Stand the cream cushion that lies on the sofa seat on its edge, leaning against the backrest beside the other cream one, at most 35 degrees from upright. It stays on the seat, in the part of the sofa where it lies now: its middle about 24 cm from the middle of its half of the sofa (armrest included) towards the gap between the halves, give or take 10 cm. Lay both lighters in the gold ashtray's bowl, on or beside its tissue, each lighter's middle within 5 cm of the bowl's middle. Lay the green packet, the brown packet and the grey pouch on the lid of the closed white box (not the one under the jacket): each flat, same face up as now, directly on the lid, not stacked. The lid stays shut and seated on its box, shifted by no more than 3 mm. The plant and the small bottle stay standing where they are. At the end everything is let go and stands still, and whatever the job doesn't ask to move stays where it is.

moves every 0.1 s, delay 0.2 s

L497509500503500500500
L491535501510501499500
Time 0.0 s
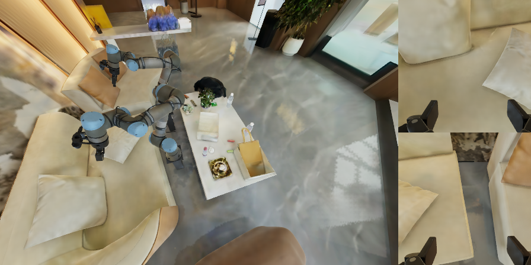C558 R298667488454588488473499596087 L351666313455588487471500596088

L483571504521501499500
L479603513531501499500
L480621527540499500500
L485628545546497501500
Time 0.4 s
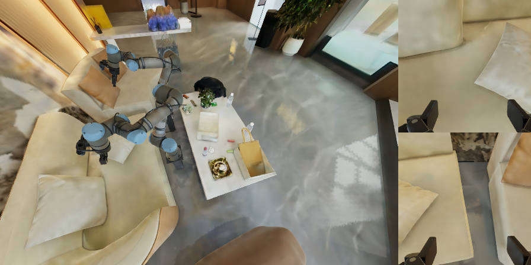C558 R298667488454588488473499596087 L346687315455589507472479594088

L491621562549493502500
L498606575549490502500
L502583581547487501500
L505560579543486501500
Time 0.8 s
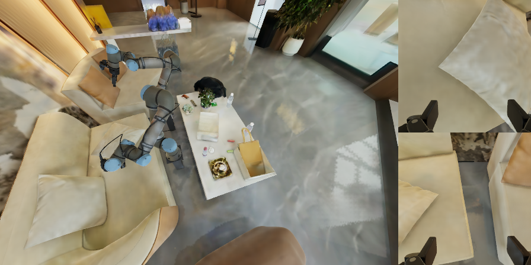C558 R298667488454588488473499596087 L342727332452574548469435569088

L504539570536486500500
L504523555527488500500
L502511534517492499500
L501504515508496500500
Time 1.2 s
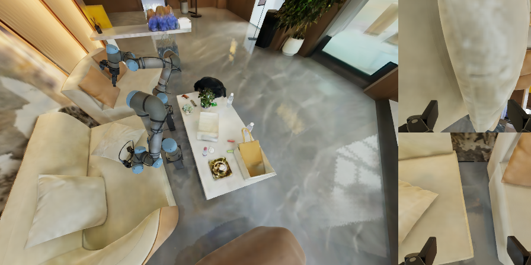C558 R298667488454588488473499596087 L344748359441542569462410522088

L500501502
hold
hold
hold
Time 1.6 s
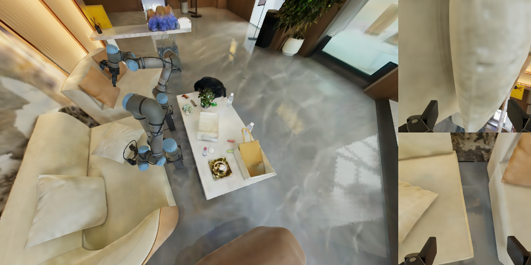C558 R298667488454588488473499596087 L344750366438534570461408510088

hold
L496502504501500503482
L493503508501500506482
L490505512502500509461
L490505512502500509476
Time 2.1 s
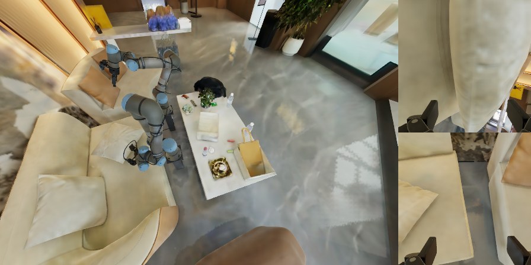C558 R298667488454588488473499596087 L343750366437533570463408509080

L492504510502500507479
L492503509502500506480
L491503510502500506486
L493503508501500505486
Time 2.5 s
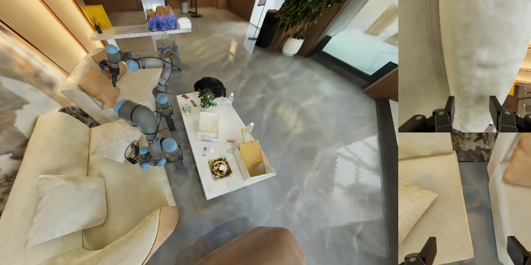C558 R298667488454588488473499596087 L340752370434524571472404507048

L493502506500500503500
L493501505500500502500
L490501508501500503500
L490501507501500503500
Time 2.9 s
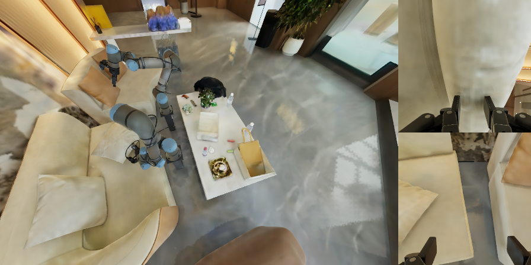C558 R298667488454588488473499596087 L337753373433520571477403506034

L494501504501500502466
L497500501500500500466
L500500500500500500466
L499500500500500500481
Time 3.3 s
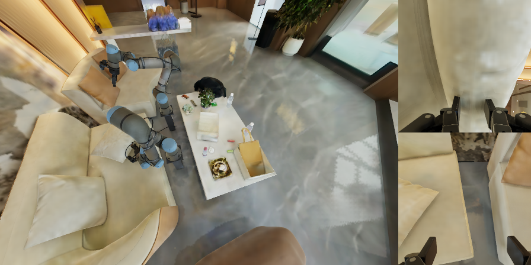C558 R298667488454588488473499596087 L335753375432517572480402505026

L500500500500500500486
L500500500500500500486
L500500500500500500486
hold
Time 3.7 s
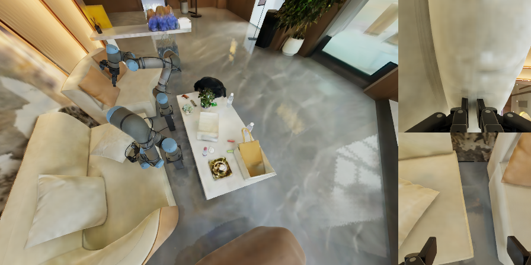C558 R298667488454588488473499596087 L335753375432518571480402505013

hold
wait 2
L494486501499500497490
L488472503498500494490
L482456504496500487490
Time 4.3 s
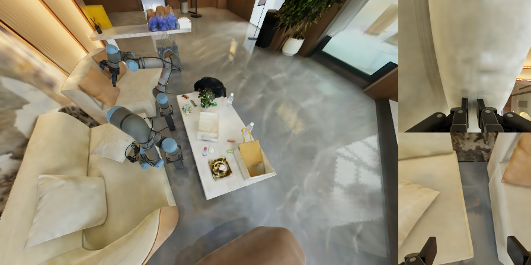C558 R298667488454588488473499596087 L334753375432518572479402505013

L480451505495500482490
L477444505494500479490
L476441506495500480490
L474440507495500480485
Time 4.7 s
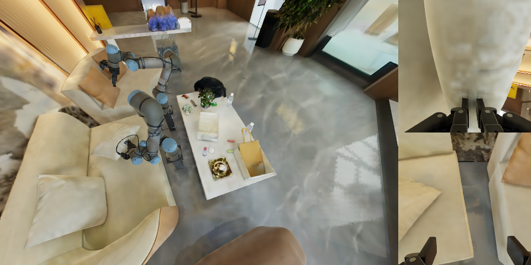C558 R298667488454588488473499596087 L327736376438535570460409510015

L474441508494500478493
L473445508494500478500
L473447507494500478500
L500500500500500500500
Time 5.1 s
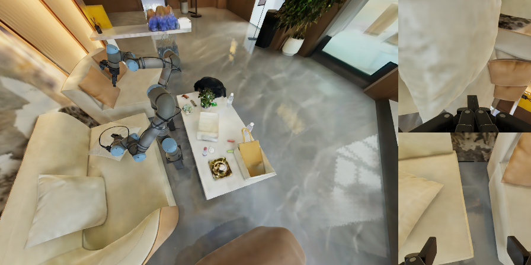C558 R298667488454588488473499596087 L319717378448553568440422515000

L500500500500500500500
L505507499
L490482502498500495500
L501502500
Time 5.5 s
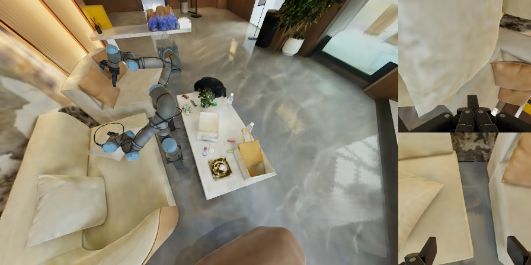C558 R298667488454588488473499596087 L315709379454559566432428517000

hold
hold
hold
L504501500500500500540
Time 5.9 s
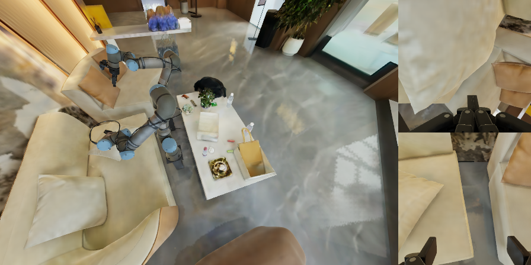C558 R298667488454588488473499596087 L315709379454560566432429517000

L507501499500500500540
L509501498500500500540
L507501498500500500540
L507501498500500500540
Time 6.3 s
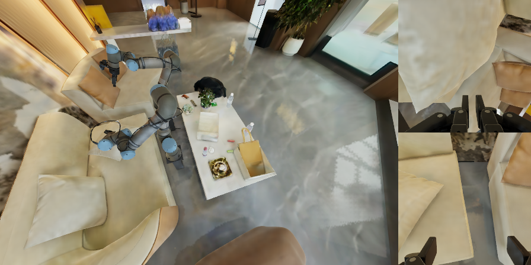C558 R298667488454588488473499596087 L316710379454560566432429517019

L506501498500500500540
L506500498500500500537
L505500499500500500525
L505500499500500500512
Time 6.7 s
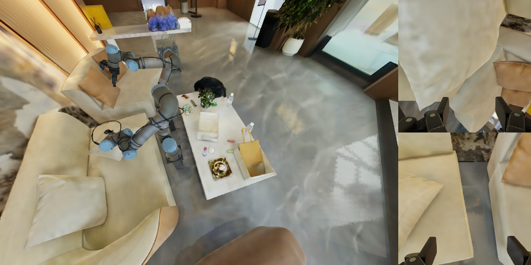C558 R298667488454588488473499596087 L319710379454560566432429517069

L504501499
L503501499
L503501499
L503500499
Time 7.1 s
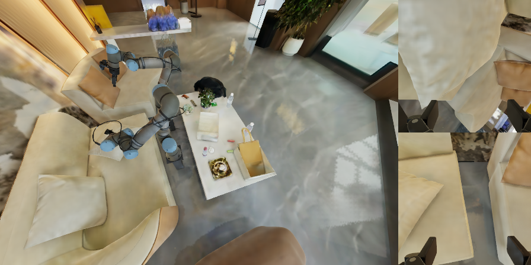C558 R298667488454588488473499596087 L321710378454560566432429517087

L503500499
L503500499
L503500499
L503500499
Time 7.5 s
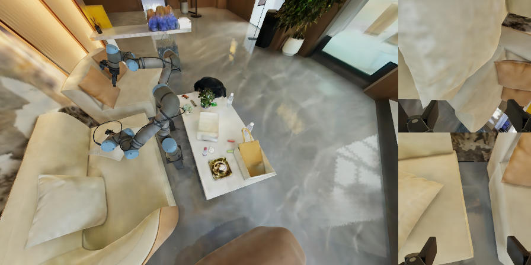C558 R298667488454588488473499596087 L321710378454560566432429517087

L503500500
L503501500
L503501499
L502501499
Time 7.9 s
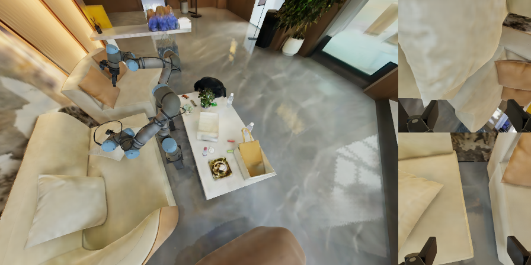C558 R298667488454588488473499596087 L323710378454560566432429517087

L502500499
L502500500
hold
hold
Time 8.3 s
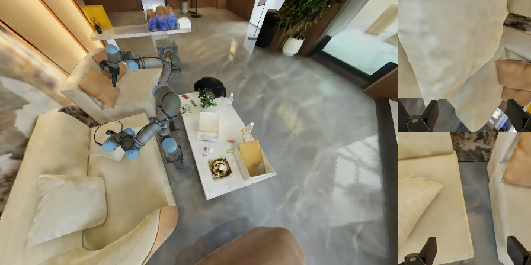C558 R298667488454588488473499596087 L323711378454560566432429517087

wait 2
L500504498
L500516493501501503500
L500533488502501505500
L502547484504501508500
L505555484504501510500
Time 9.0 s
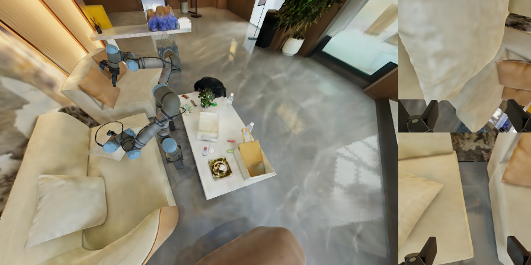C558 R298667488454588488473499596087 L324714376454558567433428517087

L510558485504500512500
L513556489504499514500
L516550494503498514500
L516540498502497514500
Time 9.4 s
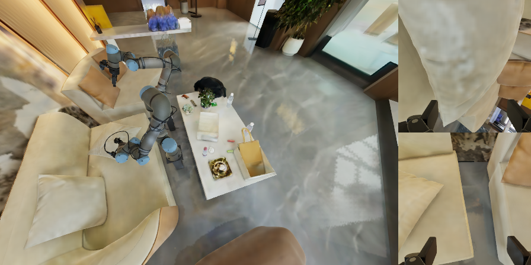C558 R298667488454588488473499596087 L326734371447549570443419514087

L514530502501496512500
L511521503501496510500
L507512502501498506500
L503505500501499503500
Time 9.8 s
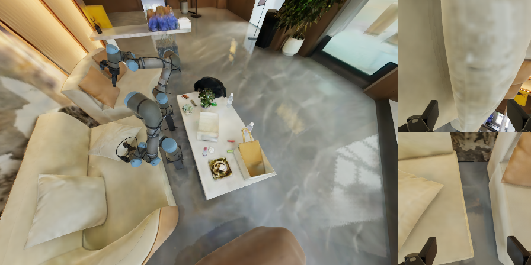C558 R298667488454588488473499596087 L332749371437537568458410510087

hold
hold
hold
hold
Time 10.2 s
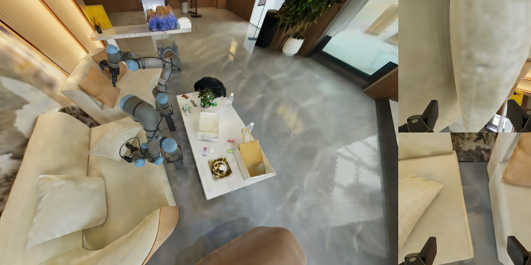C558 R298667488454588488473499596087 L333750371435534568461409509087

L496501504500500503482
L493503507501500506482
L494503508501500505482
L494503507502500505476
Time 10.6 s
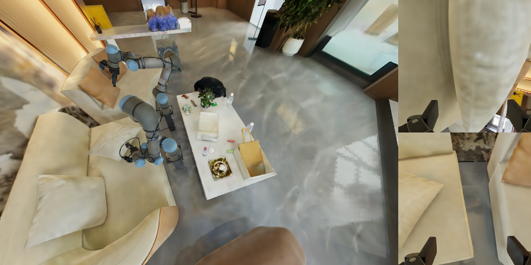C558 R298667488454588488473499596087 L332750371434533568462408509080

L494503507501500505479
L493504508502500506479
L495502507501500504495
L496502506501500504486
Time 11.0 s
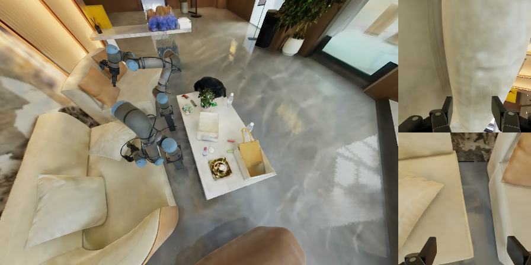C558 R298667488454588488473499596087 L330751374432527568469405507051

L496502506501500503486
L495502505501500503486
L495502505501501503495
L496501505500501503500
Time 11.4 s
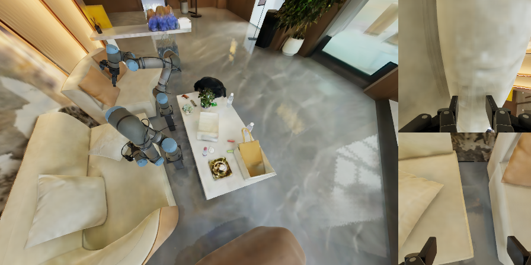C558 R298667488454588488473499596087 L328752376431523568474404506037

L496501504
L497501504500500501500
L497501503
L497501503501500501500
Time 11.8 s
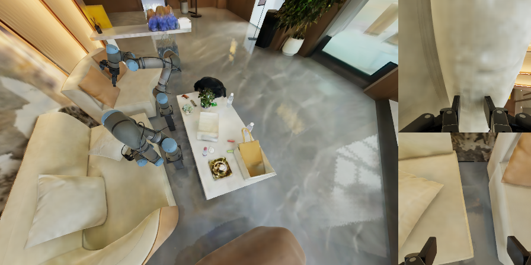C558 R298667488454588488473499596087 L326753377430521569477403506034

L497500502
L497501502
L498500502500500501500
L498501502
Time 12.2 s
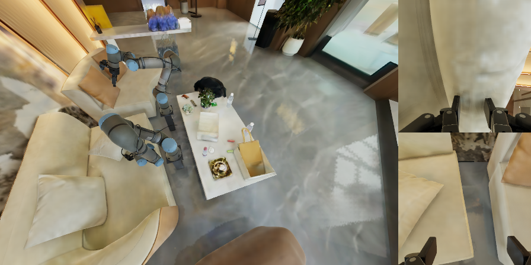C558 R298667488454588488473499596087 L325753378430520569478403505034

L498500502
L498501502
L498500502
L498501502501500501500
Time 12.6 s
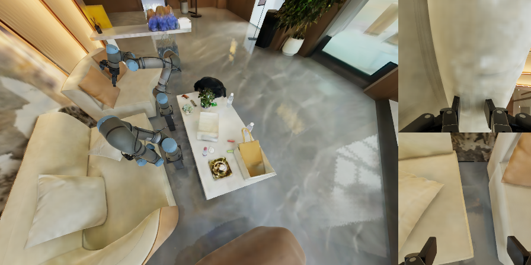C558 R298667488454588488473499596087 L325753378430519569479402505034

L498500502
L497501502
L497500502
L498501502
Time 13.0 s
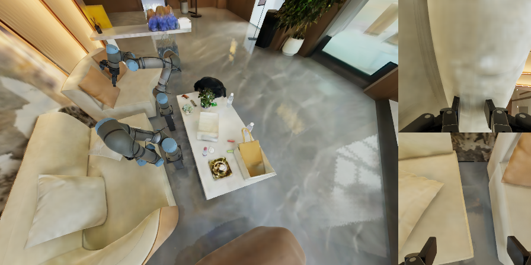C558 R298667488454588488473499596087 L324753379430518569480402505034

L499500501500500500466
L500500500500500501466
L500500500500500500466
L500501501500500500481
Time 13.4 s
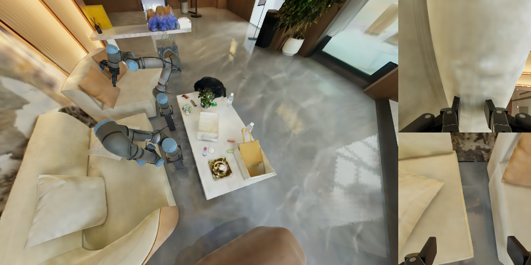C558 R298667488454588488473499596087 L323753379430518569480402505027

L500501500500500500486
L500501501500500500486
L501501500500500500486
hold
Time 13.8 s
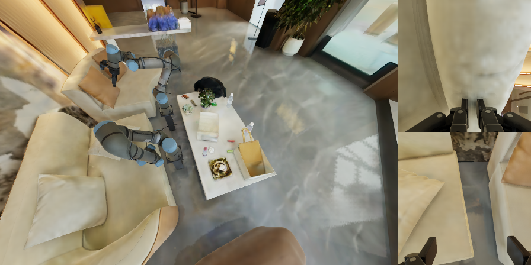C558 R298667488454588488473499596087 L323753379429517569480402504014

hold
hold
hold
hold
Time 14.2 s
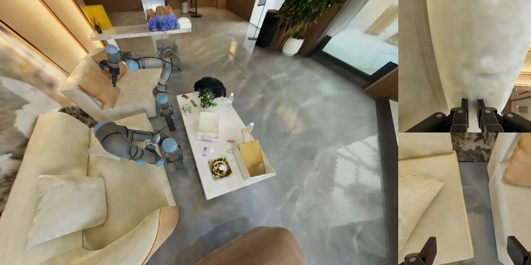C558 R298667488454588488473499596087 L323753379429517569481402504013

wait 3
L495488502499500497490
L490475503499500494490
L484461504497501488490
L482456504496501483490
L479449505495500481490
L478446505496500482490
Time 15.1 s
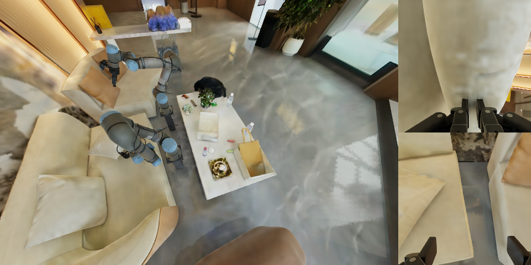C558 R298667488454588488473499596087 L318742380433528569467406507013

L476444505496500482490
L475444505495500481490
L475446506495500480490
L474448506495500480490
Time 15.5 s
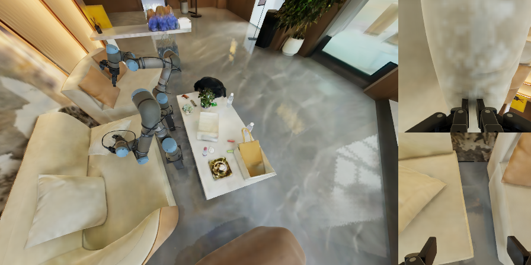C558 R298667488454588488473499596087 L310723382442547566446417512013

L475451506496500480490
L475454506495500480490
L478458506495500480490
L479461506495501480490
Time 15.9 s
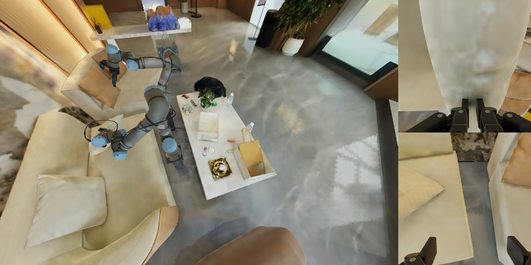C558 R298667488454588488473499596087 L301705384457564563426435516013

L482464505496500480490
L483465504496500479490
L487468503496500479490
L489469503495501479490
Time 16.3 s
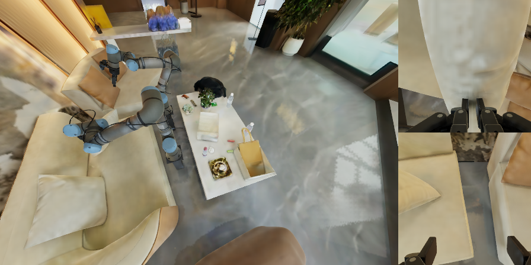C558 R298667488454588488473499596087 L295693385473575560413454519013

L493471502495500480490
L494470502495500480490
L497467501496500481490
L498464501496500481490
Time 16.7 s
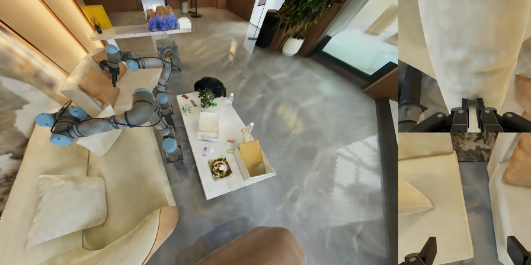C558 R298667488454588488473499596087 L291682386495583555404480521013

L500462501497500488490
L500463501499500495490
L500476501
L499490501
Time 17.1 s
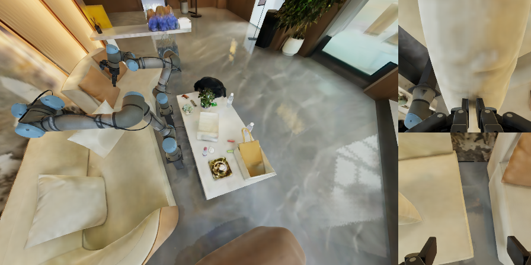C558 R298667488454588488473499596087 L291669386512585552402501521013

hold
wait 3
L494501496500497500490
L480506486500490499490
L462512470501481498490
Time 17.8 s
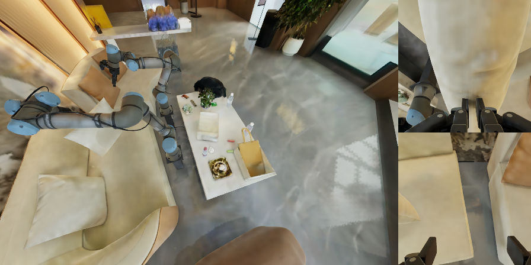C558 R298667488454588488473499596087 L291665386511585552402500521013

L447517456502473497490
L440519445503468497490
L440519440504466496490
L448518441504469496490
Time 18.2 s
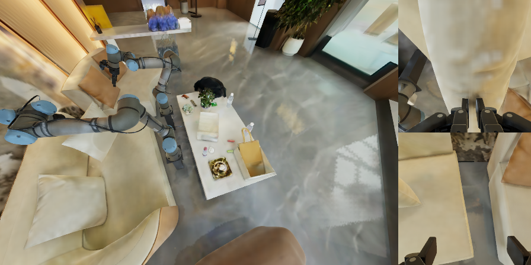C558 R298667488454588488473499596087 L277670375500584555400503496013

L459516450504475496490
L474509466503484498490
L488504485502493499490
L497500496
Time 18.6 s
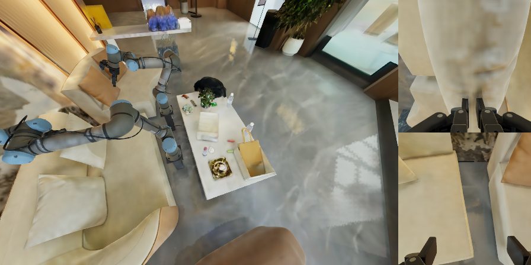C558 R298667488454588488473499596087 L259676355484582556408508461013

hold
hold
hold
L500500500
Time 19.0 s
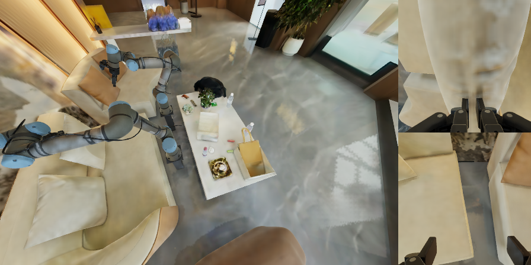C558 R298667488454588488473499596087 L257677352482581556410509458013

L500502500
L500503500
L500503500
L500503500
L500503500
L500503501
L500502501
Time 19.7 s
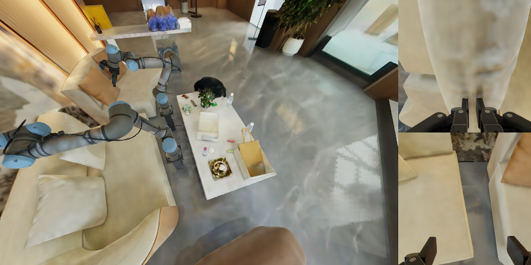C558 R298667488454588488473499596087 L257678352482581556410509458013

L500502501
L501502500
L501503500
L501503500
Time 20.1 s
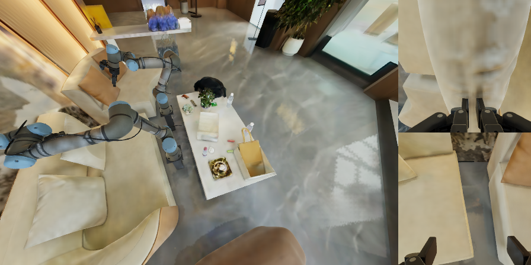C558 R298667488454588488473499596087 L257679352482581556410509458013

L500502500
L500501500
L501501500
L501501501
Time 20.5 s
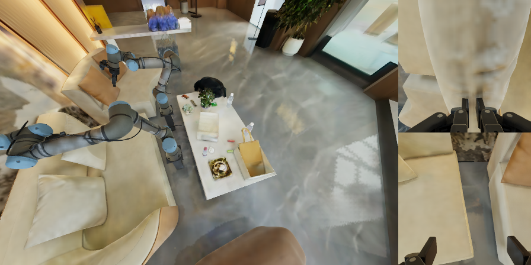C558 R298667488454588488473499596087 L257680352482581556410510458012

L501501501
L500501500
L501501500
L501501500
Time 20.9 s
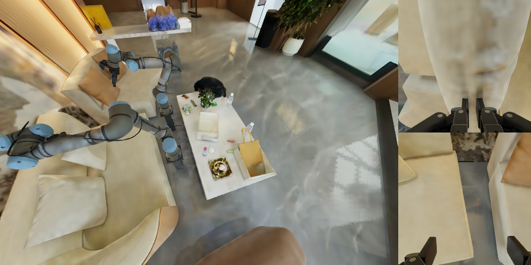C558 R298667488454588488473499596087 L257681352482581556410510458012

L501502501
L500502500
L501501500
L501501500
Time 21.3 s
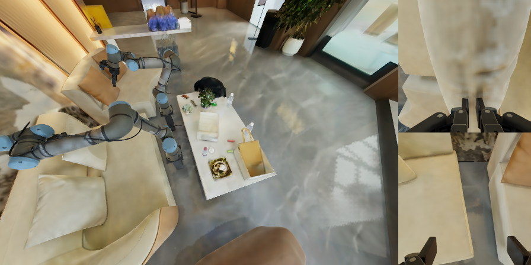C558 R298667488454588488473499596087 L257682352482581556410510458012

L501502501
L500502500
L500500500
L500500500
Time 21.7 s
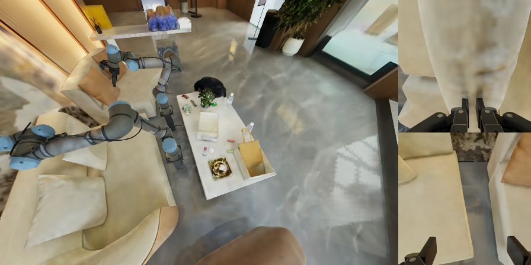C558 R298667488454588488473499596087 L257683352482581556410509458012

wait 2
L496502498
L493503497
L488504495
L486504494
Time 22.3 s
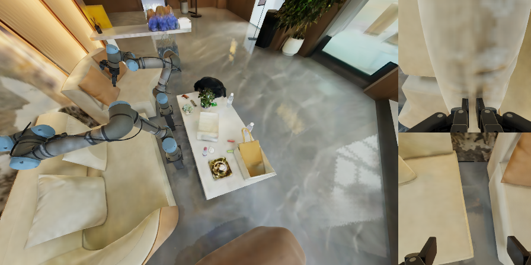C558 R298667488454588488473499596087 L257683352482581556410509458012

L489503495
L489503495
L489504495
L489504495
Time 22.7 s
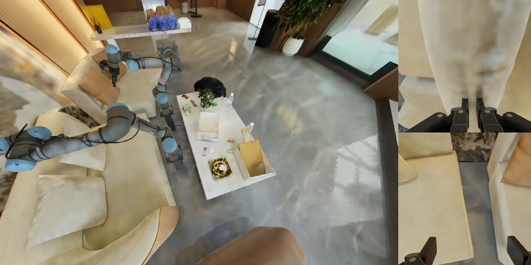C558 R298667488454588488473499596087 L252683350482581556410509458013

L495503497500500500540
L499502499500500500540
L499502500500500500540
L500501500500500500540
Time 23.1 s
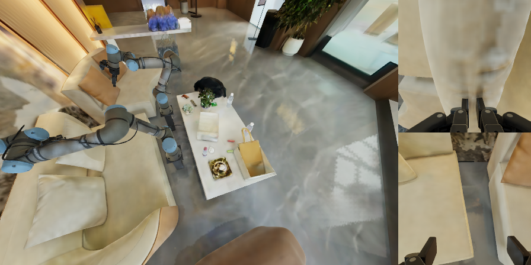C558 R298667488454588488473499596087 L250684349482581556410509458022

L500501500500500499540
L500501500500500499540
L500500500500500500528
L500501500500500500515
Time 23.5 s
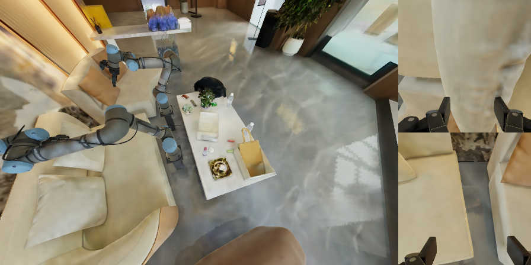C558 R298667488454588488473499596087 L250684349482581556410509458066

hold
hold
hold
hold
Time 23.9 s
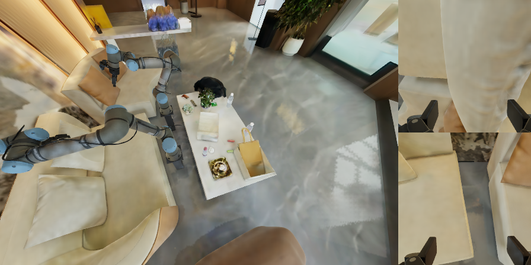C558 R298667488454588488473499596087 L250684349482581556410509458087

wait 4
L501489501498500505500
L503479502496500509500
L512463506493500515500
L519454509492500517500
L525456512493500515500
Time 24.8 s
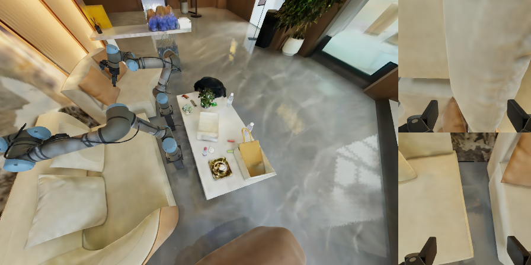C558 R298667488454588488473499596087 L250680349477581553409502458087

L524464512495500512500
L515481508498500506500
L507491504
hold
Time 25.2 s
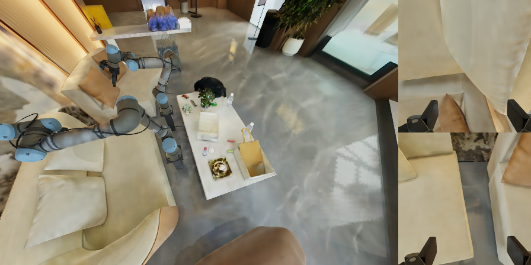C558 R298667488454588488473499596087 L259665353462580546411481458087

hold
hold
L503500492499498498500
L513505472499492493500
L529510441498483485500
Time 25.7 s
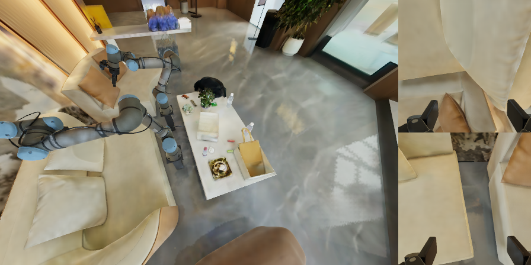C558 R298667488454588488473499596087 L259665353462580546411482458087

L550515413497473478500
L573516394496466471500
L598514384496459466500
L570508425498473477500
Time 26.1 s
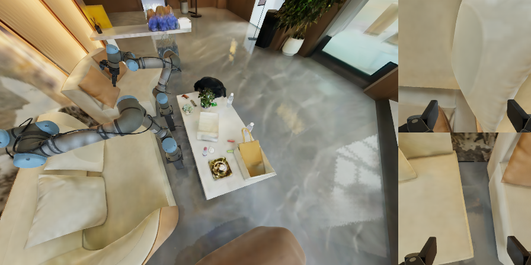C558 R298667488454588488473499596087 L271669331470588536421498438087

L586503427498470475500
L612500426497465469500
L600498434497468473500
L608492447497469472500
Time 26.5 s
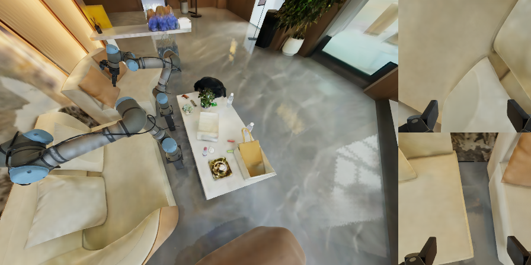C558 R298667488454588488473499596087 L310673294495597524464521409087

L628485454498466468500
L614485460498470472500
L610479477498473474500
L620472487498471471500
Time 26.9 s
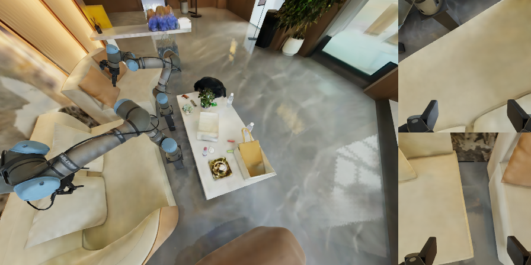C558 R298667488454588488473499596087 L347670278519595524506523403087

L606475489498475474500
L595473499499479475500
L595469507499480475500
L617458512499474469500
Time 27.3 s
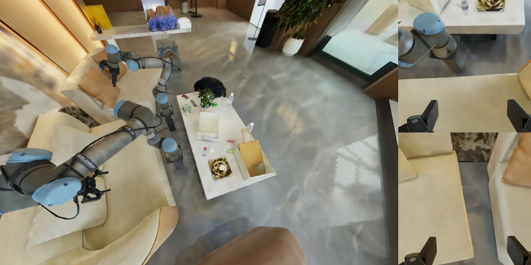C558 R298667488454588488473499596087 L385662274540586532542514410087

L593463517499480475500
L566471515500486481500
L540481511500492489500
L517492505500497495500
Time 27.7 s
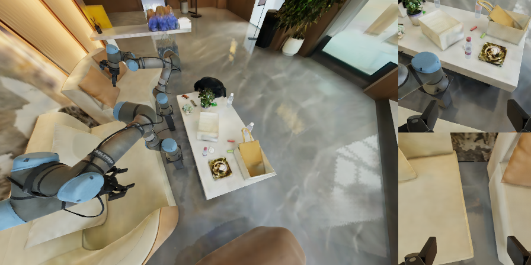C558 R298667488454588488473499596087 L420649278556570545566495425087

L504497501
L500500500
L500500500
hold
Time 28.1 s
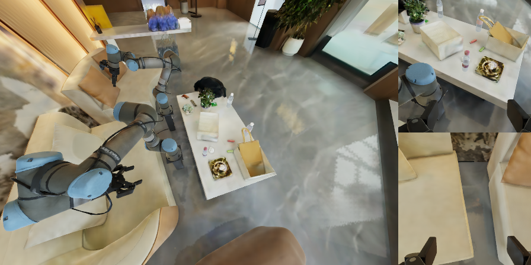C558 R298667488454588488473499596087 L428646280559566547569490428087

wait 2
L502502499500499500500
L508509496499496501500
L517520491497490502500
L527532487495485504500
L537542485494481504500
L546550486493478505500
L555558488491474504500
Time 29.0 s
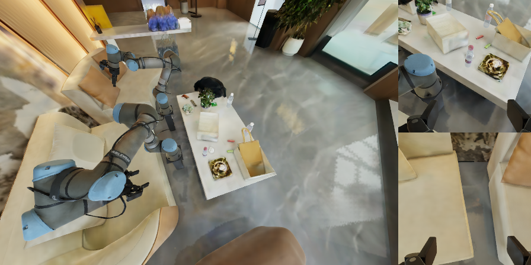C558 R298667488454588488473499596087 L434654277550569552578489438087

L562564493489471504500
L568568499488470504500
L571570507488469503500
L572571515487469502500
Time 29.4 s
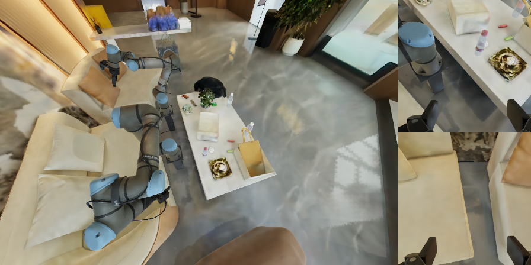C558 R298667488454588488473499596087 L455675273529578556594488468087

L571571524487468500500
L567569532487469499500
L561566538487470498500
L553561542488472498500
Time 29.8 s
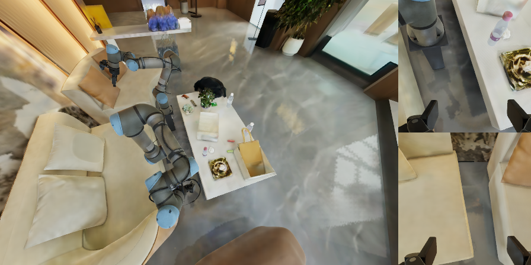C558 R298667488454588488473499596087 L481701279506587549599488509087

L545555543489474497500
L537549542491477496500
L528541539492480496500
L521533533493484496500
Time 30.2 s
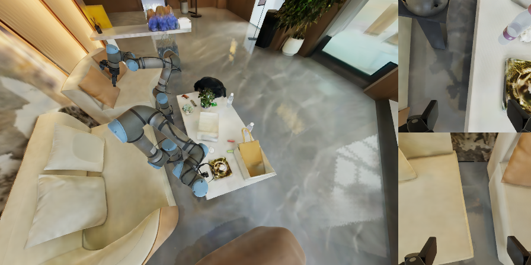C558 R298667488454588488473499596087 L500723294494593535589489544087

L514524525495488497500
L508514515497493498500
L503506507499497500500
L501501501
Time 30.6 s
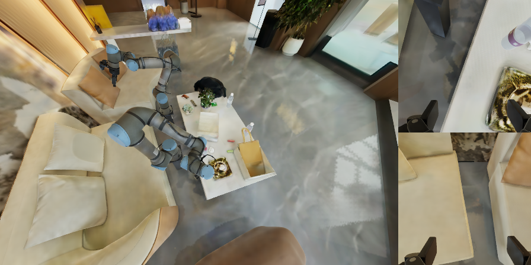C558 R298667488454588488473499596087 L507734306493596527578489562087

hold
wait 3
L507502501499498499500
L525509504497492497500
L552518512494483495500
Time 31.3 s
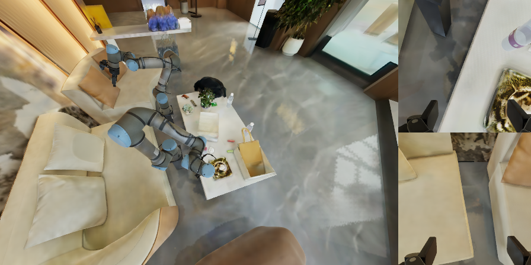C558 R298667488454588488473499596087 L508735307492596526577489563087

L577527524491475493500
L595534540490470490500
L604540558489466488500
L603544576489465487500
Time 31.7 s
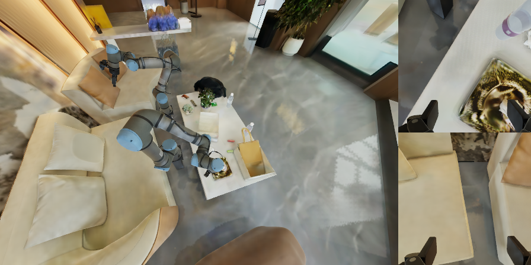C558 R298667488454588488473499596087 L528742312495598517560490579087

L594545590490465487500
L578543596492468487500
L560538592493472488500
L541531578495479491500
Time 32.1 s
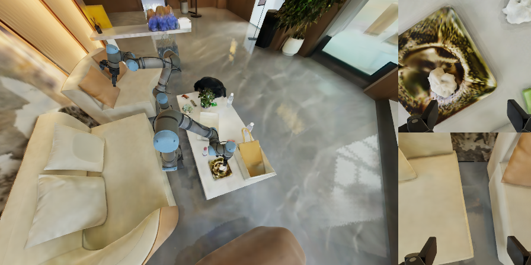C558 R298667488454588488473499596087 L563758340507600504520495598087

L523520551497487494500
L509509523499494498500
L502502506
hold
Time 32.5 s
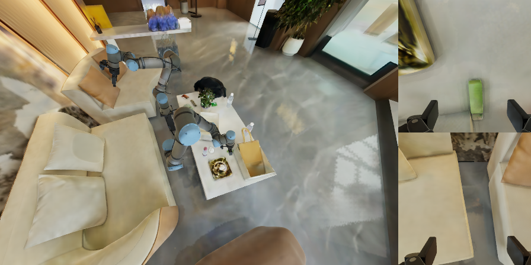C558 R298667488454588488473499596087 L578768366517598501494500600087

hold
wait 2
L502506501500499498493
L504512501500498497492
L503513501500498497493
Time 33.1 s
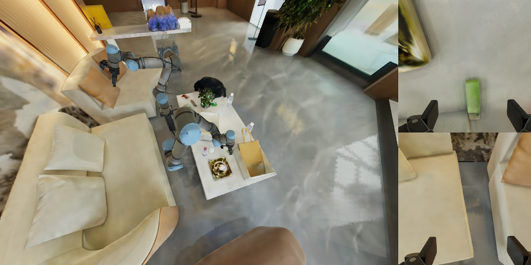C558 R298667488454588488473499596087 L578768366517599501494500600087

L503513501500498497491
L503513501500498497492
L504513501500498497492
L504513501500498497492
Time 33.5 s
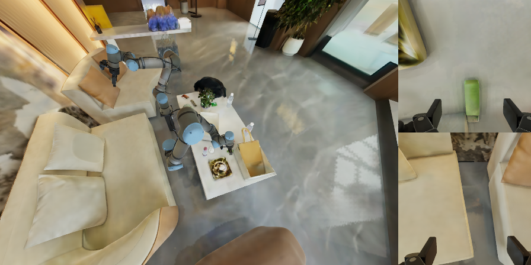C558 R298667488454588488473499596087 L579773366521598502492500600076

L504514501500498497492
L503513501500498497493
L501507500500499499460
L500502500500500500460
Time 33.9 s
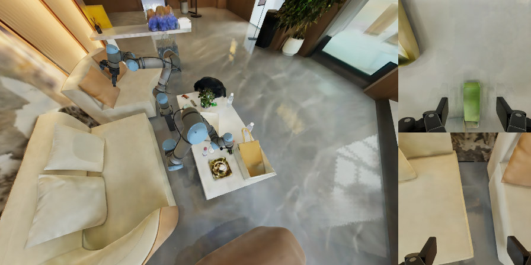C558 R298667488454588488473499596087 L581777367525597503489500599064

L499501500500500500460
L500500500500500500460
L500500500500500500461
L500500500500500500476
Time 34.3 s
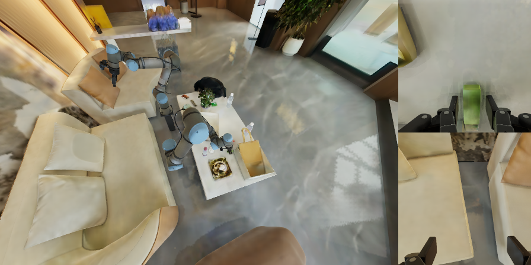C558 R298667488454588488473499596087 L581779367526597503489500599024

L500500500500500500478
L500500500500500500478
L499500499500500500478
hold
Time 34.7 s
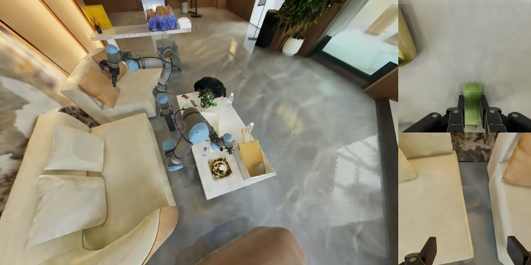C558 R298667488454588488473499596087 L581779367525597503489500599022

hold
hold
hold
L498498505
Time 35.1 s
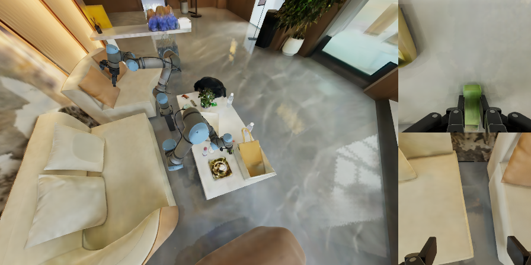C558 R298667488454588488473499596087 L581779367526597503489500599022

L497495511
L496493516
L497493515
L496493515
L497495511
L490478515500504501490
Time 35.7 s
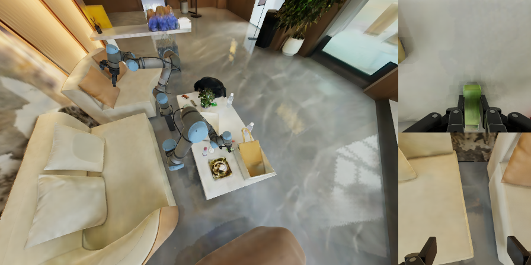C558 R298667488454588488473499596087 L580777372525597503489500599022

L482461519500508502490
L475443522500514503490
L473442519500516504490
L473440517500518504490
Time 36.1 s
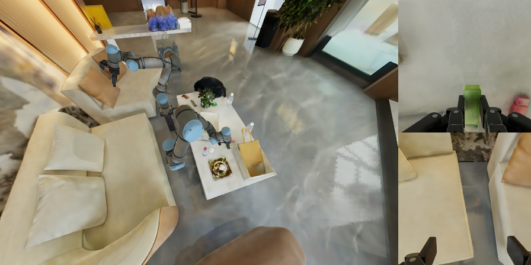C558 R298667488454588488473499596087 L575767377524597501495500600022

L474440518500517503490
L474440517499518503490
L473440517499518503490
L477448515499516502490
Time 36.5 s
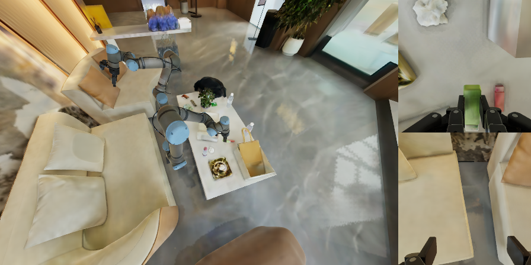C558 R298667488454588488473499596087 L564746383518598496517501599022

L481457513499513501490
L491476507499507501490
L497489504
hold
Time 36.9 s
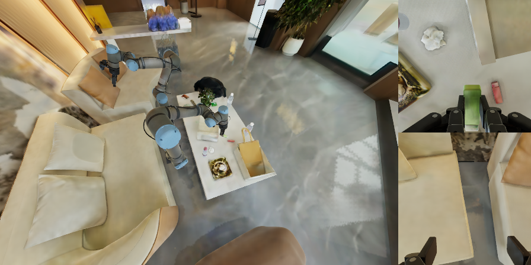C558 R298667488454588488473499596087 L556728389513599491537503593022

hold
hold
L502506492500503500490
L505522469498513500490
L506545437496527501490
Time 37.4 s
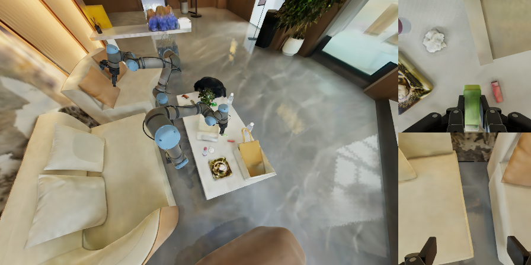C558 R298667488454588488473499596087 L556728388513599491537503593022

L502564408493539502490
L492573391492545503490
L478573387490546502490
L468565395491543502490
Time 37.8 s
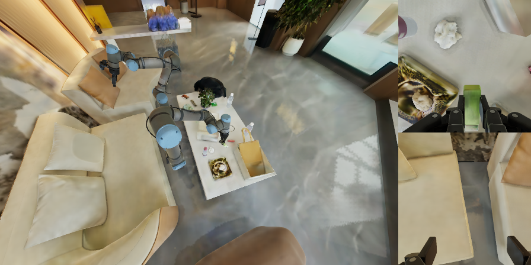C558 R298667488454588488473499596087 L557744365507598482566509574022

L465552415492535501490
L474533445495523501490
L486515476497510501490
L496503494
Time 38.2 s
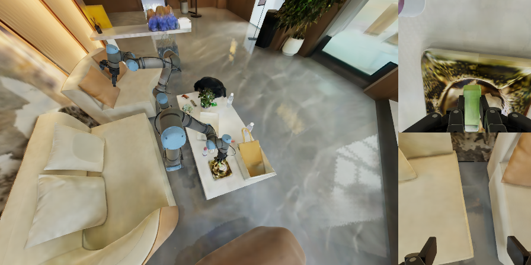C558 R298667488454588488473499596087 L547766330493596472593516532022

hold
hold
hold
L501504499
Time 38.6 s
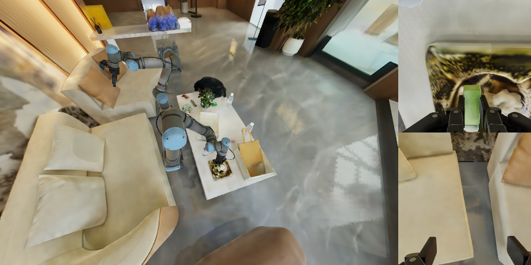C558 R298667488454588488473499596087 L545768326490595470595518527022

L501509498
L501512497
L500512497
L499508498500500500516
L499504499500500500516
L499500499500500500516
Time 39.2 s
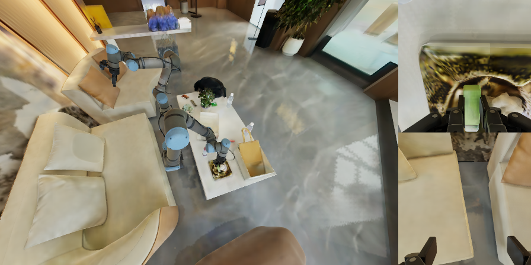C558 R298667488454588488473499596087 L546772325491595470595517527022

L500500499500500500511
L501489502
L502479506
L502463509501496500540
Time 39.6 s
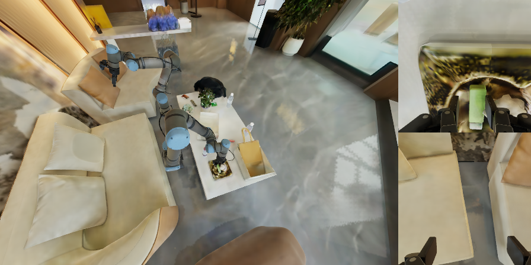C558 R298667488454588488473499596087 L545772325491595470595518527038

L501456509503492501540
L500450507504487501540
L500451506505486502537
L499459505504488501525
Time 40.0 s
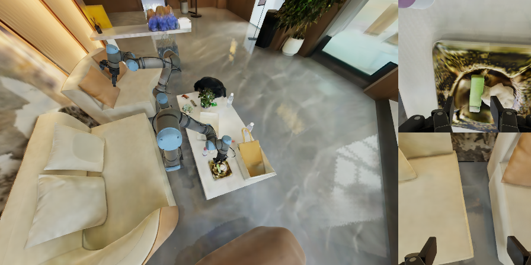C558 R298667488454588488473499596087 L546757328492596472592518535063

L500466504504490501512
L499482502502495500500
L500492501
hold
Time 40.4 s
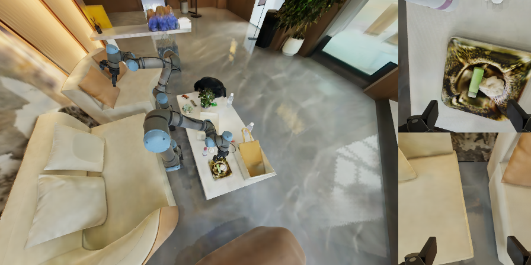C558 R298667488454588488473499596087 L545745329494597475587517547087

hold
L504502505500498500500
L517505517502492501500
L536510536504483501500
L552516555507475501500
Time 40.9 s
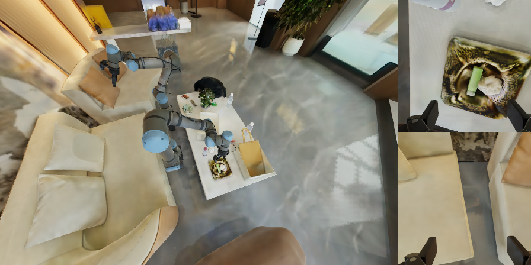C558 R298667488454588488473499596087 L546745330495597476586517549087

L561522572508468500500
L564528584508464500500
L562532592508462500500
L555536594508462500500
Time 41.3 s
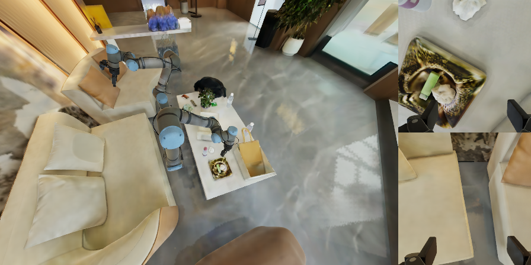C558 R298667488454588488473499596087 L568752355502599485560511579087

L546536591507464499500
L536533582506468498500
L525527565504475498500
L514518541503484499500
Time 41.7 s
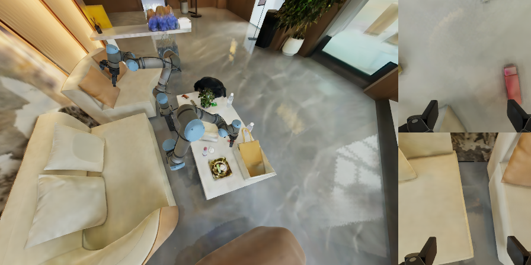C558 R298667488454588488473499596087 L584763384507600495524504597087

L506509519501493500500
L501503505
hold
hold
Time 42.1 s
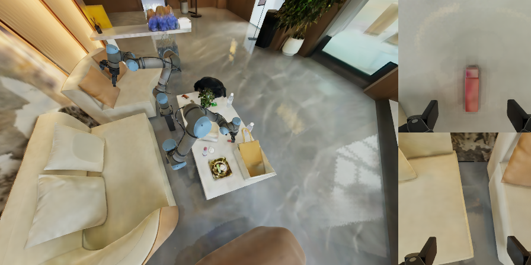C558 R298667488454588488473499596087 L589769398509600499506500600087

hold
L498506500500501500483
L496512501500501500483
L496512501500501500483
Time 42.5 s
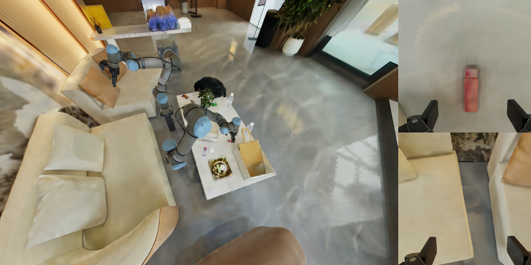C558 R298667488454588488473499596087 L589769398509600499506500600087

L498512500500500500491
L499513500500500500493
L499513499500500500493
L500513499
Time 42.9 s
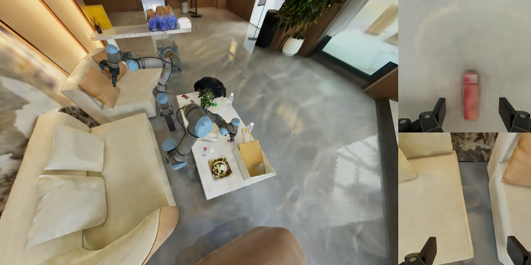C558 R298667488454588488473499596087 L588774399509600499506500600064

L500514500
L500512500
L500506499500500500460
L500502499500500500460
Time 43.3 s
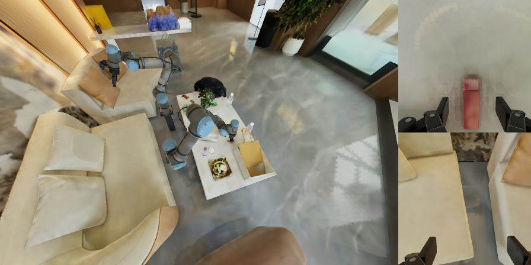C558 R298667488454588488473499596087 L588778399509600499506500600063

L500501499500500500460
L500501499500500501460
L500501499500500500468
L500500500500500500477
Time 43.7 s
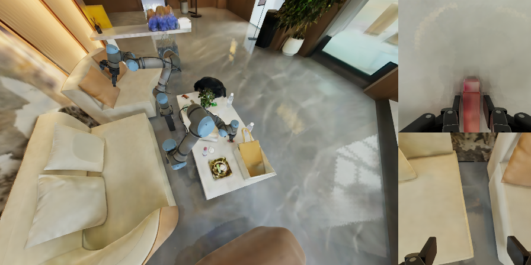C558 R298667488454588488473499596087 L588779399509600500506500600023

L500500500500500500478
L499500500499500501478
L499500500500500501478
hold
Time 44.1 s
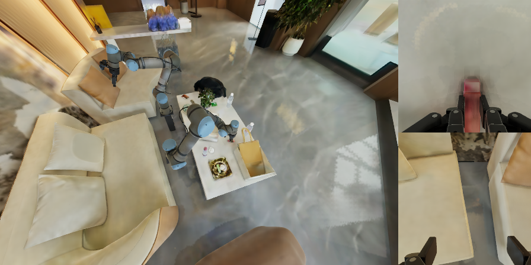C558 R298667488454588488473499596087 L588779399509600500506500600022

hold
hold
hold
L498487499
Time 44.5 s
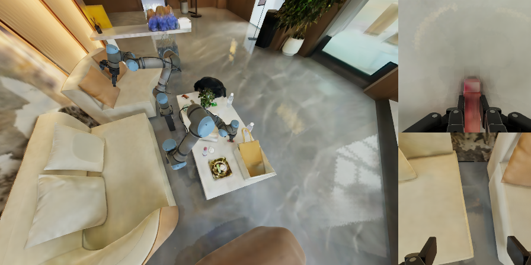C558 R298667488454588488473499596087 L588779399508600500506500600022

L496474498
L485458494500503499490
L475454490500505499490
L472459489500506500490
L477467490500505500490
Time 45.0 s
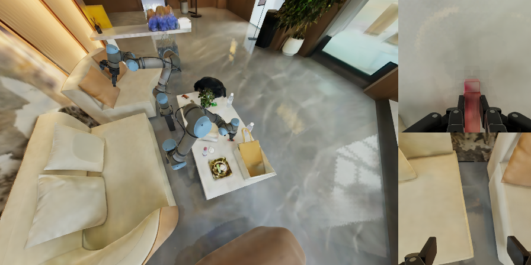C558 R298667488454588488473499596087 L583767396508600499510500600022

L487482495500503500490
L494491499
hold
hold
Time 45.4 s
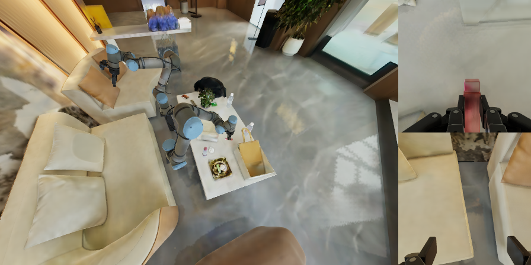C558 R298667488454588488473499596087 L577759394508600499514500599022

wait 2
L499500483500506500490
L493504440500520500490
L479509386500538500490
L460512351500552500490
L468508399500536500490
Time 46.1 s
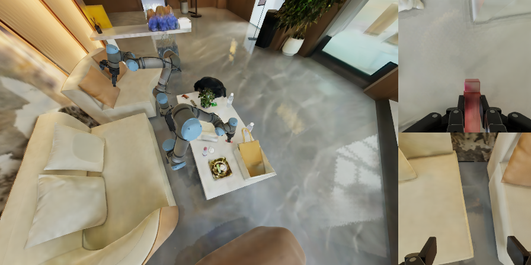C558 R298667488454588488473499596087 L575760381508600497528500596022

L459508407500535500490
L454508418500533499490
L449509415500535500490
L475504463500516500490
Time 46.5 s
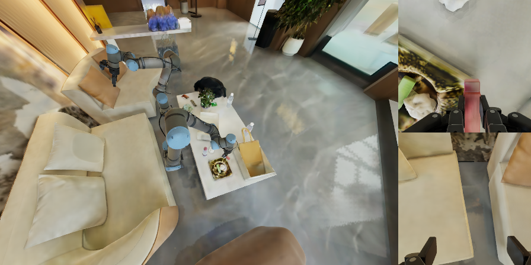C558 R298667488454588488473499596087 L559764335505600494577500564022

L493501491500504500490
hold
hold
hold
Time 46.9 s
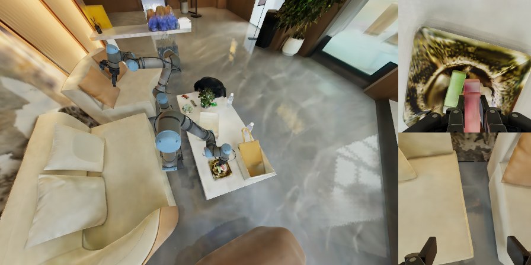C558 R298667488454588488473499596087 L553765326505600493585500553022

hold
L501505497
L502509494
L502513491500501500490
L502513491
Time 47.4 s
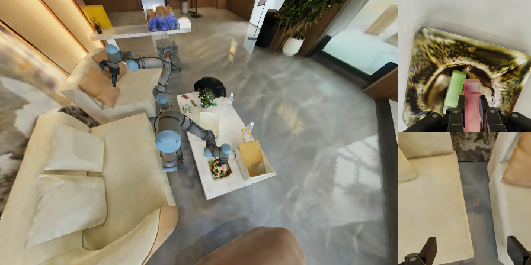C558 R298667488454588488473499596087 L553765326505600493585500553022

L501509494500501500516
L500504498500500501516
L499500500500500500516
L500500500500500500511
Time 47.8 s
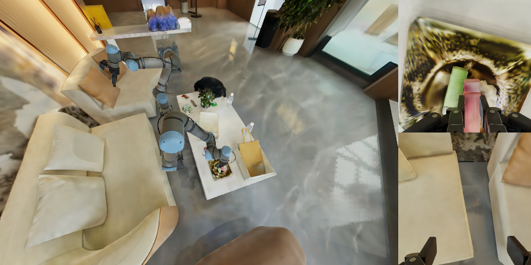C558 R298667488454588488473499596087 L554769323505600493585500552024

L499486501500500500540
L499473502500500500540
L498454504501500500540
L497447505501500501537
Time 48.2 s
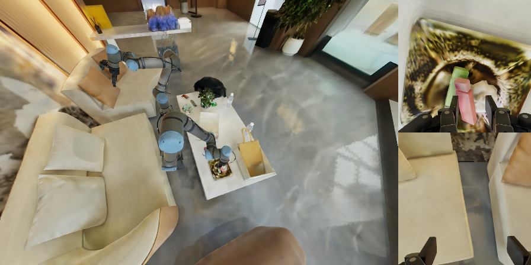C558 R298667488454588488473499596087 L553765323504600493585500552051

L495440507502500501524
L494441507502500501512
L494441507503500501500
L495441507
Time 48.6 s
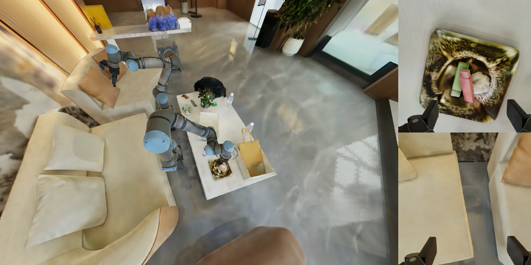C558 R298667488454588488473499596087 L552748325503600494585501552087

L495441507502500501500
L495441507502500501500
L495441507
L495441507503500501500
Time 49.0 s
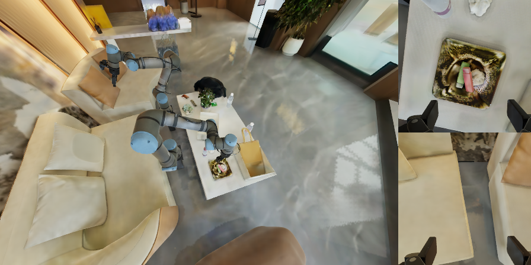C558 R298667488454588488473499596087 L550724328501600497585501552087

L495451506
L496460505
L498479503
L500490501
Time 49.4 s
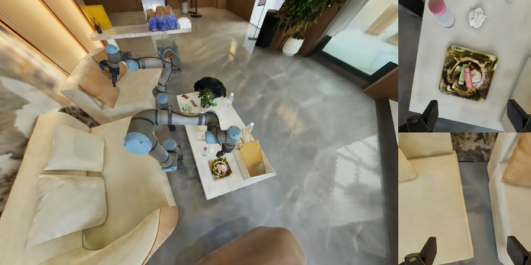C558 R298667488454588488473499596087 L548705330500600500585500552087

hold
hold
L501484505
L501449515
L497417525
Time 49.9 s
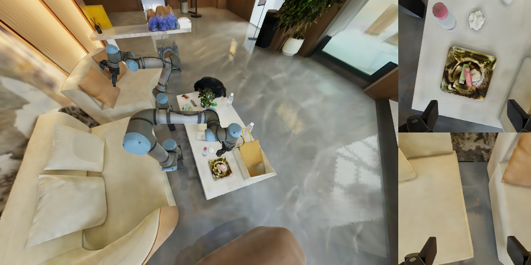C558 R298667488454588488473499596087 L548702330500600500585500552087

L494422523
L495458512
L498489503
hold
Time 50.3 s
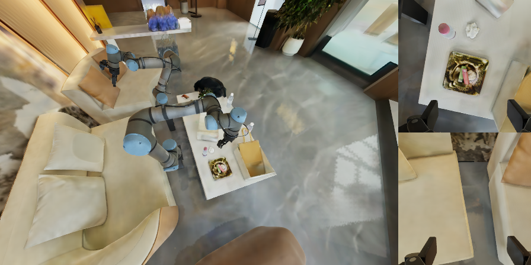C558 R298667488454588488473499596087 L546679337500600500585500552087

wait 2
R500503505500502499500
R501510520502509494500
R504520541504519488500
R509527562505529482500
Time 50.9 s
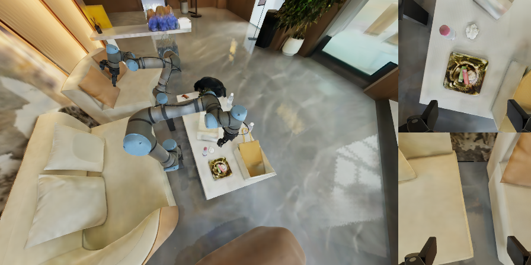C558 R298667490455589489474499597087 L546677337500600500585500552087

R518532579506538479500
R531533590507544475500
R547532594508549473500
R561526592508550471500
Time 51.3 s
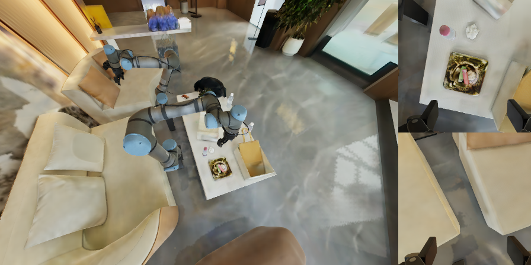C558 R302677513476597509511494599087 L546677337500600500585500552087

R573520585509551470500
R579512574508549470500
R580506560507546472500
R576500546506540475500
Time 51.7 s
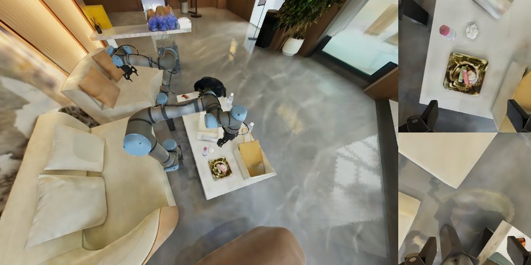C558 R325687545523595520561470573087 L546677337500600500585500552087

R566496533505533478500
R551494522504524483500
R531495512502515489500
R513498505501507495500
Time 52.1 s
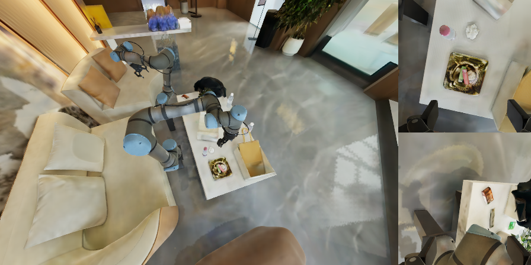C558 R351687562558581507575444535087 L546677337500600500585500552087

R503499501
hold
hold
hold
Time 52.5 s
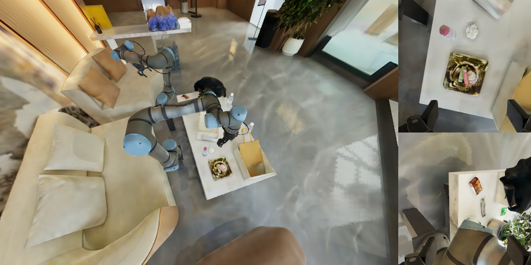C558 R357686564564577502573438527087 L546677337500600500585500552087

R500502501
R501507504501504502500
R503516509502509503500
R506524513503516505500
R509532518504520505500
R512539522505525507500
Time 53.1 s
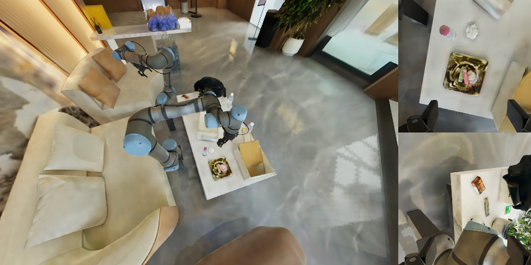C558 R357689566562579499577440521087 L546677337500600500585500552087

R517545527506529507500
R523550529507533508500
R530553532507536508500
R536556532508538509500
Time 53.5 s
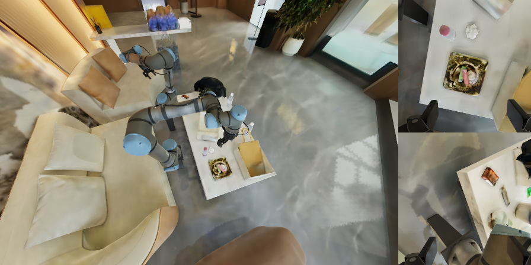C558 R362703574552584486584447491087 L546677337500600500585500552087

R543557532509540509500
R550558530510542508500
R558557527510543508500
R563555522510544507500
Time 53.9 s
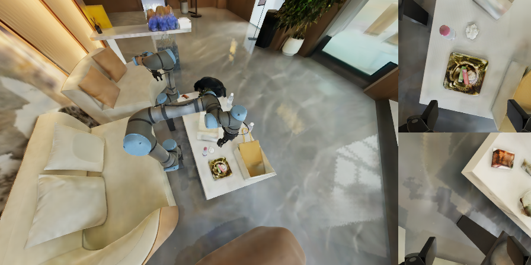C558 R375723586532591475574459446087 L546677337500600500585500552087

R568552515511544507500
R570549508511544506500
R572545500510543506500
R570541493510541506500
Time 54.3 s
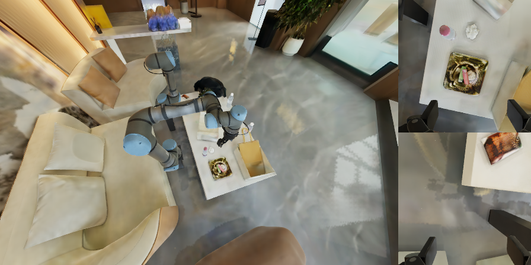C558 R398743594508597476535475410087 L546677337500600500585500552087

R568536487510539505500
R564532482510537504500
R558527478508534504500
R551523475508531504500
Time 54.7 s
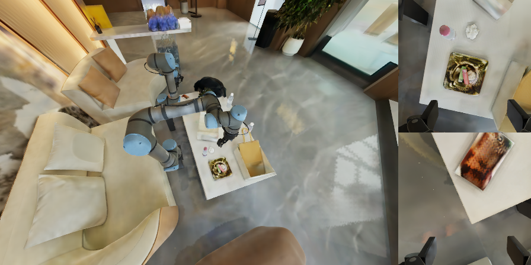C558 R424757592492599490487489402087 L546677337500600500585500552087

R544519475507527503500
R536515476506523502500
R528511479505518501500
R520508483504514501500
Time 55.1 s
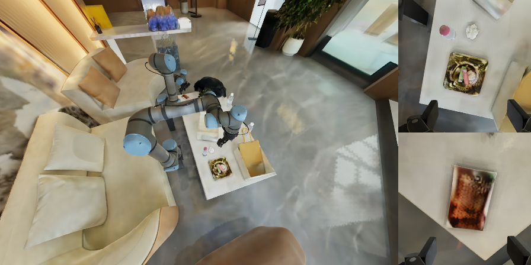C558 R442765584487599504451497413087 L546677337500600500585500552087

R512505490502508501500
R505502495501504501500
hold
hold
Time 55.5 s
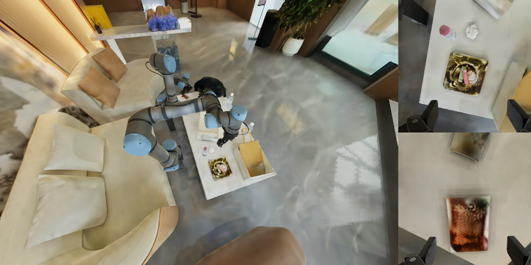C558 R449768579486598511437500422087 L546677337500600500585500552087

hold
hold
R498506502500499500500
R497512504
R496515504499498500500
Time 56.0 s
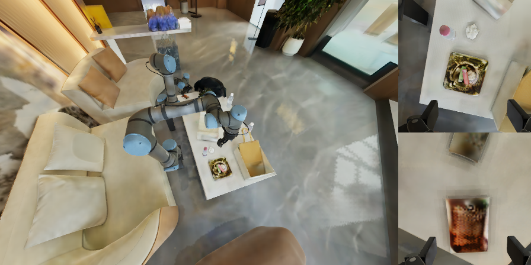C558 R449768578486598511437500422087 L546677337500600500585500552087

R497515503
R497515503500498500500
R497515504
R497516502
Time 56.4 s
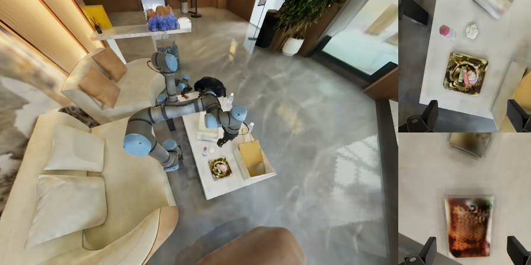C558 R448773580486598510439500421087 L546677337500600500585500552087

R497516502
R498516501
R498510501499500500460
R499504500499500500460
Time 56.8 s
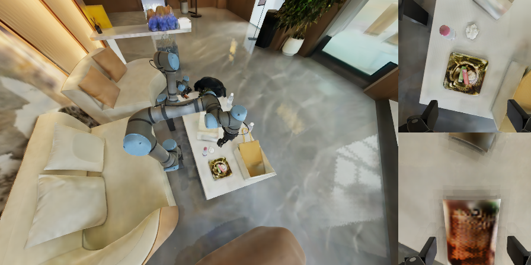C558 R447779581486598511439500420087 L546677337500600500585500552087

R500501500500500500460
R501500500500499500460
R500500500500499500460
R500500500500500500460
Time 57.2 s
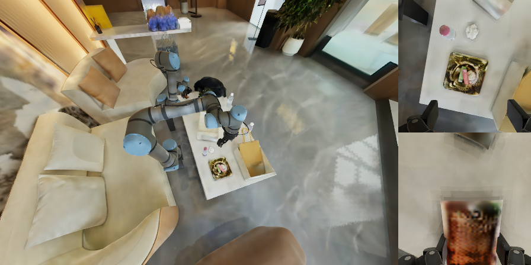C558 R447780581486598510439500420061 L546677337500600500585500552087

R500500500500500500460
hold
hold
hold
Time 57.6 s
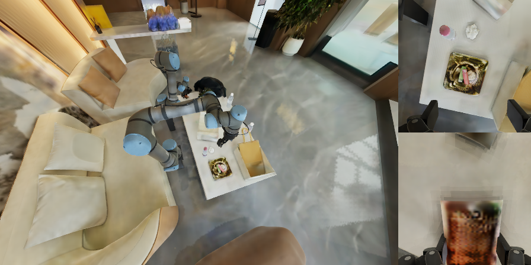C558 R447780581486598510440500420061 L546677337500600500585500552087

hold
R503484497500501500490
R505469493500502500490
R511453480499507499490
R513450468498511499490
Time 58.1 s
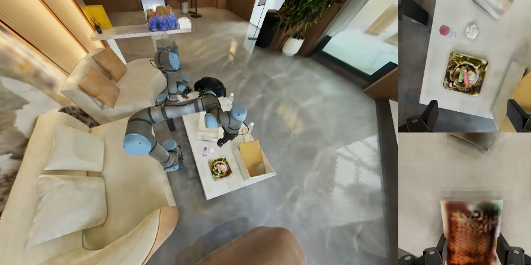C558 R447777580486598510439499420061 L546677337500600500585500552087

R516448460498515499490
R515450458498516500490
R516450459498516500490
R517449459497516500490
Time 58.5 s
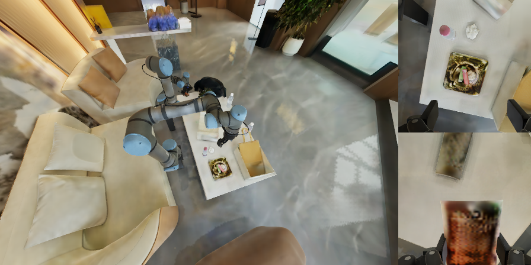C558 R452759569488599509429498430061 L546677337500600500585500552087

R517449459498516499490
R516449458498516499490
R516450458498516499490
R516450458498515499490
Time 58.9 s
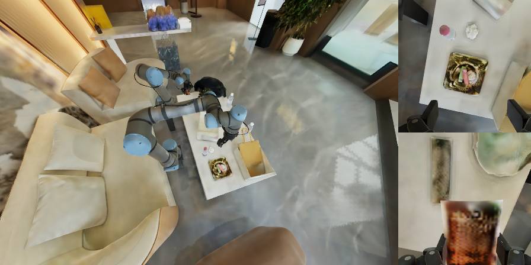C558 R458741554490599509416496446061 L546677337500600500585500552087

R514457464498513499490
R511463470499511499490
R506480484499506500490
R503491493
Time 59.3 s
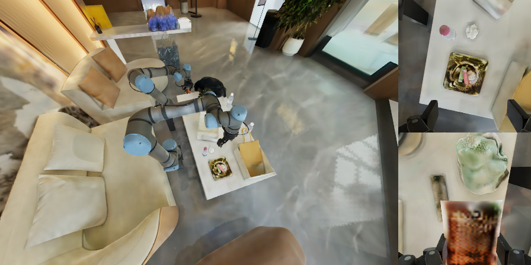C558 R463724539493599508408496462061 L546677337500600500585500552087

hold
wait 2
R504496498500503500490
R515487490500512499490
R530474478500525499490
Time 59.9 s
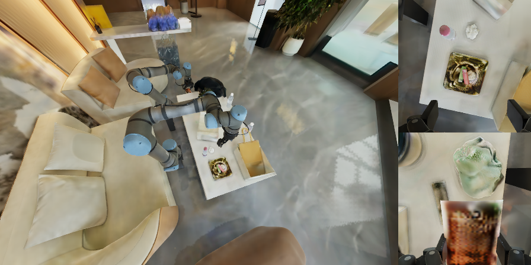C558 R464721537493599508406496466061 L546677337500600500585500552087

R543461463500537498490
R551452448500546498490
R552445434500551498490
R549443423500554498490
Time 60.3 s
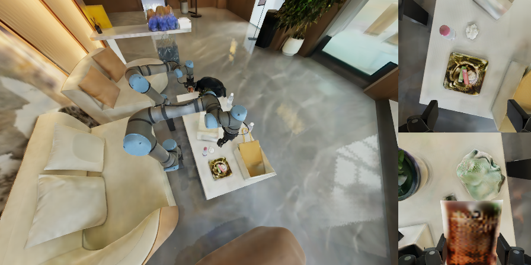C558 R478708525499600509400498506061 L546677337500600500585500552087

R541443417501554498490
R531447416501551498490
R520454423501544498490
R512464437501534498490
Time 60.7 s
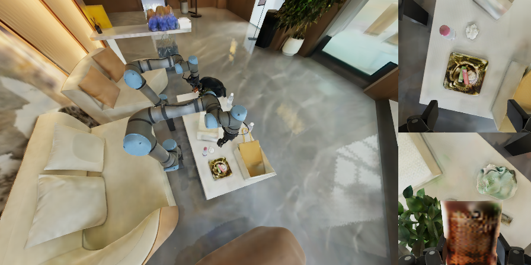C558 R493690500506599509421500561061 L546677337500600500585500552087

R505478460501522499490
R502490482500510500490
R500498496
hold
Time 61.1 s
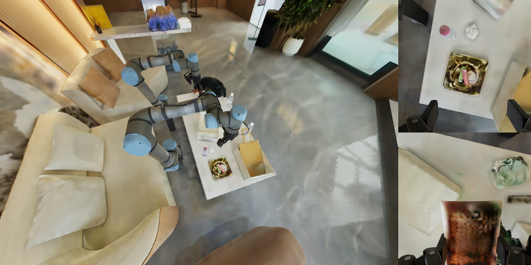C558 R497678479511599506451500587061 L546677337500600500585500552087

hold
hold
R505504498500501500490
R519514489500505499490
R538529476501511499490
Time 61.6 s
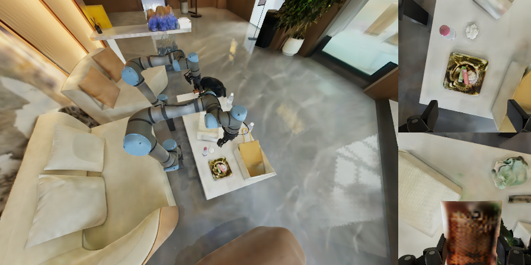C558 R498678479511599505452501588061 L546677337500600500585500552087

R553546461501516499490
R560560448501520499490
R560573436500523499490
R554582426500524499490
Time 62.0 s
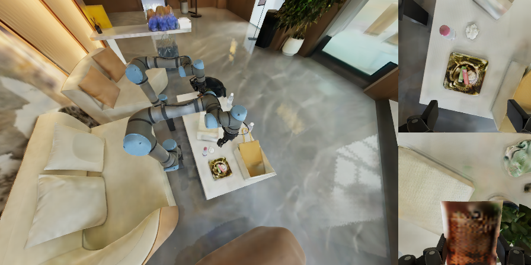C558 R515692467514599504468500595061 L546677337500600500585500552087

R543587422500524499490
R530586424501522498490
R517578432500520499490
R508563446500515499490
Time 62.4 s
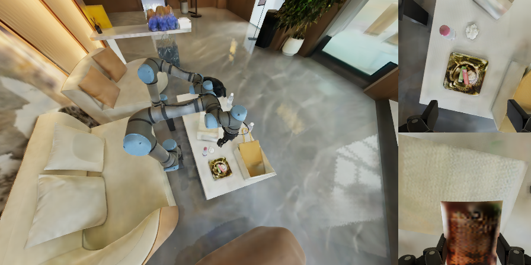C558 R531718443516599501494500600061 L546677337500600500585500552087

R503540466500510500490
R500519484500504500490
R500505496
hold
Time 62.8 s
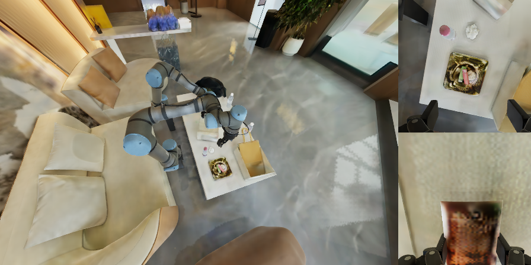C558 R534739425517599498512500599061 L546677337500600500585500552087

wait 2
R501504500
R502509500
R502513500
R501514500
R500508500501500500523
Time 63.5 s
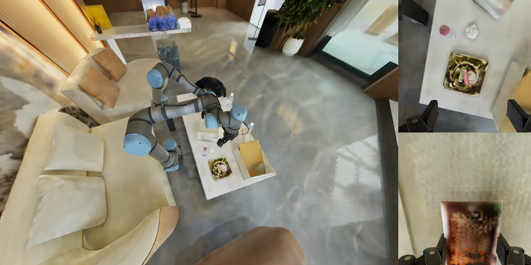C558 R535741425517599498512500599061 L546677337500600500585500552087

R500504500501500500523
R500500500500500500523
R500500500500500500515
R497484503500500500506
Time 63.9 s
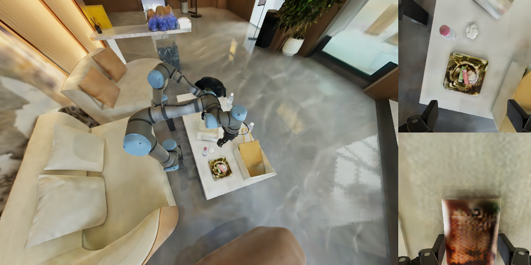C558 R535744425517599498512500599075 L546677337500600500585500552087

R494468506500499500500
R492452520498493500500
R491449532497488501500
R490448543497485501500
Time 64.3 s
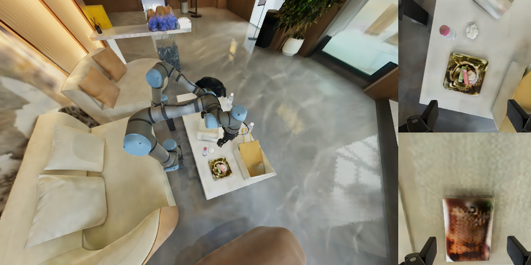C558 R534737426517599498511500599087 L546677337500600500585500552087

R489449543497485501500
R490449544497484501500
R490449543497484501500
R490449543497484501500
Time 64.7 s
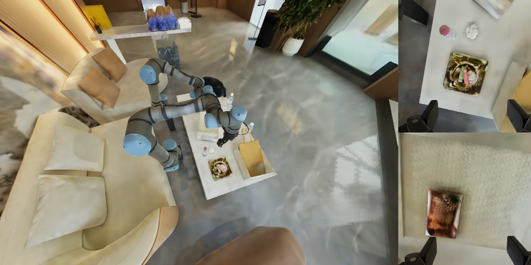C558 R530718441516599498493503600087 L546677337500600500585500552087

R490449543497484501500
R490449544497484501500
R491449544497484501500
R490449544497485501500
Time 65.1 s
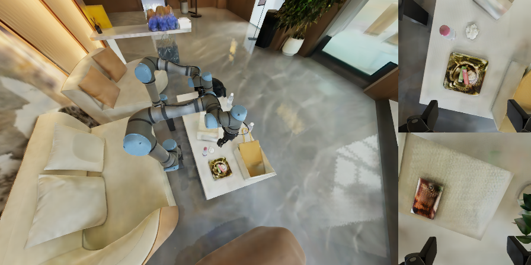C558 R526700457515599497473507596087 L546677337500600500585500552087

R490449544497484502500
R491456537497487501500
R493464530498489501500
R496481516499494500500
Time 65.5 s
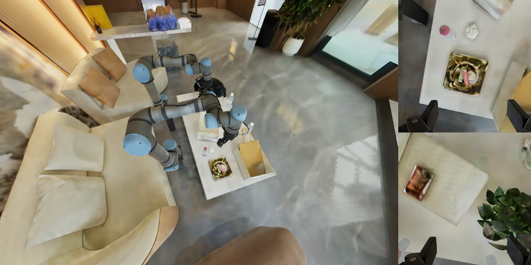C558 R523682472513599497454509588087 L546677337500600500585500552087

R498491507500497500500
hold
hold
hold
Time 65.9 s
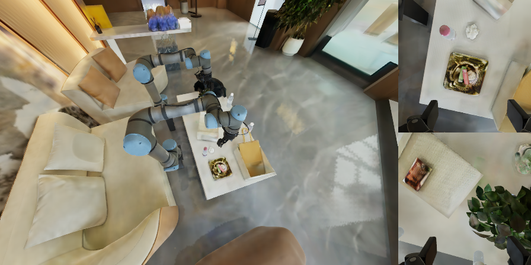C558 R522675478513599496448510585087 L546677337500600500585500552087

hold
R497504509499496501500
R490514534498484502500
R477528566497468504500
R461541591496454505500
R445550600494445506500
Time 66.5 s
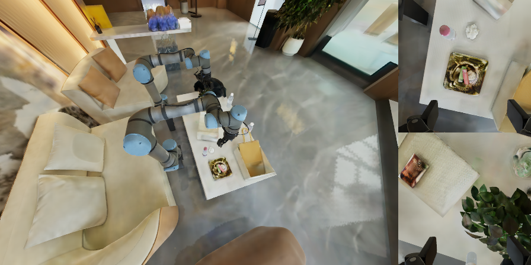C558 R519678485512599497438510578087 L546677337500600500585500552087

R432556597494440506500
R427557583494441506500
R430553564495446505500
R441544545495456504500
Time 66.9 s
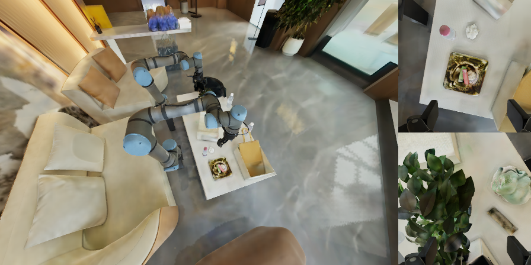C558 R499697520507600496402507520087 L546677337500600500585500552087

R461528525497472502500
R483513510498488501500
R497503502
hold
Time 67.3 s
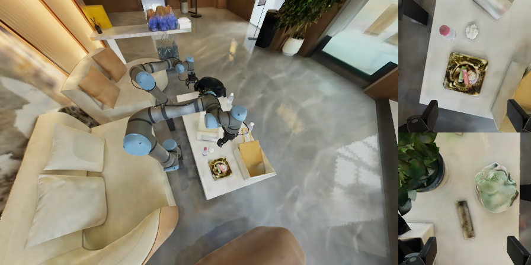C558 R479711535505600494405503470087 L546677337500600500585500552087

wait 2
R502504502500499500500
R504516509500498500500
R508534518500496500500
R509551525499494501500
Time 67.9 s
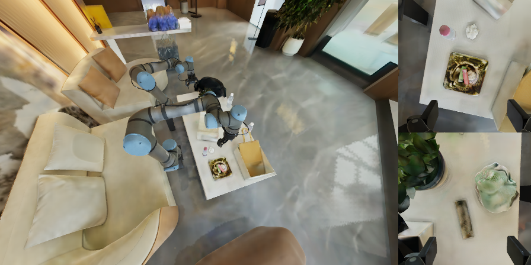C558 R480713536505600494405503469087 L546677337500600500585500552087

R509564527499492501500
R505572526499492501500
R500575522499492501500
R495574517499492501500
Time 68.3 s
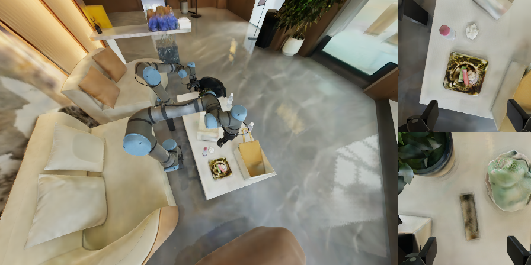C558 R482731544505600493408502462087 L546677337500600500585500552087

R492568512499492501500
R490558507499493501500
R491543503499494501500
R493527501499496500500
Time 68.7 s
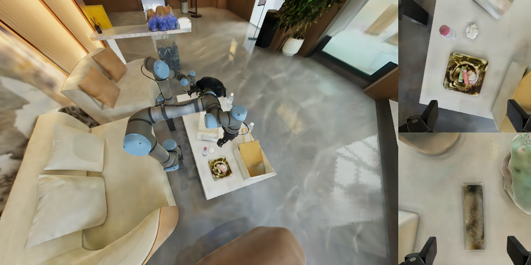C558 R481756550504600493412501453087 L546677337500600500585500552087

R496512500
R498504500
hold
hold
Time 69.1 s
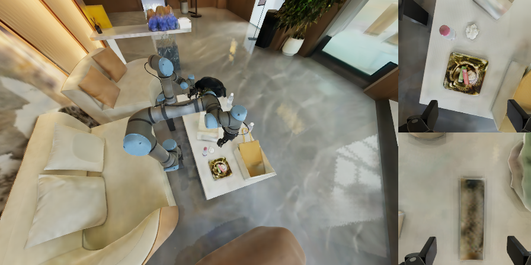C558 R479765551505600492414500449087 L546677337500600500585500552087

hold
R498505501497501499500
R497510502494501497500
R496514502492501496500
R496515502492501495500
R497513502493501496500
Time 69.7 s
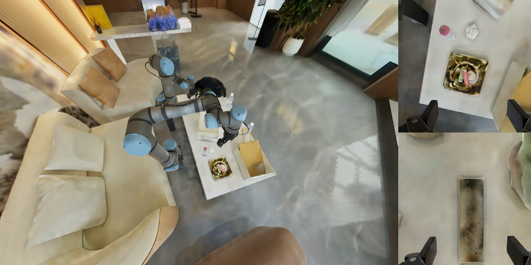C558 R478768551507599488413500450087 L546677337500600500585500552087

R498513501494500497500
R499514499496500498500
R500513500497500498500
R501514498
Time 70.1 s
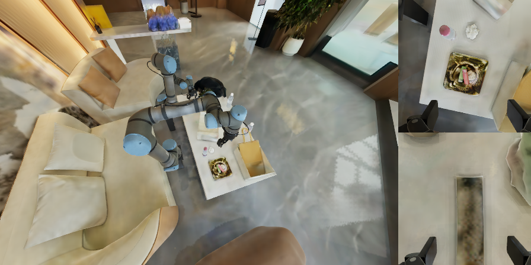C558 R477773552512597479413500450087 L546677337500600500585500552087

R502514497
R501513497
R501507498500500500460
R500502499500500500460
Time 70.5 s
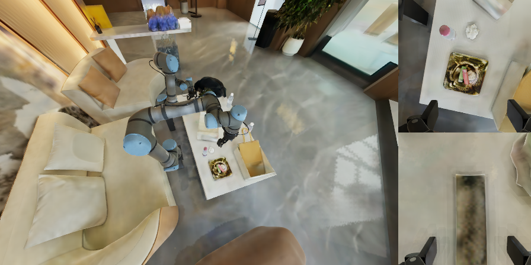C558 R477778551513597477413500451087 L546677337500600500585500552087

R500500499500500500460
R500500499500500500460
R500500500500500500460
R500500500500500500460
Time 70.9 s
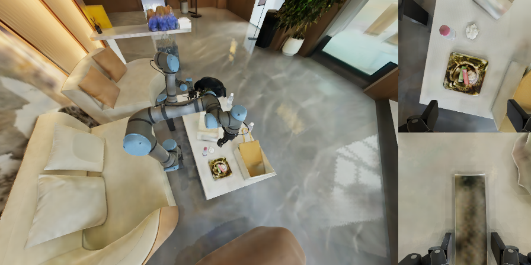C558 R478779551513597477413500451048 L546677337500600500585500552087

R500500500500500500463
R500500500500500500463
R500500500500500500463
hold
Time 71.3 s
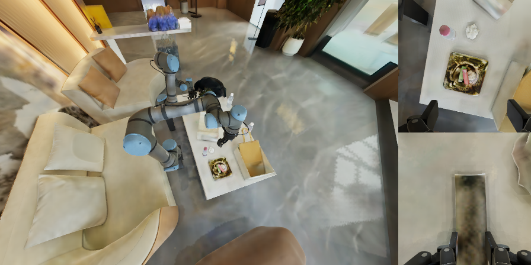C558 R478779551513597477413500451036 L546677337500600500585500552087

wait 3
R499485501
R497470502
R498454488
R498451473
R500450460
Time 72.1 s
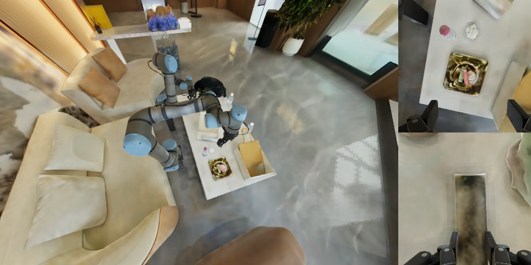C558 R477772551513597477413500451036 L546677337500600500585500552087

R500452459
R501453457
R501452458
R501452458
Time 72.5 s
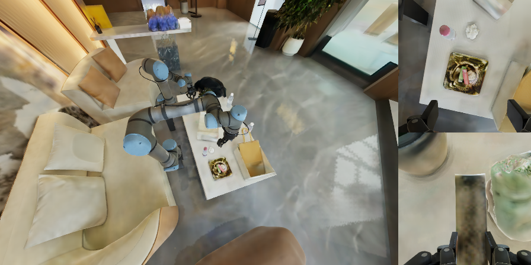C558 R477755537512597477413500451036 L546677337500600500585500552087

R501452458
R501452458
R501452458
R500452458
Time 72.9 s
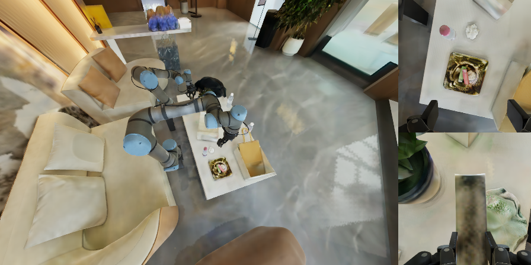C558 R477737522512597477413500451036 L546677337500600500585500552087

R500452457
R501451458
R501451458
R501452458
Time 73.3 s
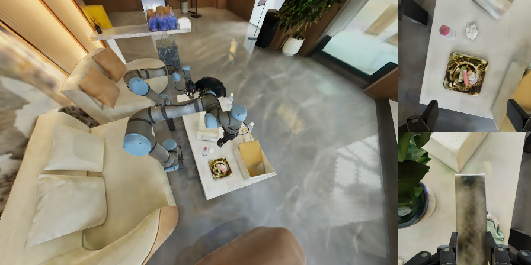C558 R477720506512597477413500451036 L546677337500600500585500552087

R500452457
R500459464
R500466470
R500482485
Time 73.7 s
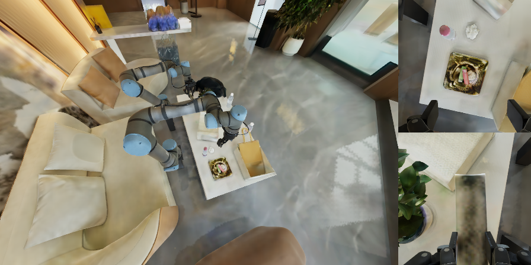C558 R477703491512597477413500451036 L546677337500600500585500552087

R500492493
hold
hold
hold
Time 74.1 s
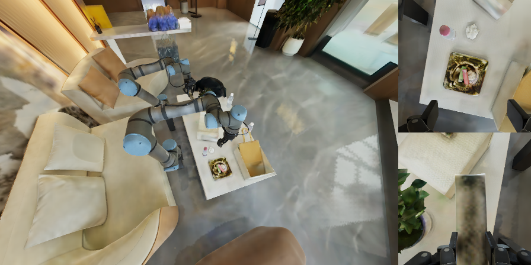C558 R477696485513597477413500451036 L546677337500600500585500552087

R506505495500504500490
R519519480500514500490
R533539457500528500490
R537557433500537500490
R530566419500540500490
R517563421500535500490
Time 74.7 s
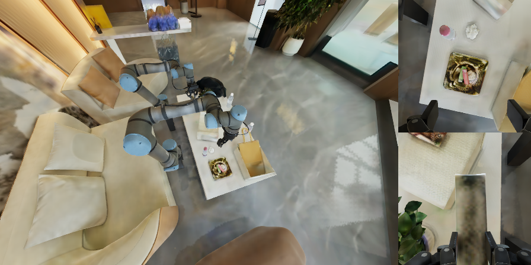C558 R485705476508597475404500471036 L546677337500600500585500552087

R506545442500524501490
R500522472500511501490
R499506493
hold
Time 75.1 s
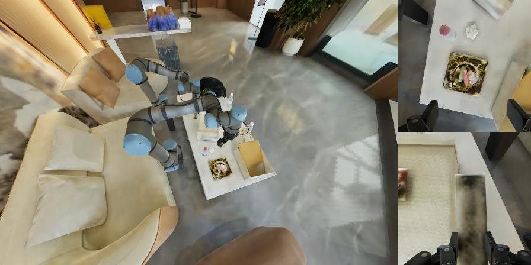C558 R491725451497597474400500509036 L546677337500600500585500552087

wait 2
R513506500
R541522501
R565539501
R560540501
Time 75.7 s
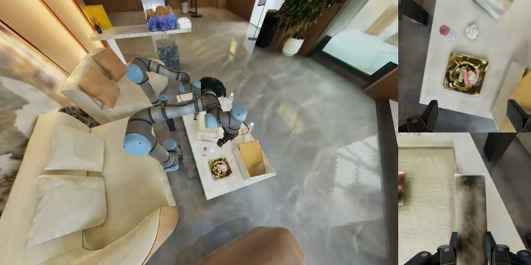C558 R494727450497597474401500511036 L546677337500600500585500552087

R532523500
R509506500
hold
hold
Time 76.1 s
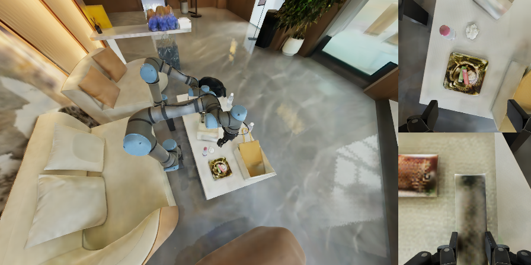C558 R511738450497597474401499511036 L546677337500600500585500552087

hold
R500504499
R500509497
R500513496
R499513496
R499508498500500500522
R499504499500500500522
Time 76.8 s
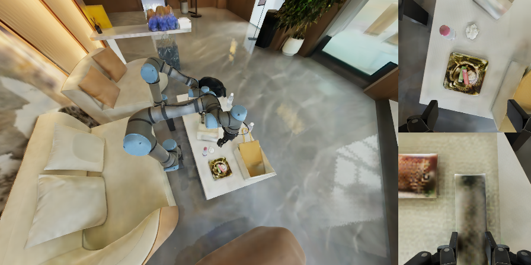C558 R511741449497597474401500511036 L546677337500600500585500552087

R499501500500500500522
R499501500500500500514
R501488503500500500460
R503474505500500501460
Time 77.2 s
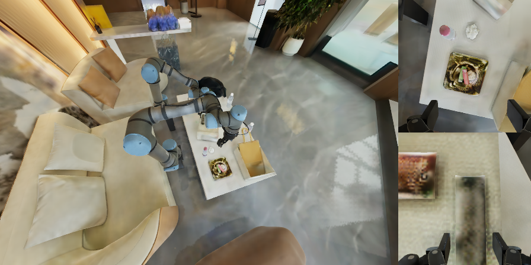C558 R511742449497597474401500511057 L546677337500600500585500552087

R516458502503497503460
R527454497506494506460
R537453492508491507476
R537456491508491508485
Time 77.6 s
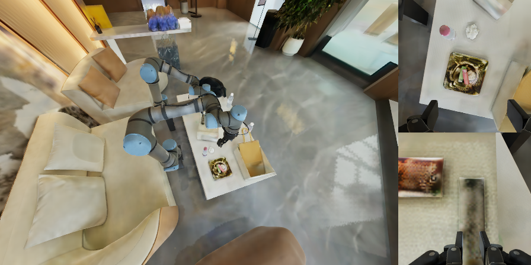C558 R514732450495597476400497509019 L546677337500600500585500552087

R538457490508490508500
R538457490508490508500
R532464492507492507500
R526470493506494505500
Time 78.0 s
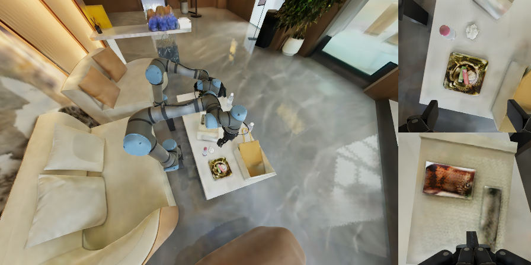C558 R528715447488598485401487496000 L546677337500600500585500552087

R514485497504497503500
R506494498
hold
hold
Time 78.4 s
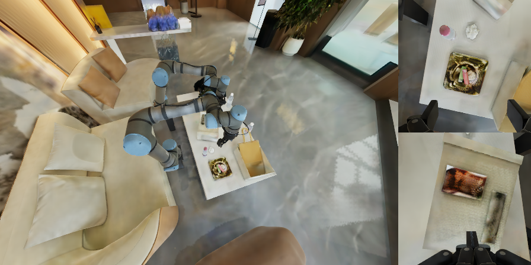C558 R536706445483598491402482488000 L546677337500600500585500552087

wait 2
R510511515502497501500
R533539554509490505500
R556575608518482509500
R543560587515486507500
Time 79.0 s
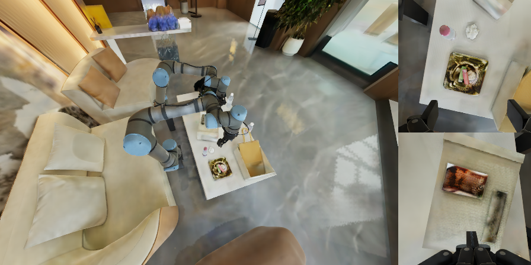C558 R540710451481598493403480484000 L546677337500600500585500552087

R538573606517484509500
R530583622519483511500
R525573609517485509500
R511558588513489508500
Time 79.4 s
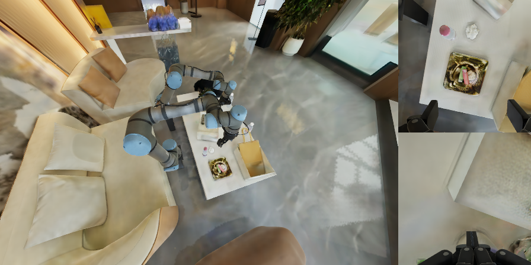C558 R554733484471595508410476462000 L546677337500600500585500552087

R504540560509492505500
R503533551507493505500
R500509513
hold
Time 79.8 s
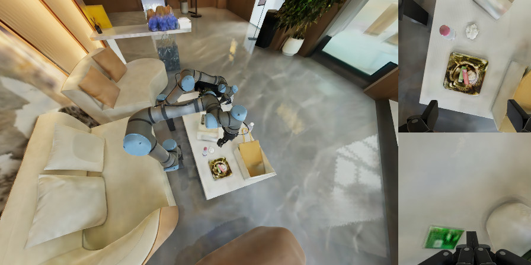C558 R559755517459590519420475445000 L546677337500600500585500552087

hold
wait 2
R495519525503498501500
R482553571507495505500
R473567590509493507500
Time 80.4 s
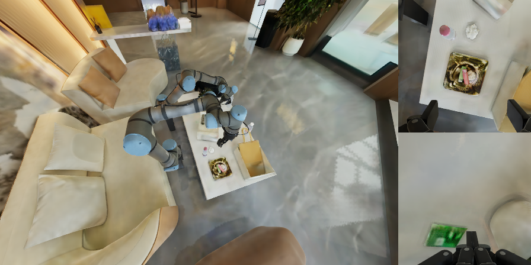C558 R559758520459589519421476444000 L546677337500600500585500552087

R480544559506496505500
R493513517
hold
hold
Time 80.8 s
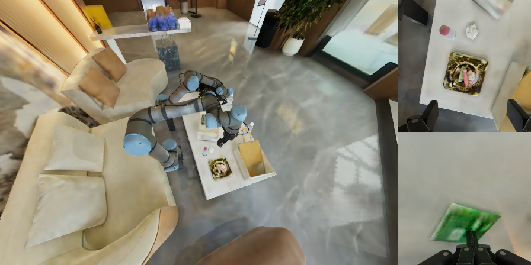C558 R552775542452585524426476438000 L546677337500600500585500552087

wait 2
R500500500
R500501500
R500502500
R500503500
R499503500
R499504500
R499504500
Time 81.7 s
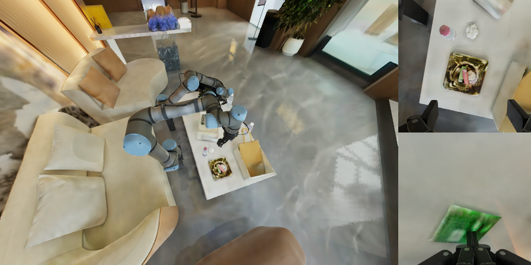C558 R552775542453585524426476438000 L546677337500600500585500552087

R500503500
R500504500
R500504500
R500503500
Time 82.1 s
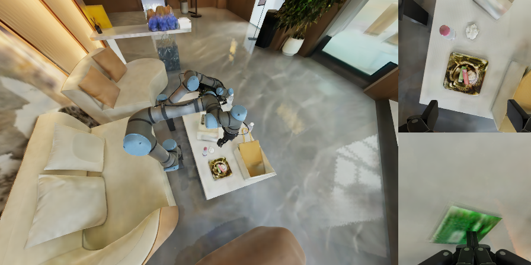C558 R552775542452585524426476438000 L546677337500600500585500552087

R500502500
R500502500
R500502500
R500502500
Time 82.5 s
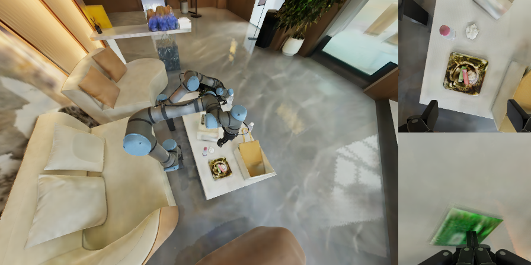C558 R552776542452585524426476438000 L546677337500600500585500552087

R500502500
hold
R500502500
R500502500
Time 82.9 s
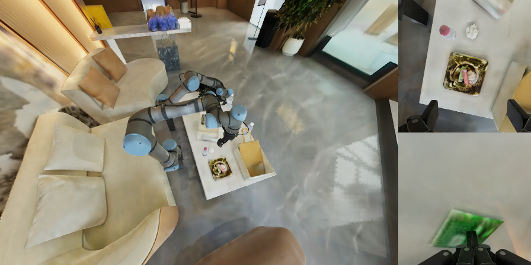C558 R552777542452585524426476438000 L546677337500600500585500552087

R500502500
R500502500
R500500500
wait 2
R500498500
R500497500
R500496500
R501497500
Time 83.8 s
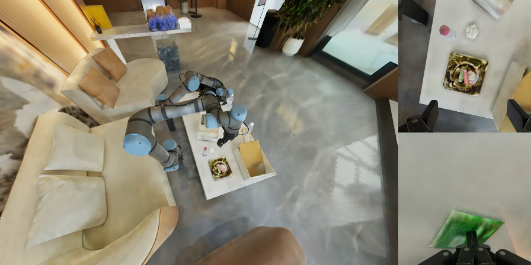C558 R552777542452584524426476438000 L546677337500600500585500552087

R501497500
R501497500
R501497500
R501500500
R501503501
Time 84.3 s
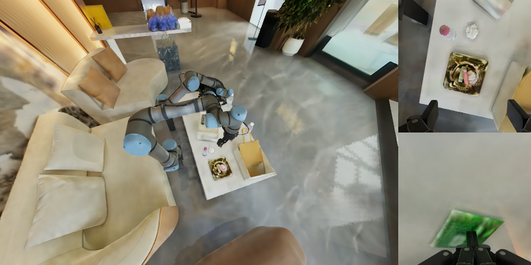C558 R552777542452584524426476438000 L546677337500600500585500552087

R502503497
R502503494499499499500
R503502493
R502502494
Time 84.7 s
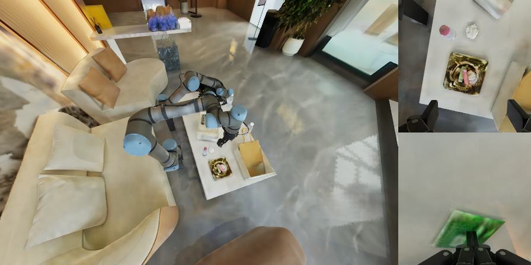C558 R552777542453585524426476438000 L546677337500600500585500552087

R503501494
R502501494
R502501495
R501502495499500500500
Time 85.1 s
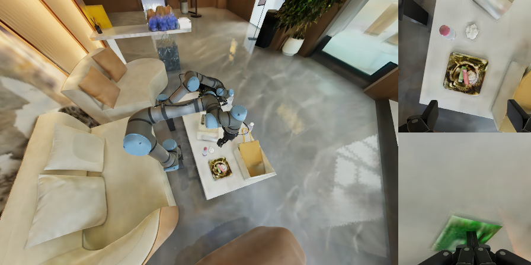C558 R553777540453585523426476437000 L546677337500600500585500552087

R501502496
R501502496
R502501496
R502502496
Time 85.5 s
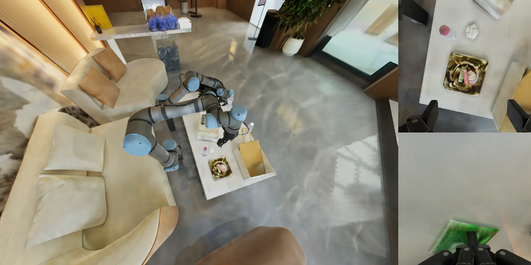C558 R554777538453585523426476437000 L546677337500600500585500552087

R501502497
R500502498
R500501498499500500500
R501501497
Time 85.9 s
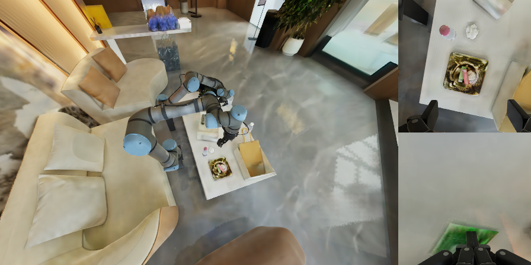C558 R554777537453586523426476438000 L546677337500600500585500552087

R501501497
R501501497
R501502497
R501502497
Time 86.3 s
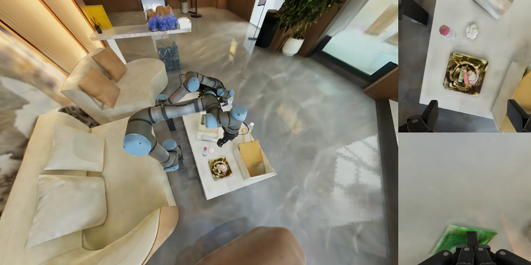C558 R555777536454586522426476438000 L546677337500600500585500552087

R501502497499499500500
R500502497
R500502498
hold
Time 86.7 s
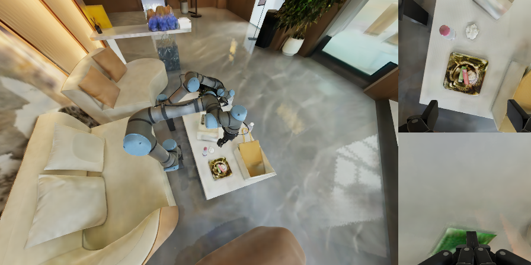C558 R555777535454586521426475438000 L546677337500600500585500552087

hold
hold
hold
hold
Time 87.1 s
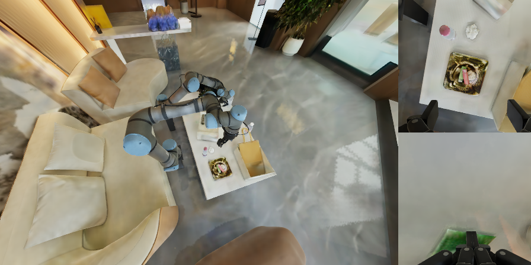C558 R555777535453586521426475437000 L546677337500600500585500552087

hold
R500498502
R499496503
R498495506501500500500
R497495508
R496496509502501500500
R497497507
R497497506
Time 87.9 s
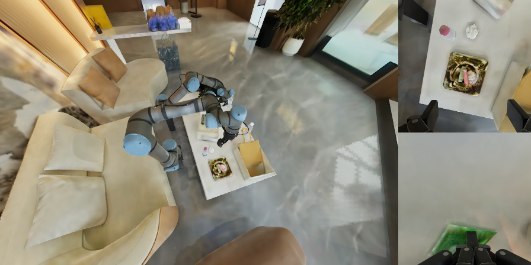C558 R554776537453586521426475437000 L546677337500600500585500552087

R498497506501500501500
R497498507
R498498507
R497500506
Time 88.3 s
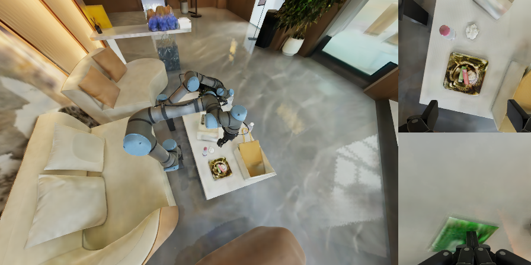C558 R553776539453585523426476437000 L546677337500600500585500552087

R498499505
R499498503
R499498503
R499498503501501500500
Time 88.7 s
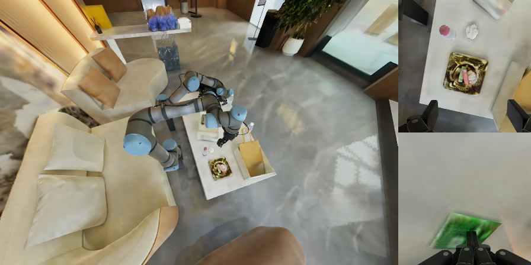C558 R552776541452585523426475437000 L546677337500600500585500552087

R499498504
R499498504
R499499503
R499499503
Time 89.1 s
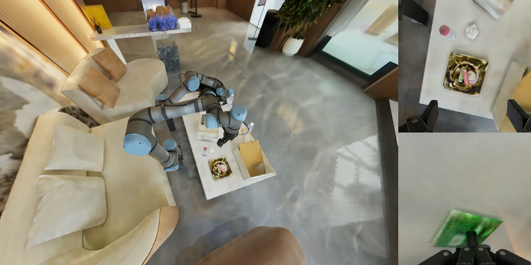C558 R552776542452584524426475437000 L546677337500600500585500552087

R499498503
R499498503501500501500
R499498503
R500499502
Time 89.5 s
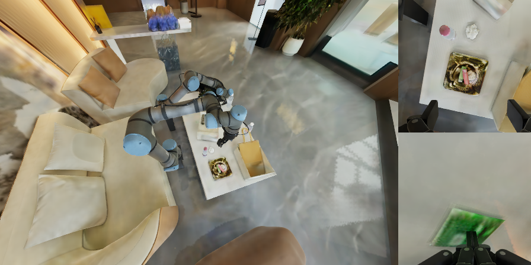C558 R552777543452584524426475437000 L546677337500600500585500552087

R500502500
R500503500
R499503500
hold
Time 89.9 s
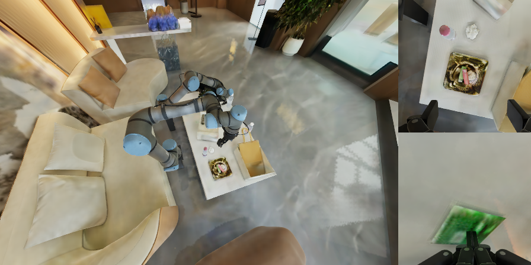C558 R552777543451584524426475437000 L546677337500600500585500552087

R499502500
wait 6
R500502500
R500502500
R500502500
R501502498
R501502496
R502502495
R501502494
R501502494
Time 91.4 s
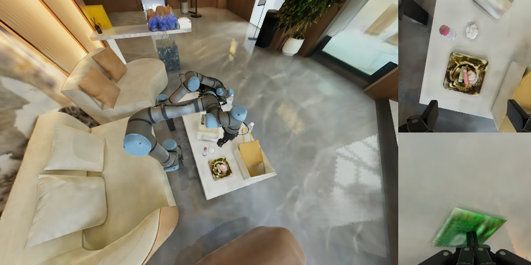C558 R552777543451584525426476437000 L546677337500600500585500552087

R501502494
R501502494499500499500
R501502495
R501502495
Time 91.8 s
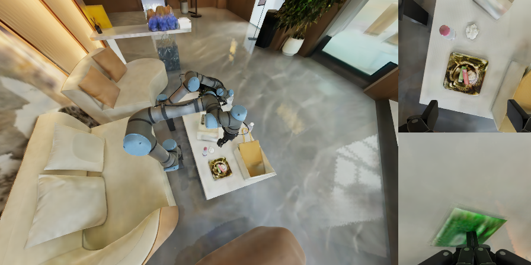C558 R552777542451584525426476437000 L546677337500600500585500552087

R500502495
R500502495
R500502495
R501502495
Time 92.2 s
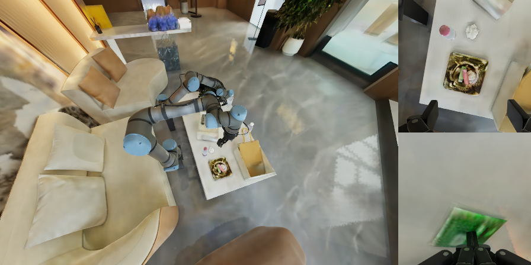C558 R553777541452584525426476437000 L546677337500600500585500552087

R501502494
R501502495
R500502495
R500502495
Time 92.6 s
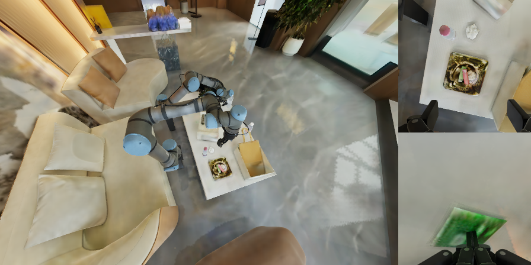C558 R553777540452584525426476437000 L546677337500600500585500552087

R500502495
R500502496
R500502497
R500502498
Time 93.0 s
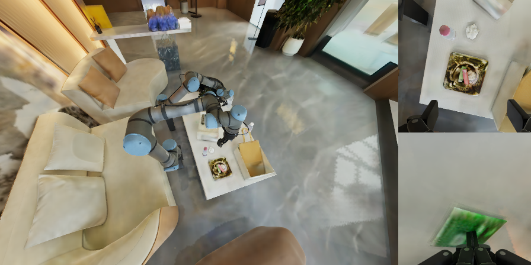C558 R553777539452584525426476437000 L546677337500600500585500552087

R500502498
R500502498
R500502498
R500502498
R500502498
R502502493498500500500
R503502488
R505502484
R504502483499499500500
R505502484
R504502484498499499500
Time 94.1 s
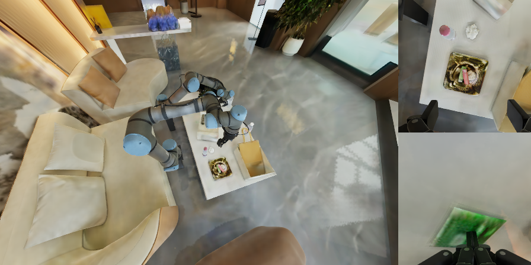C558 R554777536452585524426476438000 L546677337500600500585500552087

R505502484
R504502483
R500500500500500500500
R500500500
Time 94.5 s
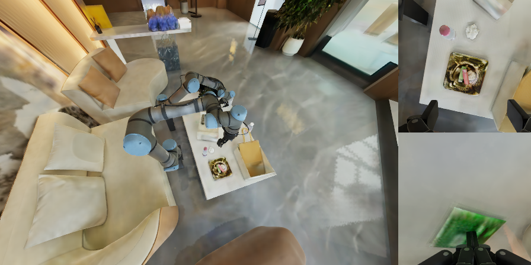C558 R555777532452585523426475437000 L546677337500600500585500552087

R496495510
R499490499
R499491504
R499493504
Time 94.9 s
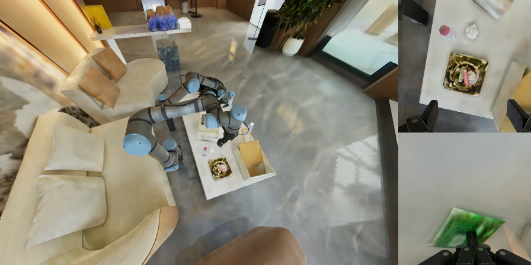C558 R555777532452585523426475437000 L546677337500600500585500552087

R500497504
R501497501
R501497501
R501497501
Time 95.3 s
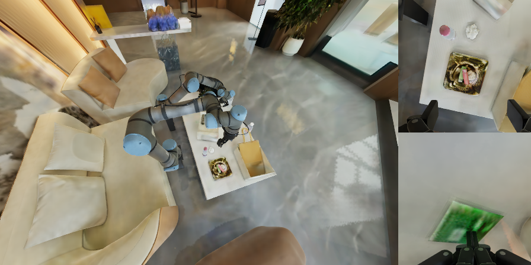C558 R555775533452585523426475437000 L546677337500600500585500552087

R500496504500501500500
R499495507499502500500
R498496512497503500500
R497497514495503500500
R498498511496502500500
R497499511496503500500
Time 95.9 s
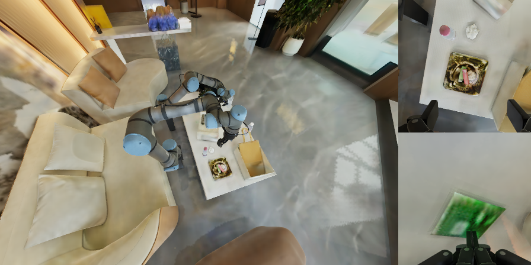C558 R554774536453585522425474440000 L546677337500600500585500552087

R497499512496503500500
R497499512496503500500
R498499512496502500500
R497500513496503499500
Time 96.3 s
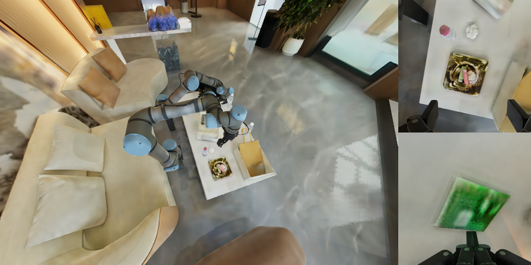C558 R553774541453586519422470445000 L546677337500600500585500552087

R497500511497503499500
R498500509497502500500
R499501508497502500500
R499504507
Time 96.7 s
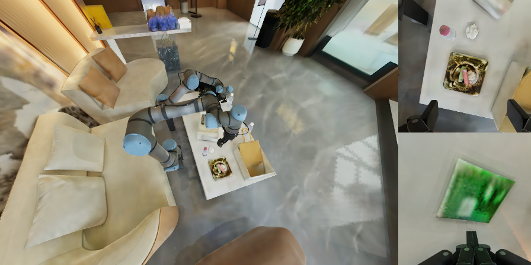C558 R552774545454587517420469448000 L546677337500600500585500552087

R499507502
R500505500
R499506499
R499505499
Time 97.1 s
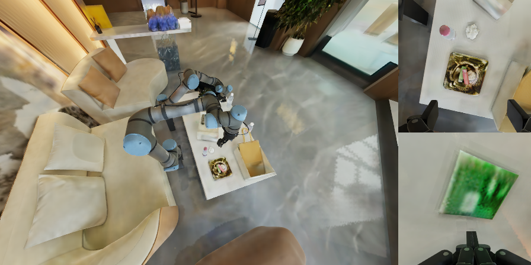C558 R552775547455588516420468450000 L546677337500600500585500552087

R499504499
R500502497
R500502495500499500500
R501502492
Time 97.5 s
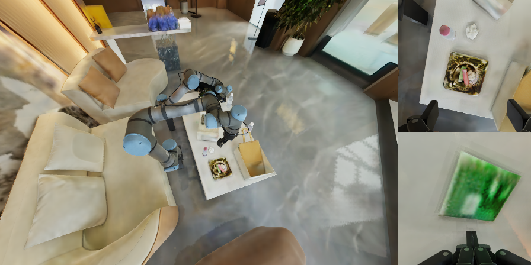C558 R552776547455588516420468450000 L546677337500600500585500552087

R501502490500498500500
R501502487500497500500
R502501486500497500500
R502501485500497500500
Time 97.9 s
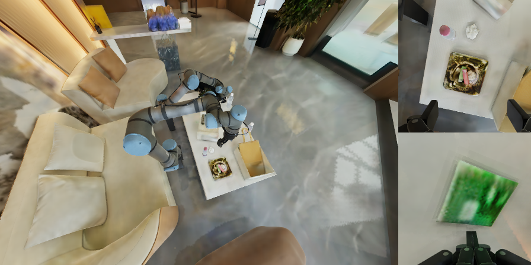C558 R552777544455588515420468449000 L546677337500600500585500552087

R503501485499497500500
R502501484499497500500
R503501484499497500500
R502501484500497500500
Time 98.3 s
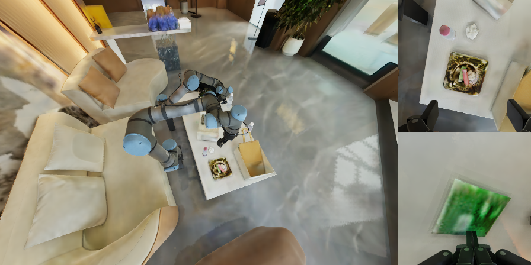C558 R553777538454588513423468445000 L546677337500600500585500552087

R502501485500497500500
R501501489
R501501490500498500500
R502501490500498500500
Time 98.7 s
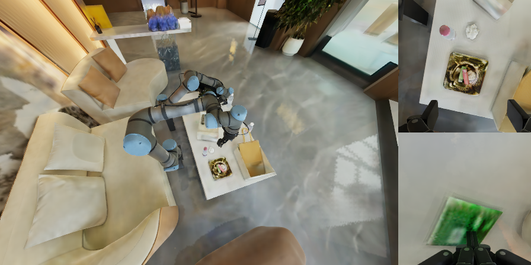C558 R553777533454588511424468443000 L546677337500600500585500552087

R502501490
R502501490499498501500
R501501491
R501501490499498500500
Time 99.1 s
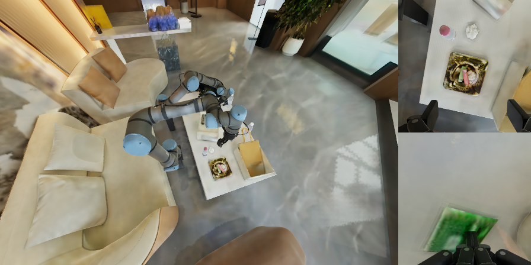C558 R554777531454588511425468442000 L546677337500600500585500552087

R501501492
R501501493500498500500
R501499494
R501500494
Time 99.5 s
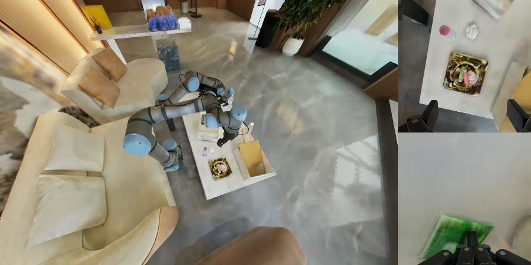C558 R554777528453588509427467440000 L546677337500600500585500552087

R500501494
R500501494500499500500
R500501495
R500501495
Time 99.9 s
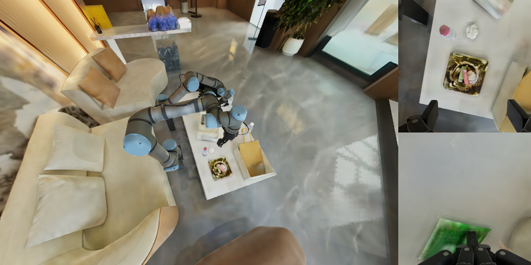C558 R555777526453588509427467439000 L546677337500600500585500552087

R500501496
R500501496500499500500
R500501496
R501501496
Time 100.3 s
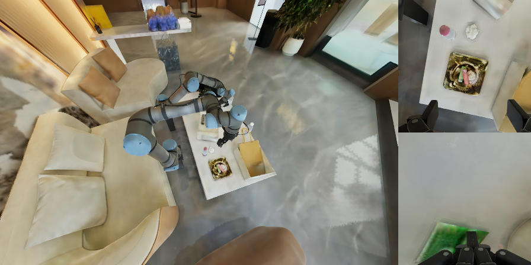C558 R555777525453588509428467439000 L546677337500600500585500552087

R501500496
R501500496499499500500
R500501497
R500501497
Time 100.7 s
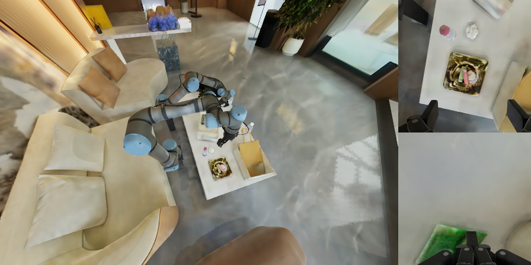C558 R555777524453588508428467438000 L546677337500600500585500552087

R500501498
R500501497
R500501496500499500500
R501501496
R500501497
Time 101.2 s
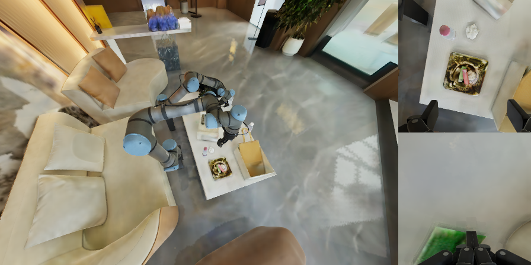C558 R555777523453588507429467438000 L546677337500600500585500552087

hold
hold
hold
hold
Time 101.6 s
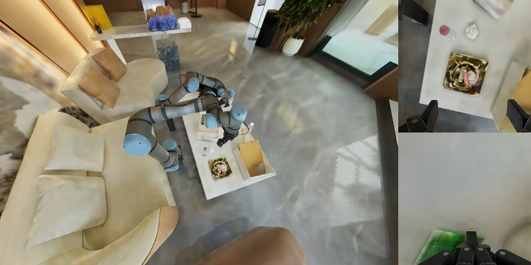C558 R555777522453588507429467437000 L546677337500600500585500552087

R500498503
R499496507500501500500
R499496512500502500500
R498496516500503500500
R499497513
R498498514501503500500
R499498515501503500500
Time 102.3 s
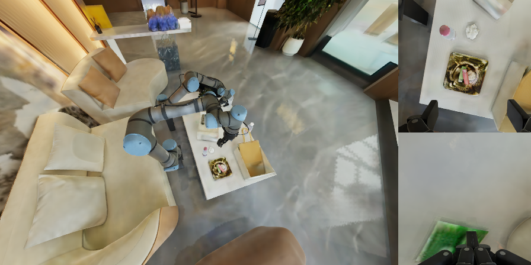C558 R554776526453588508428467439000 L546677337500600500585500552087

R498498517501504500500
R498498517500503500500
R498498517500503500500
R498498517500503500500
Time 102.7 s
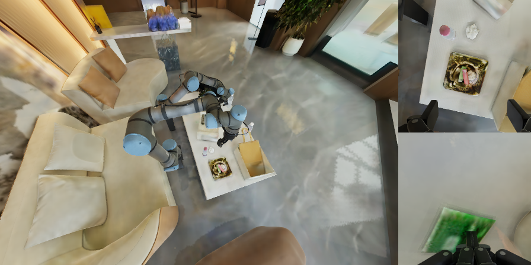C558 R554776531453588510426467442000 L546677337500600500585500552087

R499498515500503500500
R499498513500503500500
R499498513
R499498512501502500500
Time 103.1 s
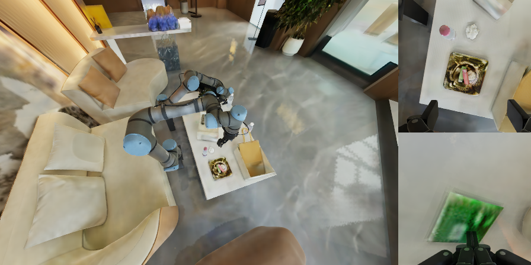C558 R553776536453588512424467445000 L546677337500600500585500552087

R499499509
R499499507500502500500
R499499507
R499499508500502500500
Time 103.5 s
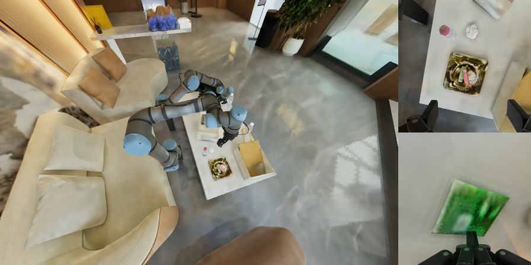C558 R553776539453587513423467446000 L546677337500600500585500552087

R499498508
R499498507
R499498507500501499500
R500499506
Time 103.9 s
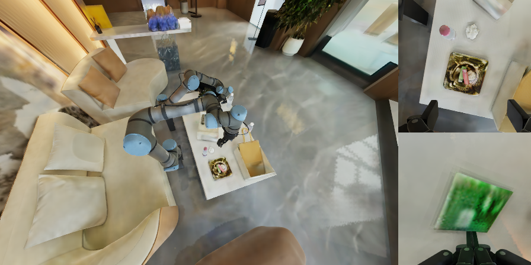C558 R552776542453587514422466448000 L546677337500600500585500552087

R500499505
R500499505501501500500
R500500505
R500500505
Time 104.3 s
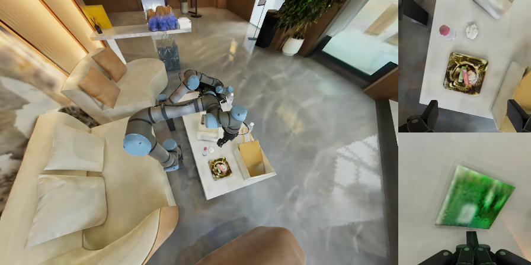C558 R552777543454588514421467448000 L546677337500600500585500552087

R499501503
R499501503500501500500
R499501504
R499501503
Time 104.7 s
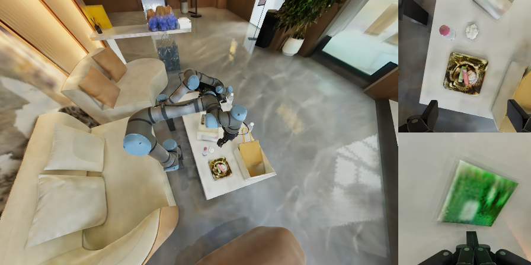C558 R552777544454588515420467449000 L546677337500600500585500552087

R500502502
R500503501
R500503501
R500502501
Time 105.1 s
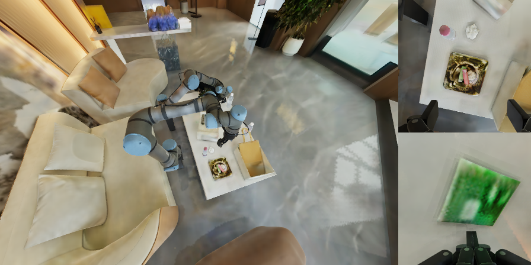C558 R552777545455588515420467450000 L546677337500600500585500552087

R500502501
R499503501
R499503501
R499502501
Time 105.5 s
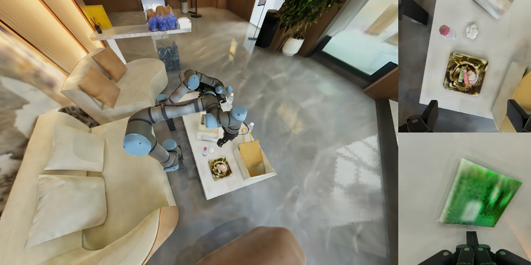C558 R552778545455588515420468450000 L546677337500600500585500552087

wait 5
R501501497
R501501494500499500500
R502500490500498500500
R502500487499497500500
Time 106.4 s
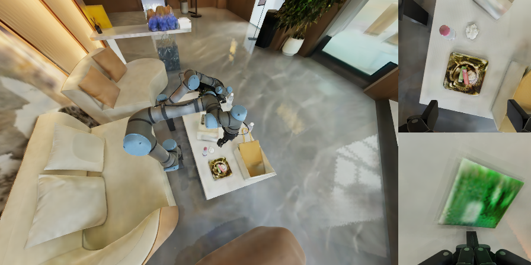C558 R552779545454588516420467449000 L546677337500600500585500552087

R503500485
R503500485499497500500
R503500484500497500500
R502500484500496500500
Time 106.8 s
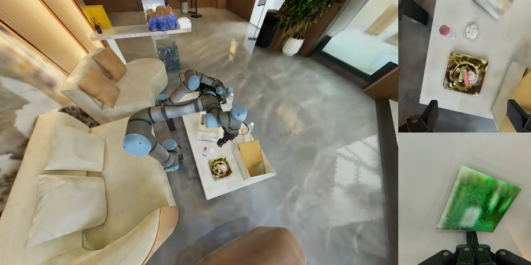C558 R552779541454588514422467447000 L546677337500600500585500552087

R502500483
R503500484499497500500
R503500484499497500500
R503500485500497500500
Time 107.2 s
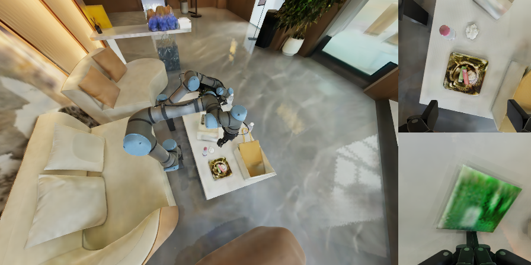C558 R553779535453588512424467444000 L546677337500600500585500552087

R502500489
R502500490500498500500
R502500490
R502500488499497500500
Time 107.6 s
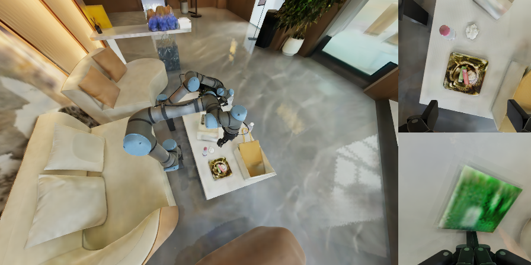C558 R554779531453588511426467442000 L546677337500600500585500552087

R502500489
R501500491
R501500491500499500500
R501500492
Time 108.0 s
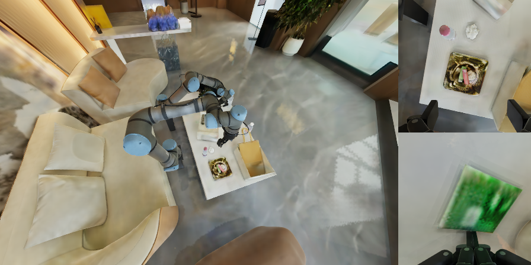C558 R554779528453588509427466440000 L546677337500600500585500552087

R501500493
R501500495500499500500
R501500495
R501500494
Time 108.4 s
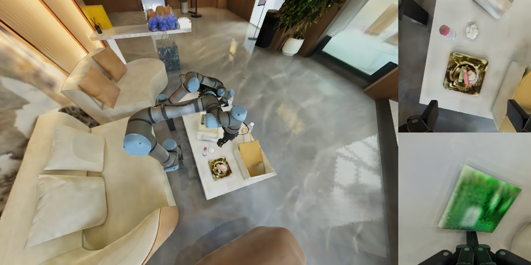C558 R554779526452588508428466440000 L546677337500600500585500552087

R502500494500499500500
R501500495
R501500495
R501500495499499500500
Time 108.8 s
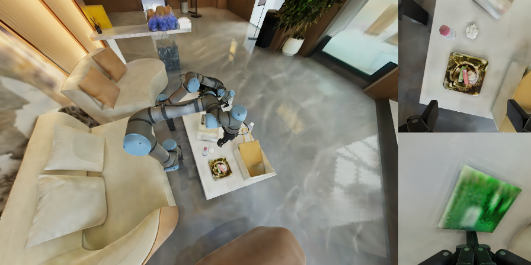C558 R555779524452587508428467439000 L546677337500600500585500552087

R501500494
R501500496
R501500497
R501500497
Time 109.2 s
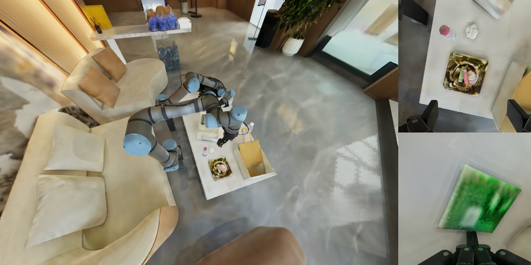C558 R555779523452587507429466438000 L546677337500600500585500552087

R501500496
R501500496500499500500
R501500495
R501500495
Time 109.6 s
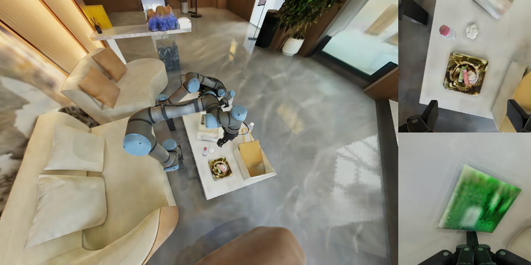C558 R555779522452587507429466438000 L546677337500600500585500552087

R500500495
R500500496
R500500497
R500500497
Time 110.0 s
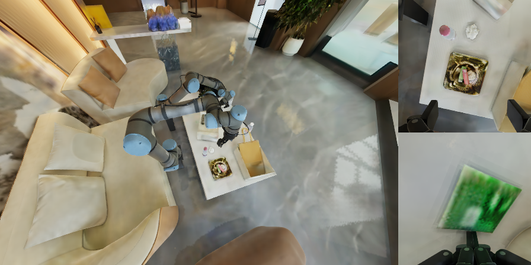C558 R555779521452587507430466437000 L546677337500600500585500552087

R500500498
R500500498
R500500498
R500500498
R500500498
R500500498
R502490497499499499540
R504480496498499499540
R507479493496498498540
R509485492496499498540
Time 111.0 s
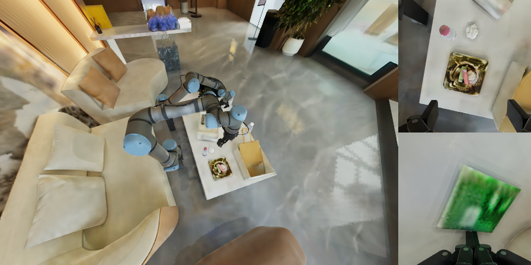C558 R555778521452588506430466437008 L546677337500600500585500552087

R509492491495499498540
R509493492496499498540
R507495492496499498534
R506497493497499498521
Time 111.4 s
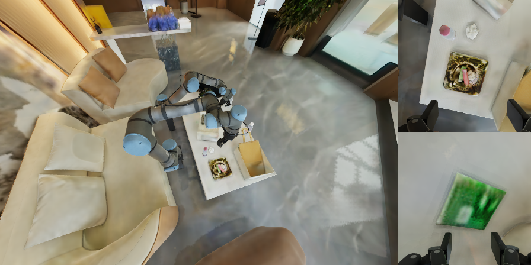C558 R558773518454589501430464438060 L546677337500600500585500552087

R506496494497499499508
R506495495497499499500
R505496495
R504498496498500499500
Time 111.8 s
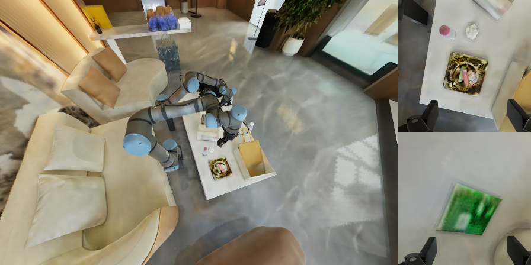C558 R560772516455589497430463439087 L546677337500600500585500552087

R504498496
R504498495498499499500
R504497496
R503498496498499499500
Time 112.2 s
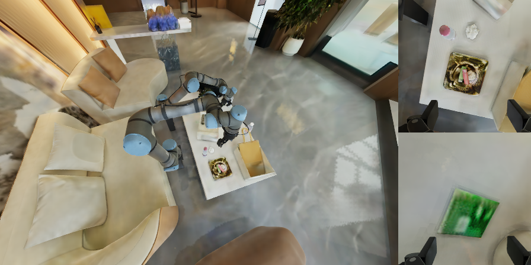C558 R561771514456590495430462439087 L546677337500600500585500552087

R502498497
R503498497
R503497497499500499500
R503497497
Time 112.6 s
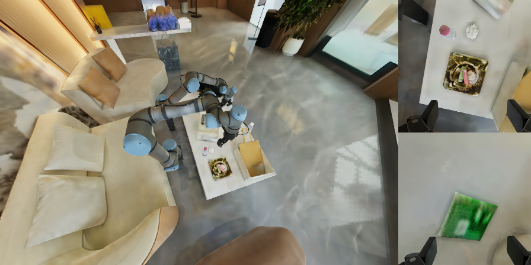C558 R562771513457590493430462439087 L546677337500600500585500552087

R502499497
R503497498499500499500
R503497497
R503498497498499499500
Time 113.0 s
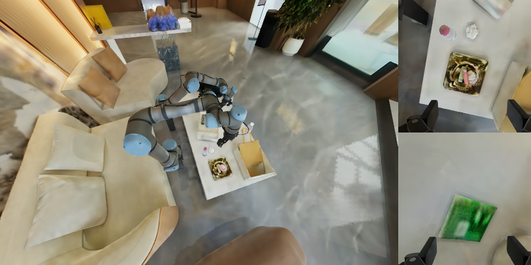C558 R563770513457590492430461440087 L546677337500600500585500552087

R503497497
R503497497
R502497497
R502498497499500500500
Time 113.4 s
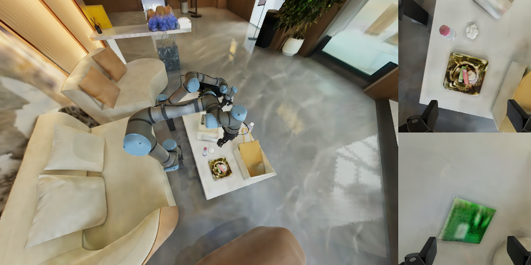C558 R564770512458590490430461440087 L546677337500600500585500552087

R501499498489521497500
R501500499480541495500
R501499500474556493500
R501497500475555493500
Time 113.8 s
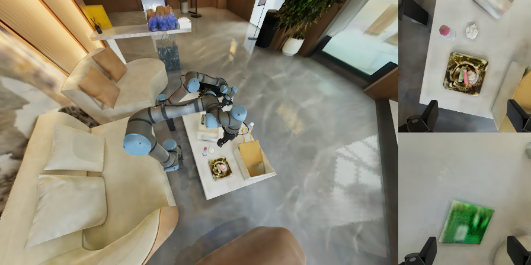C558 R564770511458590489422458453087 L546677337500600500585500552087

R501497500474556493500
R501497500474556493500
R501497499474556493500
R501497499475556493500
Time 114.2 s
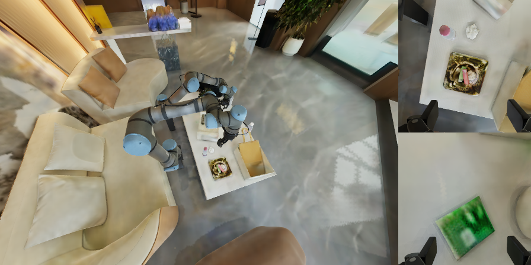C558 R564770511458590489412463529087 L546677337500600500585500552087

R501497499475556493500
R501497500474556493500
R501497500483535495500
R501497500493514498500
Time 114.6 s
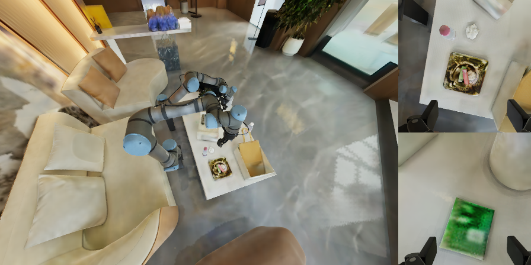C558 R564770511458590490463493592087 L546677337500600500585500552087

R501498499
R501497499
hold
hold
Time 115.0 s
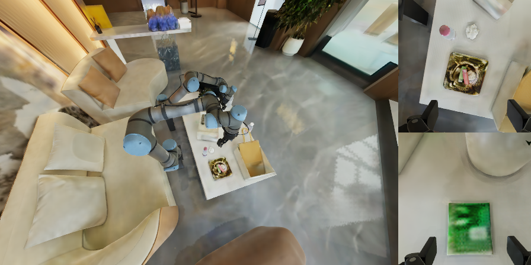C558 R564770511458590489474500597087 L546677337500600500585500552087

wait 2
R499511500
R494533499
R492544498500501499500
R493531498
R497511499
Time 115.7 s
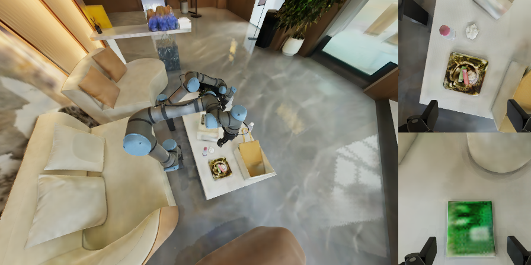C558 R563775511459591489474500597087 L546677337500600500585500552087

R498503500
R498503500
R499502500
hold
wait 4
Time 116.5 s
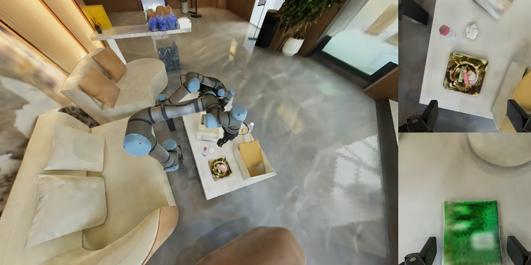C558 R562781511459591489475500597087 L546677337500600500585500552087

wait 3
R500501500
hold
R500502500
hold
R500502500
hold
R500502500
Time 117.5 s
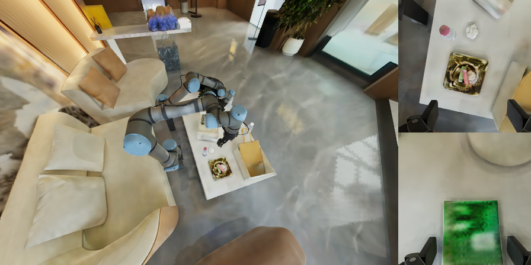C558 R562781511459591489475500597087 L546677337500600500585500552087

hold
R500502500
hold
R500502500
hold
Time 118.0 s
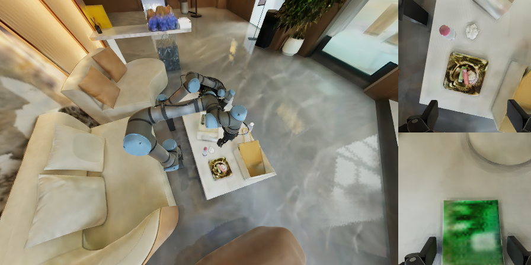C558 R562782511459591489475500597087 L546677337500600500585500552087

R500502500
R500500500
hold
R500499500
R500498500
R500497500
R500497500
R501495500
R501493500
R501494501
R501495501
R501497501500500499484
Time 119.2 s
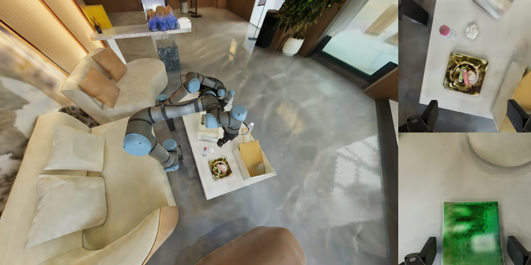C558 R562781511459590489475500597087 L546677337500600500585500552087

R501497500500500499484
R501497500500500500485
R501498500
R501498500
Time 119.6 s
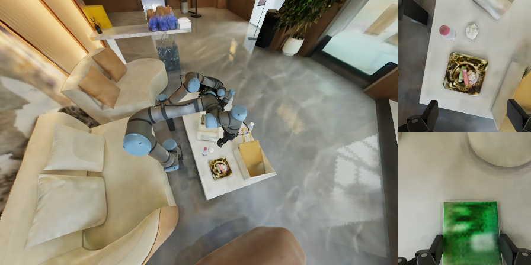C558 R562781511459591489475500597073 L546677337500600500585500552087

hold
hold
hold
hold
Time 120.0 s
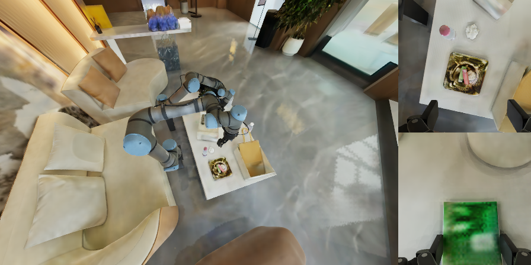C558 R562780511459591489475500597072 L546677337500600500585500552087

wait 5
R505489500
R510477501
R507462491500505499500
R500456481500508499500
R493452472500512499500
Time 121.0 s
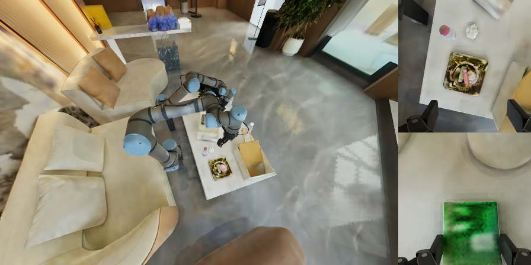C558 R564774510459590490476500597072 L546677337500600500585500552087

R490453471500512499500
R489453470500513499500
R488453469501513500500
R489454470501512500500
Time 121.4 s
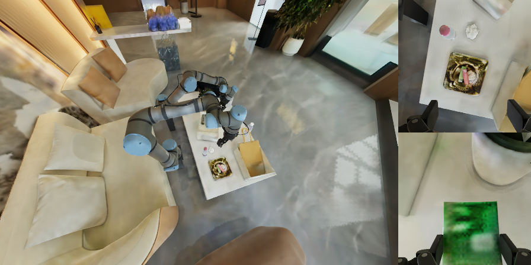C558 R561757499459591496491501600072 L546677337500600500585500552087

R490454470501512500500
R492461475500510500500
R494468480500509500500
R496482490500505500500
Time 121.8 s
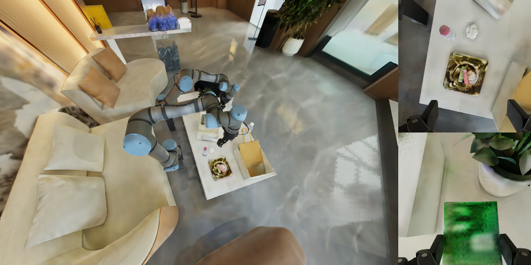C558 R558741488458591503506500600072 L546677337500600500585500552087

R498492496
hold
hold
hold
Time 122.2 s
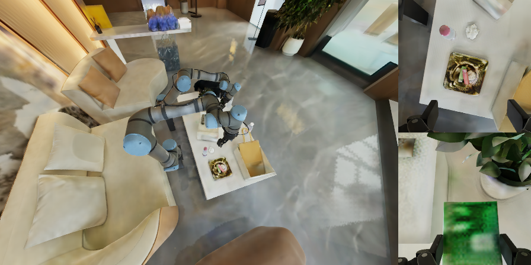C558 R557737486458591504510500599072 L546677337500600500585500552087

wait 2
R487502464
R455508399
R457508407
R455507419500501501500
R481503469
R484503474
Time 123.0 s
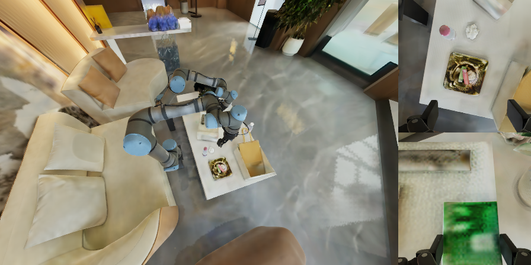C558 R545739459458591505510500599072 L546677337500600500585500552087

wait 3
R498505501
R496509501
R494512501
R495510500
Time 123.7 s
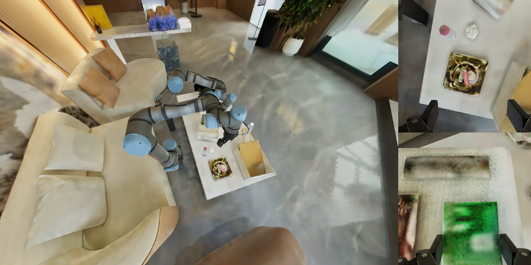C558 R540741452458590505511500599072 L546677337500600500585500552087

R497506500500500500515
R498502500500500500515
R499500500500500500515
hold
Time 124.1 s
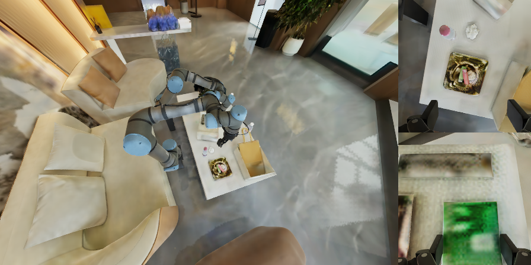C558 R539744452458590505511500599085 L546677337500600500585500552087

R505487499
R510473499
R510454499
R506448499
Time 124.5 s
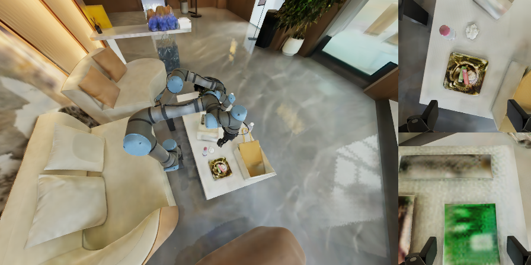C558 R540739452458591505511500599087 L546677337500600500585500552087

R502450500
R501456500
R499476500
R500489500
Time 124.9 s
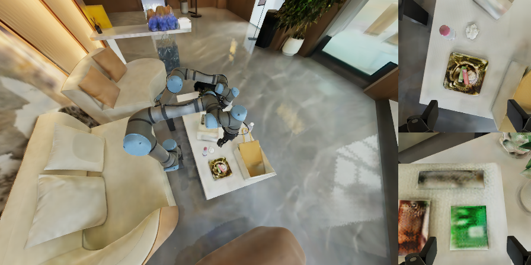C558 R542722452457590505511500599087 L546677337500600500585500552087

hold
hold
hold
hold
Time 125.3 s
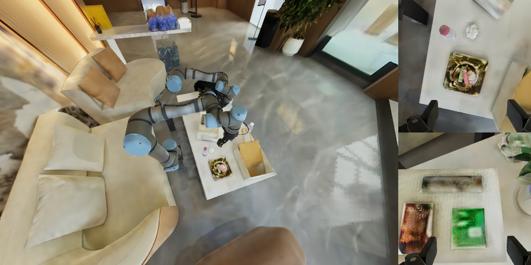C558 R542720452457590505511500599087 L546677337500600500585500552087

hold
hold
hold
hold
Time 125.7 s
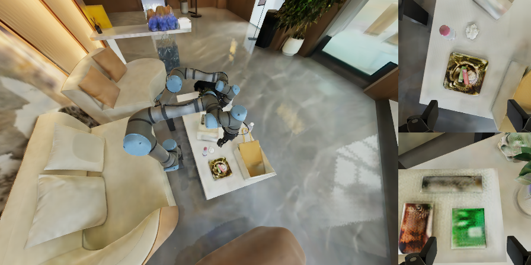C558 R542719452458590505511500599087 L546677337500600500585500552087

hold
hold
hold
hold
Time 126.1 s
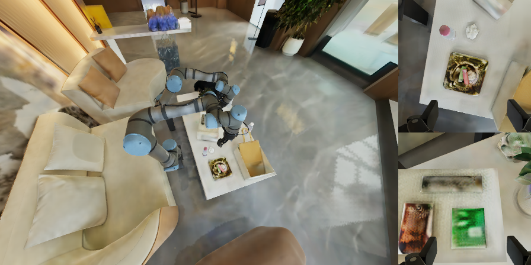C558 R542719452458590505511500599087 L546677337500600500585500552087

done
